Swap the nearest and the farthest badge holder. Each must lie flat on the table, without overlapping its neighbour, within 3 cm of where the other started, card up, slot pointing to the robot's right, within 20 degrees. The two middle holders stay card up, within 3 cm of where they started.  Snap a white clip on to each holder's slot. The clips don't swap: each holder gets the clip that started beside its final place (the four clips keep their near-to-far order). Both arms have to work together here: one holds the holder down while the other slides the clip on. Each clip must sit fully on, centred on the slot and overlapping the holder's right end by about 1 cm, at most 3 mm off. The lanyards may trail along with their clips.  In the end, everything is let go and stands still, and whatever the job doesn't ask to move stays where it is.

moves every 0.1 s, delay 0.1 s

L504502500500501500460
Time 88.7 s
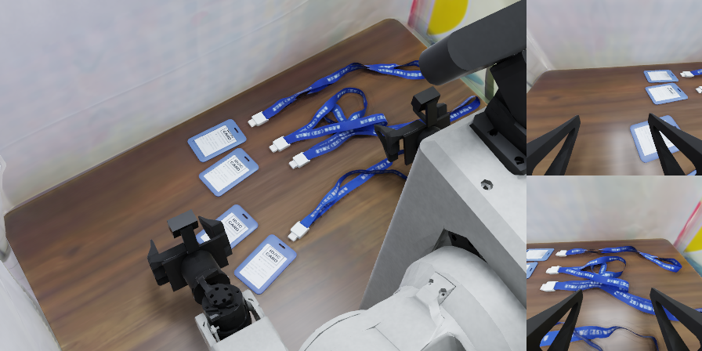C559 R565747434453538580586500551090e640733294 L463748372456538581588501548089e546732236

R503502499 L510506501499503499460
R503503499 L518509500497505498460
R502502500 L527512499496506498460
R502502500 L535515499496508498462
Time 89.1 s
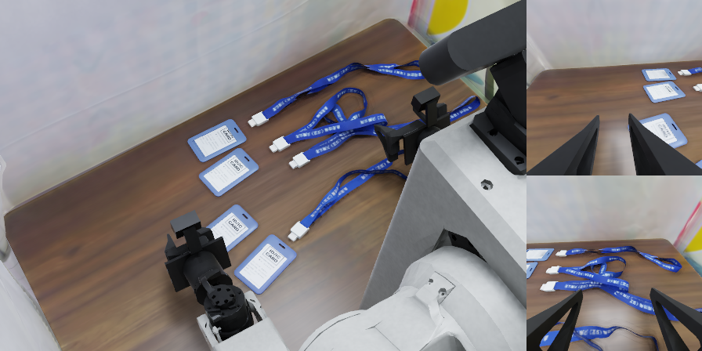C559 R565747434453538580586500551090e640733294 L468749373459540582589501545021e546731234

R502502500 L537518498495509498479
R502501499 L530516498496508498500
L530515498496508498500
L534515498496509498500
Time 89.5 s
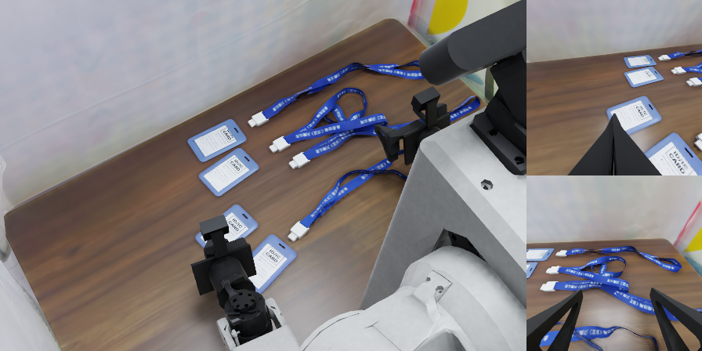C559 R565747434453538580586500551090e640733294 L479754372468544583593501536000e546729229

L540517498495510498500
L538518496494509498500
L532516497495508499500
L527513498496507499500
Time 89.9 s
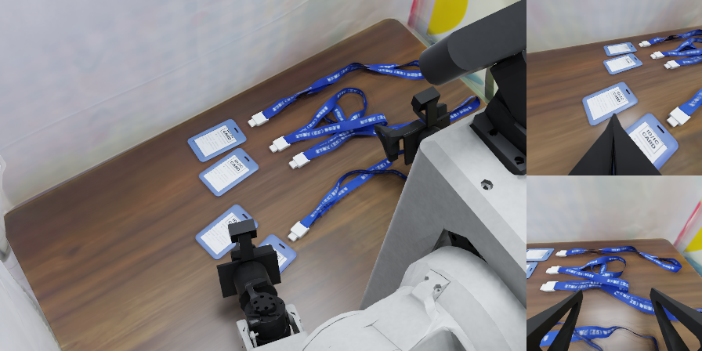C559 R565747434453538580586500551090e640733294 L493759372478550584597501524000e544727225

L520510498497505499500
L517509498497504499500
L516509498498504499500
L516508498498504499500
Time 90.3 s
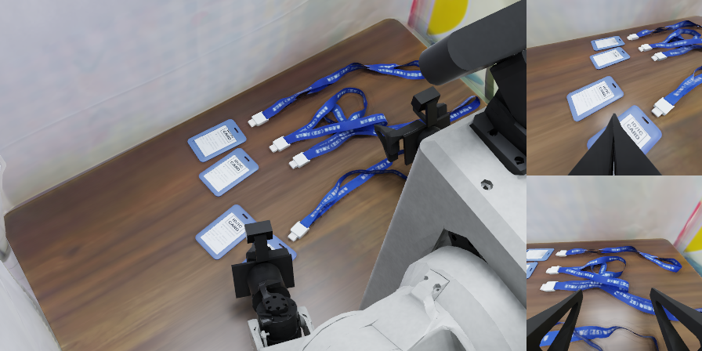C559 R565747434453538580586500551090e640733294 L499761372483552584598501519000e544726224

L513508498498503499500
L512507499498503499500
L510506499498503500500
L510506499498503500500
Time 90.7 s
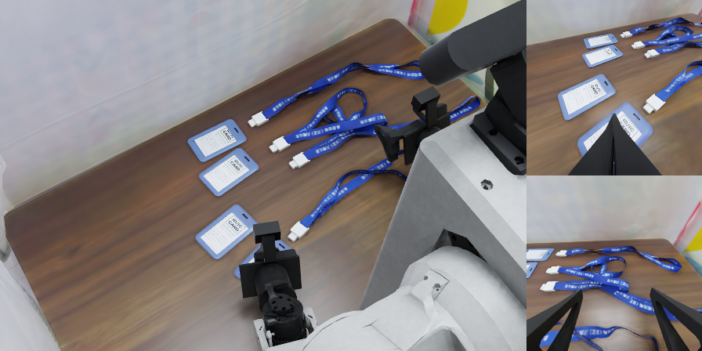C559 R565747434453538580586500551090e640733294 L502762372485553584599501517000e543726223

L511507498498503499500
L511507499498503499500
L509506499
L506505499
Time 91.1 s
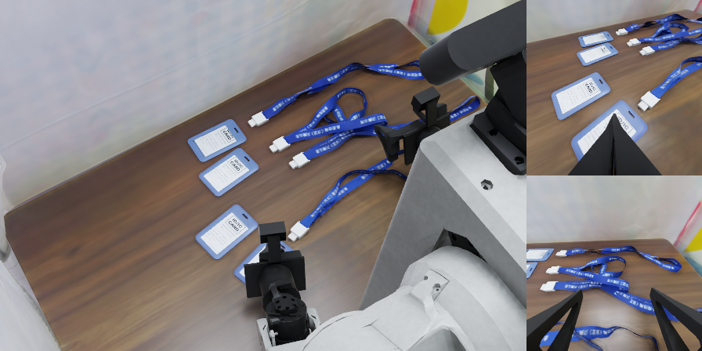C559 R565747434453538580586500551090e640733294 L504762372487554583599501515000e542726222

L505504499
L504504499
L505504499
L503503499
L502502500
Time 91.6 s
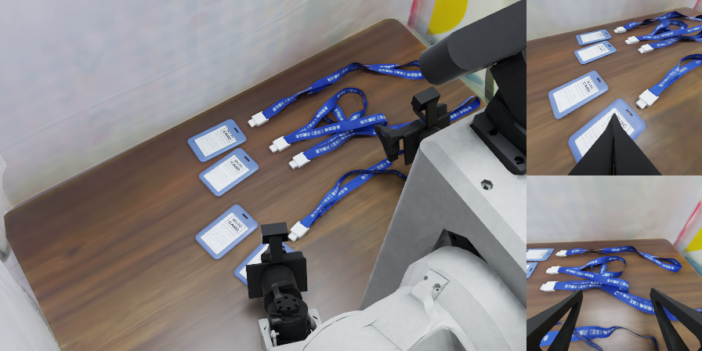C559 R565747434453538580586500551090e640733294 L505763372488554583599501514000e542726222

hold
hold
hold
hold
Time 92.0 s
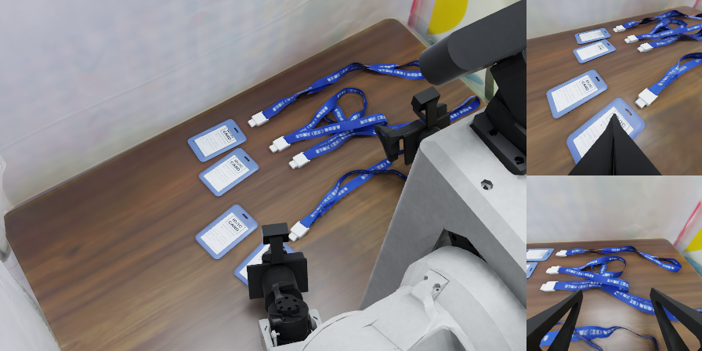C559 R565747434453538580586500551090e640733294 L505764371488555583599501514000e542726222

L500505499
L501511498
L501515498500499500500
L502515498
L502514497
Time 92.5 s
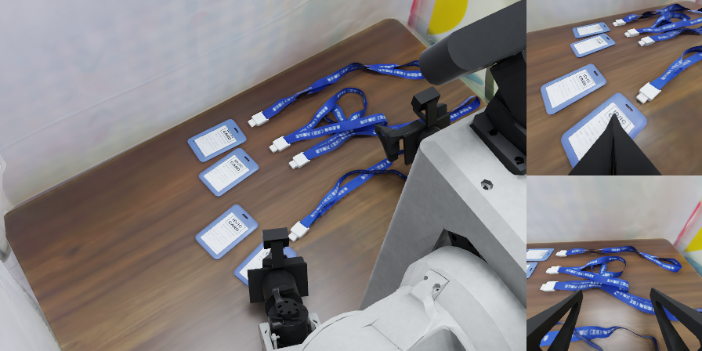C559 R565747434453538580586500551090e640733294 L506769371489555583599500513000e542725222

L501514496
L500512494
L500512493
L497511491
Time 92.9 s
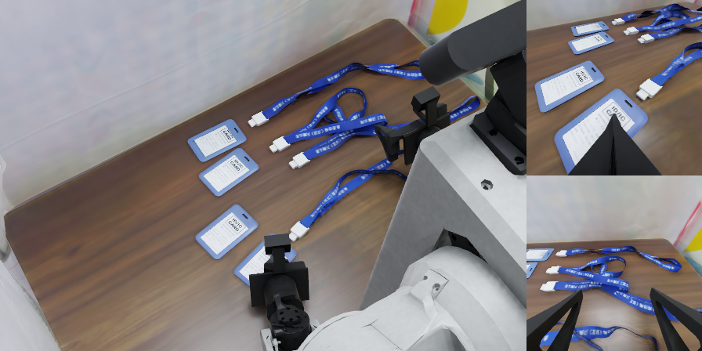C559 R565747434453538580586500551090e640733294 L506770371488552585599501513000e542725221

L493511489497499499500
L485511484497498499500
L477511479497498500500
L469511474497498501500e484492484
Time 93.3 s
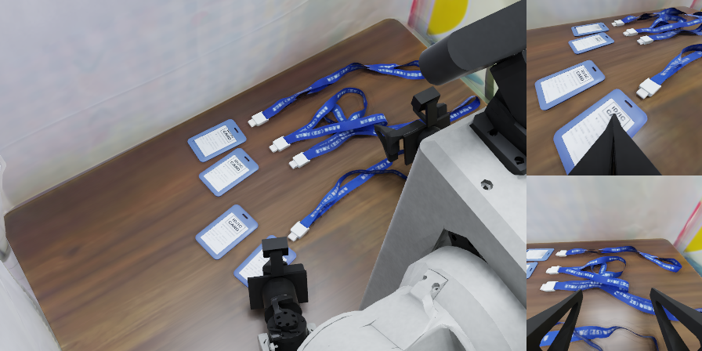C559 R565747434453538580586500551090e640733294 L503770368489551585599498513000e541724219

L467511472496498501500e482491483
L466511471496498501500
L467511470496498501500
L469511471496498500500
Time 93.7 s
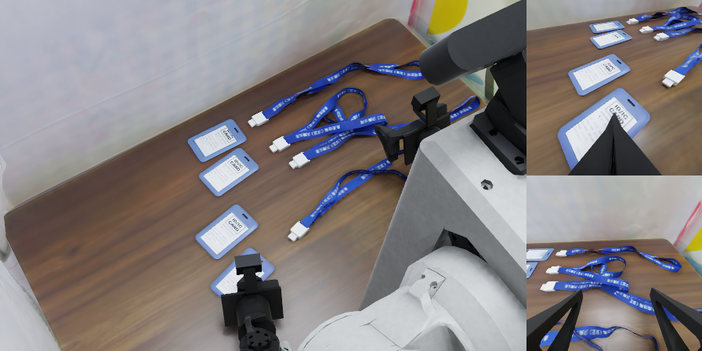C559 R565747434453538580586500551090e640733294 L492770360488551585599499514000e536721214

L468511472496498500500
L466511475496498501500
L465511478496498501500
L463510485496497501500
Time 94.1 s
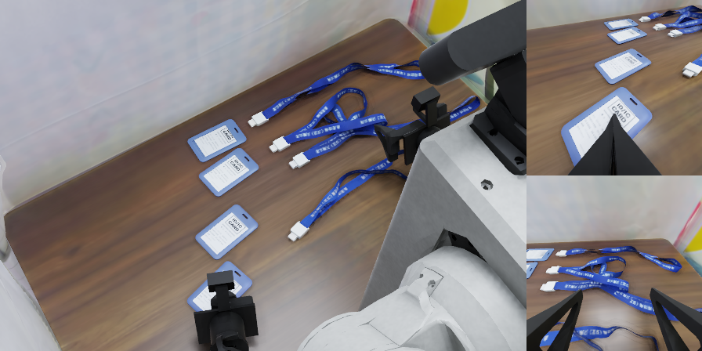C559 R565747434453538580586500551090e640733294 L481770354488551585599499515000e531719211

L461510490496497501500
L462509498496497500500
L461509503496497501500
L464509508496496501500
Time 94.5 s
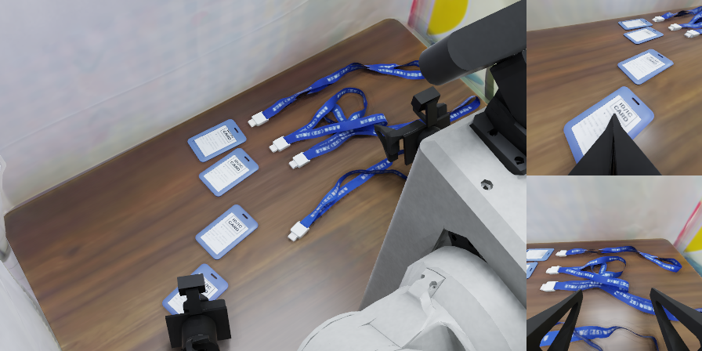C559 R565747434453538580586500551090e640733294 L469770354487552584599499516000e525721213

L466509511497496500500
L469508513497497500500
L471508515497497500500
L472508516497497500500
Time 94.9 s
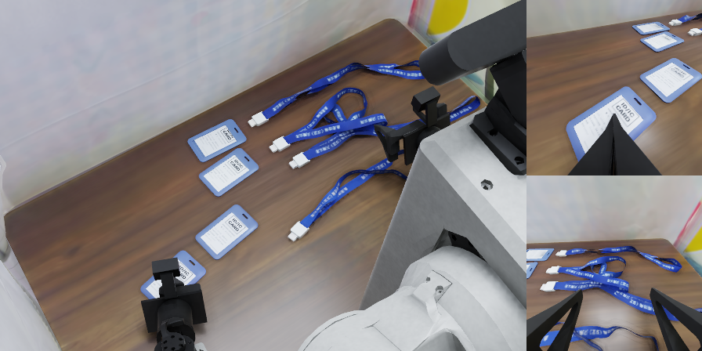C559 R565747434453538580586500551090e640733294 L458770361484552584598499519000e519727221

L473508517498497500500
L474508518498497500500
L475507518497497500500
L478507519497497500500
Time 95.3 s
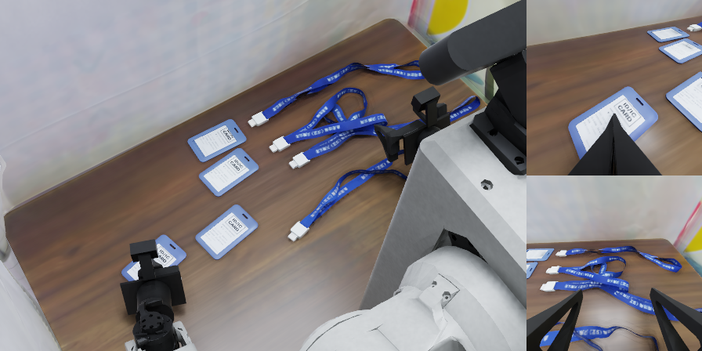C559 R565747434453538580586500551090e640733294 L448770370481552583598500522000e513731231

L479507521498498500500
L480507521
L480507521498498500500
L481507521498498500500
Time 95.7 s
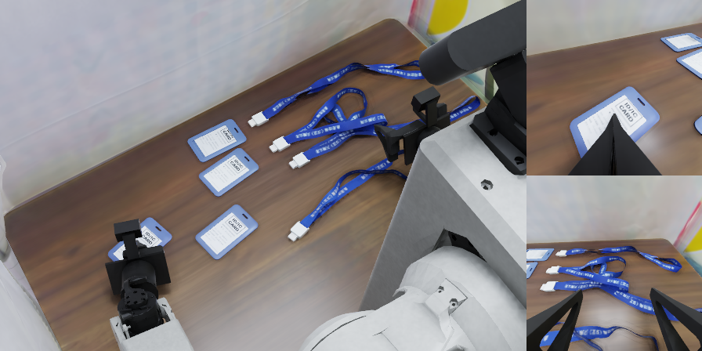C559 R565747434453538580586500551090e640733294 L441770379480552583597500523000e507735240

L481507521498498499500
L481507521
L481507522
L482506522
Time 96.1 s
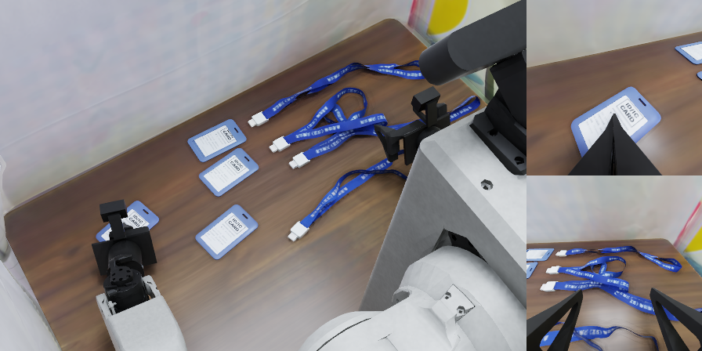C559 R565747434453538580586500551090e640733294 L433770388479552583597500524000e501737250

L482507522498498500500
L482507521
L484506519
L488507512
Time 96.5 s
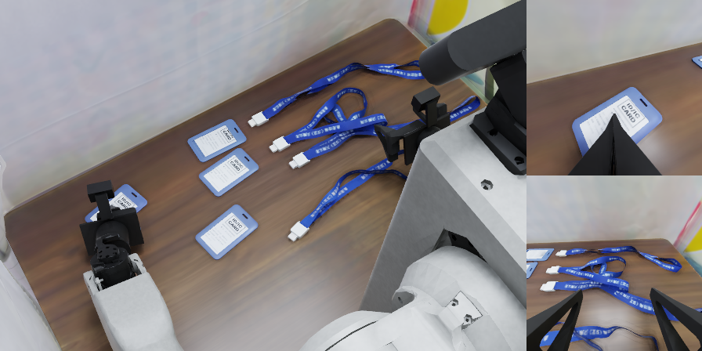C559 R565747434453538580586500551090e640733294 L426770397478553582597501525000e496738260

L491506509
L493507508
L494507508
L495507506
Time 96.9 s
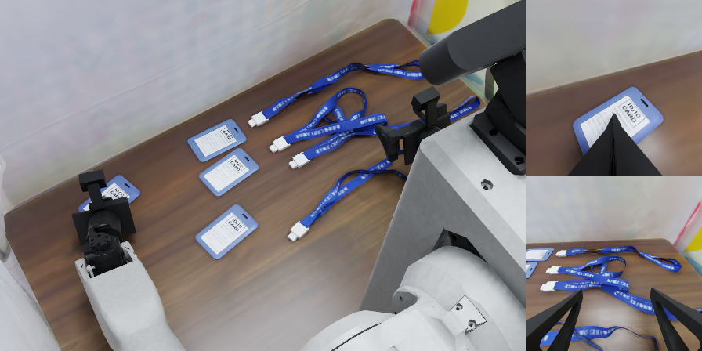C559 R565747434453538580586500551090e640733294 L423770402478553582597501526000e493738265

L496507504
L498507502
L498507502
L497507503
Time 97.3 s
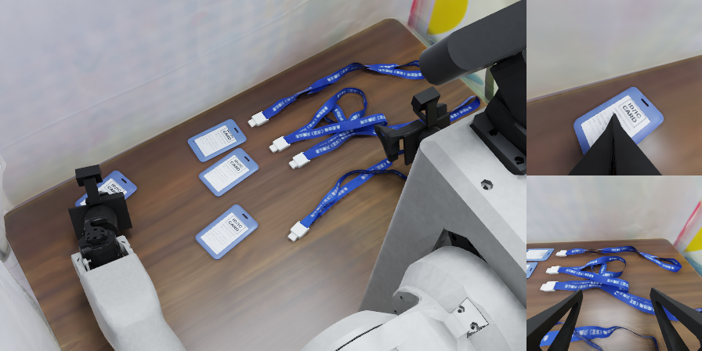C559 R565747434453538580586500551090e640733294 L421770404478553582597501526000e492737267

L496506504
L498506501
L500507499
L501507498
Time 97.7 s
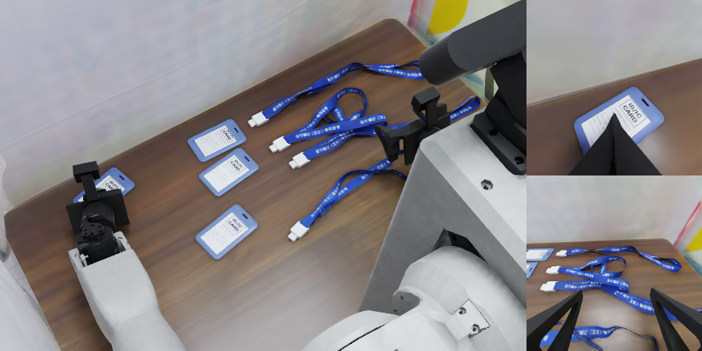C559 R565747434453538580586500551090e640733294 L420770405478553582597501526000e491737269

L501507498
L501506498
L501506498
L501506498
L501506498
L501503498
L501501499
L501496500
L500491501
L501485505
L502479508
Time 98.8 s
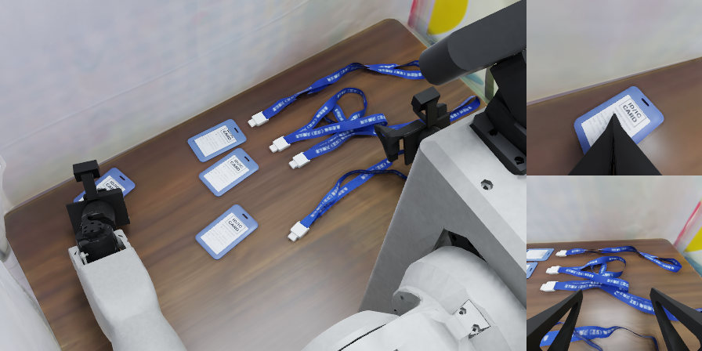C559 R565747434453538580586500551090e640733294 L421770405478556580597500526000e491737269

L511479514502502501500
L518479520502504501500
L527483524502505500500
L529486525503505500500
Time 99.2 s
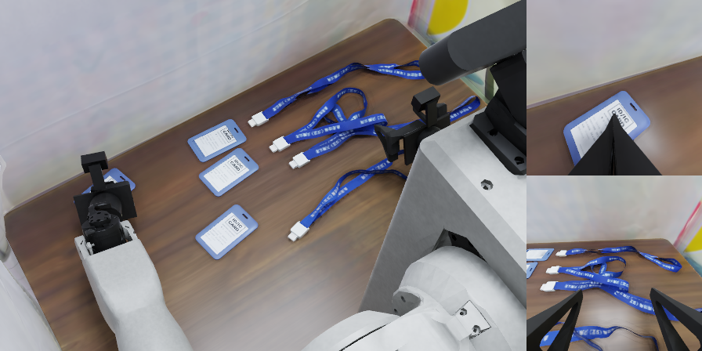C559 R565747434453538580586500551090e640733294 L427767409481557580597501523000e491738271

L527488522503504500500
L527490522502504501500
L529489523502504501500
L529488524503505500500
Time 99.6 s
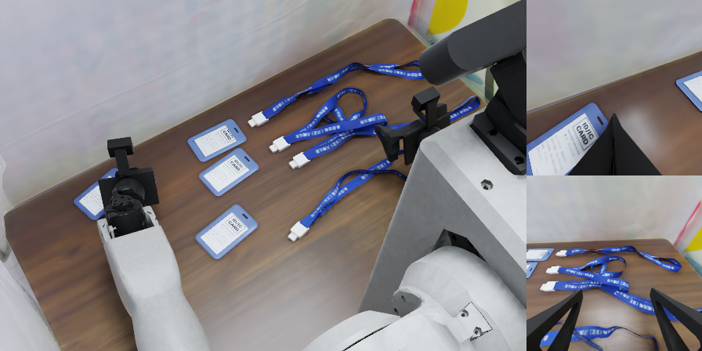C559 R565747434453538580586500551090e640733294 L439767417486557581599501517000e493738275

L530488524503505500500
L529489524502505501500
L528490523502504500500
L529490524503504500500
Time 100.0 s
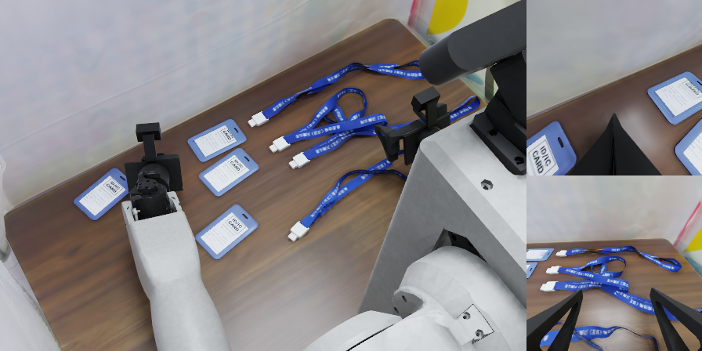C559 R565747434453538580586500551090e640733294 L451766425492557582600501510000e495739279

L529492524503505500500
L529493524502505500500
L528494523502504500500
L528493523503504500500
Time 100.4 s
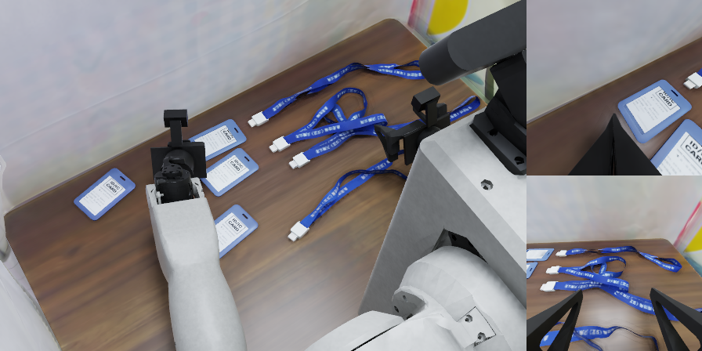C559 R565747434453538580586500551090e640733294 L463766433497557582600501503000e498740284

L527494522503504500500
L517494516502503500500
L512493514502502500500
L511492513502502500500
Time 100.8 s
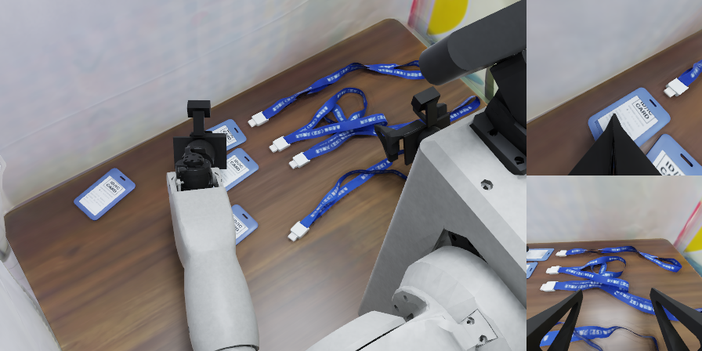C559 R565747434453538580586500551090e640733294 L472768438501557582600500499000e500740288

L512493512502502500500
L512493511503502500500
L508493510503502500500
L505493508
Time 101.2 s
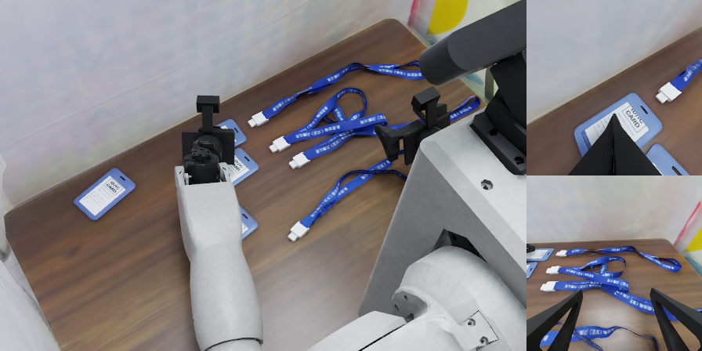C559 R565747434453538580586500551090e640733294 L476768441503557582600500496000e501740291

L505492508
L507491509
L508492509502501500500
L506492508e496499504
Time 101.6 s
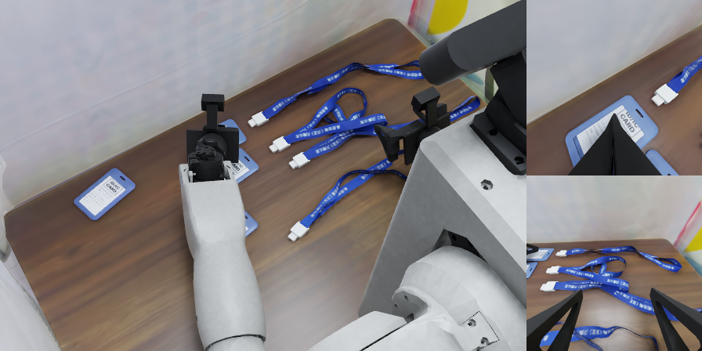C559 R565747434453538580586500551090e640733294 L479769443504557582600500495000e502740292

L501491506
L499491504
L496491503
L497492503
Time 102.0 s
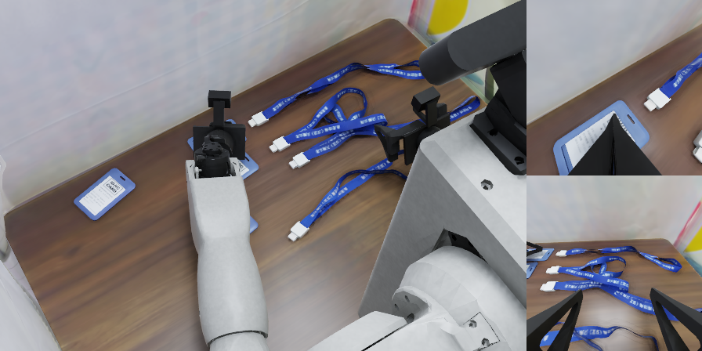C559 R565747434453538580586500551090e640733294 L481768444504557582600500495000e501740293

L497494502
L498495501
L499498501
hold
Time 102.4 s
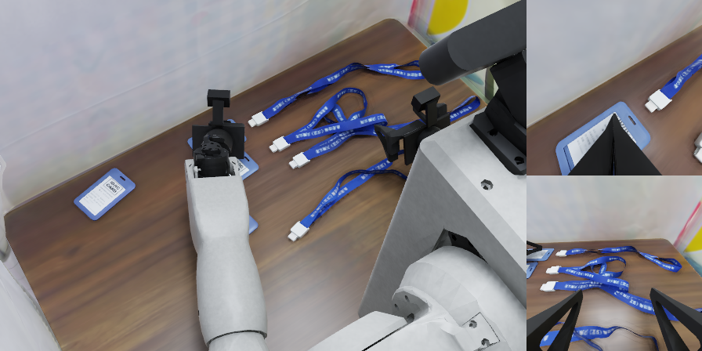C559 R565747434453538580586500551090e640733294 L481768444504556583600500495000e501739293

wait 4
L497502500500499500500
L494503500500497500500
L493506500500495500500
L491507499500494499500
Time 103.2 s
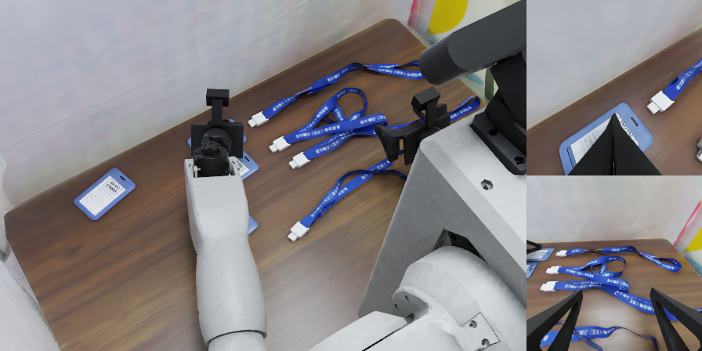C559 R565747434453538580586500551090e640733294 L478767445501555583600502498000e502740293

L496511498500497499500
L502515495
L502515493
L501513493
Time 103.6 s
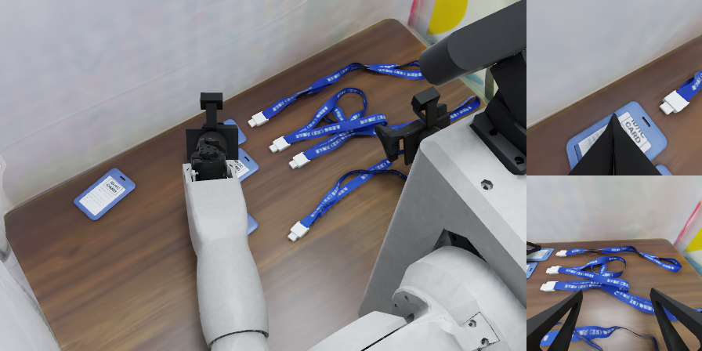C559 R565747434453538580586500551090e640733294 L476770444499554584600501501000e503740293

L497509493
L493508492
L485508487
L476508483
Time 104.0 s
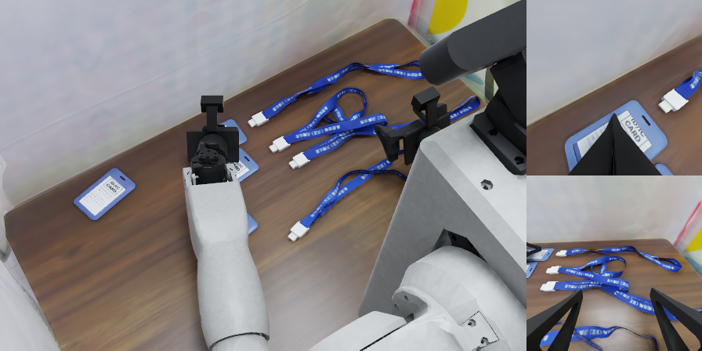C559 R565747434453538580586500551090e640733294 L476770443500553585600500499000e502740291

L468508477
L467508475
L468509474
L469509475
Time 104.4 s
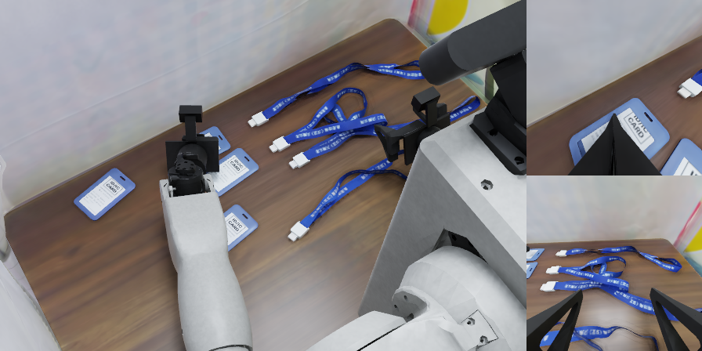C559 R565747434453538580586500551090e640733294 L464770436500552585600500500000e497739286

L471510472498498500500
L473512468498496500500
L482513463498496500500
L491515460497497500500
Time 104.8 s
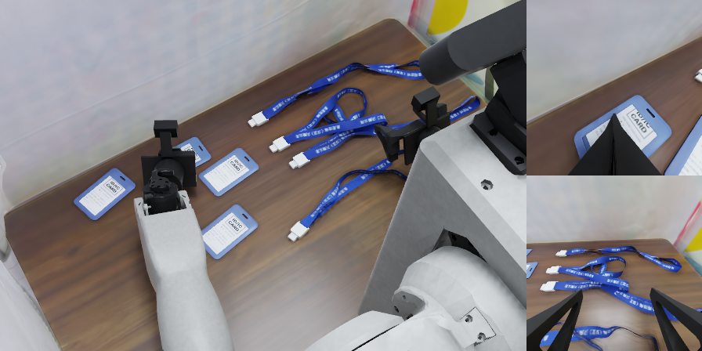C559 R565747434453538580586500551090e640733294 L454770427497552586600500503000e494739278

L497515459497497500500
L499515458496496499500
L501515458496496499500
L503515458496497499500
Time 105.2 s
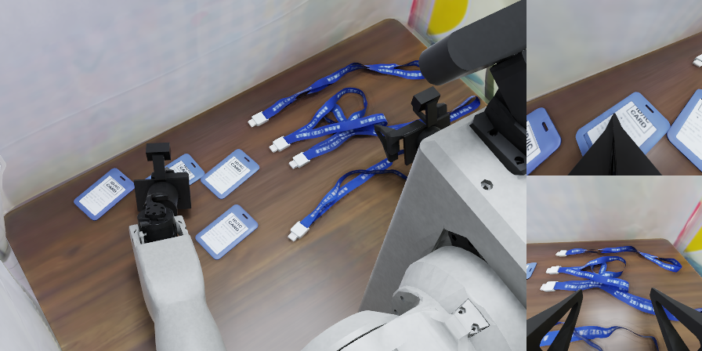C559 R565747434453538580586500551090e640733294 L453770413493551586600500508000e497738265

L502515458496497499500
L500514458496496499500
L498514458496495499500
L498514459496495499500
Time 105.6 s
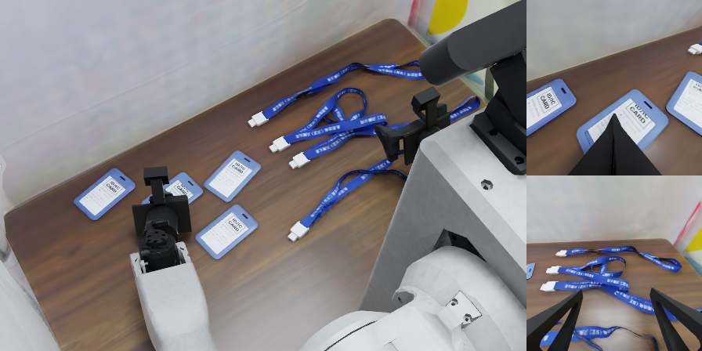C559 R565747434453538580586500551090e640733294 L452770401489551585599500512000e500738255

L497513459496494499500
L496513459496494499500
L497513459496494499500
L497513460496494498500
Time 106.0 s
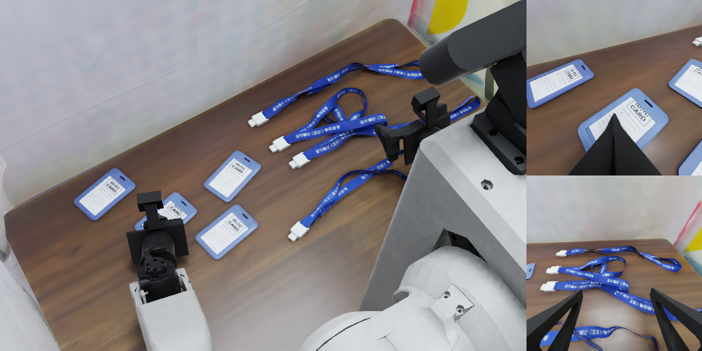C559 R565747434453538580586500551090e640733294 L450770388483551584598501520000e505736244

L499514459497495498500
L499515458497495499500
L505516458496496499500
L510517458496497498500
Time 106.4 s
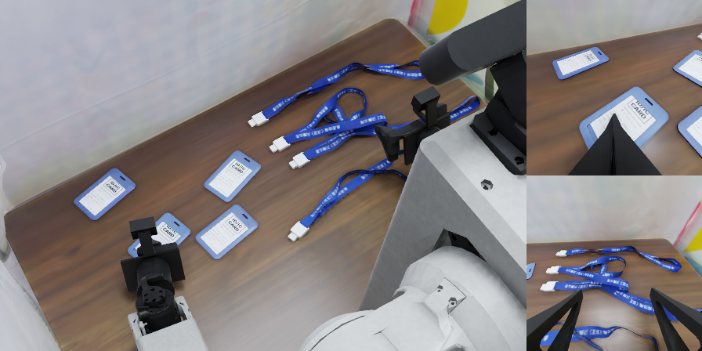C559 R565747434453538580586500551090e640733294 L448770375478551583597501525000e511732234

L515516459496498498500
L517517459495498498500
L520517461495499498500
L522517463496499498500
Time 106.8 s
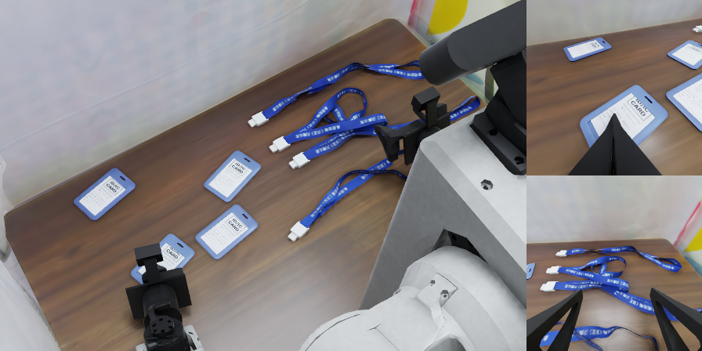C559 R565747434453538580586500551090e640733294 L453770363476550583596501527000e517728223

L522516465496500498500
L521515469495500497500
L517515474495500498500
L515514479495500498500
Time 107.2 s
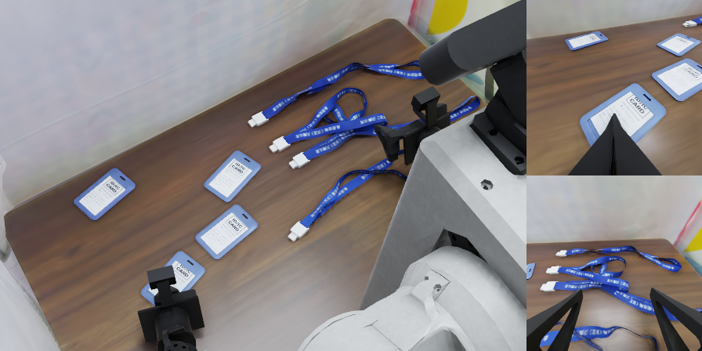C559 R565747434453538580586500551090e640733294 L459770354476550583596502527000e522722215

L514514482496501498500
L513514484496501498500
L512514485496500498500e512495494
L511513486495500498500e512496495
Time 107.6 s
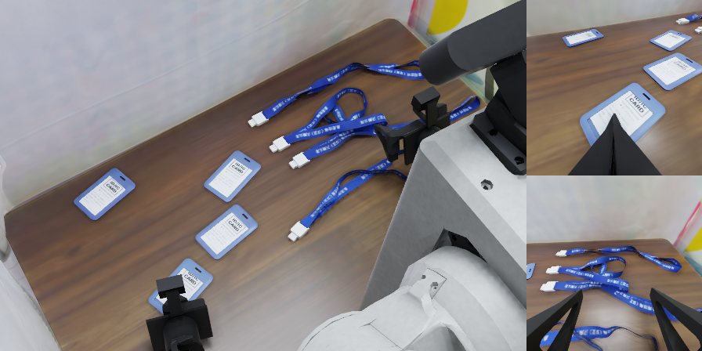C559 R565747434453538580586500551089e640733294 L462770352477550583597502526000e525721212

L509513488496500497500
L509513488496501497500
L509513488496501498500
L509512488496500498500
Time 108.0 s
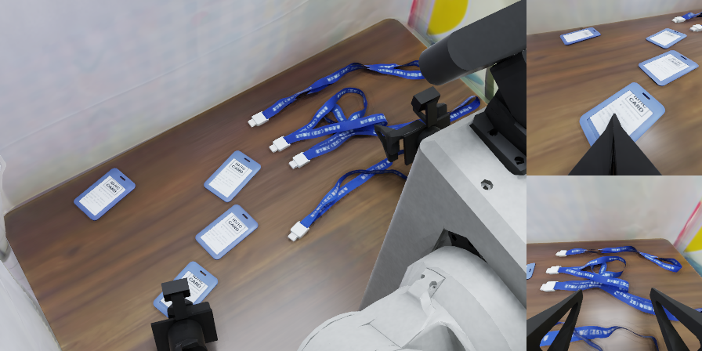C559 R565747434453538580586500551090e640733294 L464770350478551583597502525000e527720211

L507513489496500498500
L505513491496500498500
L504512492496500498500
L504512492496500498500
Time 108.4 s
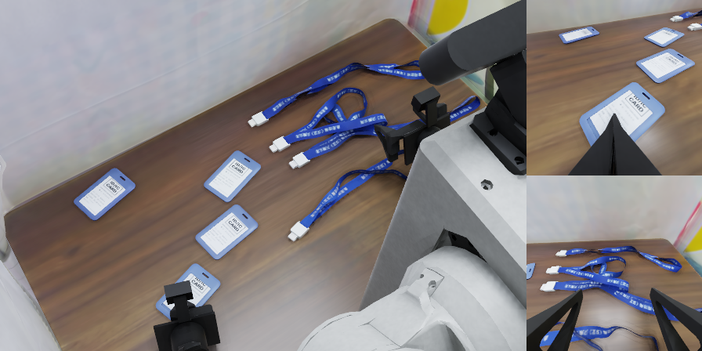C559 R565747434453538580586500551089e640733294 L465770349478551583597502525000e528719210

L504512492496500498500
L504513492496500498500
L504512493496500498500
L504511493497500498500
L507511491497497498500
L511512489496495498500
L519510490497500498500
L525508491497506498500
Re508500504 L529507496497508498500
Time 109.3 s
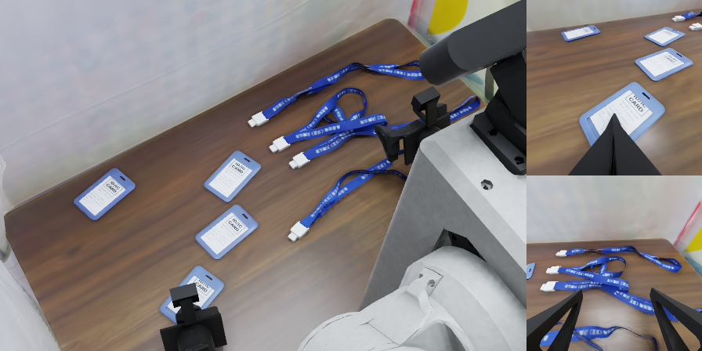C559 R565747434453538580586500551090e641733295 L469770348477551583597501526000e531718209

Re509500505 L531506501497508499500
L533505508497508498500
L532505511498507498500
R494501500500497500500 L529504513498507499500
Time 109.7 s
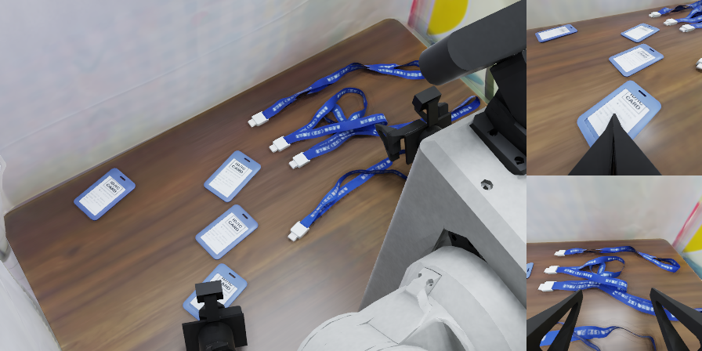C559 R566747435454538580586500550090e643733296 L481770351486553584599501516000e530717208

R488500501500494500500 L527504515498506499500
R483500502500491500500 L526504516498506499500
R482499504500490500500 L525504518499506500500
R479499504500488500500 L524504519499507500500
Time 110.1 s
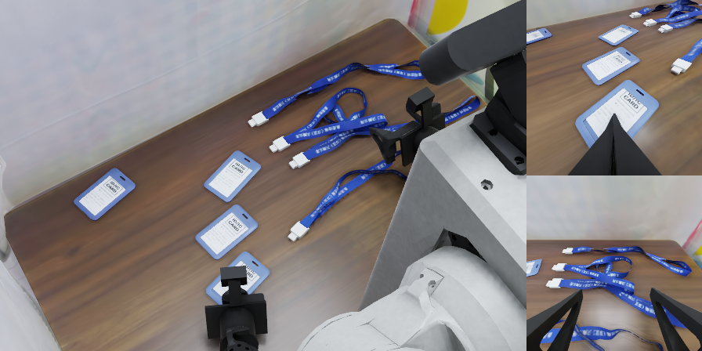C559 R561747434446539574581500559090e645734300 L491770358493553584600501508000e528719211

R477500504500487500500 L521504520499507499500
R476500505501486500500 L517503519499506500500
R475500506501485499500 L515503518499505500500
R473500506501484499500 L512503513499504500500
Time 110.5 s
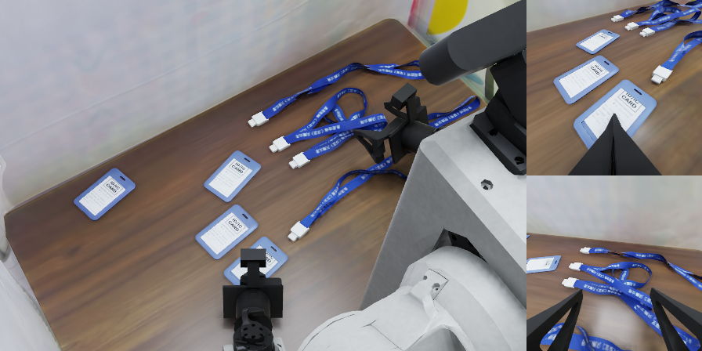C559 R551748434432539562567500574089e650736312 L499770366500553585600501500000e525723215

R472500508501483500500 L507503509
R471500509500482499460 L503501504
R471500510501482499460 L502499502
R471500511501482499468 L502493502
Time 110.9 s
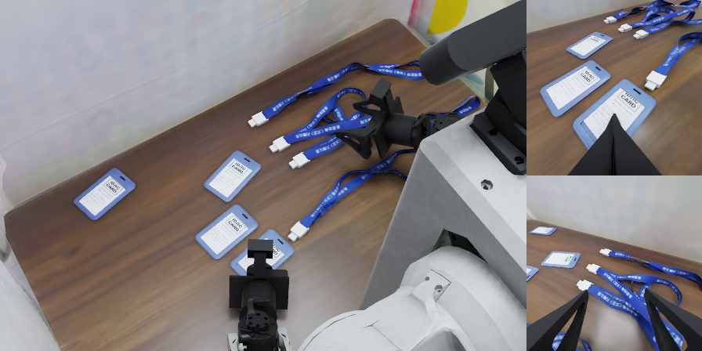C559 R537750435417540539543501590048e652737332 L500770368501554584600501498000e524724218

R471501511501482499488 L502487504
R472502512501482498500 L499480508
R473501514501482498500 L495476510
R474502515501482497500 L482476515502497500500
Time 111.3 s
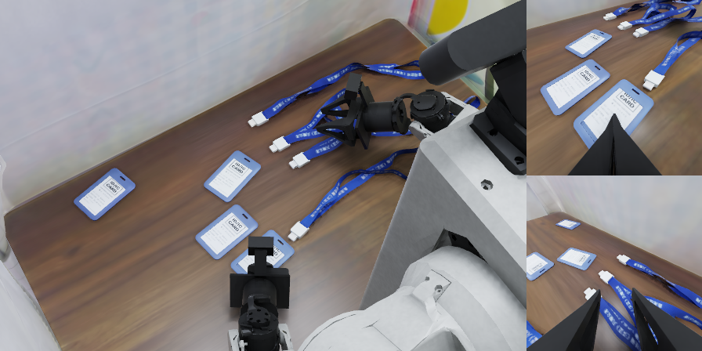C559 R526752436411542518520501598041e651736349 L501767369502557582600500497000e524725219

R474502516501482497500 L471479518502494500500
R485498514502490498500 L477485514502495501500
R489498514502492498500 L477490514502495501500
R488503508501490498500 L471493514501494500500
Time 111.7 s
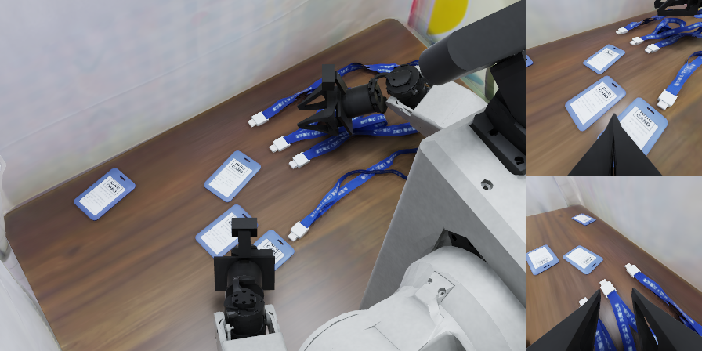C559 R518752439410544501501500600041e646734366 L493761374497555583600501503000e522728224

R485507508500489497500 L464495516501492500500
R486502514502490497500 L460491519502492501500
R487500514502490497500 L463492519502492501500
R488501514502491496500 L463493519502492501500
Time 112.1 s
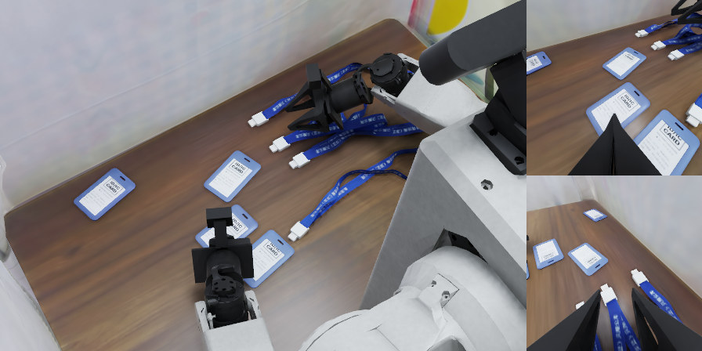C559 R512756440414548486485501599041e641731375 L479761379489556582599501513000e522732231

R493500510502495498500 L476495512501495500500
R493500509502495498500 L476494512501495500500
R493505508501493497500 L469494514501494500500
R490508509501491495500 L463493517502492501500
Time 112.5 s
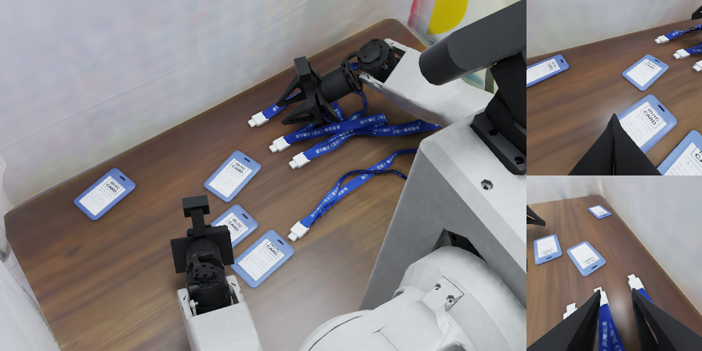C559 R509758442418552478475501597041e636729383 L469762383483557581598500520000e520736239

R492499510502495498500 L474493513502495501500
R493497511503496498500 L476493513502495500500
R493502509502495497500 L471497513501494500500
R491506506502493496500 L463497516501492500500
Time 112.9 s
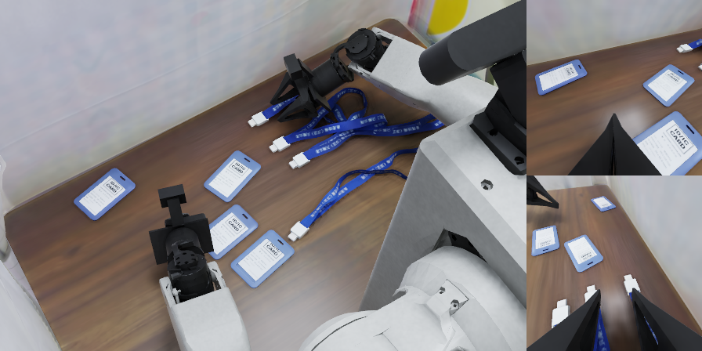C559 R507759445423557472466501594041e632726389 L458762387477557579596500528000e518738247

R493501507502496498500 L474493514502495501500
R494498508502496498500 L475493513502495501500
R495502507502495497500 L471497514502494501500
R494504509502495496500 L463499516501492500500
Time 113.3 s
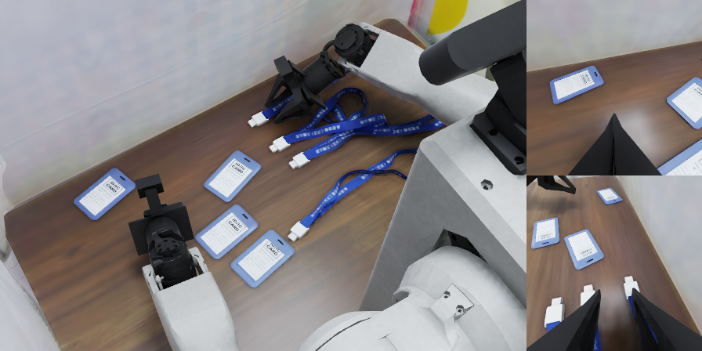C559 R505761446428561468460500591041e627724393 L448762392470556577594501535000e516740255

R494500506501497498500 L474495513502495500500
R495500506502497498500 L475493513502495501500e489502518
R496502505502496497500 L470497514502494501500
R496505505502496497500 L466501514501493501500
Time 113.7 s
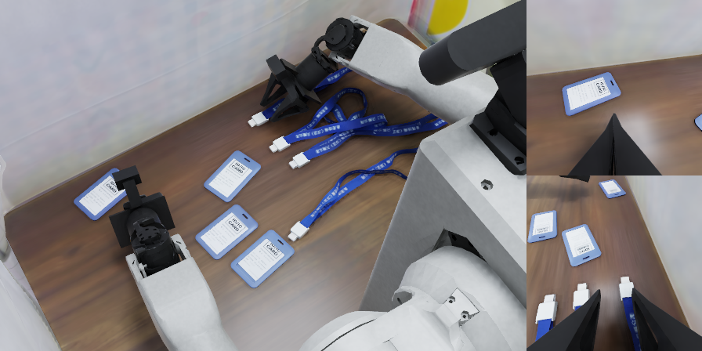C559 R503763448432565465455501589041e623722397 L437764396465557574590500543000e513741263

R495500506502498499500 L474496512501495501500
R497499505502499499500 L479495511502496501500
R499502504502498498500 L482496511502496500500
R499503503501498498500 L481499509501496500500
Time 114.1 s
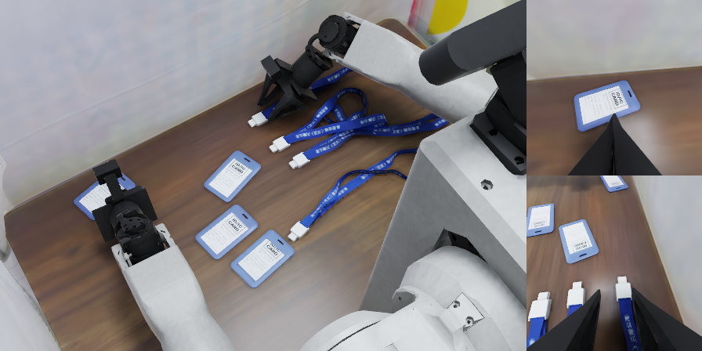C559 R502764449435567464452500588041e621720399 L428765400460556572588501548000e510742270

R498501504501499498500 L483498507501497501500
R498499504 L486496506502497501500
R498500503501499499500 L488496504502497501500
R499501503 L490497504
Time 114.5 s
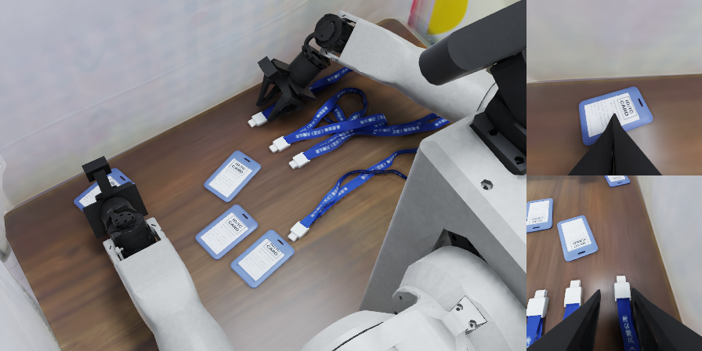C559 R502764449437568464451500587041e619719400 L424766401457556571586501551000e509742274

R499501503502499498500 L492497505e493499504
R499501502 L491498505501498500500
R499501503501499499500 L490498504
R500501503 L493497504
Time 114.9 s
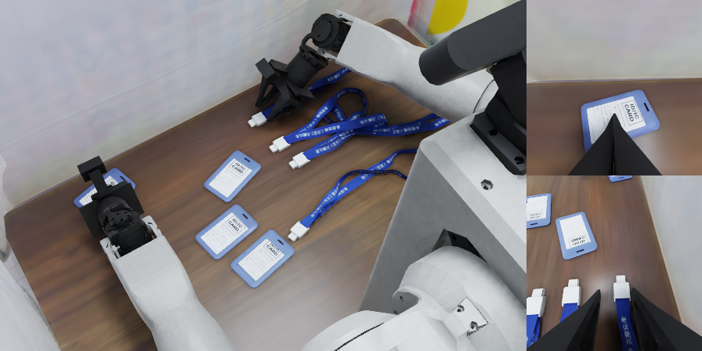C559 R501765450438570464449500586041e619719401 L421767403456557570585500553000e508742276

R500500503 L496496504
L498495503
L498494502
L498494502
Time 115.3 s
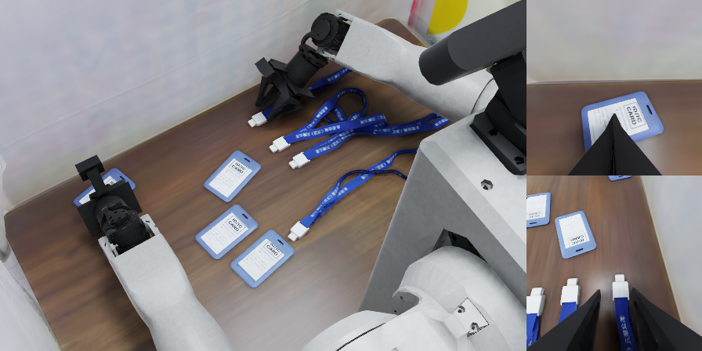C559 R501765450439570464449500586041e618719401 L421767403456557570585500553000e507742277

L498495502
L498496502
L499497501
hold
hold
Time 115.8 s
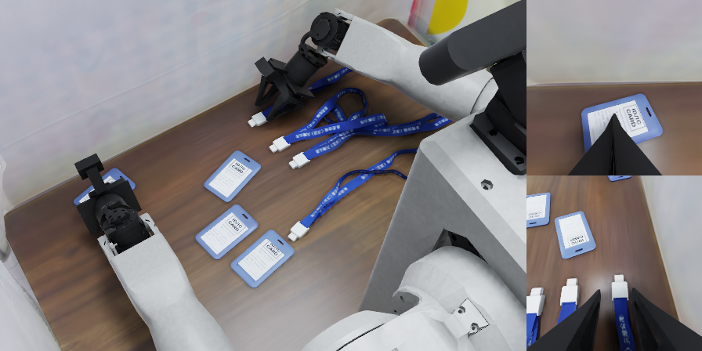C559 R501765450439570464449500586041e618718401 L421767404456556570585500553000e507742277

hold
L496503499
L494506499
L491507499
L490508498
L494509497
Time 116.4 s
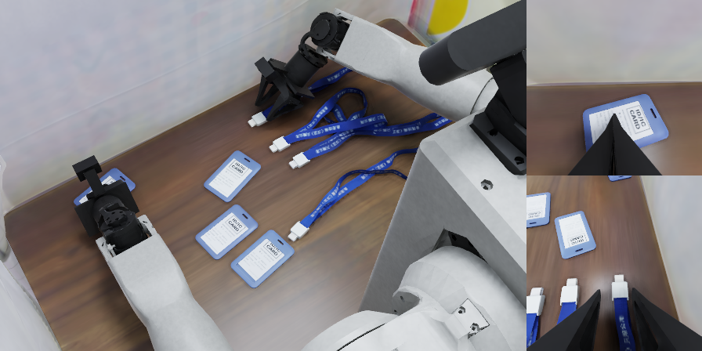C559 R501765450439570464449500586041e618718401 L418769403456556570585500553000e506742277

L498511496
L501511495
L502510495
L505508497
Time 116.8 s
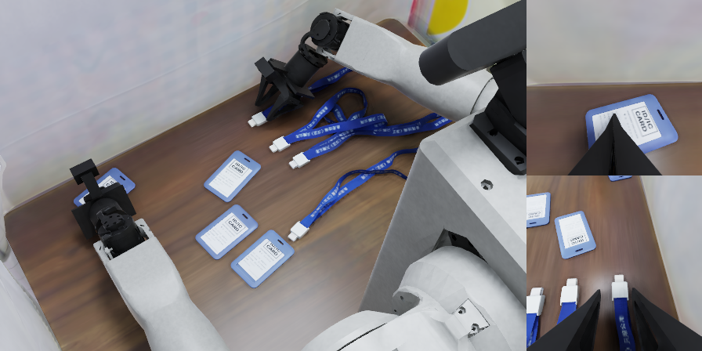C559 R501765450439570464449500586041e618718401 L417770404455553572585500553000e506742277

L508508500499501499500
L516507505498503499500
L522506509498505500500
L529506515499508499500
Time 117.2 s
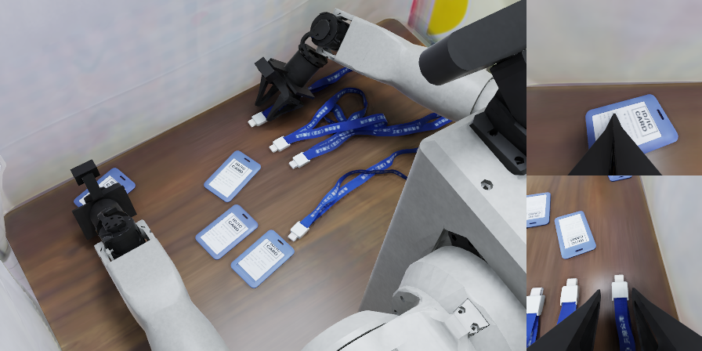C559 R501765450439570464449500586041e618718401 L419770405456553572586501552000e506742277

L533506517499509499500
L531506516498509499500
L531505517498509499500
L530505516498509499500
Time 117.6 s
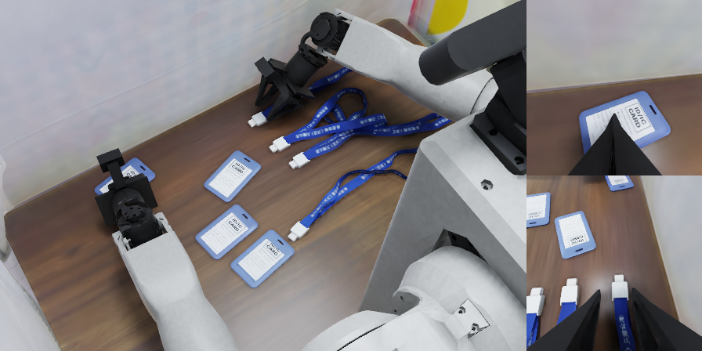C559 R501765450439570464449500586041e618718401 L432770413466553577591500541000e506742277

L529505516499509500500
L529504516499509500500
L528504516499508500500
L529504516498508500500
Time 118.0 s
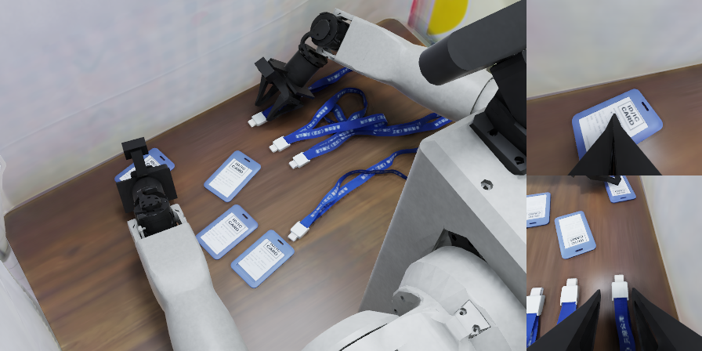C559 R501765450439570464449500586041e618718401 L443770419474553581595500530000e505741278

L530504516498509500500
L530504515499509500500
L527504514499508500500
L527504514499508500500
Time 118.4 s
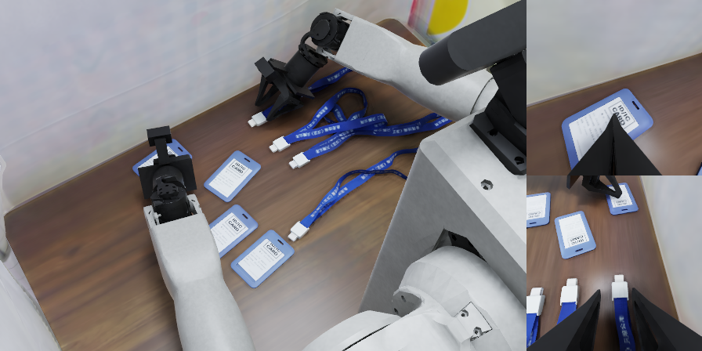C559 R501765450439570464449500586041e618718401 L454770426484553583598500519000e504741281

L529504515498509500500
R499502500501502499500 L531505514498509500500
R497504500500504499500 L530505513498509500500
R495509499500507500500 L529504512499509500500
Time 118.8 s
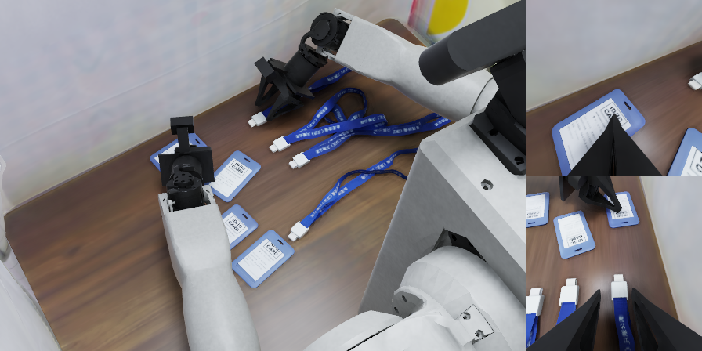C559 R501765451439571466451500587041e618719400 L466770433494553584600500507000e503741283

R494511499500508500500 L528503511499508500500
R496511495499505499500 L517503506499505500500
R498509495 L515503505499504500500
R498508498500502500500 L515503505499504500500
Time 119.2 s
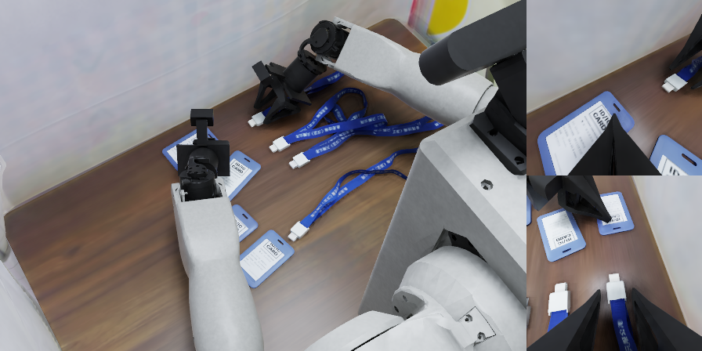C559 R500770451437571470458501591041e618720399 L473770436500553585600500499000e502740285

R498508500 L519505504499505500500
R499505498 L514505502499503500500
R499505498 L509503502499502500500
R500506499 L509503502499503500500
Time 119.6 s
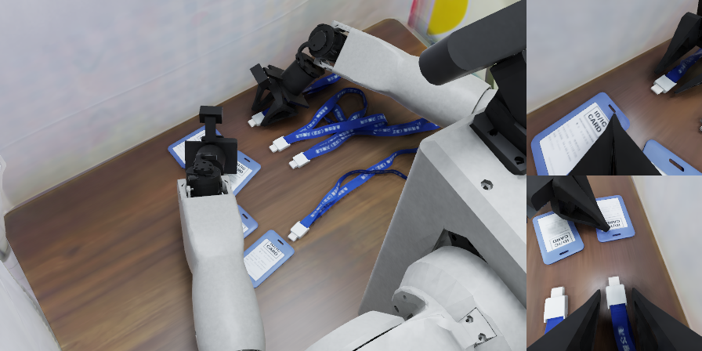C559 R499770451436571471459500591041e617721398 L477770438504553584600500495000e502740286

R500505499 L509504501
R500503499 L507507498
R499502499 L503509495
L502510494
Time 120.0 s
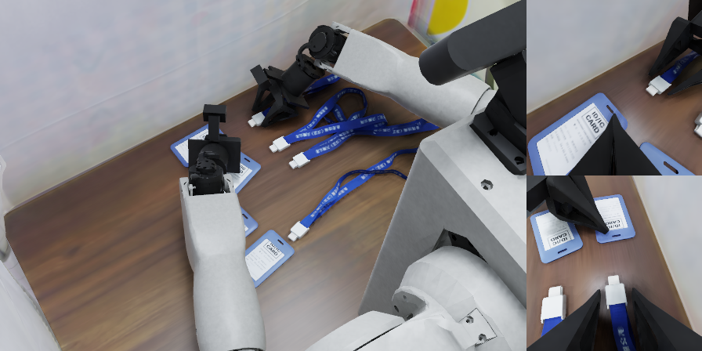C559 R499771451436571471459500591041e617721398 L479770438506553584600500493000e502740286

L502513493
L501513493
L501512493
L501512493
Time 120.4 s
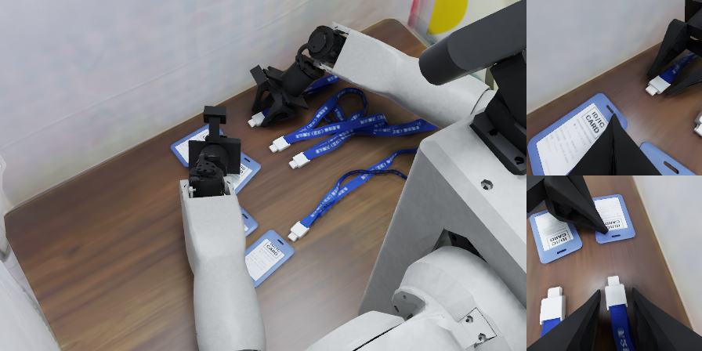C559 R498771451436571471459500591041e617721398 L479770438506552585600501493000e502740286

L502512494497500500500
L501512493497500500500
L501512493497500500500
L501511494
L501510494
L501510494
L501507495497500500500
L502505497497500500500
L502497500
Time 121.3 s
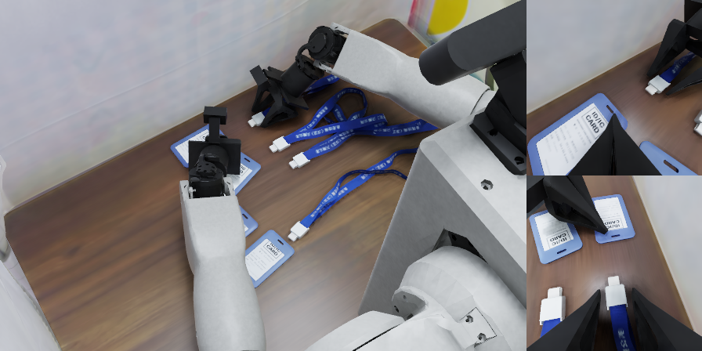C559 R498771451436571471459500591041e617721398 L479770438506552585600501493000e502740286

L502489503
L499481505
L497474508501499500500
L486479504502497500500
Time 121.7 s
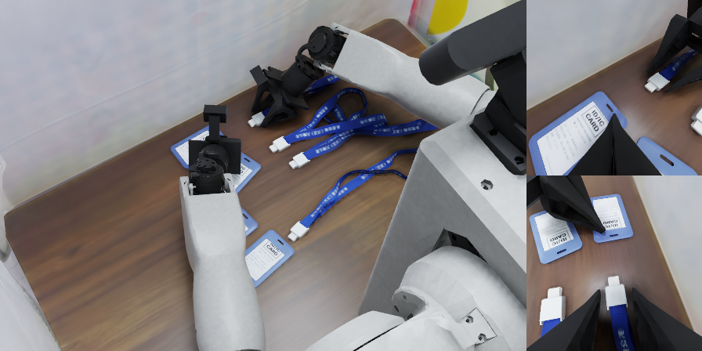C559 R498771451436571471459500591041e617721398 L480770437506557582600499493000e501740286

L478482501503496501500
L470493495502494501500
L467501491502493501500
L476504493501495500500
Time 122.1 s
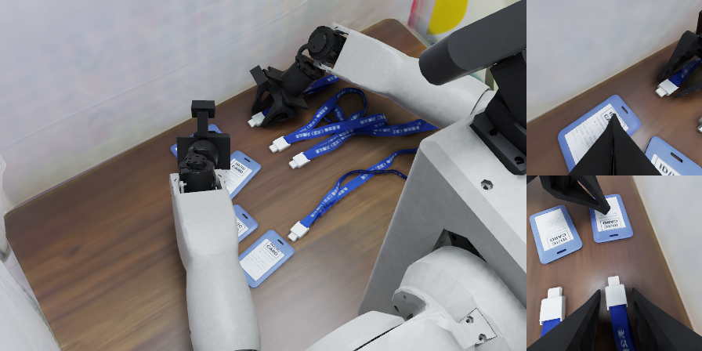C559 R498771451436571471459500591041e617721398 L470766435500556583600500500000e500740286

L487507494
L495506498
L496505499
L497506497
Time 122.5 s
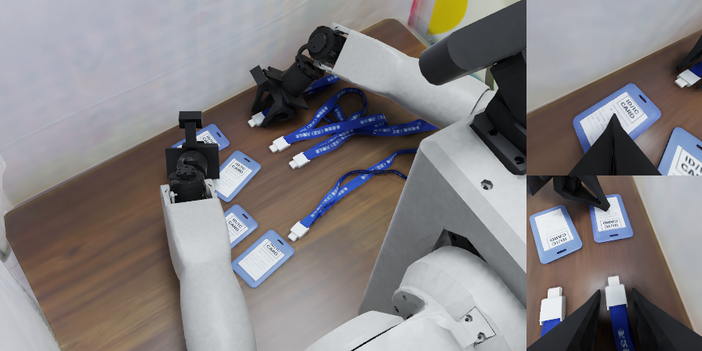C559 R498771451436571471459500591041e617721398 L467770433498555584600501502000e500740284

L498508495
L501507496
L505506497499501500500
L512506500499503500500
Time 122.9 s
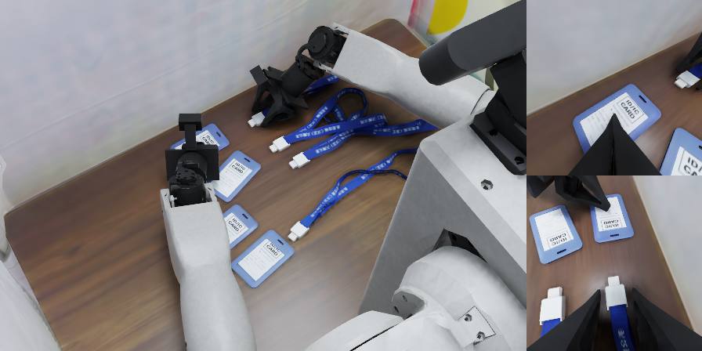C559 R498771451436571471459500591041e617721398 L467770433498553585600501502000e500740283

L517505501499504500500
L520505503499505500500
L523505504499506499500
L520505503498505499500
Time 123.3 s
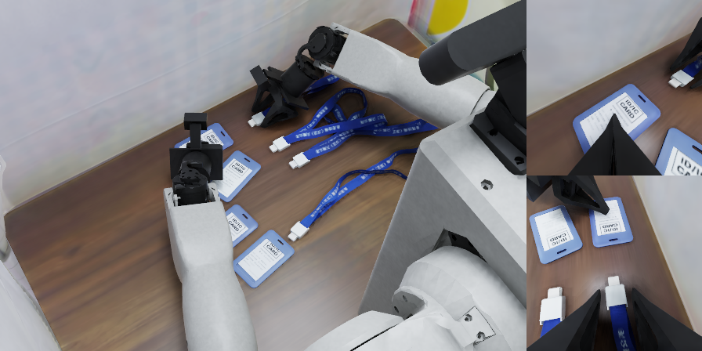C559 R498771451436571471459500591041e617721398 L472770435502552585600501497000e500740283

L514505502498504499500
L513505501498504499500
L510505501
L507507498
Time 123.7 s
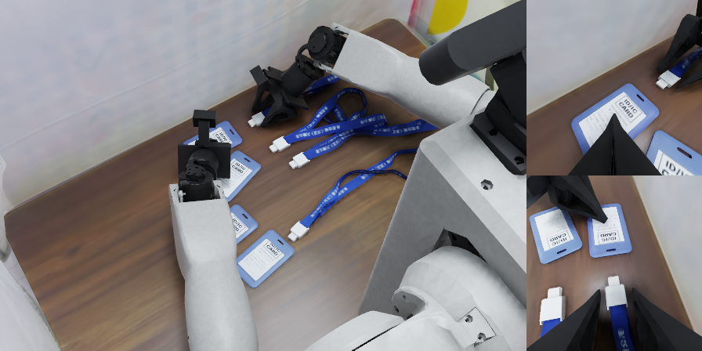C559 R498771451436571471459500591041e617721398 L474770435505553585600501493000e499740284

L506510496
L506512495
L505513494
L506512494
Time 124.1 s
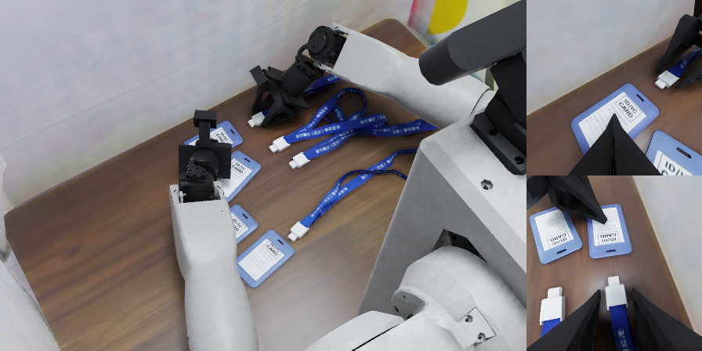C559 R498771451436571471459500591041e617721397 L474770435505552585600502493000e499740284

L506512494
L506512494
L505512494
L505512494
L506512494
L506513494
L506513494497500499500
R501493499500505500500 L505512494
R501486499500511500500 L505512494497500499500
R502493497499507500500 L506513494497500499500
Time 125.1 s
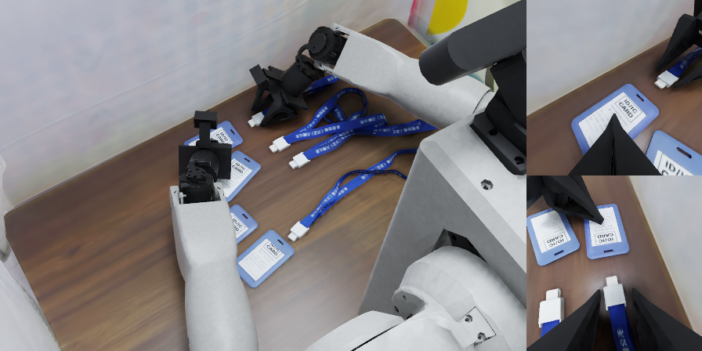C559 R498770451434571477467500594041e618722396 L474770435505551586600502493000e499740284

R502501496 L506512494497501499500
R502505501 L505512494497501499500
R501503500 L505513494497500499500
R500500500500500501475 L505513494497500499500
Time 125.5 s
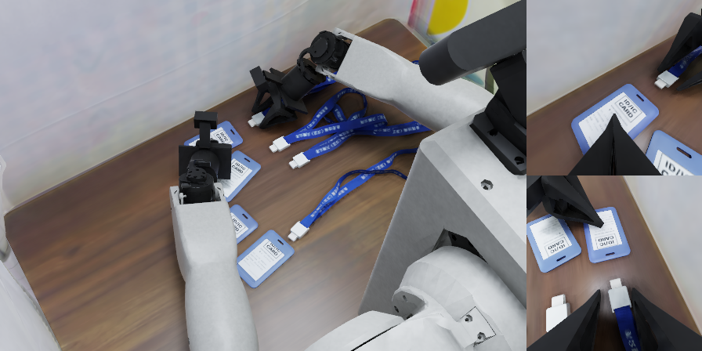C559 R498771450434571477468500595041e619724394 L475770435505551586600502493000e500740283

R500499501500500501475 L505512494497500499500
R500498500499500500488 L506513494496501499500
R500498500499500500490 L506512495496501499500
R501498501499500500490 L505513494496500499500
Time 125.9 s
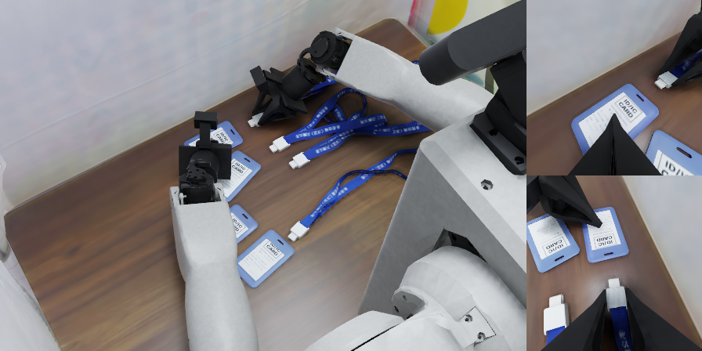C559 R498770450433571478468499595026e619724394 L475770435505551586600502493000e500740283

R501498500499500500490 L505512494496500499500
L505512495496500499500
L505513495497501499500
R496497499 L505513495497501499500
R492496497500499500490 L505512495497500499500
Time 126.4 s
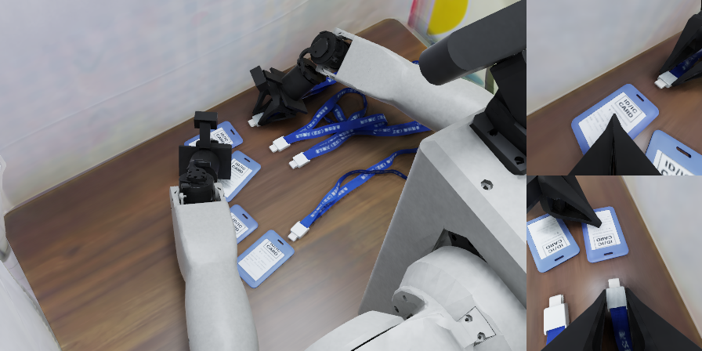C559 R498771450433571478468499595026e619724394 L475770435505551586600502493000e500740283

R488497495 L505512495496500499500
R484497493 L505512495496500499500
R483498491500498501490 L505513495497500499500
R485499492 L505513495497500499500
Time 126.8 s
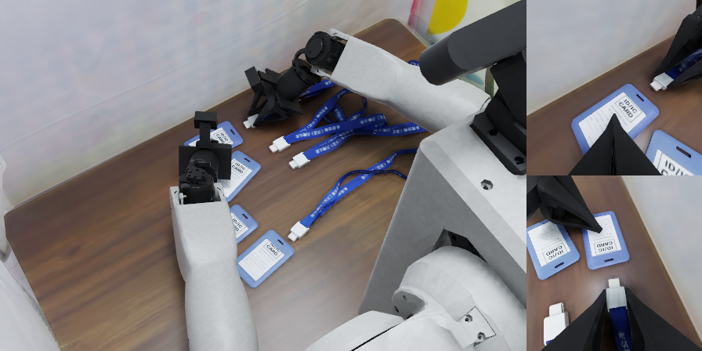C559 R494770448433571477467500594026e616724394 L475770435505551586600502493000e500740283

R489499494500499502490 L506512496497500499500
R491498495499500503490 L507512496497500499500
R492498494499500503490 L508513497496500499500
R491499493 L509513498496501499500
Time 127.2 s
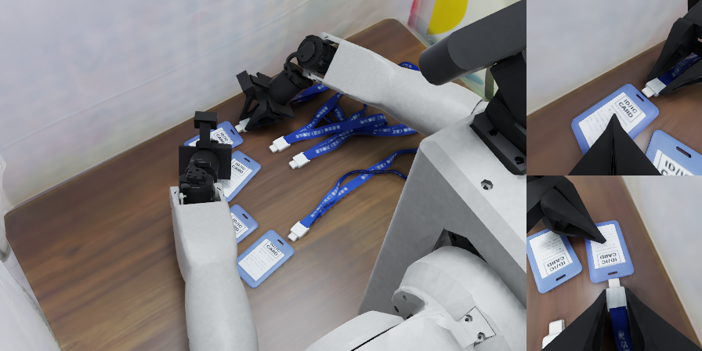C559 R491770446433570476467500594026e614724393 L475770435505551586600502493000e500740283

R490498492499500503490 L510513498496501499500
R489499491499500504490 L510513499497500499500
R490500491498499504490 L510513498497500499500
R491499492498499503490 L511513498496501499500
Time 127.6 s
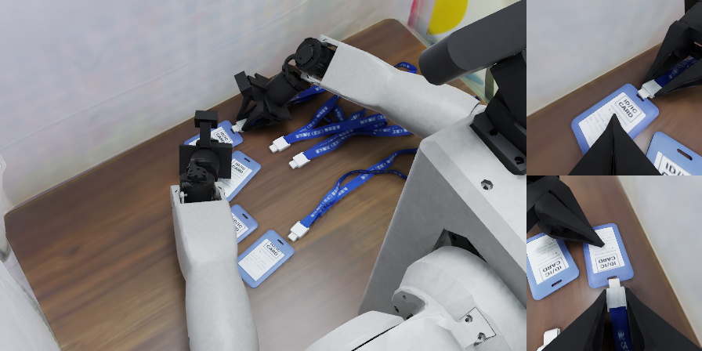C559 R489770446430568477468499595026e613725392 L474770436504551586600503494000e500740284

R492497492499499503490 L511513498496501499500
R492497491499499504490 L511513497497501499500
R493498492499499501490 L511513497497501498500
R494499492500498497490 L511514497497502498500
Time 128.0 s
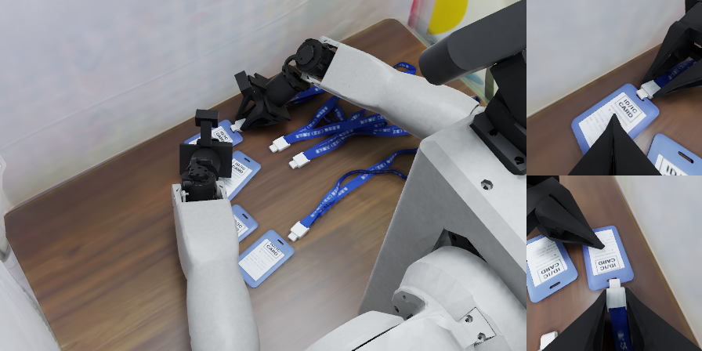C559 R489770447429567477468499595025e612725392 L475770436503552586600503494000e500740284

R495499493500499498517 L511510498497502498500
R497499493500498500517 L511506499497501498500
R499498495499499501513 L511498502497501498500
R503500500 L511491505497501498500
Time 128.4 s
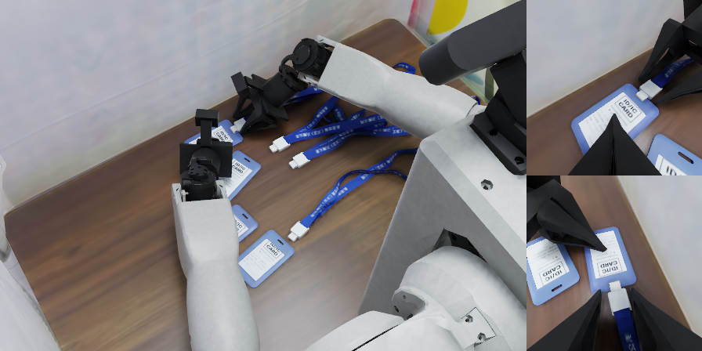C559 R488770445431569477467499595041e612725392 L475770436504553585600502494000e500740284

R503498500 L512484499
R501496498 L512477493
R501493497 L511481480
R504491497500498500500 L510487471
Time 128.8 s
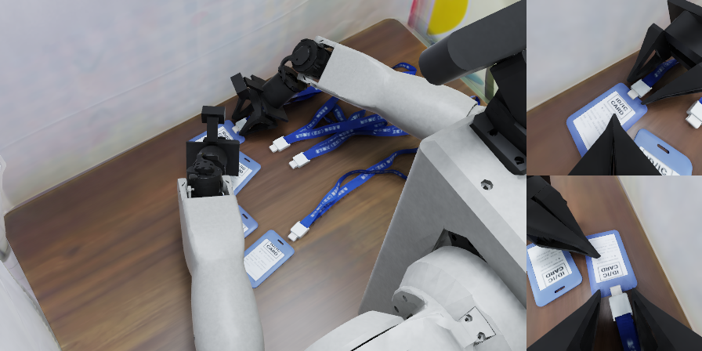C559 R488769444431568476467500594041e612725393 L481766433506555583600500493000e501740281

R506492498 L508496470
R513492497500496500500 L505501468
R520491492500494499500 L504501467
R518492494500495499500 L503499475
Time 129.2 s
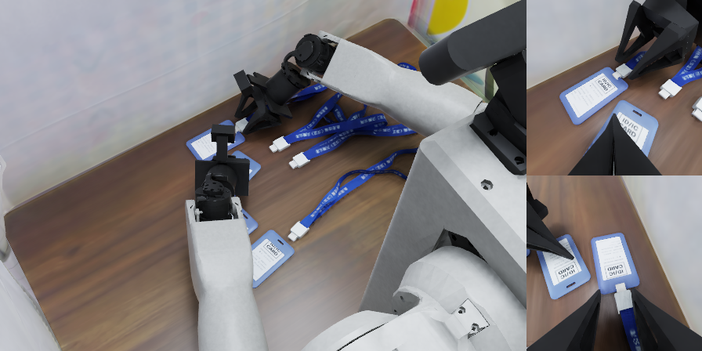C559 R492765442433569472462500592041e616724394 L484768419507556582600499492000e504741270

R525496492501493499500 L503499484
R531498487501490499500 L502497491
R530500487501491499500 L498494495502499501500
R527503492501493499500 L497497498
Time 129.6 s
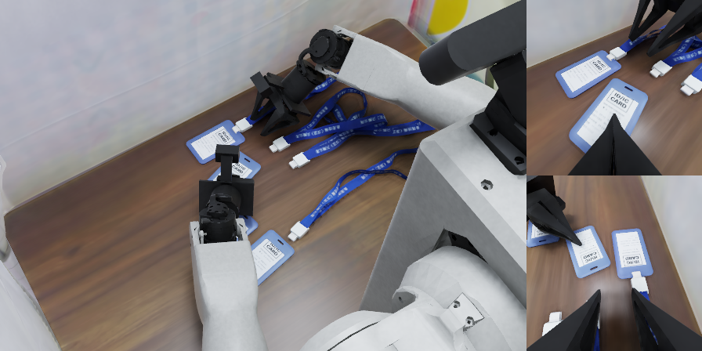C559 R502763439437570466452499588041e624723395 L486770413507557582600499492000e505740263

R523503491500493499500 L498500502
R520503490500494499500 L499501503
R513502494500496500500 L499498504
R508501495 L499501501
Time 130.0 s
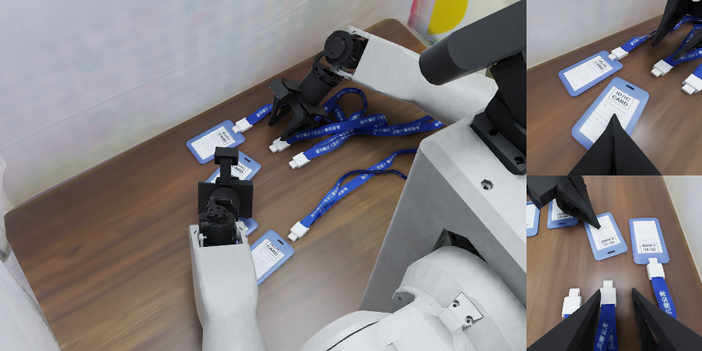C559 R509765437441571462446500584041e630722395 L486770413507555583600500492000e505740262

R505501496500498500500 L499503499
R504500496 L500506497
R504501497 L500508495
R504501497500498500500 L499510494
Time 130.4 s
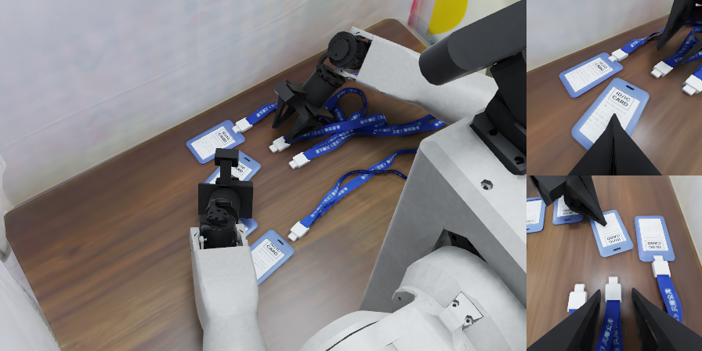C559 R510765436441571461445500583041e632722395 L486770413506553585600501492000e506740261

R504501497 L498512493
R504500498 L498514492
R503500498 L498514492
R502500498 L498514492497499500500
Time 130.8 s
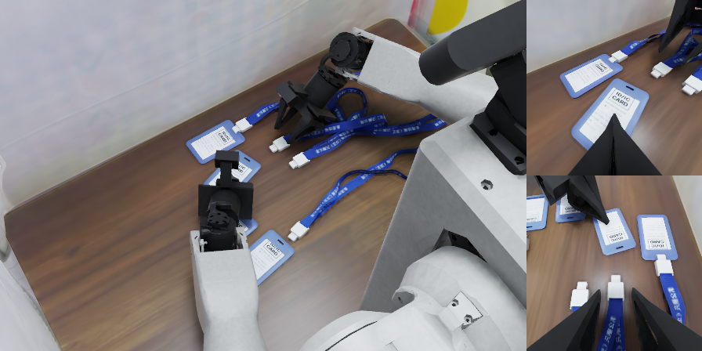C559 R512765435442571461444500583041e632722395 L486770413506551586600501492000e506740260

R501500498 L498514492497499499500
L498514492496499499500
L498514493496499500500
L498513493496499500500
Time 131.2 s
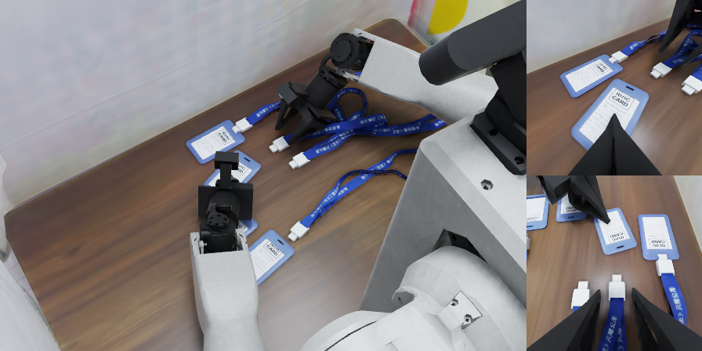C559 R512765435442571460443500582041e633722395 L486770413506550586600501492000e506740260

L498514493496499500500
L499514493496499500500
L499514493496499500500
R498503499 L499514493496499500500
R496506498 L499513493496500499500
R495511498 L499513493496500500500
R495515498500501500500 L498514493496499500500
R496514498 L498514493496499500500
R498510498 L498513493496499500500
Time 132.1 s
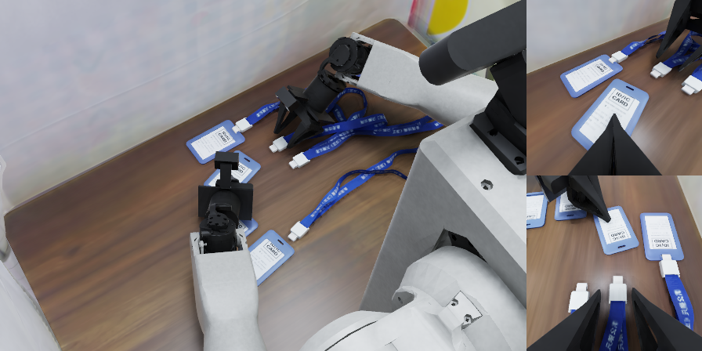C559 R511769434442571460443500582041e632722394 L486770413506550586600501492000e506740260

R498505500500500500474 L498514493496499500500
R498502502501501500474 L498514493496499500500
R498501501501501500487 L499513493496499500500
R498501501501500499492 L499514493496499500500
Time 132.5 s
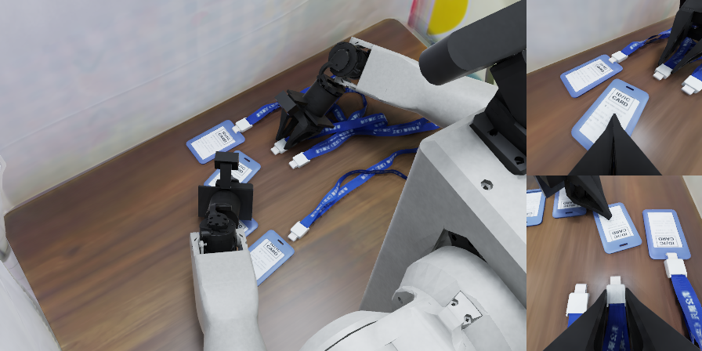C559 R511770434442570460443500582024e632723394 L486770413506550586600501492000e506740260

R499502501501500499492 L499514493496500499500
R499501501501500500492 L499514492496500499500
L498513493496499500500
L498514493496499500500
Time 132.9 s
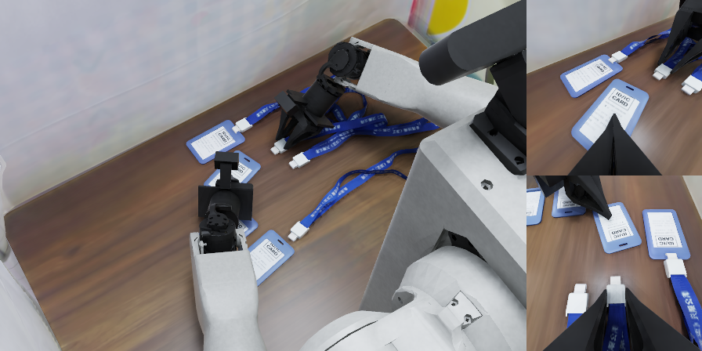C559 R511770434442571460443500582024e631723394 L486770413506550586600501492000e506740260

R495498501500498500490 L498514493496499500500
R492497500500495500490 L499514493495499500500
R486498498500490500490 L499514493496499500500
R483497497500487500490 L498514492496499500500
R484496499500490500490 L498514493496499500500
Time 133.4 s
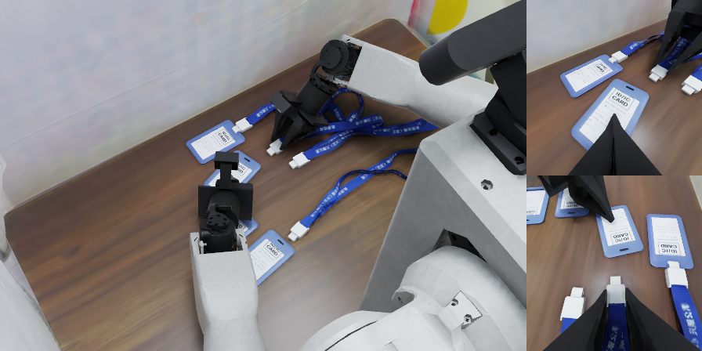C559 R507770433447571453434500575024e626722396 L486770413506550586600501492000e506740260

R487497501500492500490 L499514493496499500500
R490498501500492500490 L499514493495500500500
R492501501500493500490 L499514493496499500500
R491498501500494501490 L497513493496499500500
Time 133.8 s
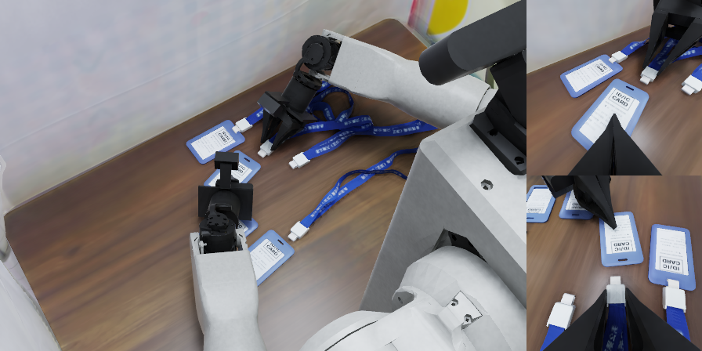C559 R503770432453571448426500567024e618720399 L486770413506550586600501492000e506740260

R493499500500495500490 L498513493496499500500
R494500500500496500490 L499514493496499500500
R493501501500495500490 L499514493496499500500
R496501500499496500490 L499513493496499500500
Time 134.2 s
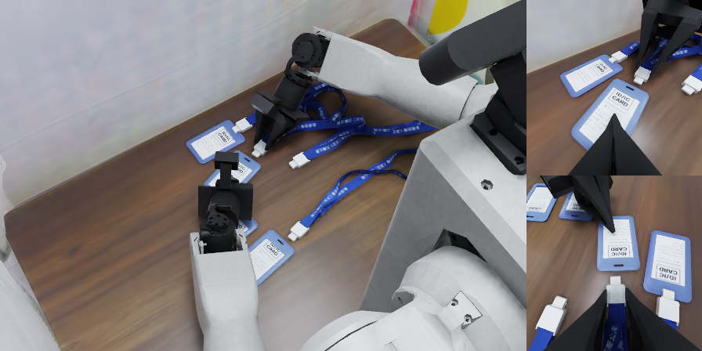C559 R500770432457571445421500562024e613718401 L486770413506550586600501492000e506740260

R497501500 L498513493496499500500
L498514493496499500500
Re503497504 L499514493495499500500
Re503497504 L499514493495499500500
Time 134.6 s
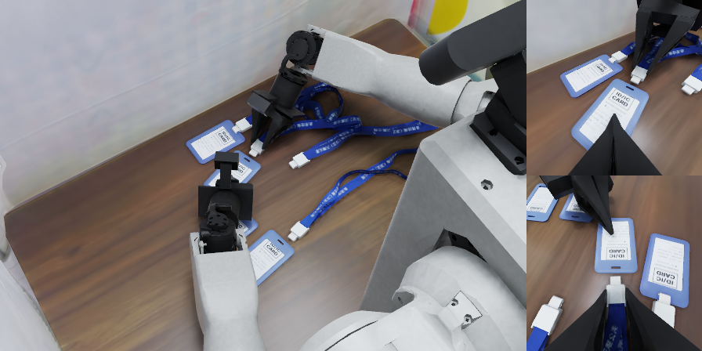C559 R499770432457571444421500561024e611718402 L486770413506550586600501492000e506740260

R503500501 L498514493496499500500
R502499502 L498514493496499500500
R501500502 L498513493496499500500
L498513493496499499500
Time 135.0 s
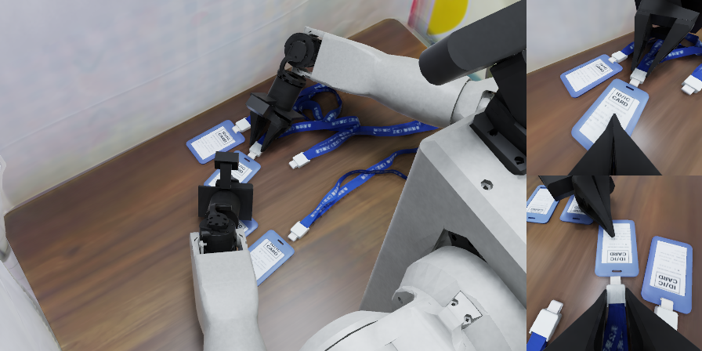C559 R498770431457571444420500560024e611717402 L486770413506550586600501492000e506740260

L499514493496499499500
L499514493496499500500
L499514493496499500500
L499514493496500500500
L499513493496499500500
L498513493496499500500
R501500500 L498514493496499500500
L498514493496499500500
R502500502 L499514493496499500500
R502499503 L499514493496499500500
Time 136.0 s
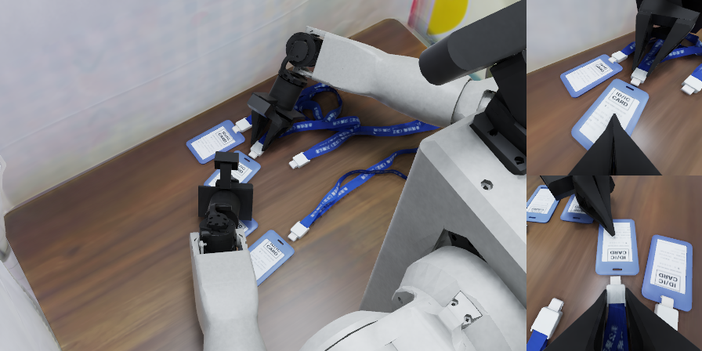C559 R499770432457570443420500561024e611717402 L486770413506550586600501492000e506740260

R502500504500502500490 L498513493496499500500
R501500504500504500490 L498514493496499500500
R501501503500504500490 L499514493496499500500
R500500502501503500490 L499513493496499500500
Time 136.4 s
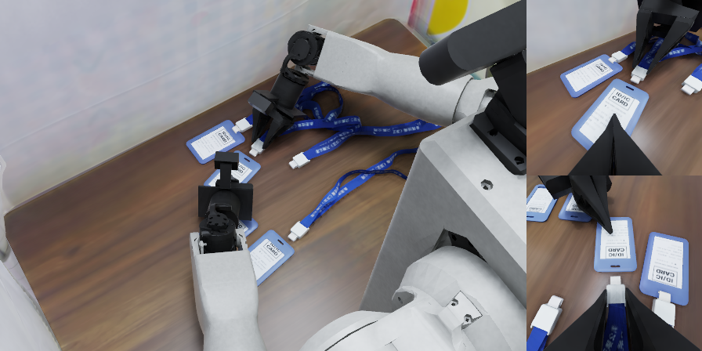C559 R499770434455571446423500564024e612717403 L486770413506550586600501492000e506740260

R499501498e504498502 L499513493496499500500
R499501498e503498503 L499514493496499500500
L499514493496499500500
R499499498 L498513493496499500500
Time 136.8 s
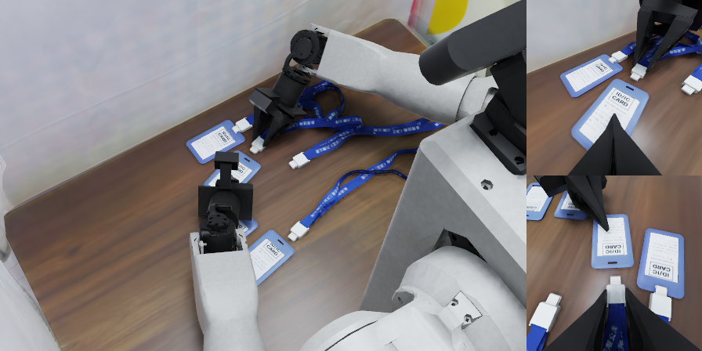C559 R499770435454571447424500565024e613717403 L486770413506550586600501492000e506740260

R499500498 L498513493496499500500
L499514493496499500500
L499514493496499500500
L498513493496499500500
R499499497 L499514493496499500500
R499499494 L499513493496499500500
R498498491499499500490 L498514493496499500500
R498498490 L498514493496499500500
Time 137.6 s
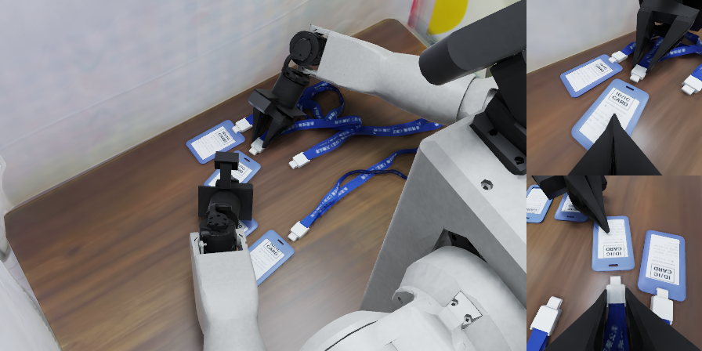C559 R499770432455571446424500565024e614717402 L486770413506550586600501492000e506740260

R497498492499499501490 L500513494496499499500
R496498491498499502490 L501513495496499500500
R495498491498500502490 L502514497496499500500
R494498491498500502490 L501513498496499500500
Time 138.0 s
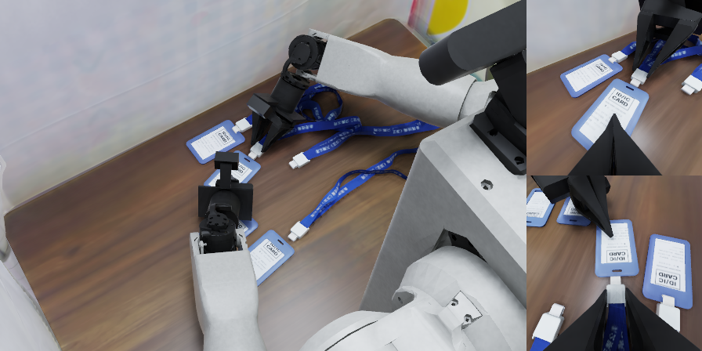C559 R498770431454570446424500565024e614718402 L486770413506550586600501492000e506740260

R494498490498499503490 L500513499496499500500
R493498487497498503490 L499513499496499500500
R492498486497498502490 L499513499496499500500
R492498486497498502490 L501514499496499500500
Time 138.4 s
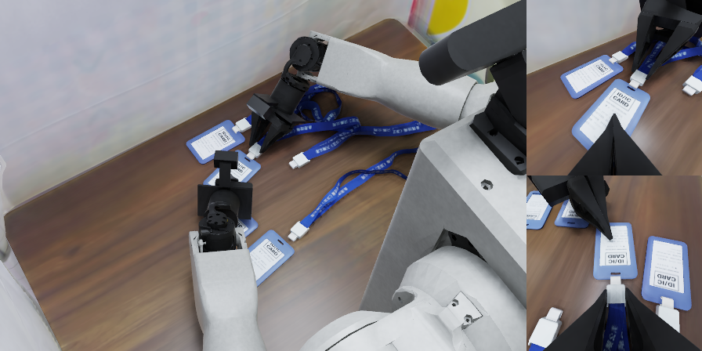C559 R497770430452569446425500566024e614718401 L485770414506551586600501492000e506740261

R494498488496498502490 L501514498496499500500
R494498488496498503490 L501513498496499500500
R494498489499498501490 L502513497496499500500
R495498490502498499490 L502514496496499500500
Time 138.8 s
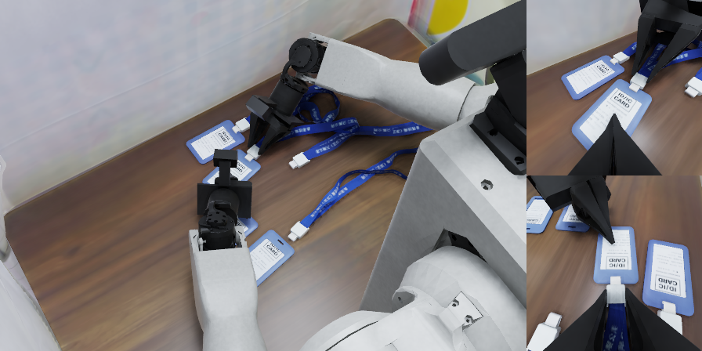C559 R497770429451567444425500566024e613719401 L485770414506551586600501493000e506740261

R496498492501498499518 L502510497496499500500
R497498493500498500518 L502507499496500500500
R499498496499498501513 L502500502496500500500
R501497503 L503492505
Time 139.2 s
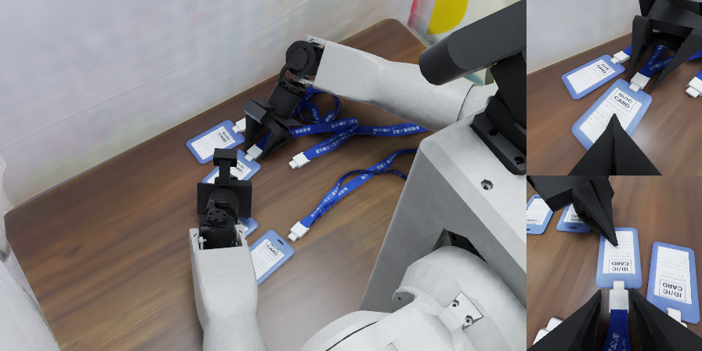C559 R496770427454569444423501564040e613719401 L485770414505553585600501493000e506740262

R502496503 L503485499498498500500
R500494502 L501478494
R502492501500501500500 L501480482502496500500
R504490500 L498482472503494500500
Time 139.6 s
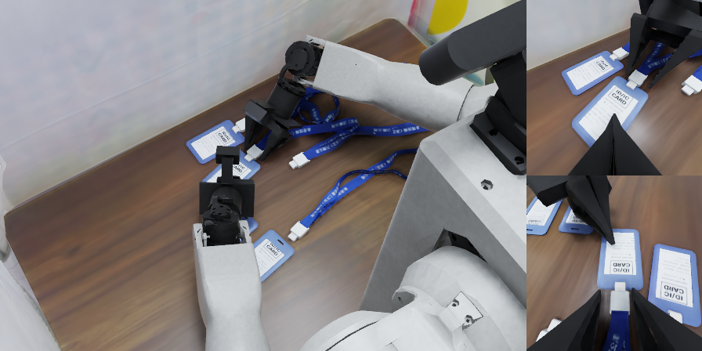C559 R496769427454569444423501564040e614719401 L486767411503556583600501495000e508740259

R504490501 L497489474501495500500
R512493501500503500500 L501496472500496499500
R518493499500505500500 L497498470501495499500
R522493498501505500500 L494495466502494500500
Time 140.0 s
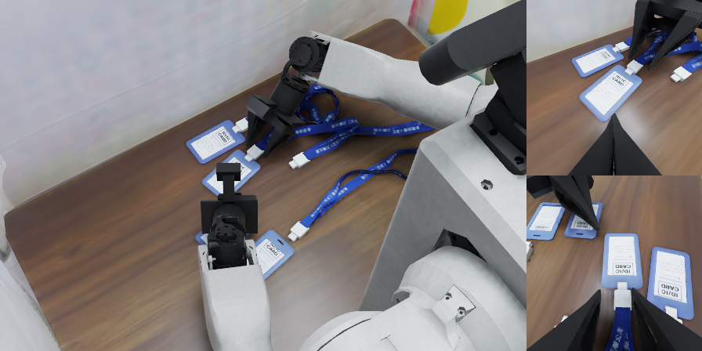C559 R499765426451568446426500567040e620719400 L485766399497557582600500503000e513738248

R530497499501508499500 L498501466502495500500
R536498497501510498500 L500504468501495500500
R534500496501508498500 L498502475501496500500
R534505496501507498500 L498498484502497500500
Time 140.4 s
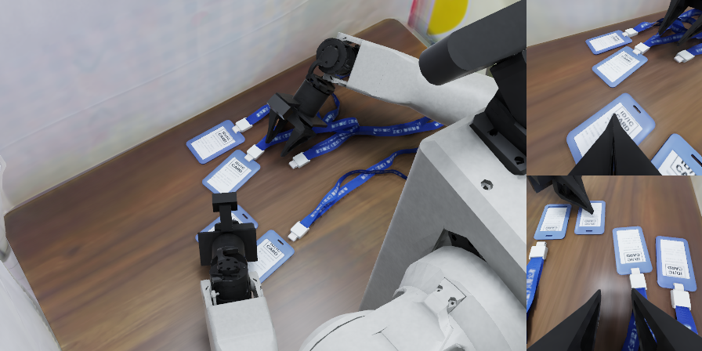C559 R511764425447570453434500575040e633720397 L484769385492558581599500510000e519735237

R529504497501507499500 L498497491502498500500
R523502496500505500500 L497494496502498501500
R517503497500504500500 L497499499
R514503499500504499500 L498503503
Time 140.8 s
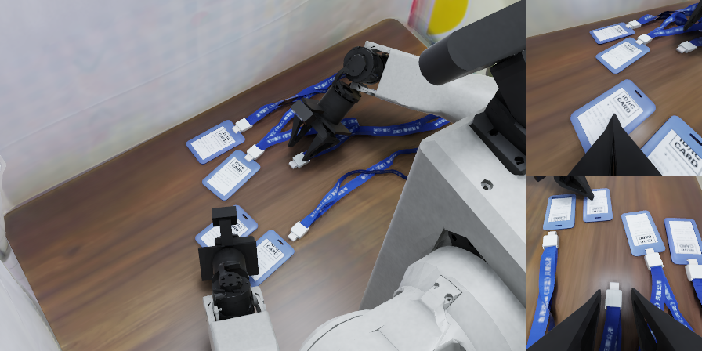C559 R520765424444571458440500580040e644720394 L484770382490557582599500512000e521733233

R508500500 L498505501
R503499500 L499505499
R500497501 L500506496
R499497501 L500508495
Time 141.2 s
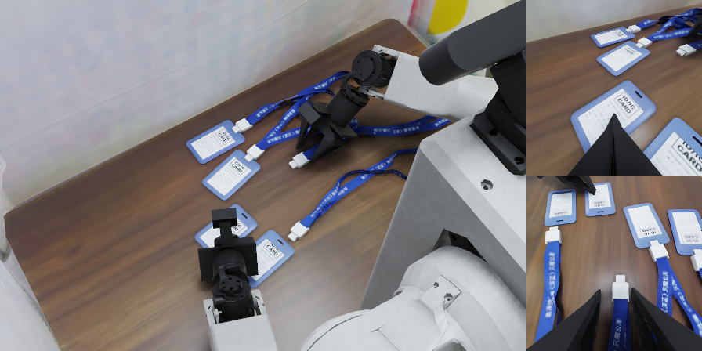C559 R522766424444572459442501581040e647720392 L484770382490553584599500512000e521733233

R500498502 L500510494
R500498502 L499512493
R500498501 L499514492
L499515492
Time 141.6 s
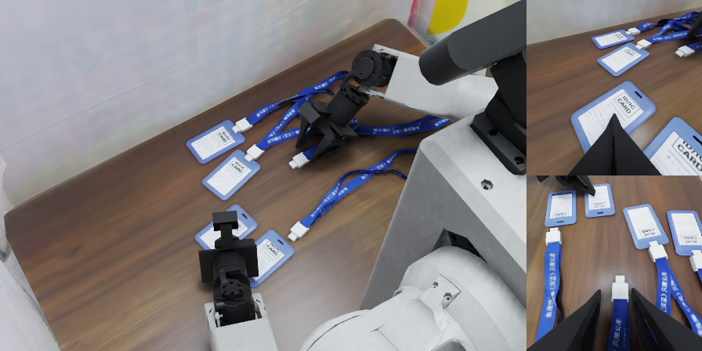C559 R522766424443571459442501581040e647720392 L484770382489551585599501512000e522733232

L499514492497499499500
L499514492496499499500
L499514492496499499500
L499514492496499499500
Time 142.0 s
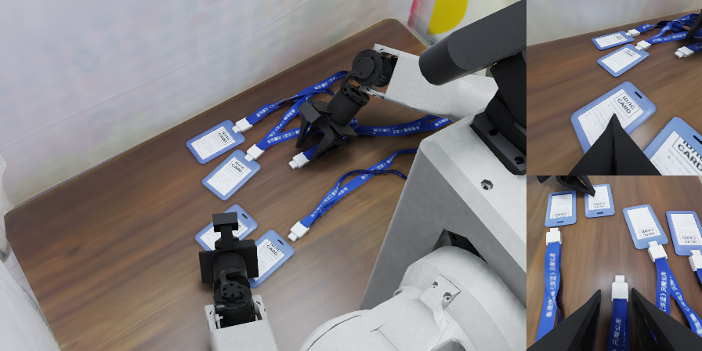C559 R522765424443571459442500581040e647720392 L484770382489550586599501512000e522732232

L499514492496499499500
L500514493496499499500
L500514493496499499500
L500514493496499499500
R498503501 L500514492496500499500
R496506500500502500500 L500514492496500499500
R495512499 L499514493496499499500
R495516499 L499514493496499499500
R497515498 L499514493496499499500
R498511497 L500514493495499499500
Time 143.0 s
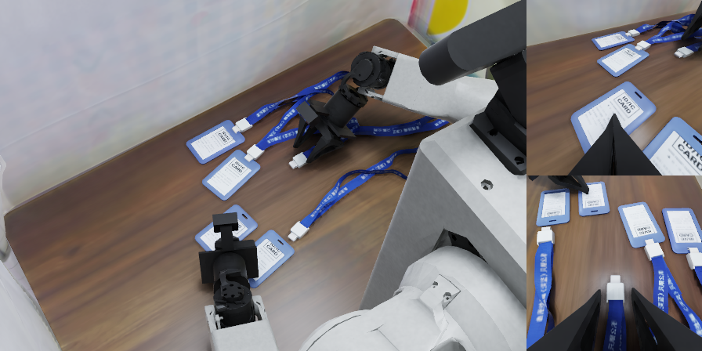C559 R521768425442571460444500583040e646721392 L484770382489550586599501512000e522732232

R499506498500500500475 L500514493496499499500
R499504499500501500475 L500514493496499499500
R500503498500500500487 L500514493495500499500
R500503497 L500514493495500499500
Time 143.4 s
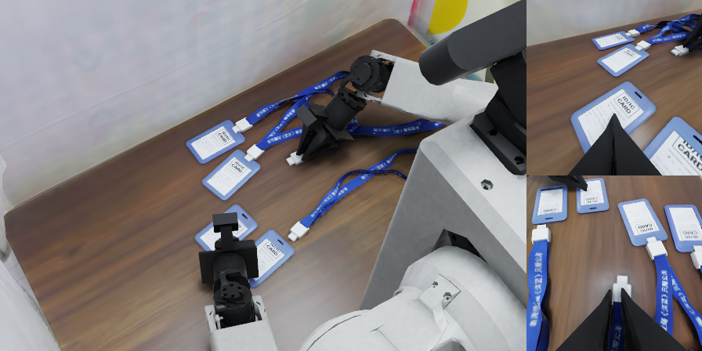C559 R521770425441571461444500583014e646721391 L484770382489550586599501512000e522732232

R499502498 L499514492496499499500
R499502498 L499514493496499499500
R499502499 L500514493496499499500
L499514493496499499500
R497500496 L500514493496499499500
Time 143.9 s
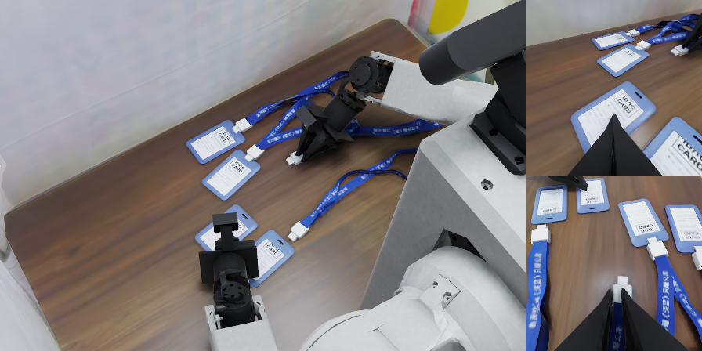C559 R520770425441571461444500583014e645721391 L484770382489550586599501512000e522732232

R494499492500498500500 L500514493495499499500
R487497482500496500500 L500514492495500499500
R480496474500494500500 L500514492496500499500
R476496468499493500500 L500514493496499499500
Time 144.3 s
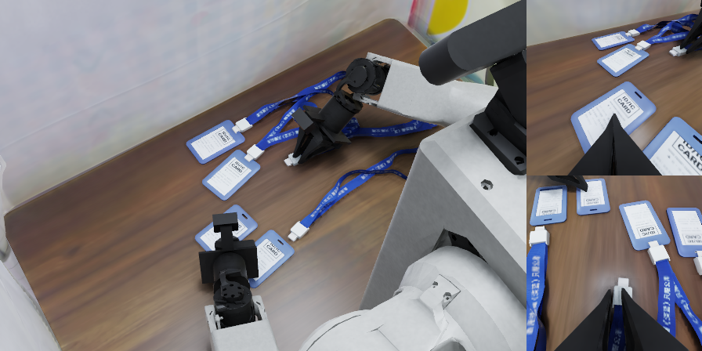C559 R517770421443571460442499581014e643722391 L484770382489550586599501512000e522732232

R474495467499493500500 L499514493496499499500
R476497473500494500500 L499514493495499499500
R480498478500495500500 L500514493495499499500
R485497487500497501500 L500514493496499499500
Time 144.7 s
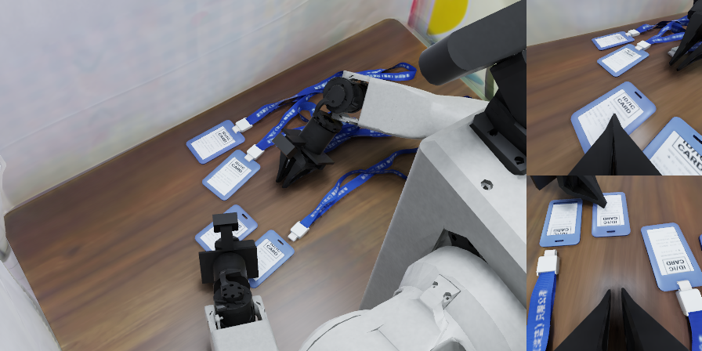C559 R508771407448571453434501575014e636725390 L484770382489550586599501512000e522732232

R488498490500498501500 L500514493496499498500
R490499490501497500500 L500514493495500498500
R491499491 L499514492495499499500
R492498492500498500500 L499514492495499499500
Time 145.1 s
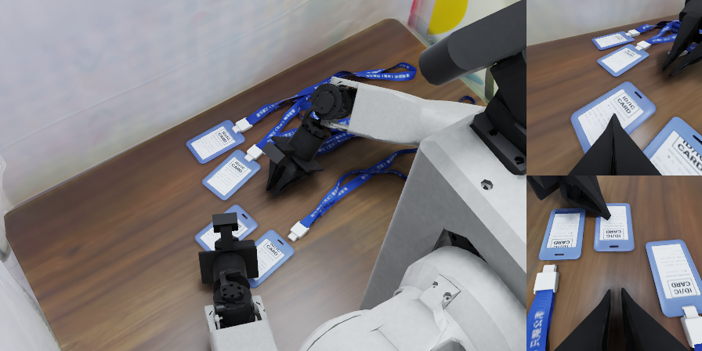C559 R504770404449571452432500573014e633725389 L484770382489550586599500512000e522732232

R493499494 L500514493496499499500
R495499496500499500500 L500514493496499499500
R495499496 L500514493496499499500
R496500496500498500500 L500514493496500499500
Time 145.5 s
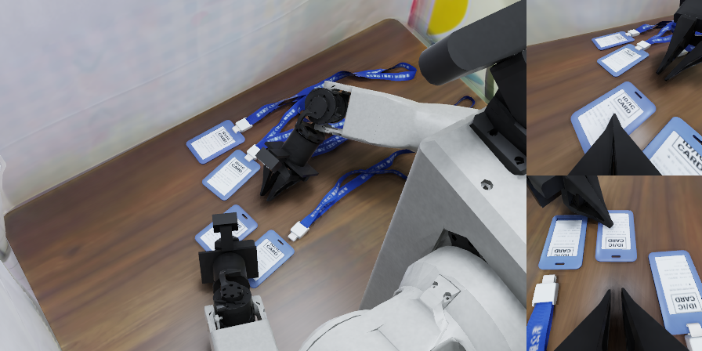C559 R502770401449571451431500572014e631726389 L484770382489550586599500512000e522732232

R495500495 L500514493495500499500
R496499497 L499514493495499499500
R498499499 L499514493496499499500
L500514493496499499500
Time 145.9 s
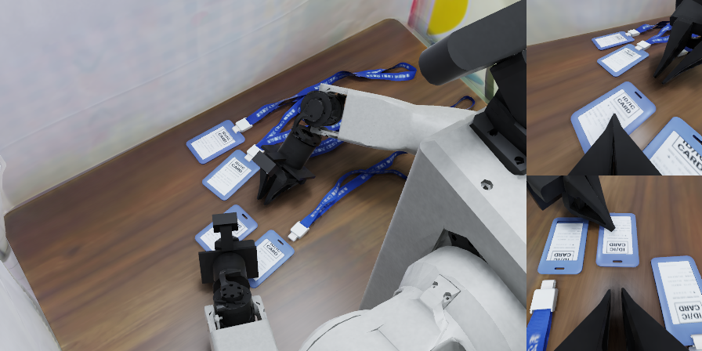C559 R501770400450571450430500571014e630726389 L484770382489550586599500512000e522732232

L500514493496499499500
L500514493496499499500
L500514493495499499500
L500514493495500499500
L500514492496500499500
L499514492496499499500
R500498500500500500527 L500514493495499499500
R500496500500500500527 L499514493495499499500
R501491503500500500515 L500514493496499499500
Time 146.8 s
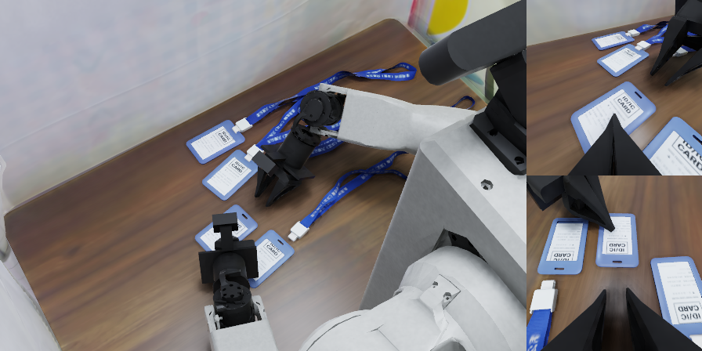C559 R501770400450571450430500571040e630726389 L484770382489550586599500512000e522732232

R504487506 L500514493496499499500
R510483515500503500500 L500514493495499499500
R516482525500506500500 L500514492495500499500
R522489531500508500500 L500514492496500499500
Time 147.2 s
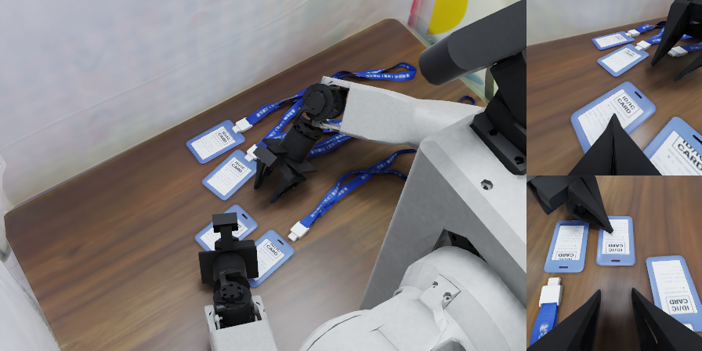C559 R503765405448571452432500574041e633725391 L484770382489550586599500512000e522732232

R524497529500507500500 L499514493496499499500
R522500523499506499500 L499514493495499499500
R513502512499503499500 L499514493495499499500
R510503510499503500500 L500514493496499499500
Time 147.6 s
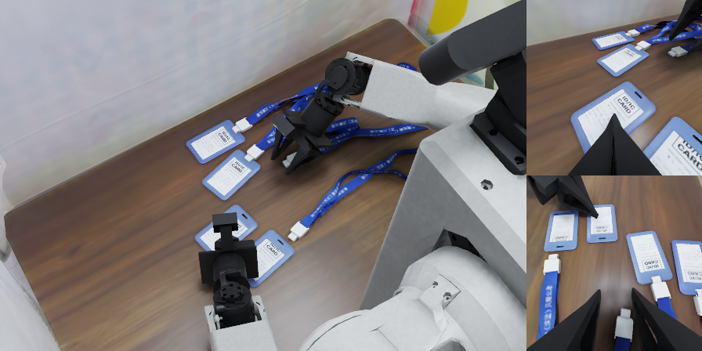C559 R511763416445572457438500579041e639722392 L484770382489550586599500512000e522732232

R510502512499504500500 L500514493496499499500
R510503511499503500500 L500514493496499499500
R509503510500503500500 L500514493495500499500
R508503509 L500514493495500499500
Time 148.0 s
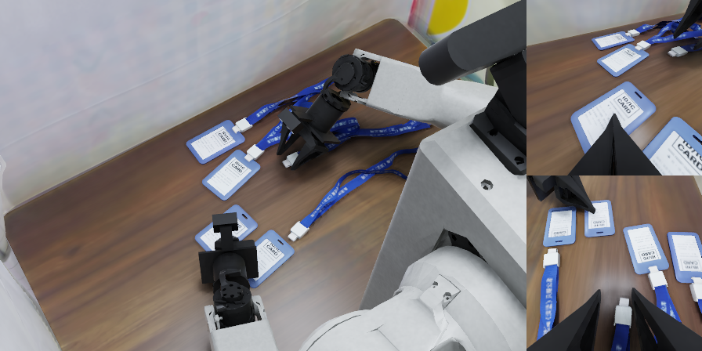C559 R513763419443571459441499581041e641722392 L484770382489550586599500512000e522732232

R506503506 L499514492495499499500
R505503505499501500500 L499514493496499499500
R505503505499502500500 L500514493496499499500
R506503506 L500514493496499499500
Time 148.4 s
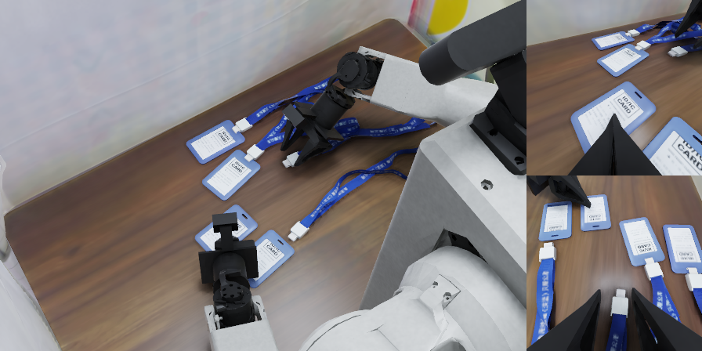C559 R515764422443571460442500582041e642721392 L484770382489550586599500512000e522732232

R506504505500502500500 L500514493495499499500
R504502503 L500514493495499499500
R502501501 L500514493496500499500
L500514493496500499500
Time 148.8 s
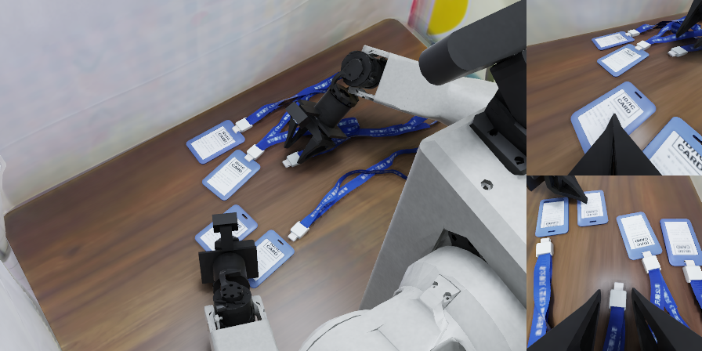C559 R516765423442572461444500583041e643721392 L484770382489550586599500512000e522732232

L499514493495499499500
L499514493496499499500
L500514493496499499500
L500514493496499499500
L500514493496499499500
R501502500 L500514493496499499500
R501503500500501501500 L500514493495500499500
R501507501500503501500 L500514493495500499500
R501511501499504500500 L499514493496499499500
R501509499 L499514493496499499500
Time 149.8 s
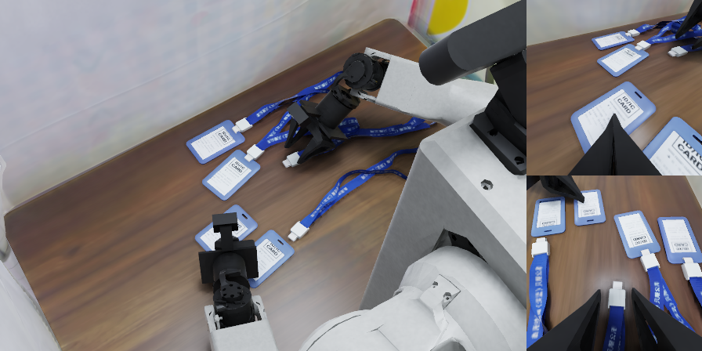C559 R517767424440571463447499584041e644722391 L484770382489550586599500512000e522732232

R501508500500502499500 L499514493496499499500
R501506502500503500500 L500514493496499499500
R501507502500503500500 L500514493496499499500
R501507500 L500514493495499499500
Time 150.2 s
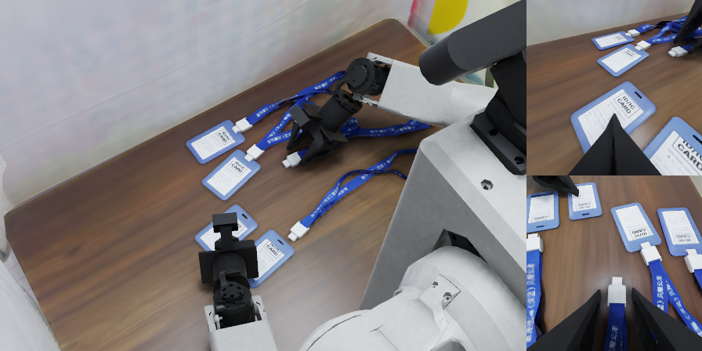C559 R518769425439571465450499586041e644723390 L484770382489550586599500512000e522732232

R500506499499501500500 L500514493495499499500
R499505499500502500500 L500514493496500499500
R499504499500501500475 L500514493496500499500
R499502498500500500475 L499514493496499499500
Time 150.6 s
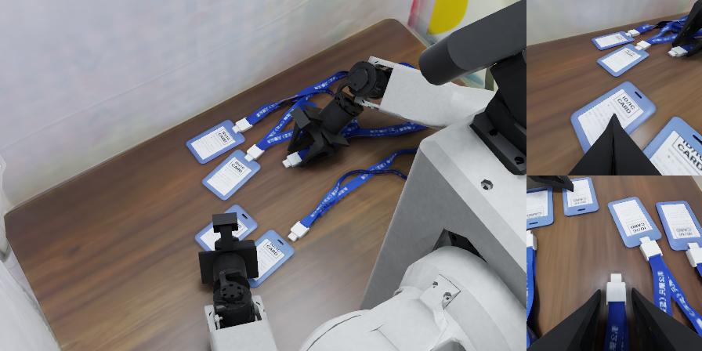C559 R518771425438571466451499587029e645723389 L484770382489550586599500512000e522732232

R499500499500500500487 L499514493496499499500
R499500499500500500492 L500514493496499499500
R499500499500500500492 L500514493496499499500
R499500499500500500492 L500514493495499499500
L500514493495499499500
L500514493496500499500
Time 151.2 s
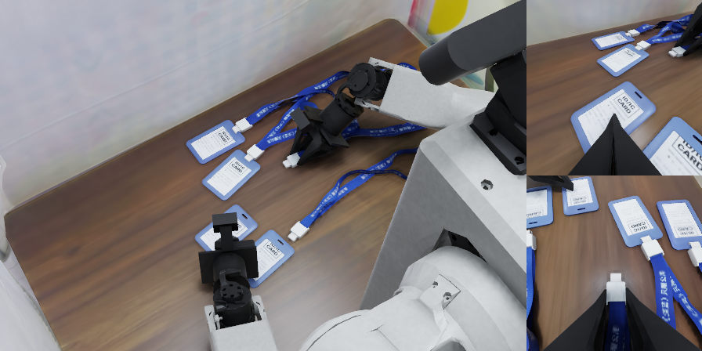C559 R518771425438571466451499587024e645723388 L484770382489550586599500512000e522732232

L500514493496500499500
L499514493496499499500
R500499500 L499514493495499499500
R500497500 L499514493496499499500
R500498500 L500514493496499499500
L500514493495499499500
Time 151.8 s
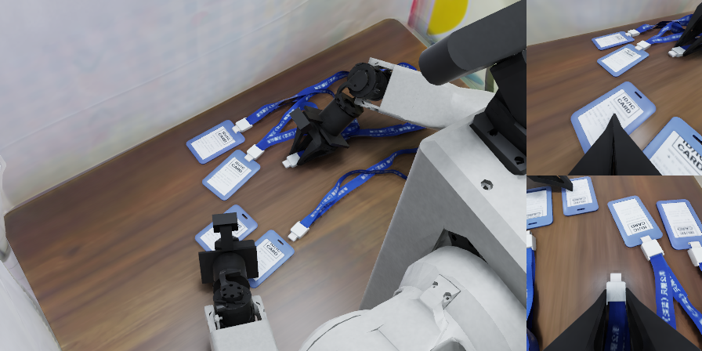C559 R518771425438571467452500588024e645723388 L484770382489550586599500512000e522732232

L500514493496499499500
L500514493496500499500
L500514493495500499500
L499514493496499499500
L499514493496499499500
L499514493496499499500
R497499496500498500490 L500514493496499499500
R494498492 L500514493496499499500
R488496484500495500490 L500514493495499499500
R482496473499493500490 L500514493495500499500
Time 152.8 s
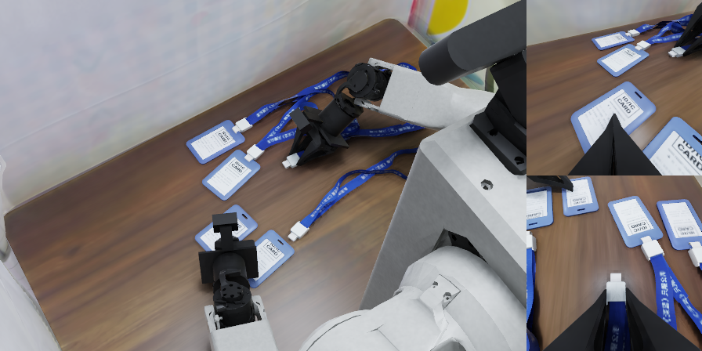C559 R517771424439571465451500587024e644724388 L484770382489550586599500512000e522732232

R500500500500500500490 L500514493496500499500
R500500500500500500490 L499514492496499499500
R501501499 L499514493495499499500
R501501498 L499514493495499499500
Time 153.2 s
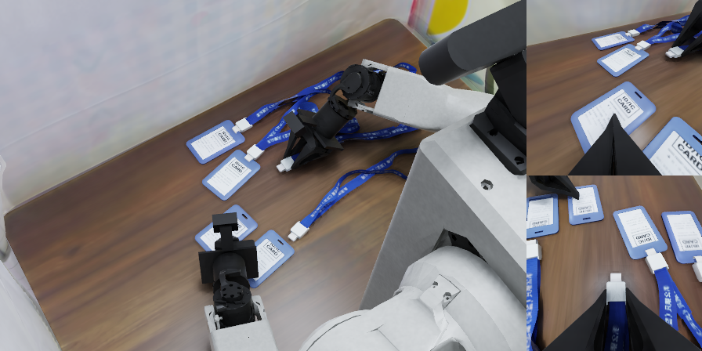C559 R515770422439571465449499586024e643724389 L484770382489550586599500512000e522732232

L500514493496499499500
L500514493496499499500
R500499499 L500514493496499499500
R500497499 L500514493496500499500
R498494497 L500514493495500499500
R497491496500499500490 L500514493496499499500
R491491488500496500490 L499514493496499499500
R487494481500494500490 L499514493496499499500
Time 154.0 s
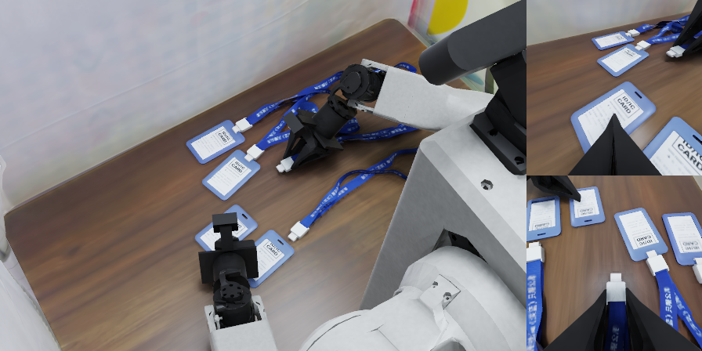C559 R514769419441571463448501585024e642724389 L484770382489550586599500512000e522732232

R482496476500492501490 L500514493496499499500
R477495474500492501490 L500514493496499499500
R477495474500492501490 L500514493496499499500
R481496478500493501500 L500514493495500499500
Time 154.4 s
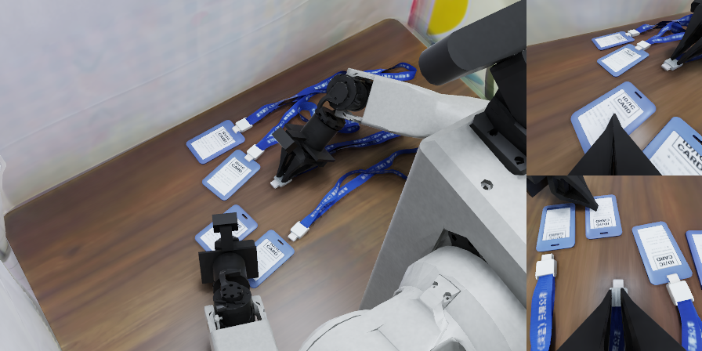C559 R508769409445571456439502579011e638725389 L484770382489550586599500512000e522732232

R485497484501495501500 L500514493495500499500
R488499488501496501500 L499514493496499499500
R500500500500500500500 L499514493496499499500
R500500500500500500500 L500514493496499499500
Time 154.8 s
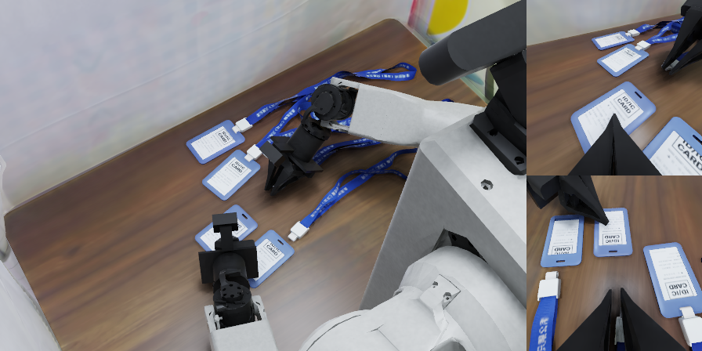C559 R504768403447571454435501576012e634726389 L484770382489550586599500512000e522732232

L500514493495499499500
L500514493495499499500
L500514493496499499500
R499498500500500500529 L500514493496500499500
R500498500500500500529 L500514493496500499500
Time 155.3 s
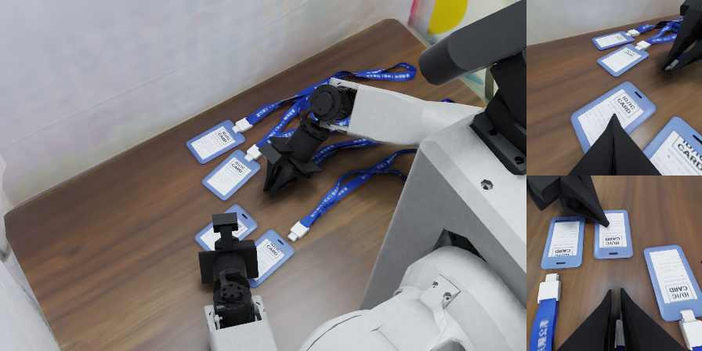C559 R504768403447571454435500576025e634726389 L484770382489550586599500512000e522732232

R501496501500500500516 L499514493496499499500
R502494503 L499514493496499499500
R506492508 L500514493496499499500
R509492514500499500500 L500514493496499499500
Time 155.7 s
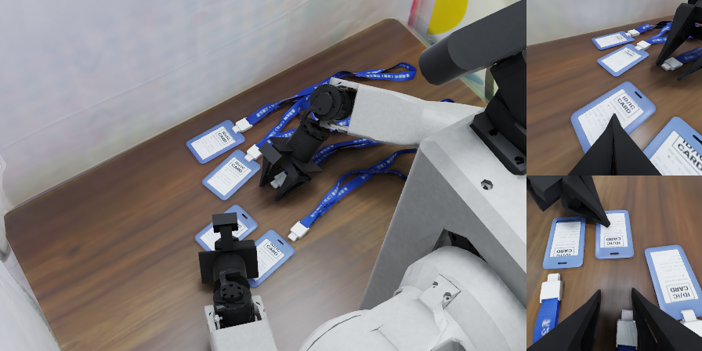C559 R505768404448571453434501576040e634725390 L484770382489550586599500512000e522732232

R507494513 L500514493496499499500
R506495512 L500514493496499499500
R506497509 L500514493496500499500
R506499509 L500514493495500499500
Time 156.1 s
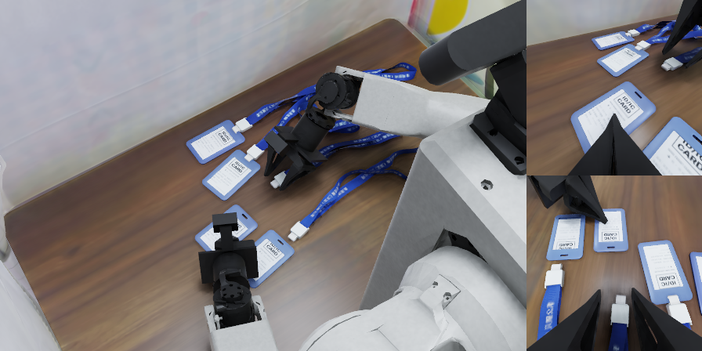C559 R507765408448571453434500575040e636724391 L484770382489550586599500512000e522732232

R505499508 L499514493496499499500
R504498508500499501500 L499514493496499499500
R505499508 L499514493495499499500
R505501508 L500514493496499499500
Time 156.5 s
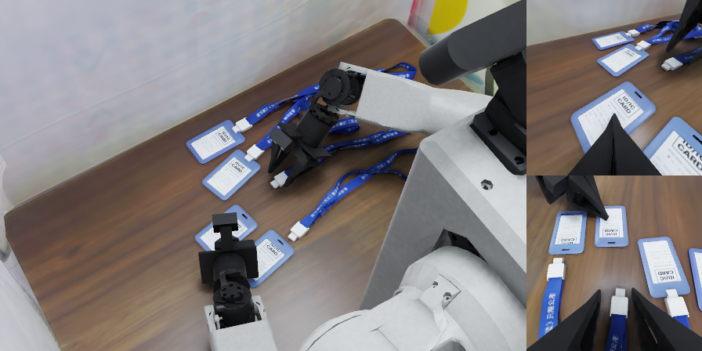C559 R509765410448571453433500574040e637723392 L484770382489550586599500512000e522732232

R505501508 L500514493496499499500
R503501505 L500514493496499499500
R501499503 L500514493495499499500
L500514493495500499500
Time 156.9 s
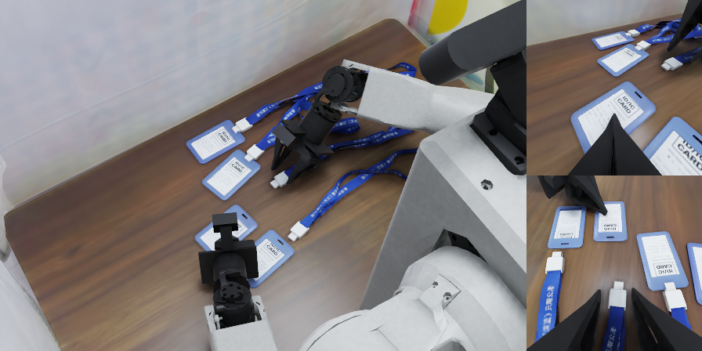C559 R510766412448571453433500574040e637723392 L484770382489550586599500512000e522732232

L500514493496500499500
L499514493496499499500
L499514493496499499500
L500514493496499499500
L500514493495499499500
L500514493496499499500
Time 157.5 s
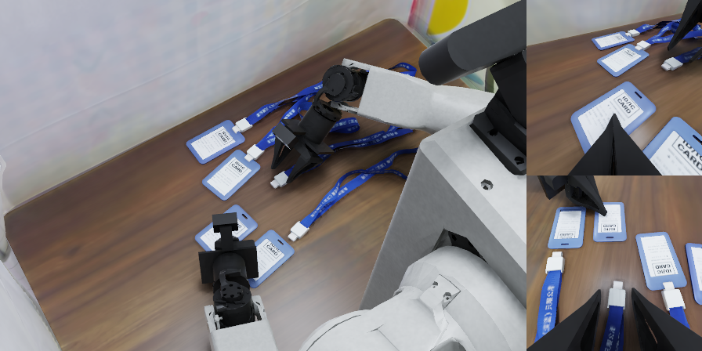C559 R510765412448571453433500574040e638723392 L484770382489550586599500512000e522732232

L500514493496499499500
R500503500500501500500 L500514493495500499500
R500505501500503500500 L500514493495500499500
R501511501500506500500 L499514493496499499500
R501515502500508500500 L499514493496499499500
R503516497499506499500 L500514493496499499500
R503513496499504499500 L500514493496499499500
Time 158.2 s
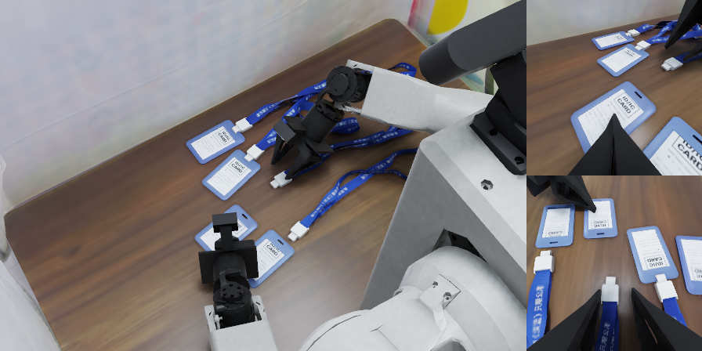C559 R510769414443571458439499580040e639724391 L484770382489550586599500512000e522732232

R501507498500502500475 L500514493496499499500
R500504498500501500475 L500514493496499499500
R499502499500500500487 L500514493495500499500
R499502499500500500492 L500514493495500499500
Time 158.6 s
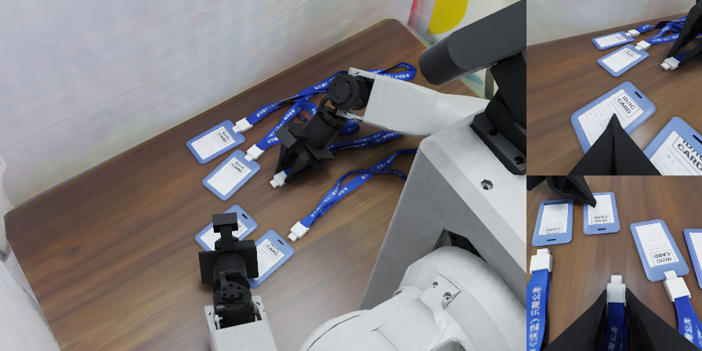C559 R511770414443571458440499580024e639724389 L484770382489550586599500512000e522732232

R499502499500501500492 L499514493496499499500
R500502499500501499492 L499514493496499499500
L500514493496499499500
L500514493496499499500
L500514493495499499500
L500514493495499499500
R500499500 L500514493496500499500
L500514493496500499500
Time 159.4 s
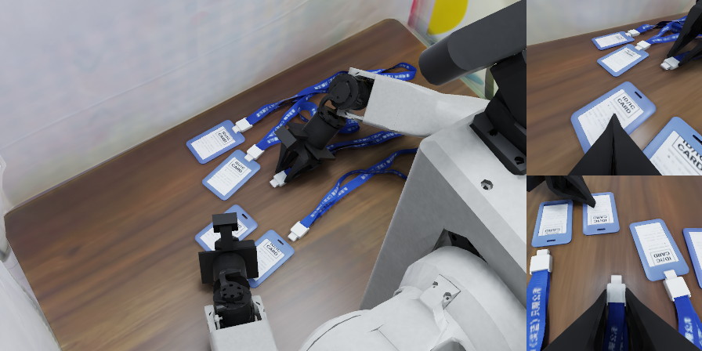C559 R511770414443571458441500581024e639724389 L484770382489550586599500512000e522732232

R499497499 L500514493495499499500
R498495498 L499514493495499499500
R496495495500498500490 L499514493496499499500
R494496492500497500490 L500514493496499499500
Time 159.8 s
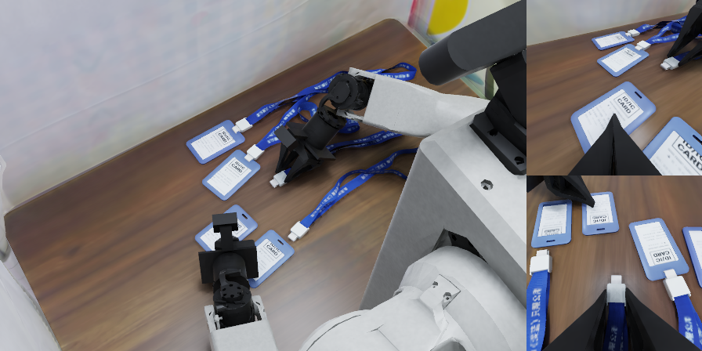C559 R511770414443571459442500581024e639724389 L484770382489550586599500512000e522732232

R491497489500496500490 L500514493496499499500
R488498483500495500490 L500514493496500499500
R487498482500495501490 L500514493496500499500
R488498484500495501490 L500514493495499499500
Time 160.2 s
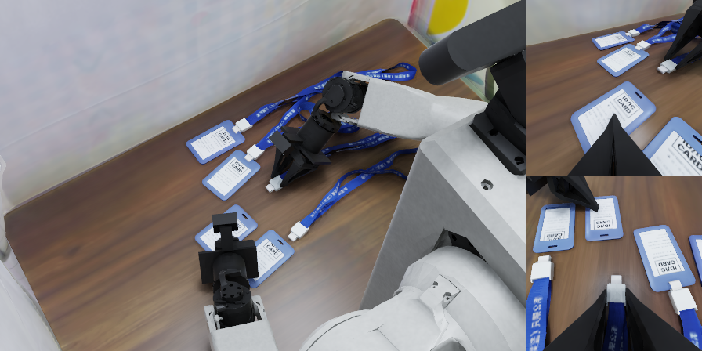C559 R507770409445571457438500579024e637725389 L484770382489550586599500512000e522732232

R489498485500495500490 L499514493495499499500
R489498485500495500490 L500514493496499499500
R491497489499496500490 L500514493496499499500
R493497493 L500514493496499499500
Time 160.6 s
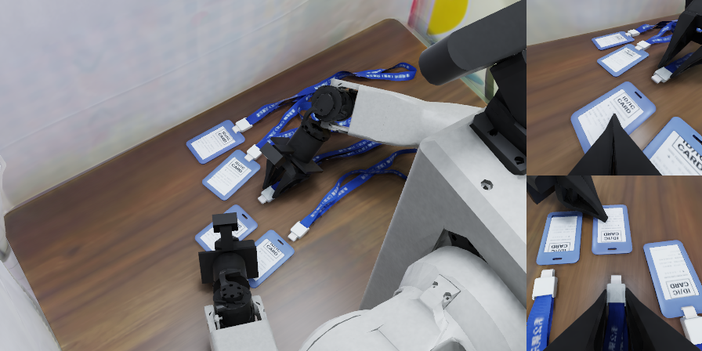C559 R504770403447571453434500575024e634726389 L484770382489550586599500512000e522732232

R494497495500498501490 L500514493495499499500
R494498495 L500514493495500499500
R495498496500498500490 L500514493496500499500
R495499495 L499514493496499499500
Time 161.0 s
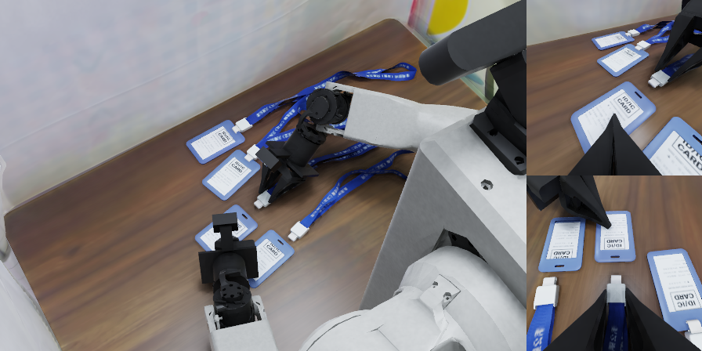C559 R502770401448571452433500574024e632726389 L484770382489550586599500512000e522732232

R494499496501497501490 L499514493496499499500
R496499497 L500514493496499499500
R497499497 L500514493496499499500
R497499497 L500514493496499499500
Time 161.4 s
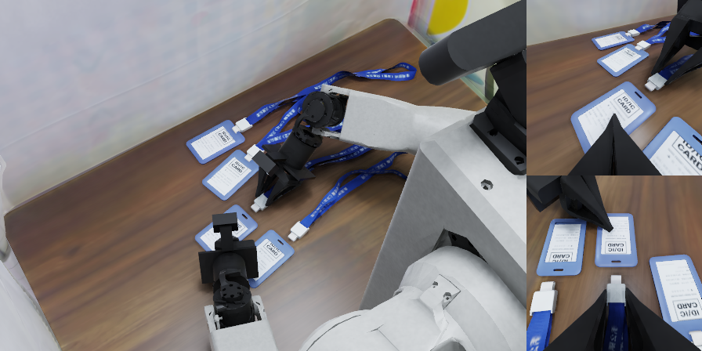C559 R501770400448571452432500573024e631726389 L484770382489550586599500512000e522732232

R498499497 L500514493495499499500
R498499498 L500514493495500499500
R499499499 L500514493496500499500
L499514493496499499500
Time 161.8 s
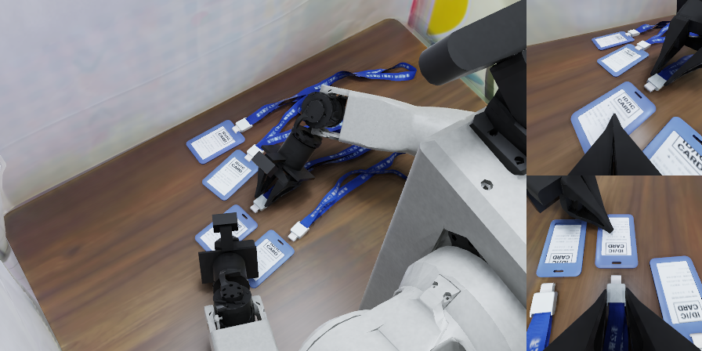C559 R501770400448571452431499573024e631726389 L484770382489550586599500512000e522732232

L499514493496499499500
L500514493496499499500
L500514493496499499500
L500514493496499499500
L500514493495499499500
L500514493495500499500
R498500500 L500514493496500499500
R497500499500499500490 L499514493496499499500
R495499497 L499514493495499499500
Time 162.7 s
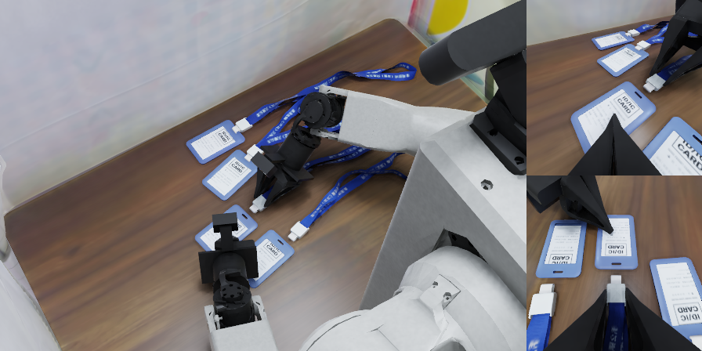C559 R500770399449571451431499572024e630727389 L484770382489550586599500512000e522732232

R494499496499499501490 L500514493496499499500
R494499494 L501514494496499499500
R494499493498500501490 L502514495496499499500
R494498492497500502490 L503514496495500499500
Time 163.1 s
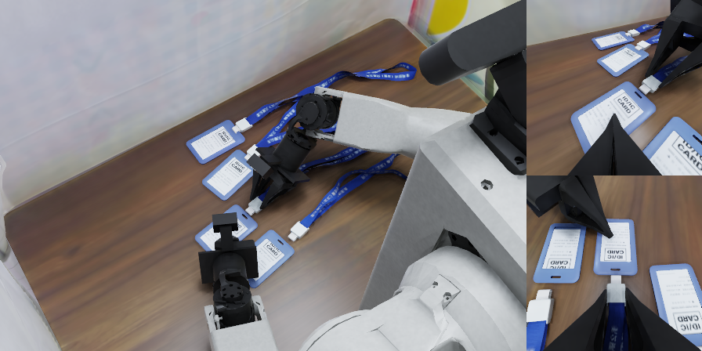C559 R498770398449570451430499571024e628727388 L484770382489550586599500512000e522733232

R494499492497500502490 L502514497495500499500
R492498490497500502490 L501514498496499499500
R491498490498500503490 L503513499496499499500
R492498491498500503490 L504514498496499499500
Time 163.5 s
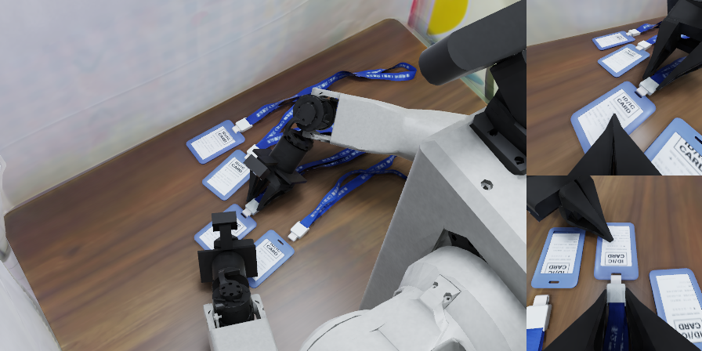C559 R496770398448569449430500572024e627727388 L483770382489551585599501512000e522733232

R493499490497500502490 L505514498496500499500
R493500490497500502490 L506514497496500499500
R494499490497500503490 L505514497496500498500
R495499489499500501490 L506514497496500498500
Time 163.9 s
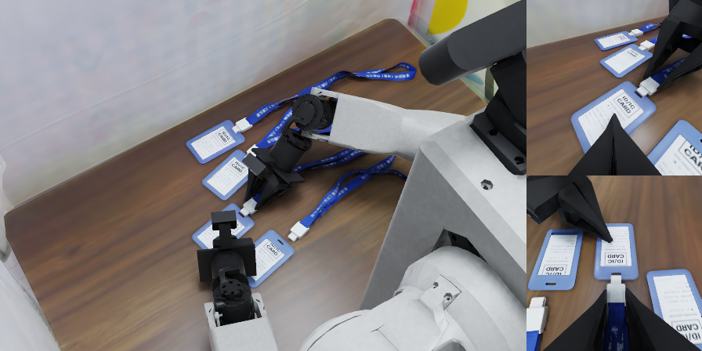C559 R496770398447568449430500572024e626728387 L483770382487551585599503514000e522733233

R496500489501500499490 L506514497496500498500
R497500490501499499518 L506510498496500498500
R498499491500499500518 L506507499496501498500
R501499494499499501513 L506500502497501498500
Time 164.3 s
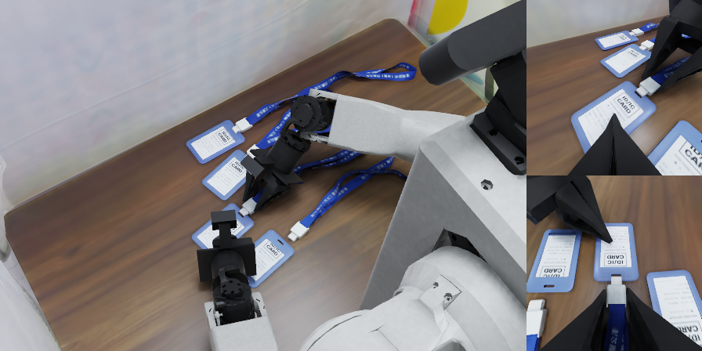C559 R495771395448569450430500571039e626728387 L483770383487552585599502514000e522733233

R503498502 L505494505497501498500
R503498503 L509487502
R502497501 L512480500
R503494499 L519481489
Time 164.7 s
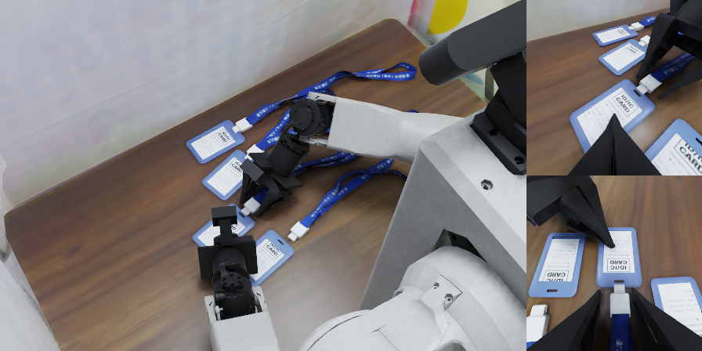C559 R495769395448568449430499571040e626728387 L485768381489557582599501513000e523732231

R505490498 L524485480503502500500
R505493499 L519494484
R514493495500500499500 L519500482
R523492490 L519500479501501500500
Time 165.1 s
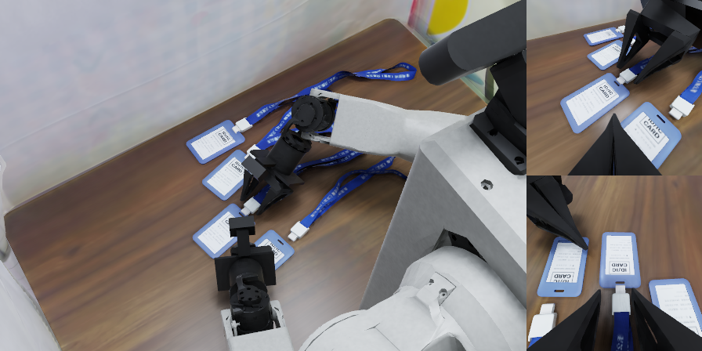C559 R497765394448568449429498571040e629727387 L493768373490556582599500512000e527728223

R520494492 L513497485
R524500491500500498500 L511500490
R530499487500499498500 L507498497
R529499485 L504496499
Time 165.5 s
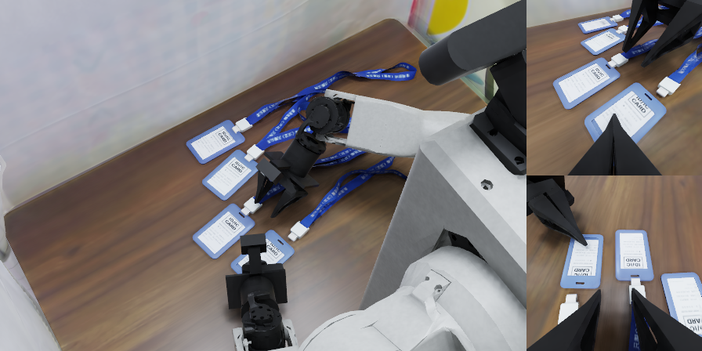C559 R505764390449569449429498570040e636726387 L497769368491556582599500511000e529725219

R529504488500500498500 L503499500
R524504490501500498500 L503502502
R522504492 L501502504
R514502495 L500500504
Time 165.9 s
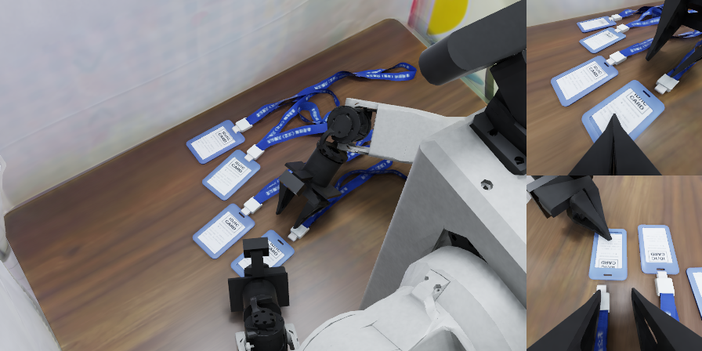C559 R514765386451570449427500569040e645725385 L498770367491556583599500511000e529725218

R509502497 L500502501
R506501499 L501504499
R505500499 L501506498
R505501499 L501508496
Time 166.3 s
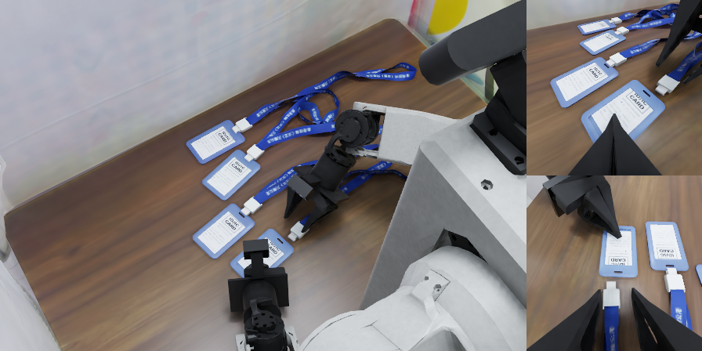C559 R517765385451571449428500569040e648725384 L498770368491553584599500511000e529724218

R504501499 L501510495
R504500499 L501512494
R504500499 L501514492
R503500499 L501514492497500500500
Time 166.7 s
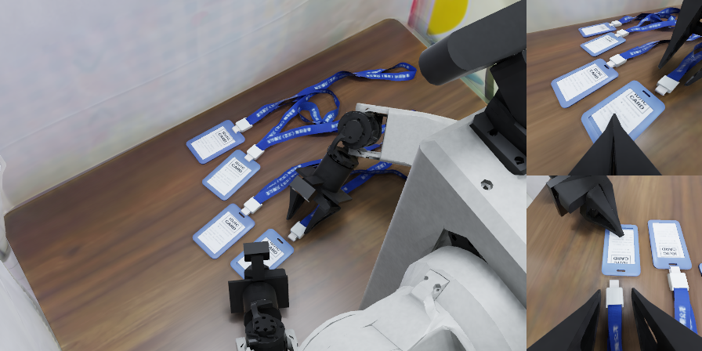C559 R518766384451571449428500569040e649725384 L498770368491551586599500511000e530724217

R502500500 L501514492496500500500
L501514493496500499500
L501514493496500499500
L501514493496500500500
L500514493496500500500
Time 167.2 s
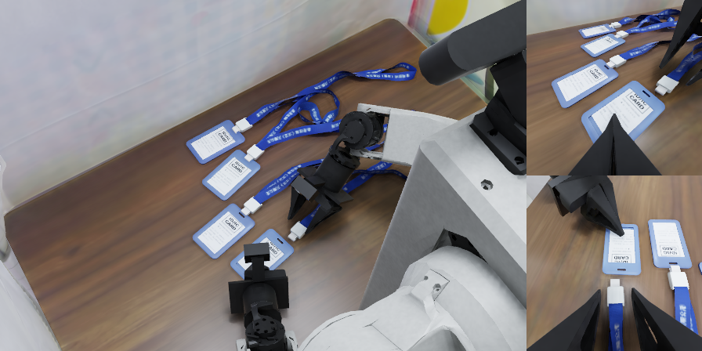C559 R518766384451571449428500569040e650725384 L498770368491550586599501510000e529724217

L501514493496500499500
L501514493495500499500
L501513493495500499500
R500503500500499499500 L501514493495500499500
R500506500 L501514493495500499500
R499511501500498500500 L500514493495499499500
R500514499 L500514493496499499500
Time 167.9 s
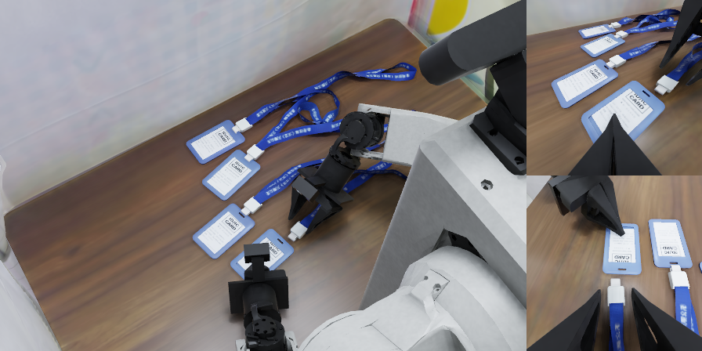C559 R518767384451571449427499568040e650725384 L498770368491550586599501510000e529724217

R500512500 L501514493496500499500
R499507499500498500500 L501513493495500499500
R498506499 L500514493495499499500
R498505499500499500475 L500514493496499499500
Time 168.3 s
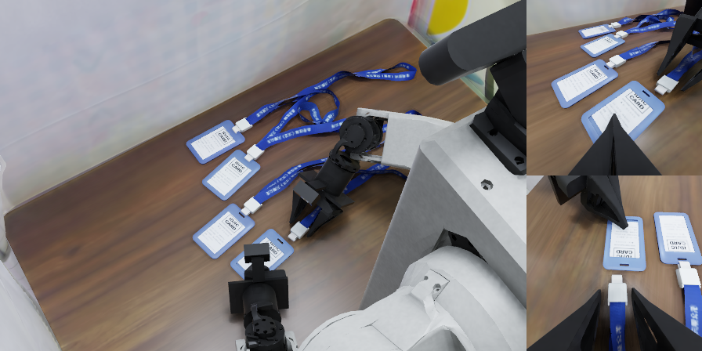C559 R519771384452571448426500567040e650725383 L498770368491550586599501510000e529724217

R498502500500500500475 L501514493496500499500
R498500500500500500487 L501514493495500499500
R499500500500499500492 L500514493495499499500
R499500499500499500492 L500514493496499499500
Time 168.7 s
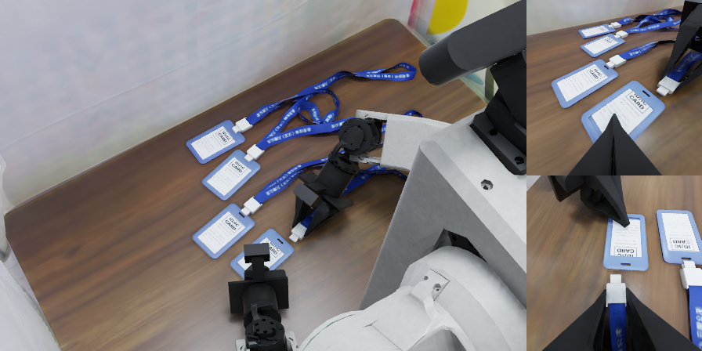C559 R519771384452571448426500567025e649725383 L498770368491550586599501510000e529724217

R498500500500500500492 L501513493496500499500
L501514493495500499500
L501514493495499499500
R500499500 L500514493496499499500
L501514493496500499500
R499497501 L501514493495500499500
R499495501500501500490 L501514493495500499500
R496496503500503500490 L501514493495499499500
R495499504500505500490 L500514493495499499500
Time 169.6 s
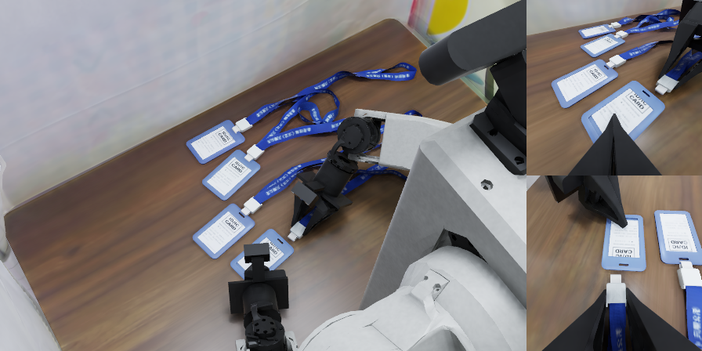C559 R518771385453571448427501568025e649725383 L498770368491550586599501510000e529724217

R496499503500504500490 L501514493495500499500
R497500502 L501514493496500499500
R498502501499502500490 L501514493496500499500
L500513493495499499500
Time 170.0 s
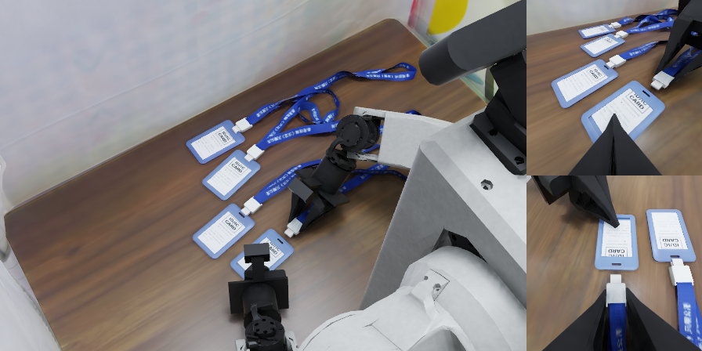C559 R517770386450571450429500570025e648725383 L498770368491550586599501510000e529724217

L500514493495499499500
L501514493495500499500
L501514493496500499500
L500514493496499499500
L500514493495499499500
L501514493495500499500
L501514493496500499500
R500499499500501500490 L500514493496499499500
R499499499500502500490 L500514493495499499500
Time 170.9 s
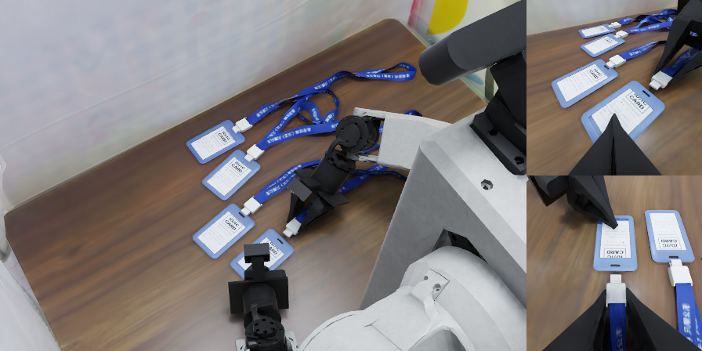C559 R516771387450571451431500572025e648726382 L498770368491550586599501510000e529724217

R498500496500502500490 L501514493495500499500
R497500495500502501490 L501514493496500499500
R496498492499501502490 L502514494496499499500
R495498491 L502514495495499499500
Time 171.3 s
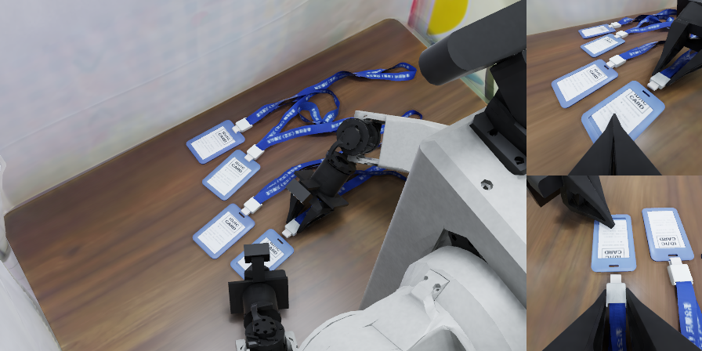C559 R516771385448571452432500574025e648726381 L498770368491550586599501510000e529724217

R494498491498500502490 L504514496495500499500
R493498492 L505514497495500499500
R495498493 L505514497496500499500
R493497493498499502490 L505514497496500499500
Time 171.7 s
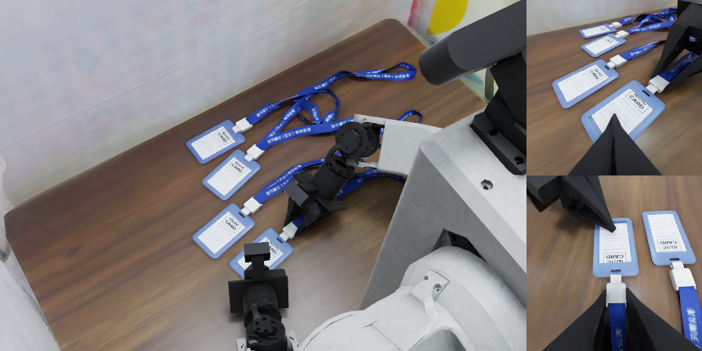C559 R514771385447570452433500574025e648727380 L498770368490551586599502511000e529724217

R492497491497499503490 L507514498496500499500
R493497492498499503490 L507514498496500499500
R493497490498499503490 L507514498496501498500
R493497489498499503490 L508514498496501498500
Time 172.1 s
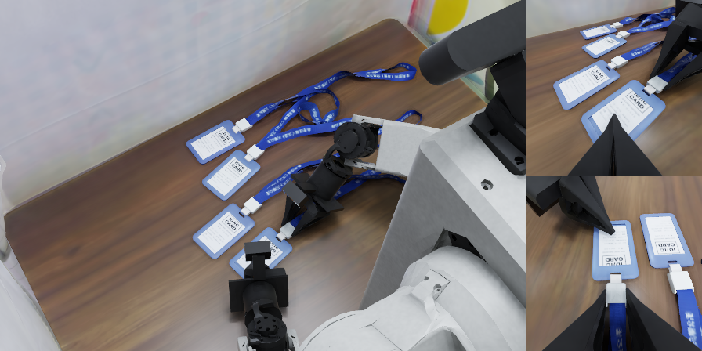C559 R513771384445569452433499575025e647728379 L497770369489550586599503511000e529724218

R495497490497499503490 L508514496496501498500
R495497491497499503490 L508514496496501497500
R495497491499499501490 L508514496496501497500
R495497491501499498490 L508514496496501498500
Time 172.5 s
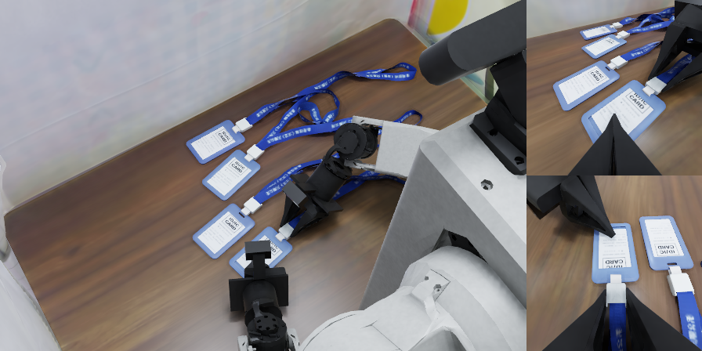C559 R513771384445568451434500575025e647728379 L497770369489550586599503511000e529724218

R495497491 L508514496496501498500
R495497490 L508514496496501497500
R496496491 L508514496496501497500
R496496491 L508514496496501497500
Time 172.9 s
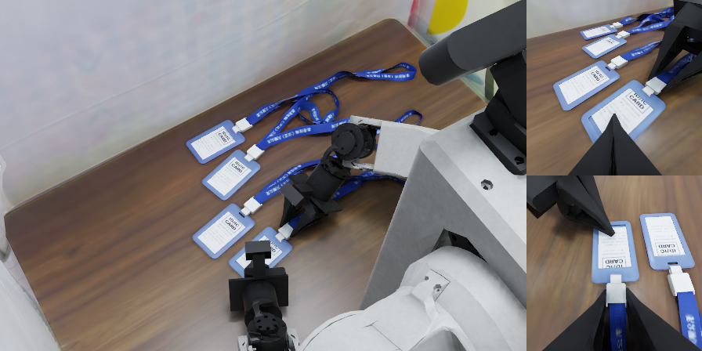C559 R513771384447570453434500575025e646728380 L497770369489550586599504511000e529724218

R496497491 L509514496496501497500
R496497491 L508514496496501497500
R495497491 L508514496496501497500
R496497491 L508514496496501497500
R497496492499498502518 L508511497496501497500
R497496493499498502518 L508507498496501497500
R500497495499499502512 L508498501496501498500
R503498501 L507490504497501498500
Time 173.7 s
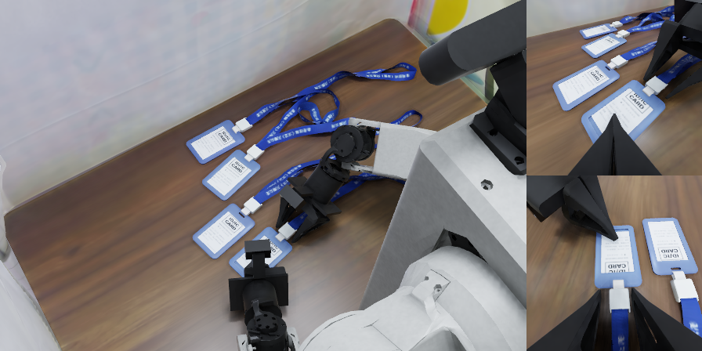C559 R512771382446569451433500574041e646728379 L498770369489553584599503511000e529725218

R503498501 L502481510
R501496500 L494472517
R500492502 L481473523502499500500
R499488503 L471476527503498500500
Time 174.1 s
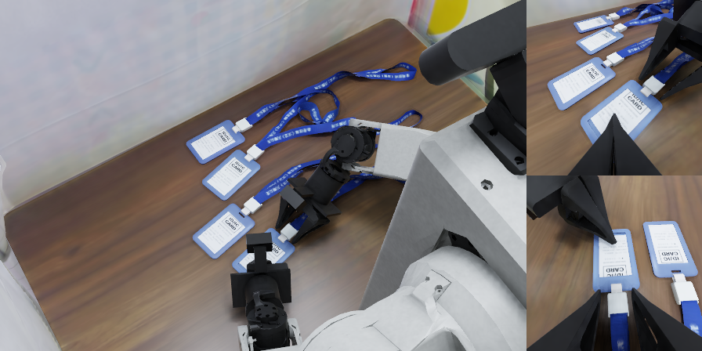C559 R512770381446568451433499574041e646728379 L498767371492557582600500509000e527727221

R499490503 L474483522503498501500
R495489508500499499500 L472491520503498501500
R490487513 L471497520
R487486514501499500500 L472499517501498500500
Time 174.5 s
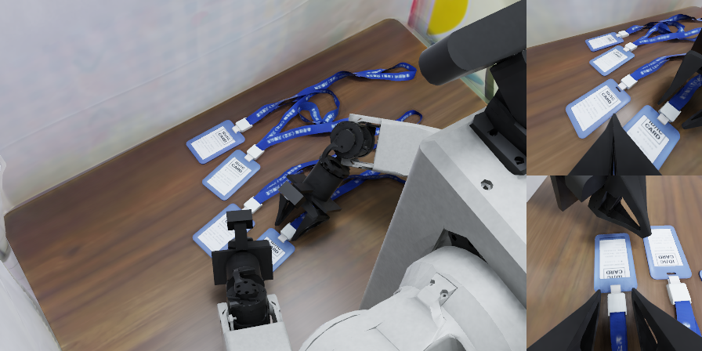C559 R510765384447569451432500573041e643728382 L487766378491557582599500512000e522731229

R482490519502498500500 L477496516
R477494524501498499500 L485496513
R479495521 L489497510
R480497518502499500500 L492502506
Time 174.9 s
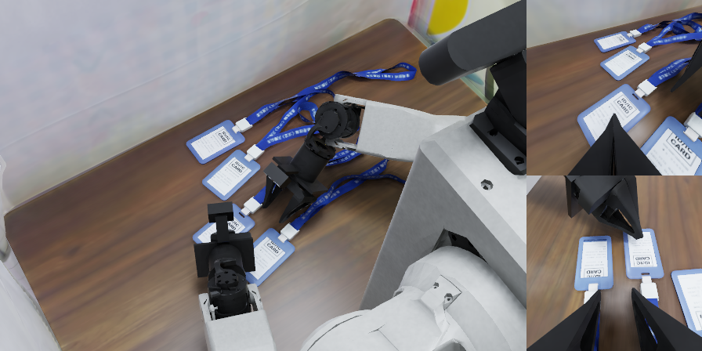C559 R503763392448570451432500573041e636727386 L482766382490557582599500512000e520733233

R483503517502498499500 L497503505
R486504513 L498501504
R489504510 L499502504
R492505509 L499504504
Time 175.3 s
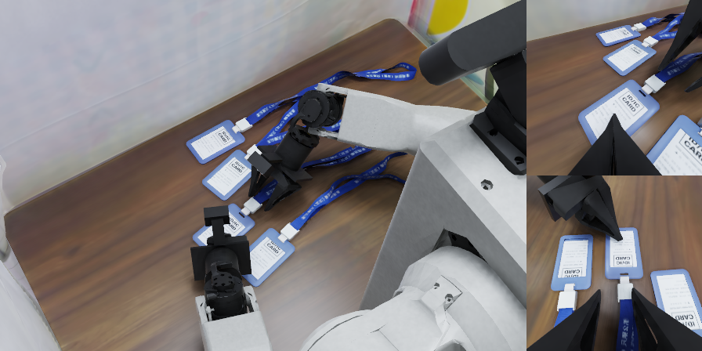C559 R498765397449571451431500572041e630726389 L481770381489557582599500513000e520733233

R495502505 L500506501
R498501502 L500505499
L500506498
L500508496
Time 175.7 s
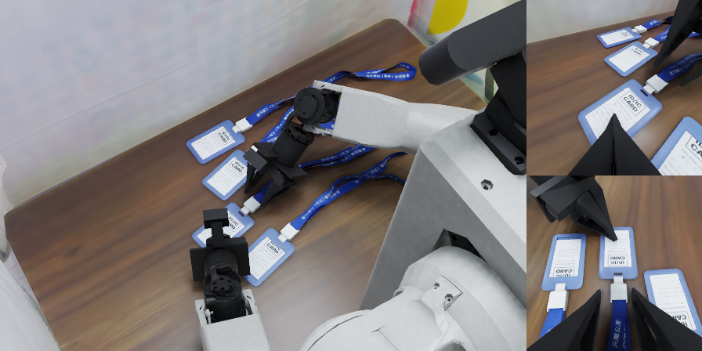C559 R497765398449570451431500572041e628726390 L480770382489553584599501513000e520733233

L500510495
L501512494
L501514493
L501514492
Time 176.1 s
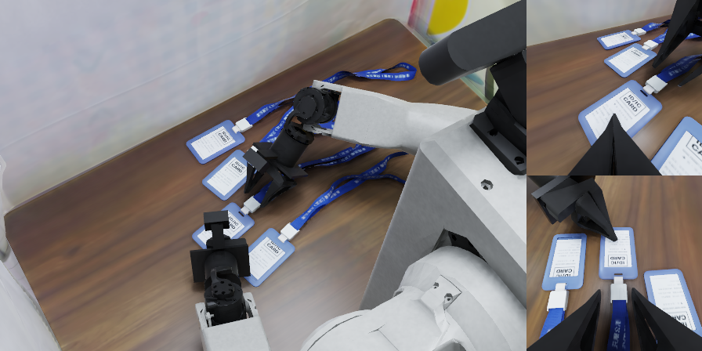C559 R497765398449571451431500572041e628726390 L480770382489551585599501513000e520733233

L501514492497499499500
L501514493496499499500
L501514493496499499500
L501514493496499499500
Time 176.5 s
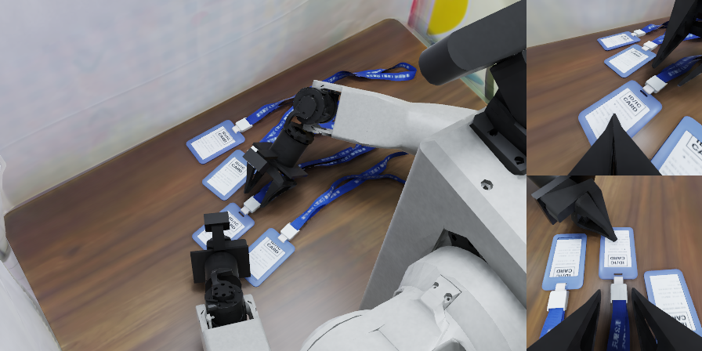C559 R497765398449571451430500572041e627726390 L480770382489550586599501513000e520733232

L500514493496499499500
L500514493496500499500
L500514492496500499500
L500514493496499499500
L501514493496499499500
R499504500 L501514493496499499500
R497507501 L500514493496499499500
R496512500 L500514493496499499500
R496513501 L500514493496500499500
R497512501 L500514492495500499500
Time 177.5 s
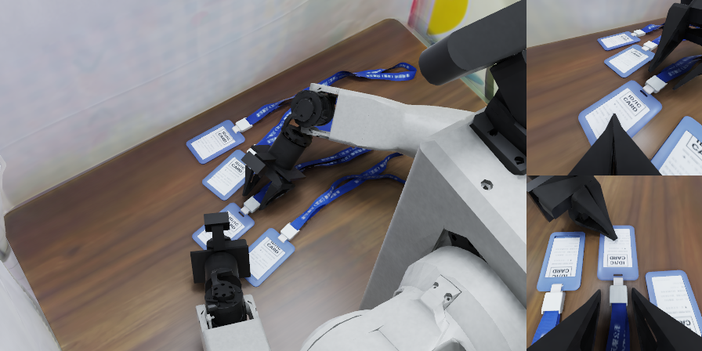C559 R496769398450571450430500571041e626727389 L480770382489550586599501513000e520733232

R498509501 L500514493495499499500
R500507500 L500514493496499499500
R500505500500500499475 L500514493496499499500
R500503500500500499475 L500514493496499499500
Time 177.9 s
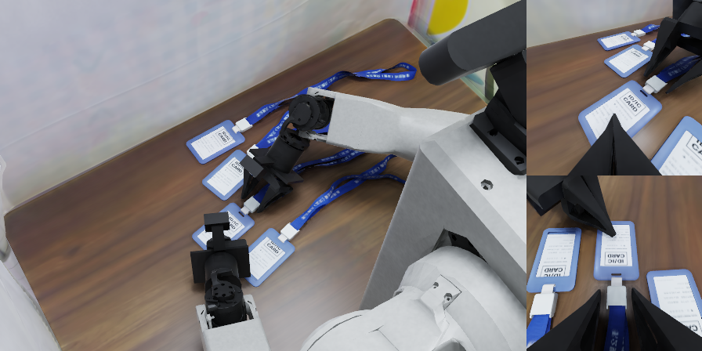C559 R495771398450571450430500571029e625727389 L480770382489550586599501513000e520733232

R500502500500500500487 L501514493496499499500
R500501501500500500492 L500514493496500499500
R500502500500500500492 L500514492495500499500
R500502500500501500492 L500514493495499499500
L501514493496499499500
L500514493496499499500
R501499502 L500514493496499499500
R502499503 L500514493496499499500
R504498504 L500514493496500499500
R505497504 L500514493495500499500
R504497503 L500514493496499499500
R505498505 L500514493496499499500
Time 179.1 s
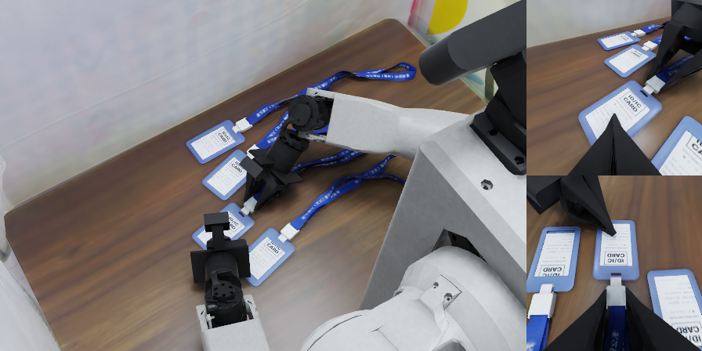C559 R496771398450571450430500571024e625727389 L480770382489550586599501513000e520733232

R504499504 L500514493496499499500
R503499502 L500514493496499499500
R502499501 L501514493496499499500
R501499501 L501514493496500499500
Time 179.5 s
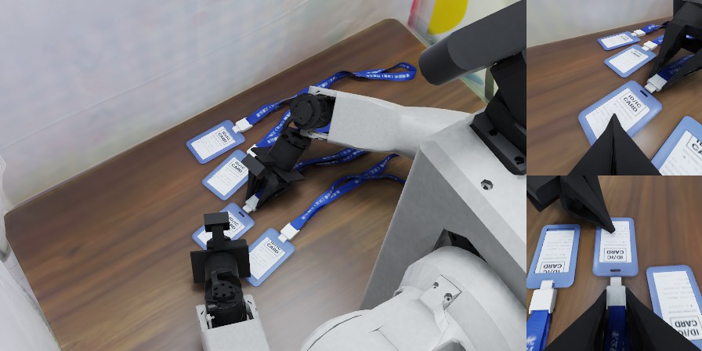C559 R496771399450571451430500571024e626727389 L480770382489550586599501513000e520733232

L500514493495500499500
L499514493496499499500
L500514493496499499500
L501514493496499499500
L500514493496499499500
L500514493496499499500
L500514493495499499500
L500514493495500499500
R500499500 L500514493496500499500
R499498498 L500514493496499499500
R498497496499500501490 L500514493496499499500
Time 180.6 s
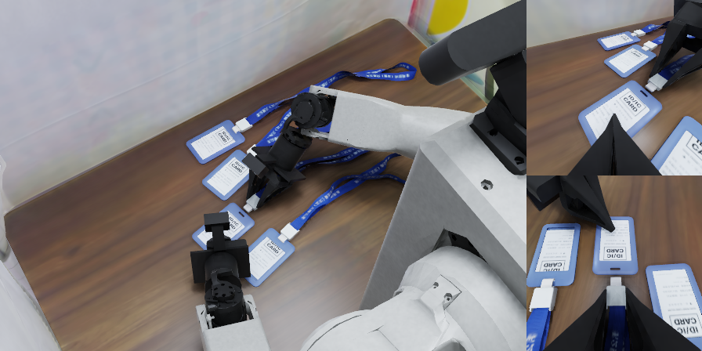C559 R497771399450571451430500571024e626727389 L480770382489550586599501513000e520733232

R496497494 L501514494496499499500
R495498493498500502490 L502514495496499499500
R494499492 L503514496496499499500
R494501491498500502490 L504514497495500499500
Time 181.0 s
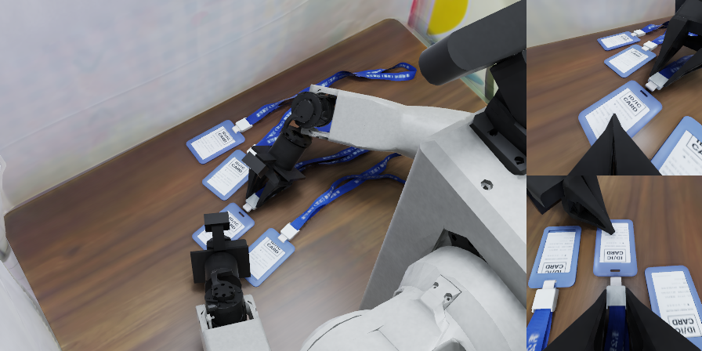C559 R496770399449570450430500571024e626727389 L480770382488550586599501513000e520733232

R494500493 L504514497495500499500
R493499492 L505514498496500499500
R492498491498499502490 L506514498496500499500
R491497491497499503490 L507514498496500498500
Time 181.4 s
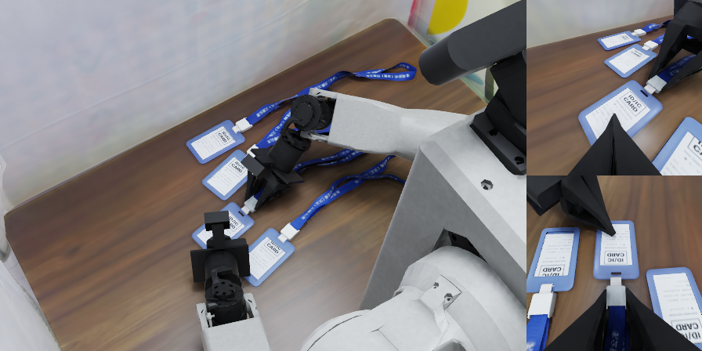C559 R495771398448569450431500572024e626727388 L480770382488551585599502513000e520733233

R492497491497499502490 L507514498496500498500
R493497490498499502490 L507514498496500498500
R493496491498500503490 L507514498496500498500
R493496491497499504490 L507514498496500498500
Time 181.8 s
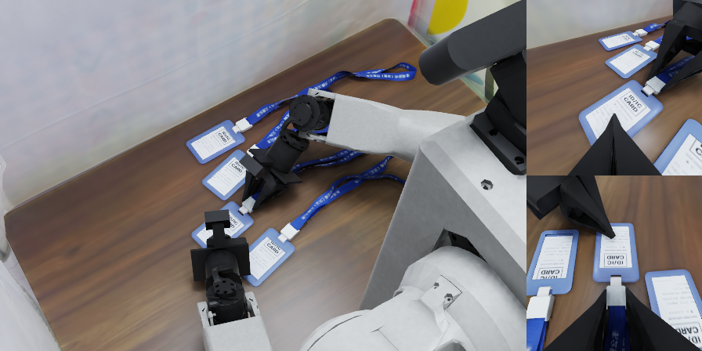C559 R494771398447568449431500572024e625728388 L480770383487551585599503514000e520733233

R495497492499499501490 L507514497496500498500
R495496493501499498490 L507514497496500498500
R495496492 L507514496496500498500
R496498491 L507514496496501498500
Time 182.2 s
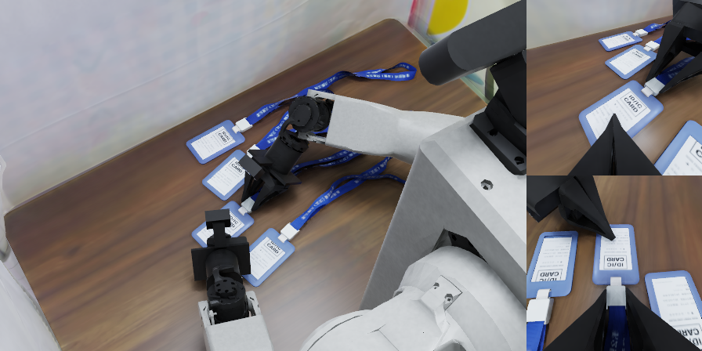C559 R494771398448570451431500572024e625728387 L480770383486551585599503514000e521733234

R495497492 L507514496496501498500
R495496492 L507514497497501498500
R495497492 L507514497497501497500
R496497492 L507513496496501497500
R496497493 L507514496496501498500
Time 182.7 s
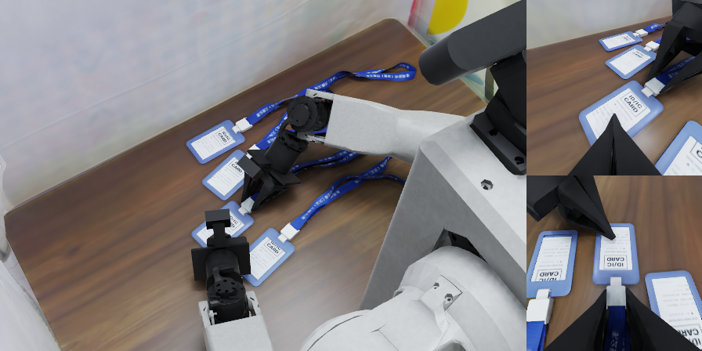C559 R494771398448570451431500572024e624728388 L480770383486551585599503514000e521733234

R496497493 L507514496496501498500
R497497494499499502518 L507510498496501498500
R498497495499499502518 L507507499496501497500
R500497498499499501513 L507500502497501497500
R504502506 L506493505498501498500
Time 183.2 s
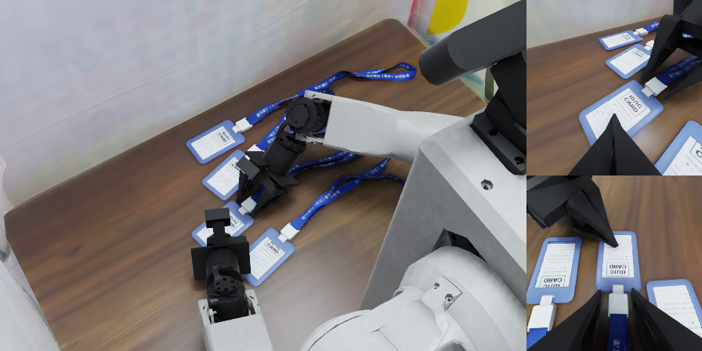C559 R492769395447568448430500571040e624728387 L480770383487553584599503514000e521734234

R505502507 L502485503498499499540
R504500506 L497476502500498499540
R503495505 L488470495502496500535
R504491506 L482468489503495500514
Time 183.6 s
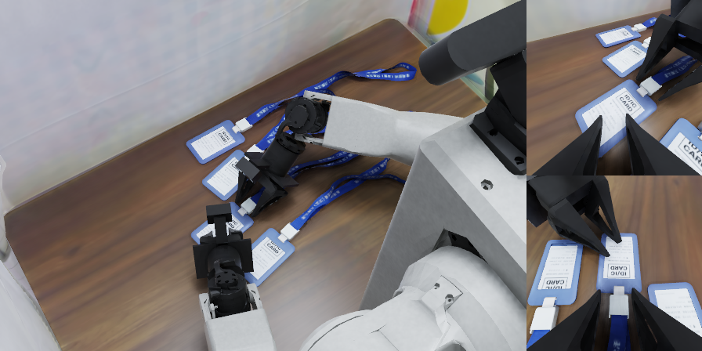C559 R493768394448567447429500570041e624728388 L481766382488556582599500515041e521733234

R504493506 L483478489502496500500
R505489508 L488484490501497500500
R506485509 L488484489501496500500
R505482510 L487485488501496500500
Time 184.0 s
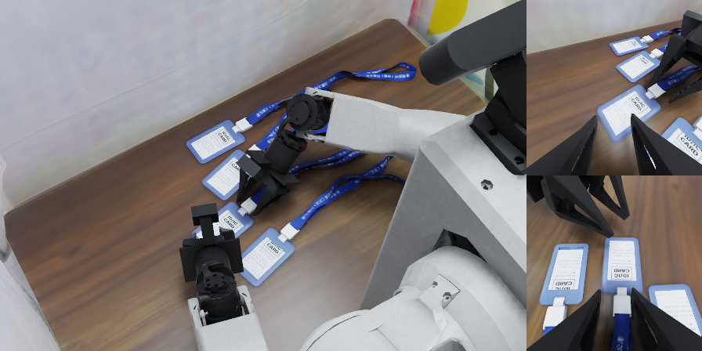C559 R494764394448567447429501570041e625727388 L475761376483557581598500520044e522732231

R504487510 L490486492502497501500
R505491509 L495490497
R505493508 L496491499
R505494508 L495491500
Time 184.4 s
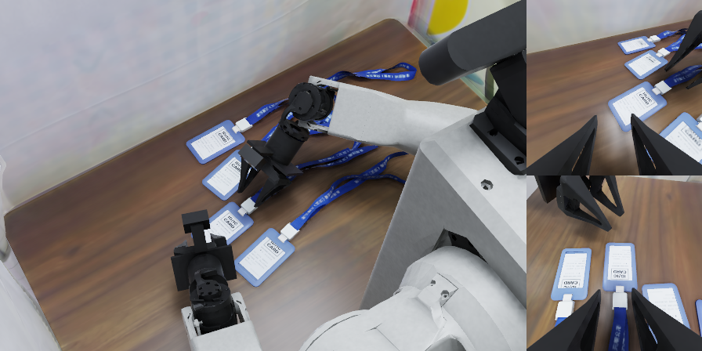C559 R495759395448567447429501570041e626726390 L472759373481557580597500523044e523731228

R504494509 L495490501502499500500
R504494509 L496491500
R504494509 L496491500
R504496508 L497492501
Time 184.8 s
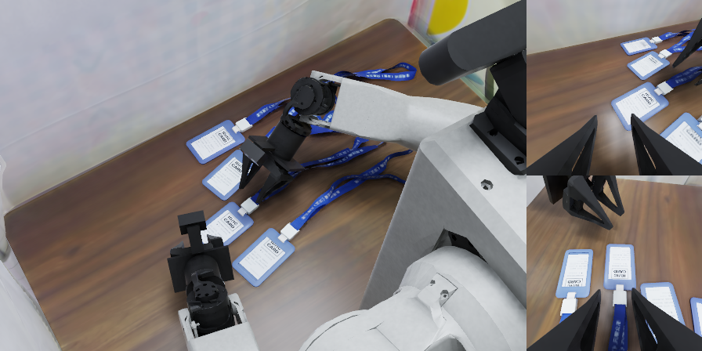C559 R495756396448567447429500570041e626726391 L471758372480556580597500524044e523731228

R504499508 L498493502
R504501508 L498493502
R504502507 L498493502
R504502507 L498495502
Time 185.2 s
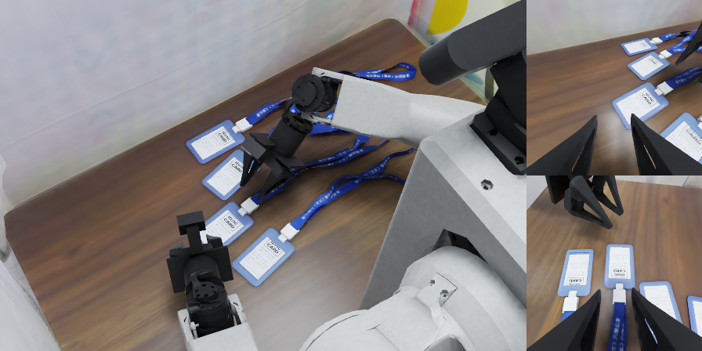C559 R496755396448567447429500570041e627725391 L470757372480556580597500524044e523731228

R503501507 L499497502
R502501505 L500498501
R501501503
hold
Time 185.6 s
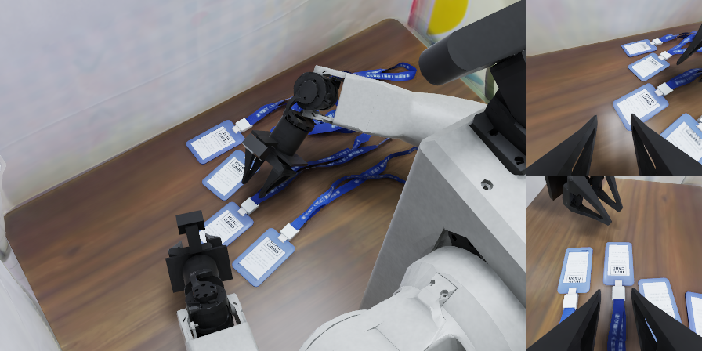C559 R496755397448568448429500571041e627725392 L470756372480556580597500524044e523731228

hold
hold
hold
hold
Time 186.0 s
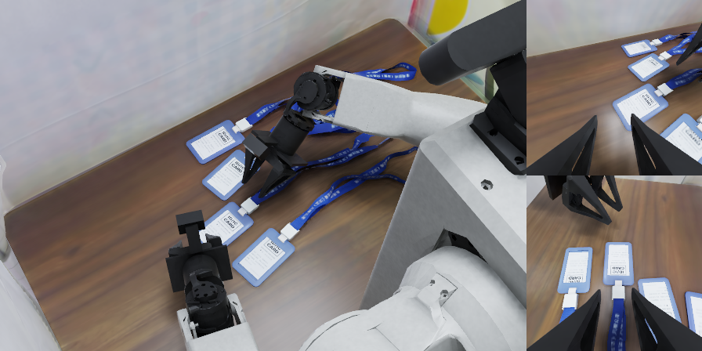C559 R496755398448568448429500571041e627725392 L470756372480556580597500524044e523731228

hold
hold
hold
hold
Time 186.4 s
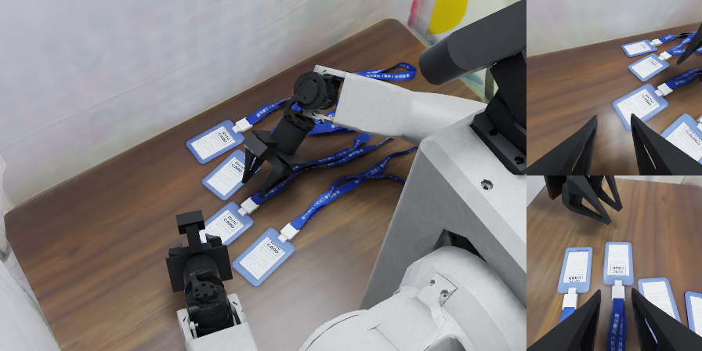C559 R496755398448568448429500571041e627725392 L470756372480556581597500524044e523731228

hold
hold
hold
hold
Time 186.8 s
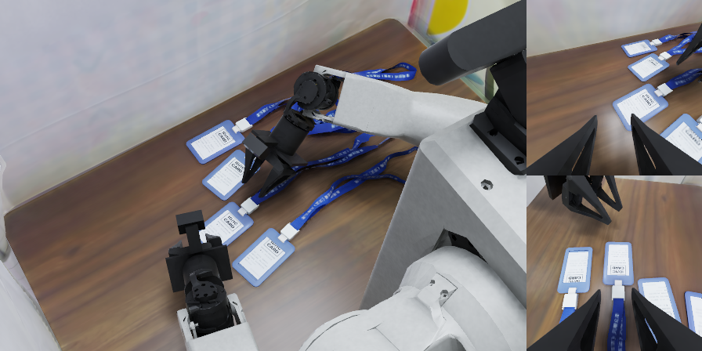C559 R496755398448568448429500571041e627725392 L470756372480556581597500524044e523731228

done
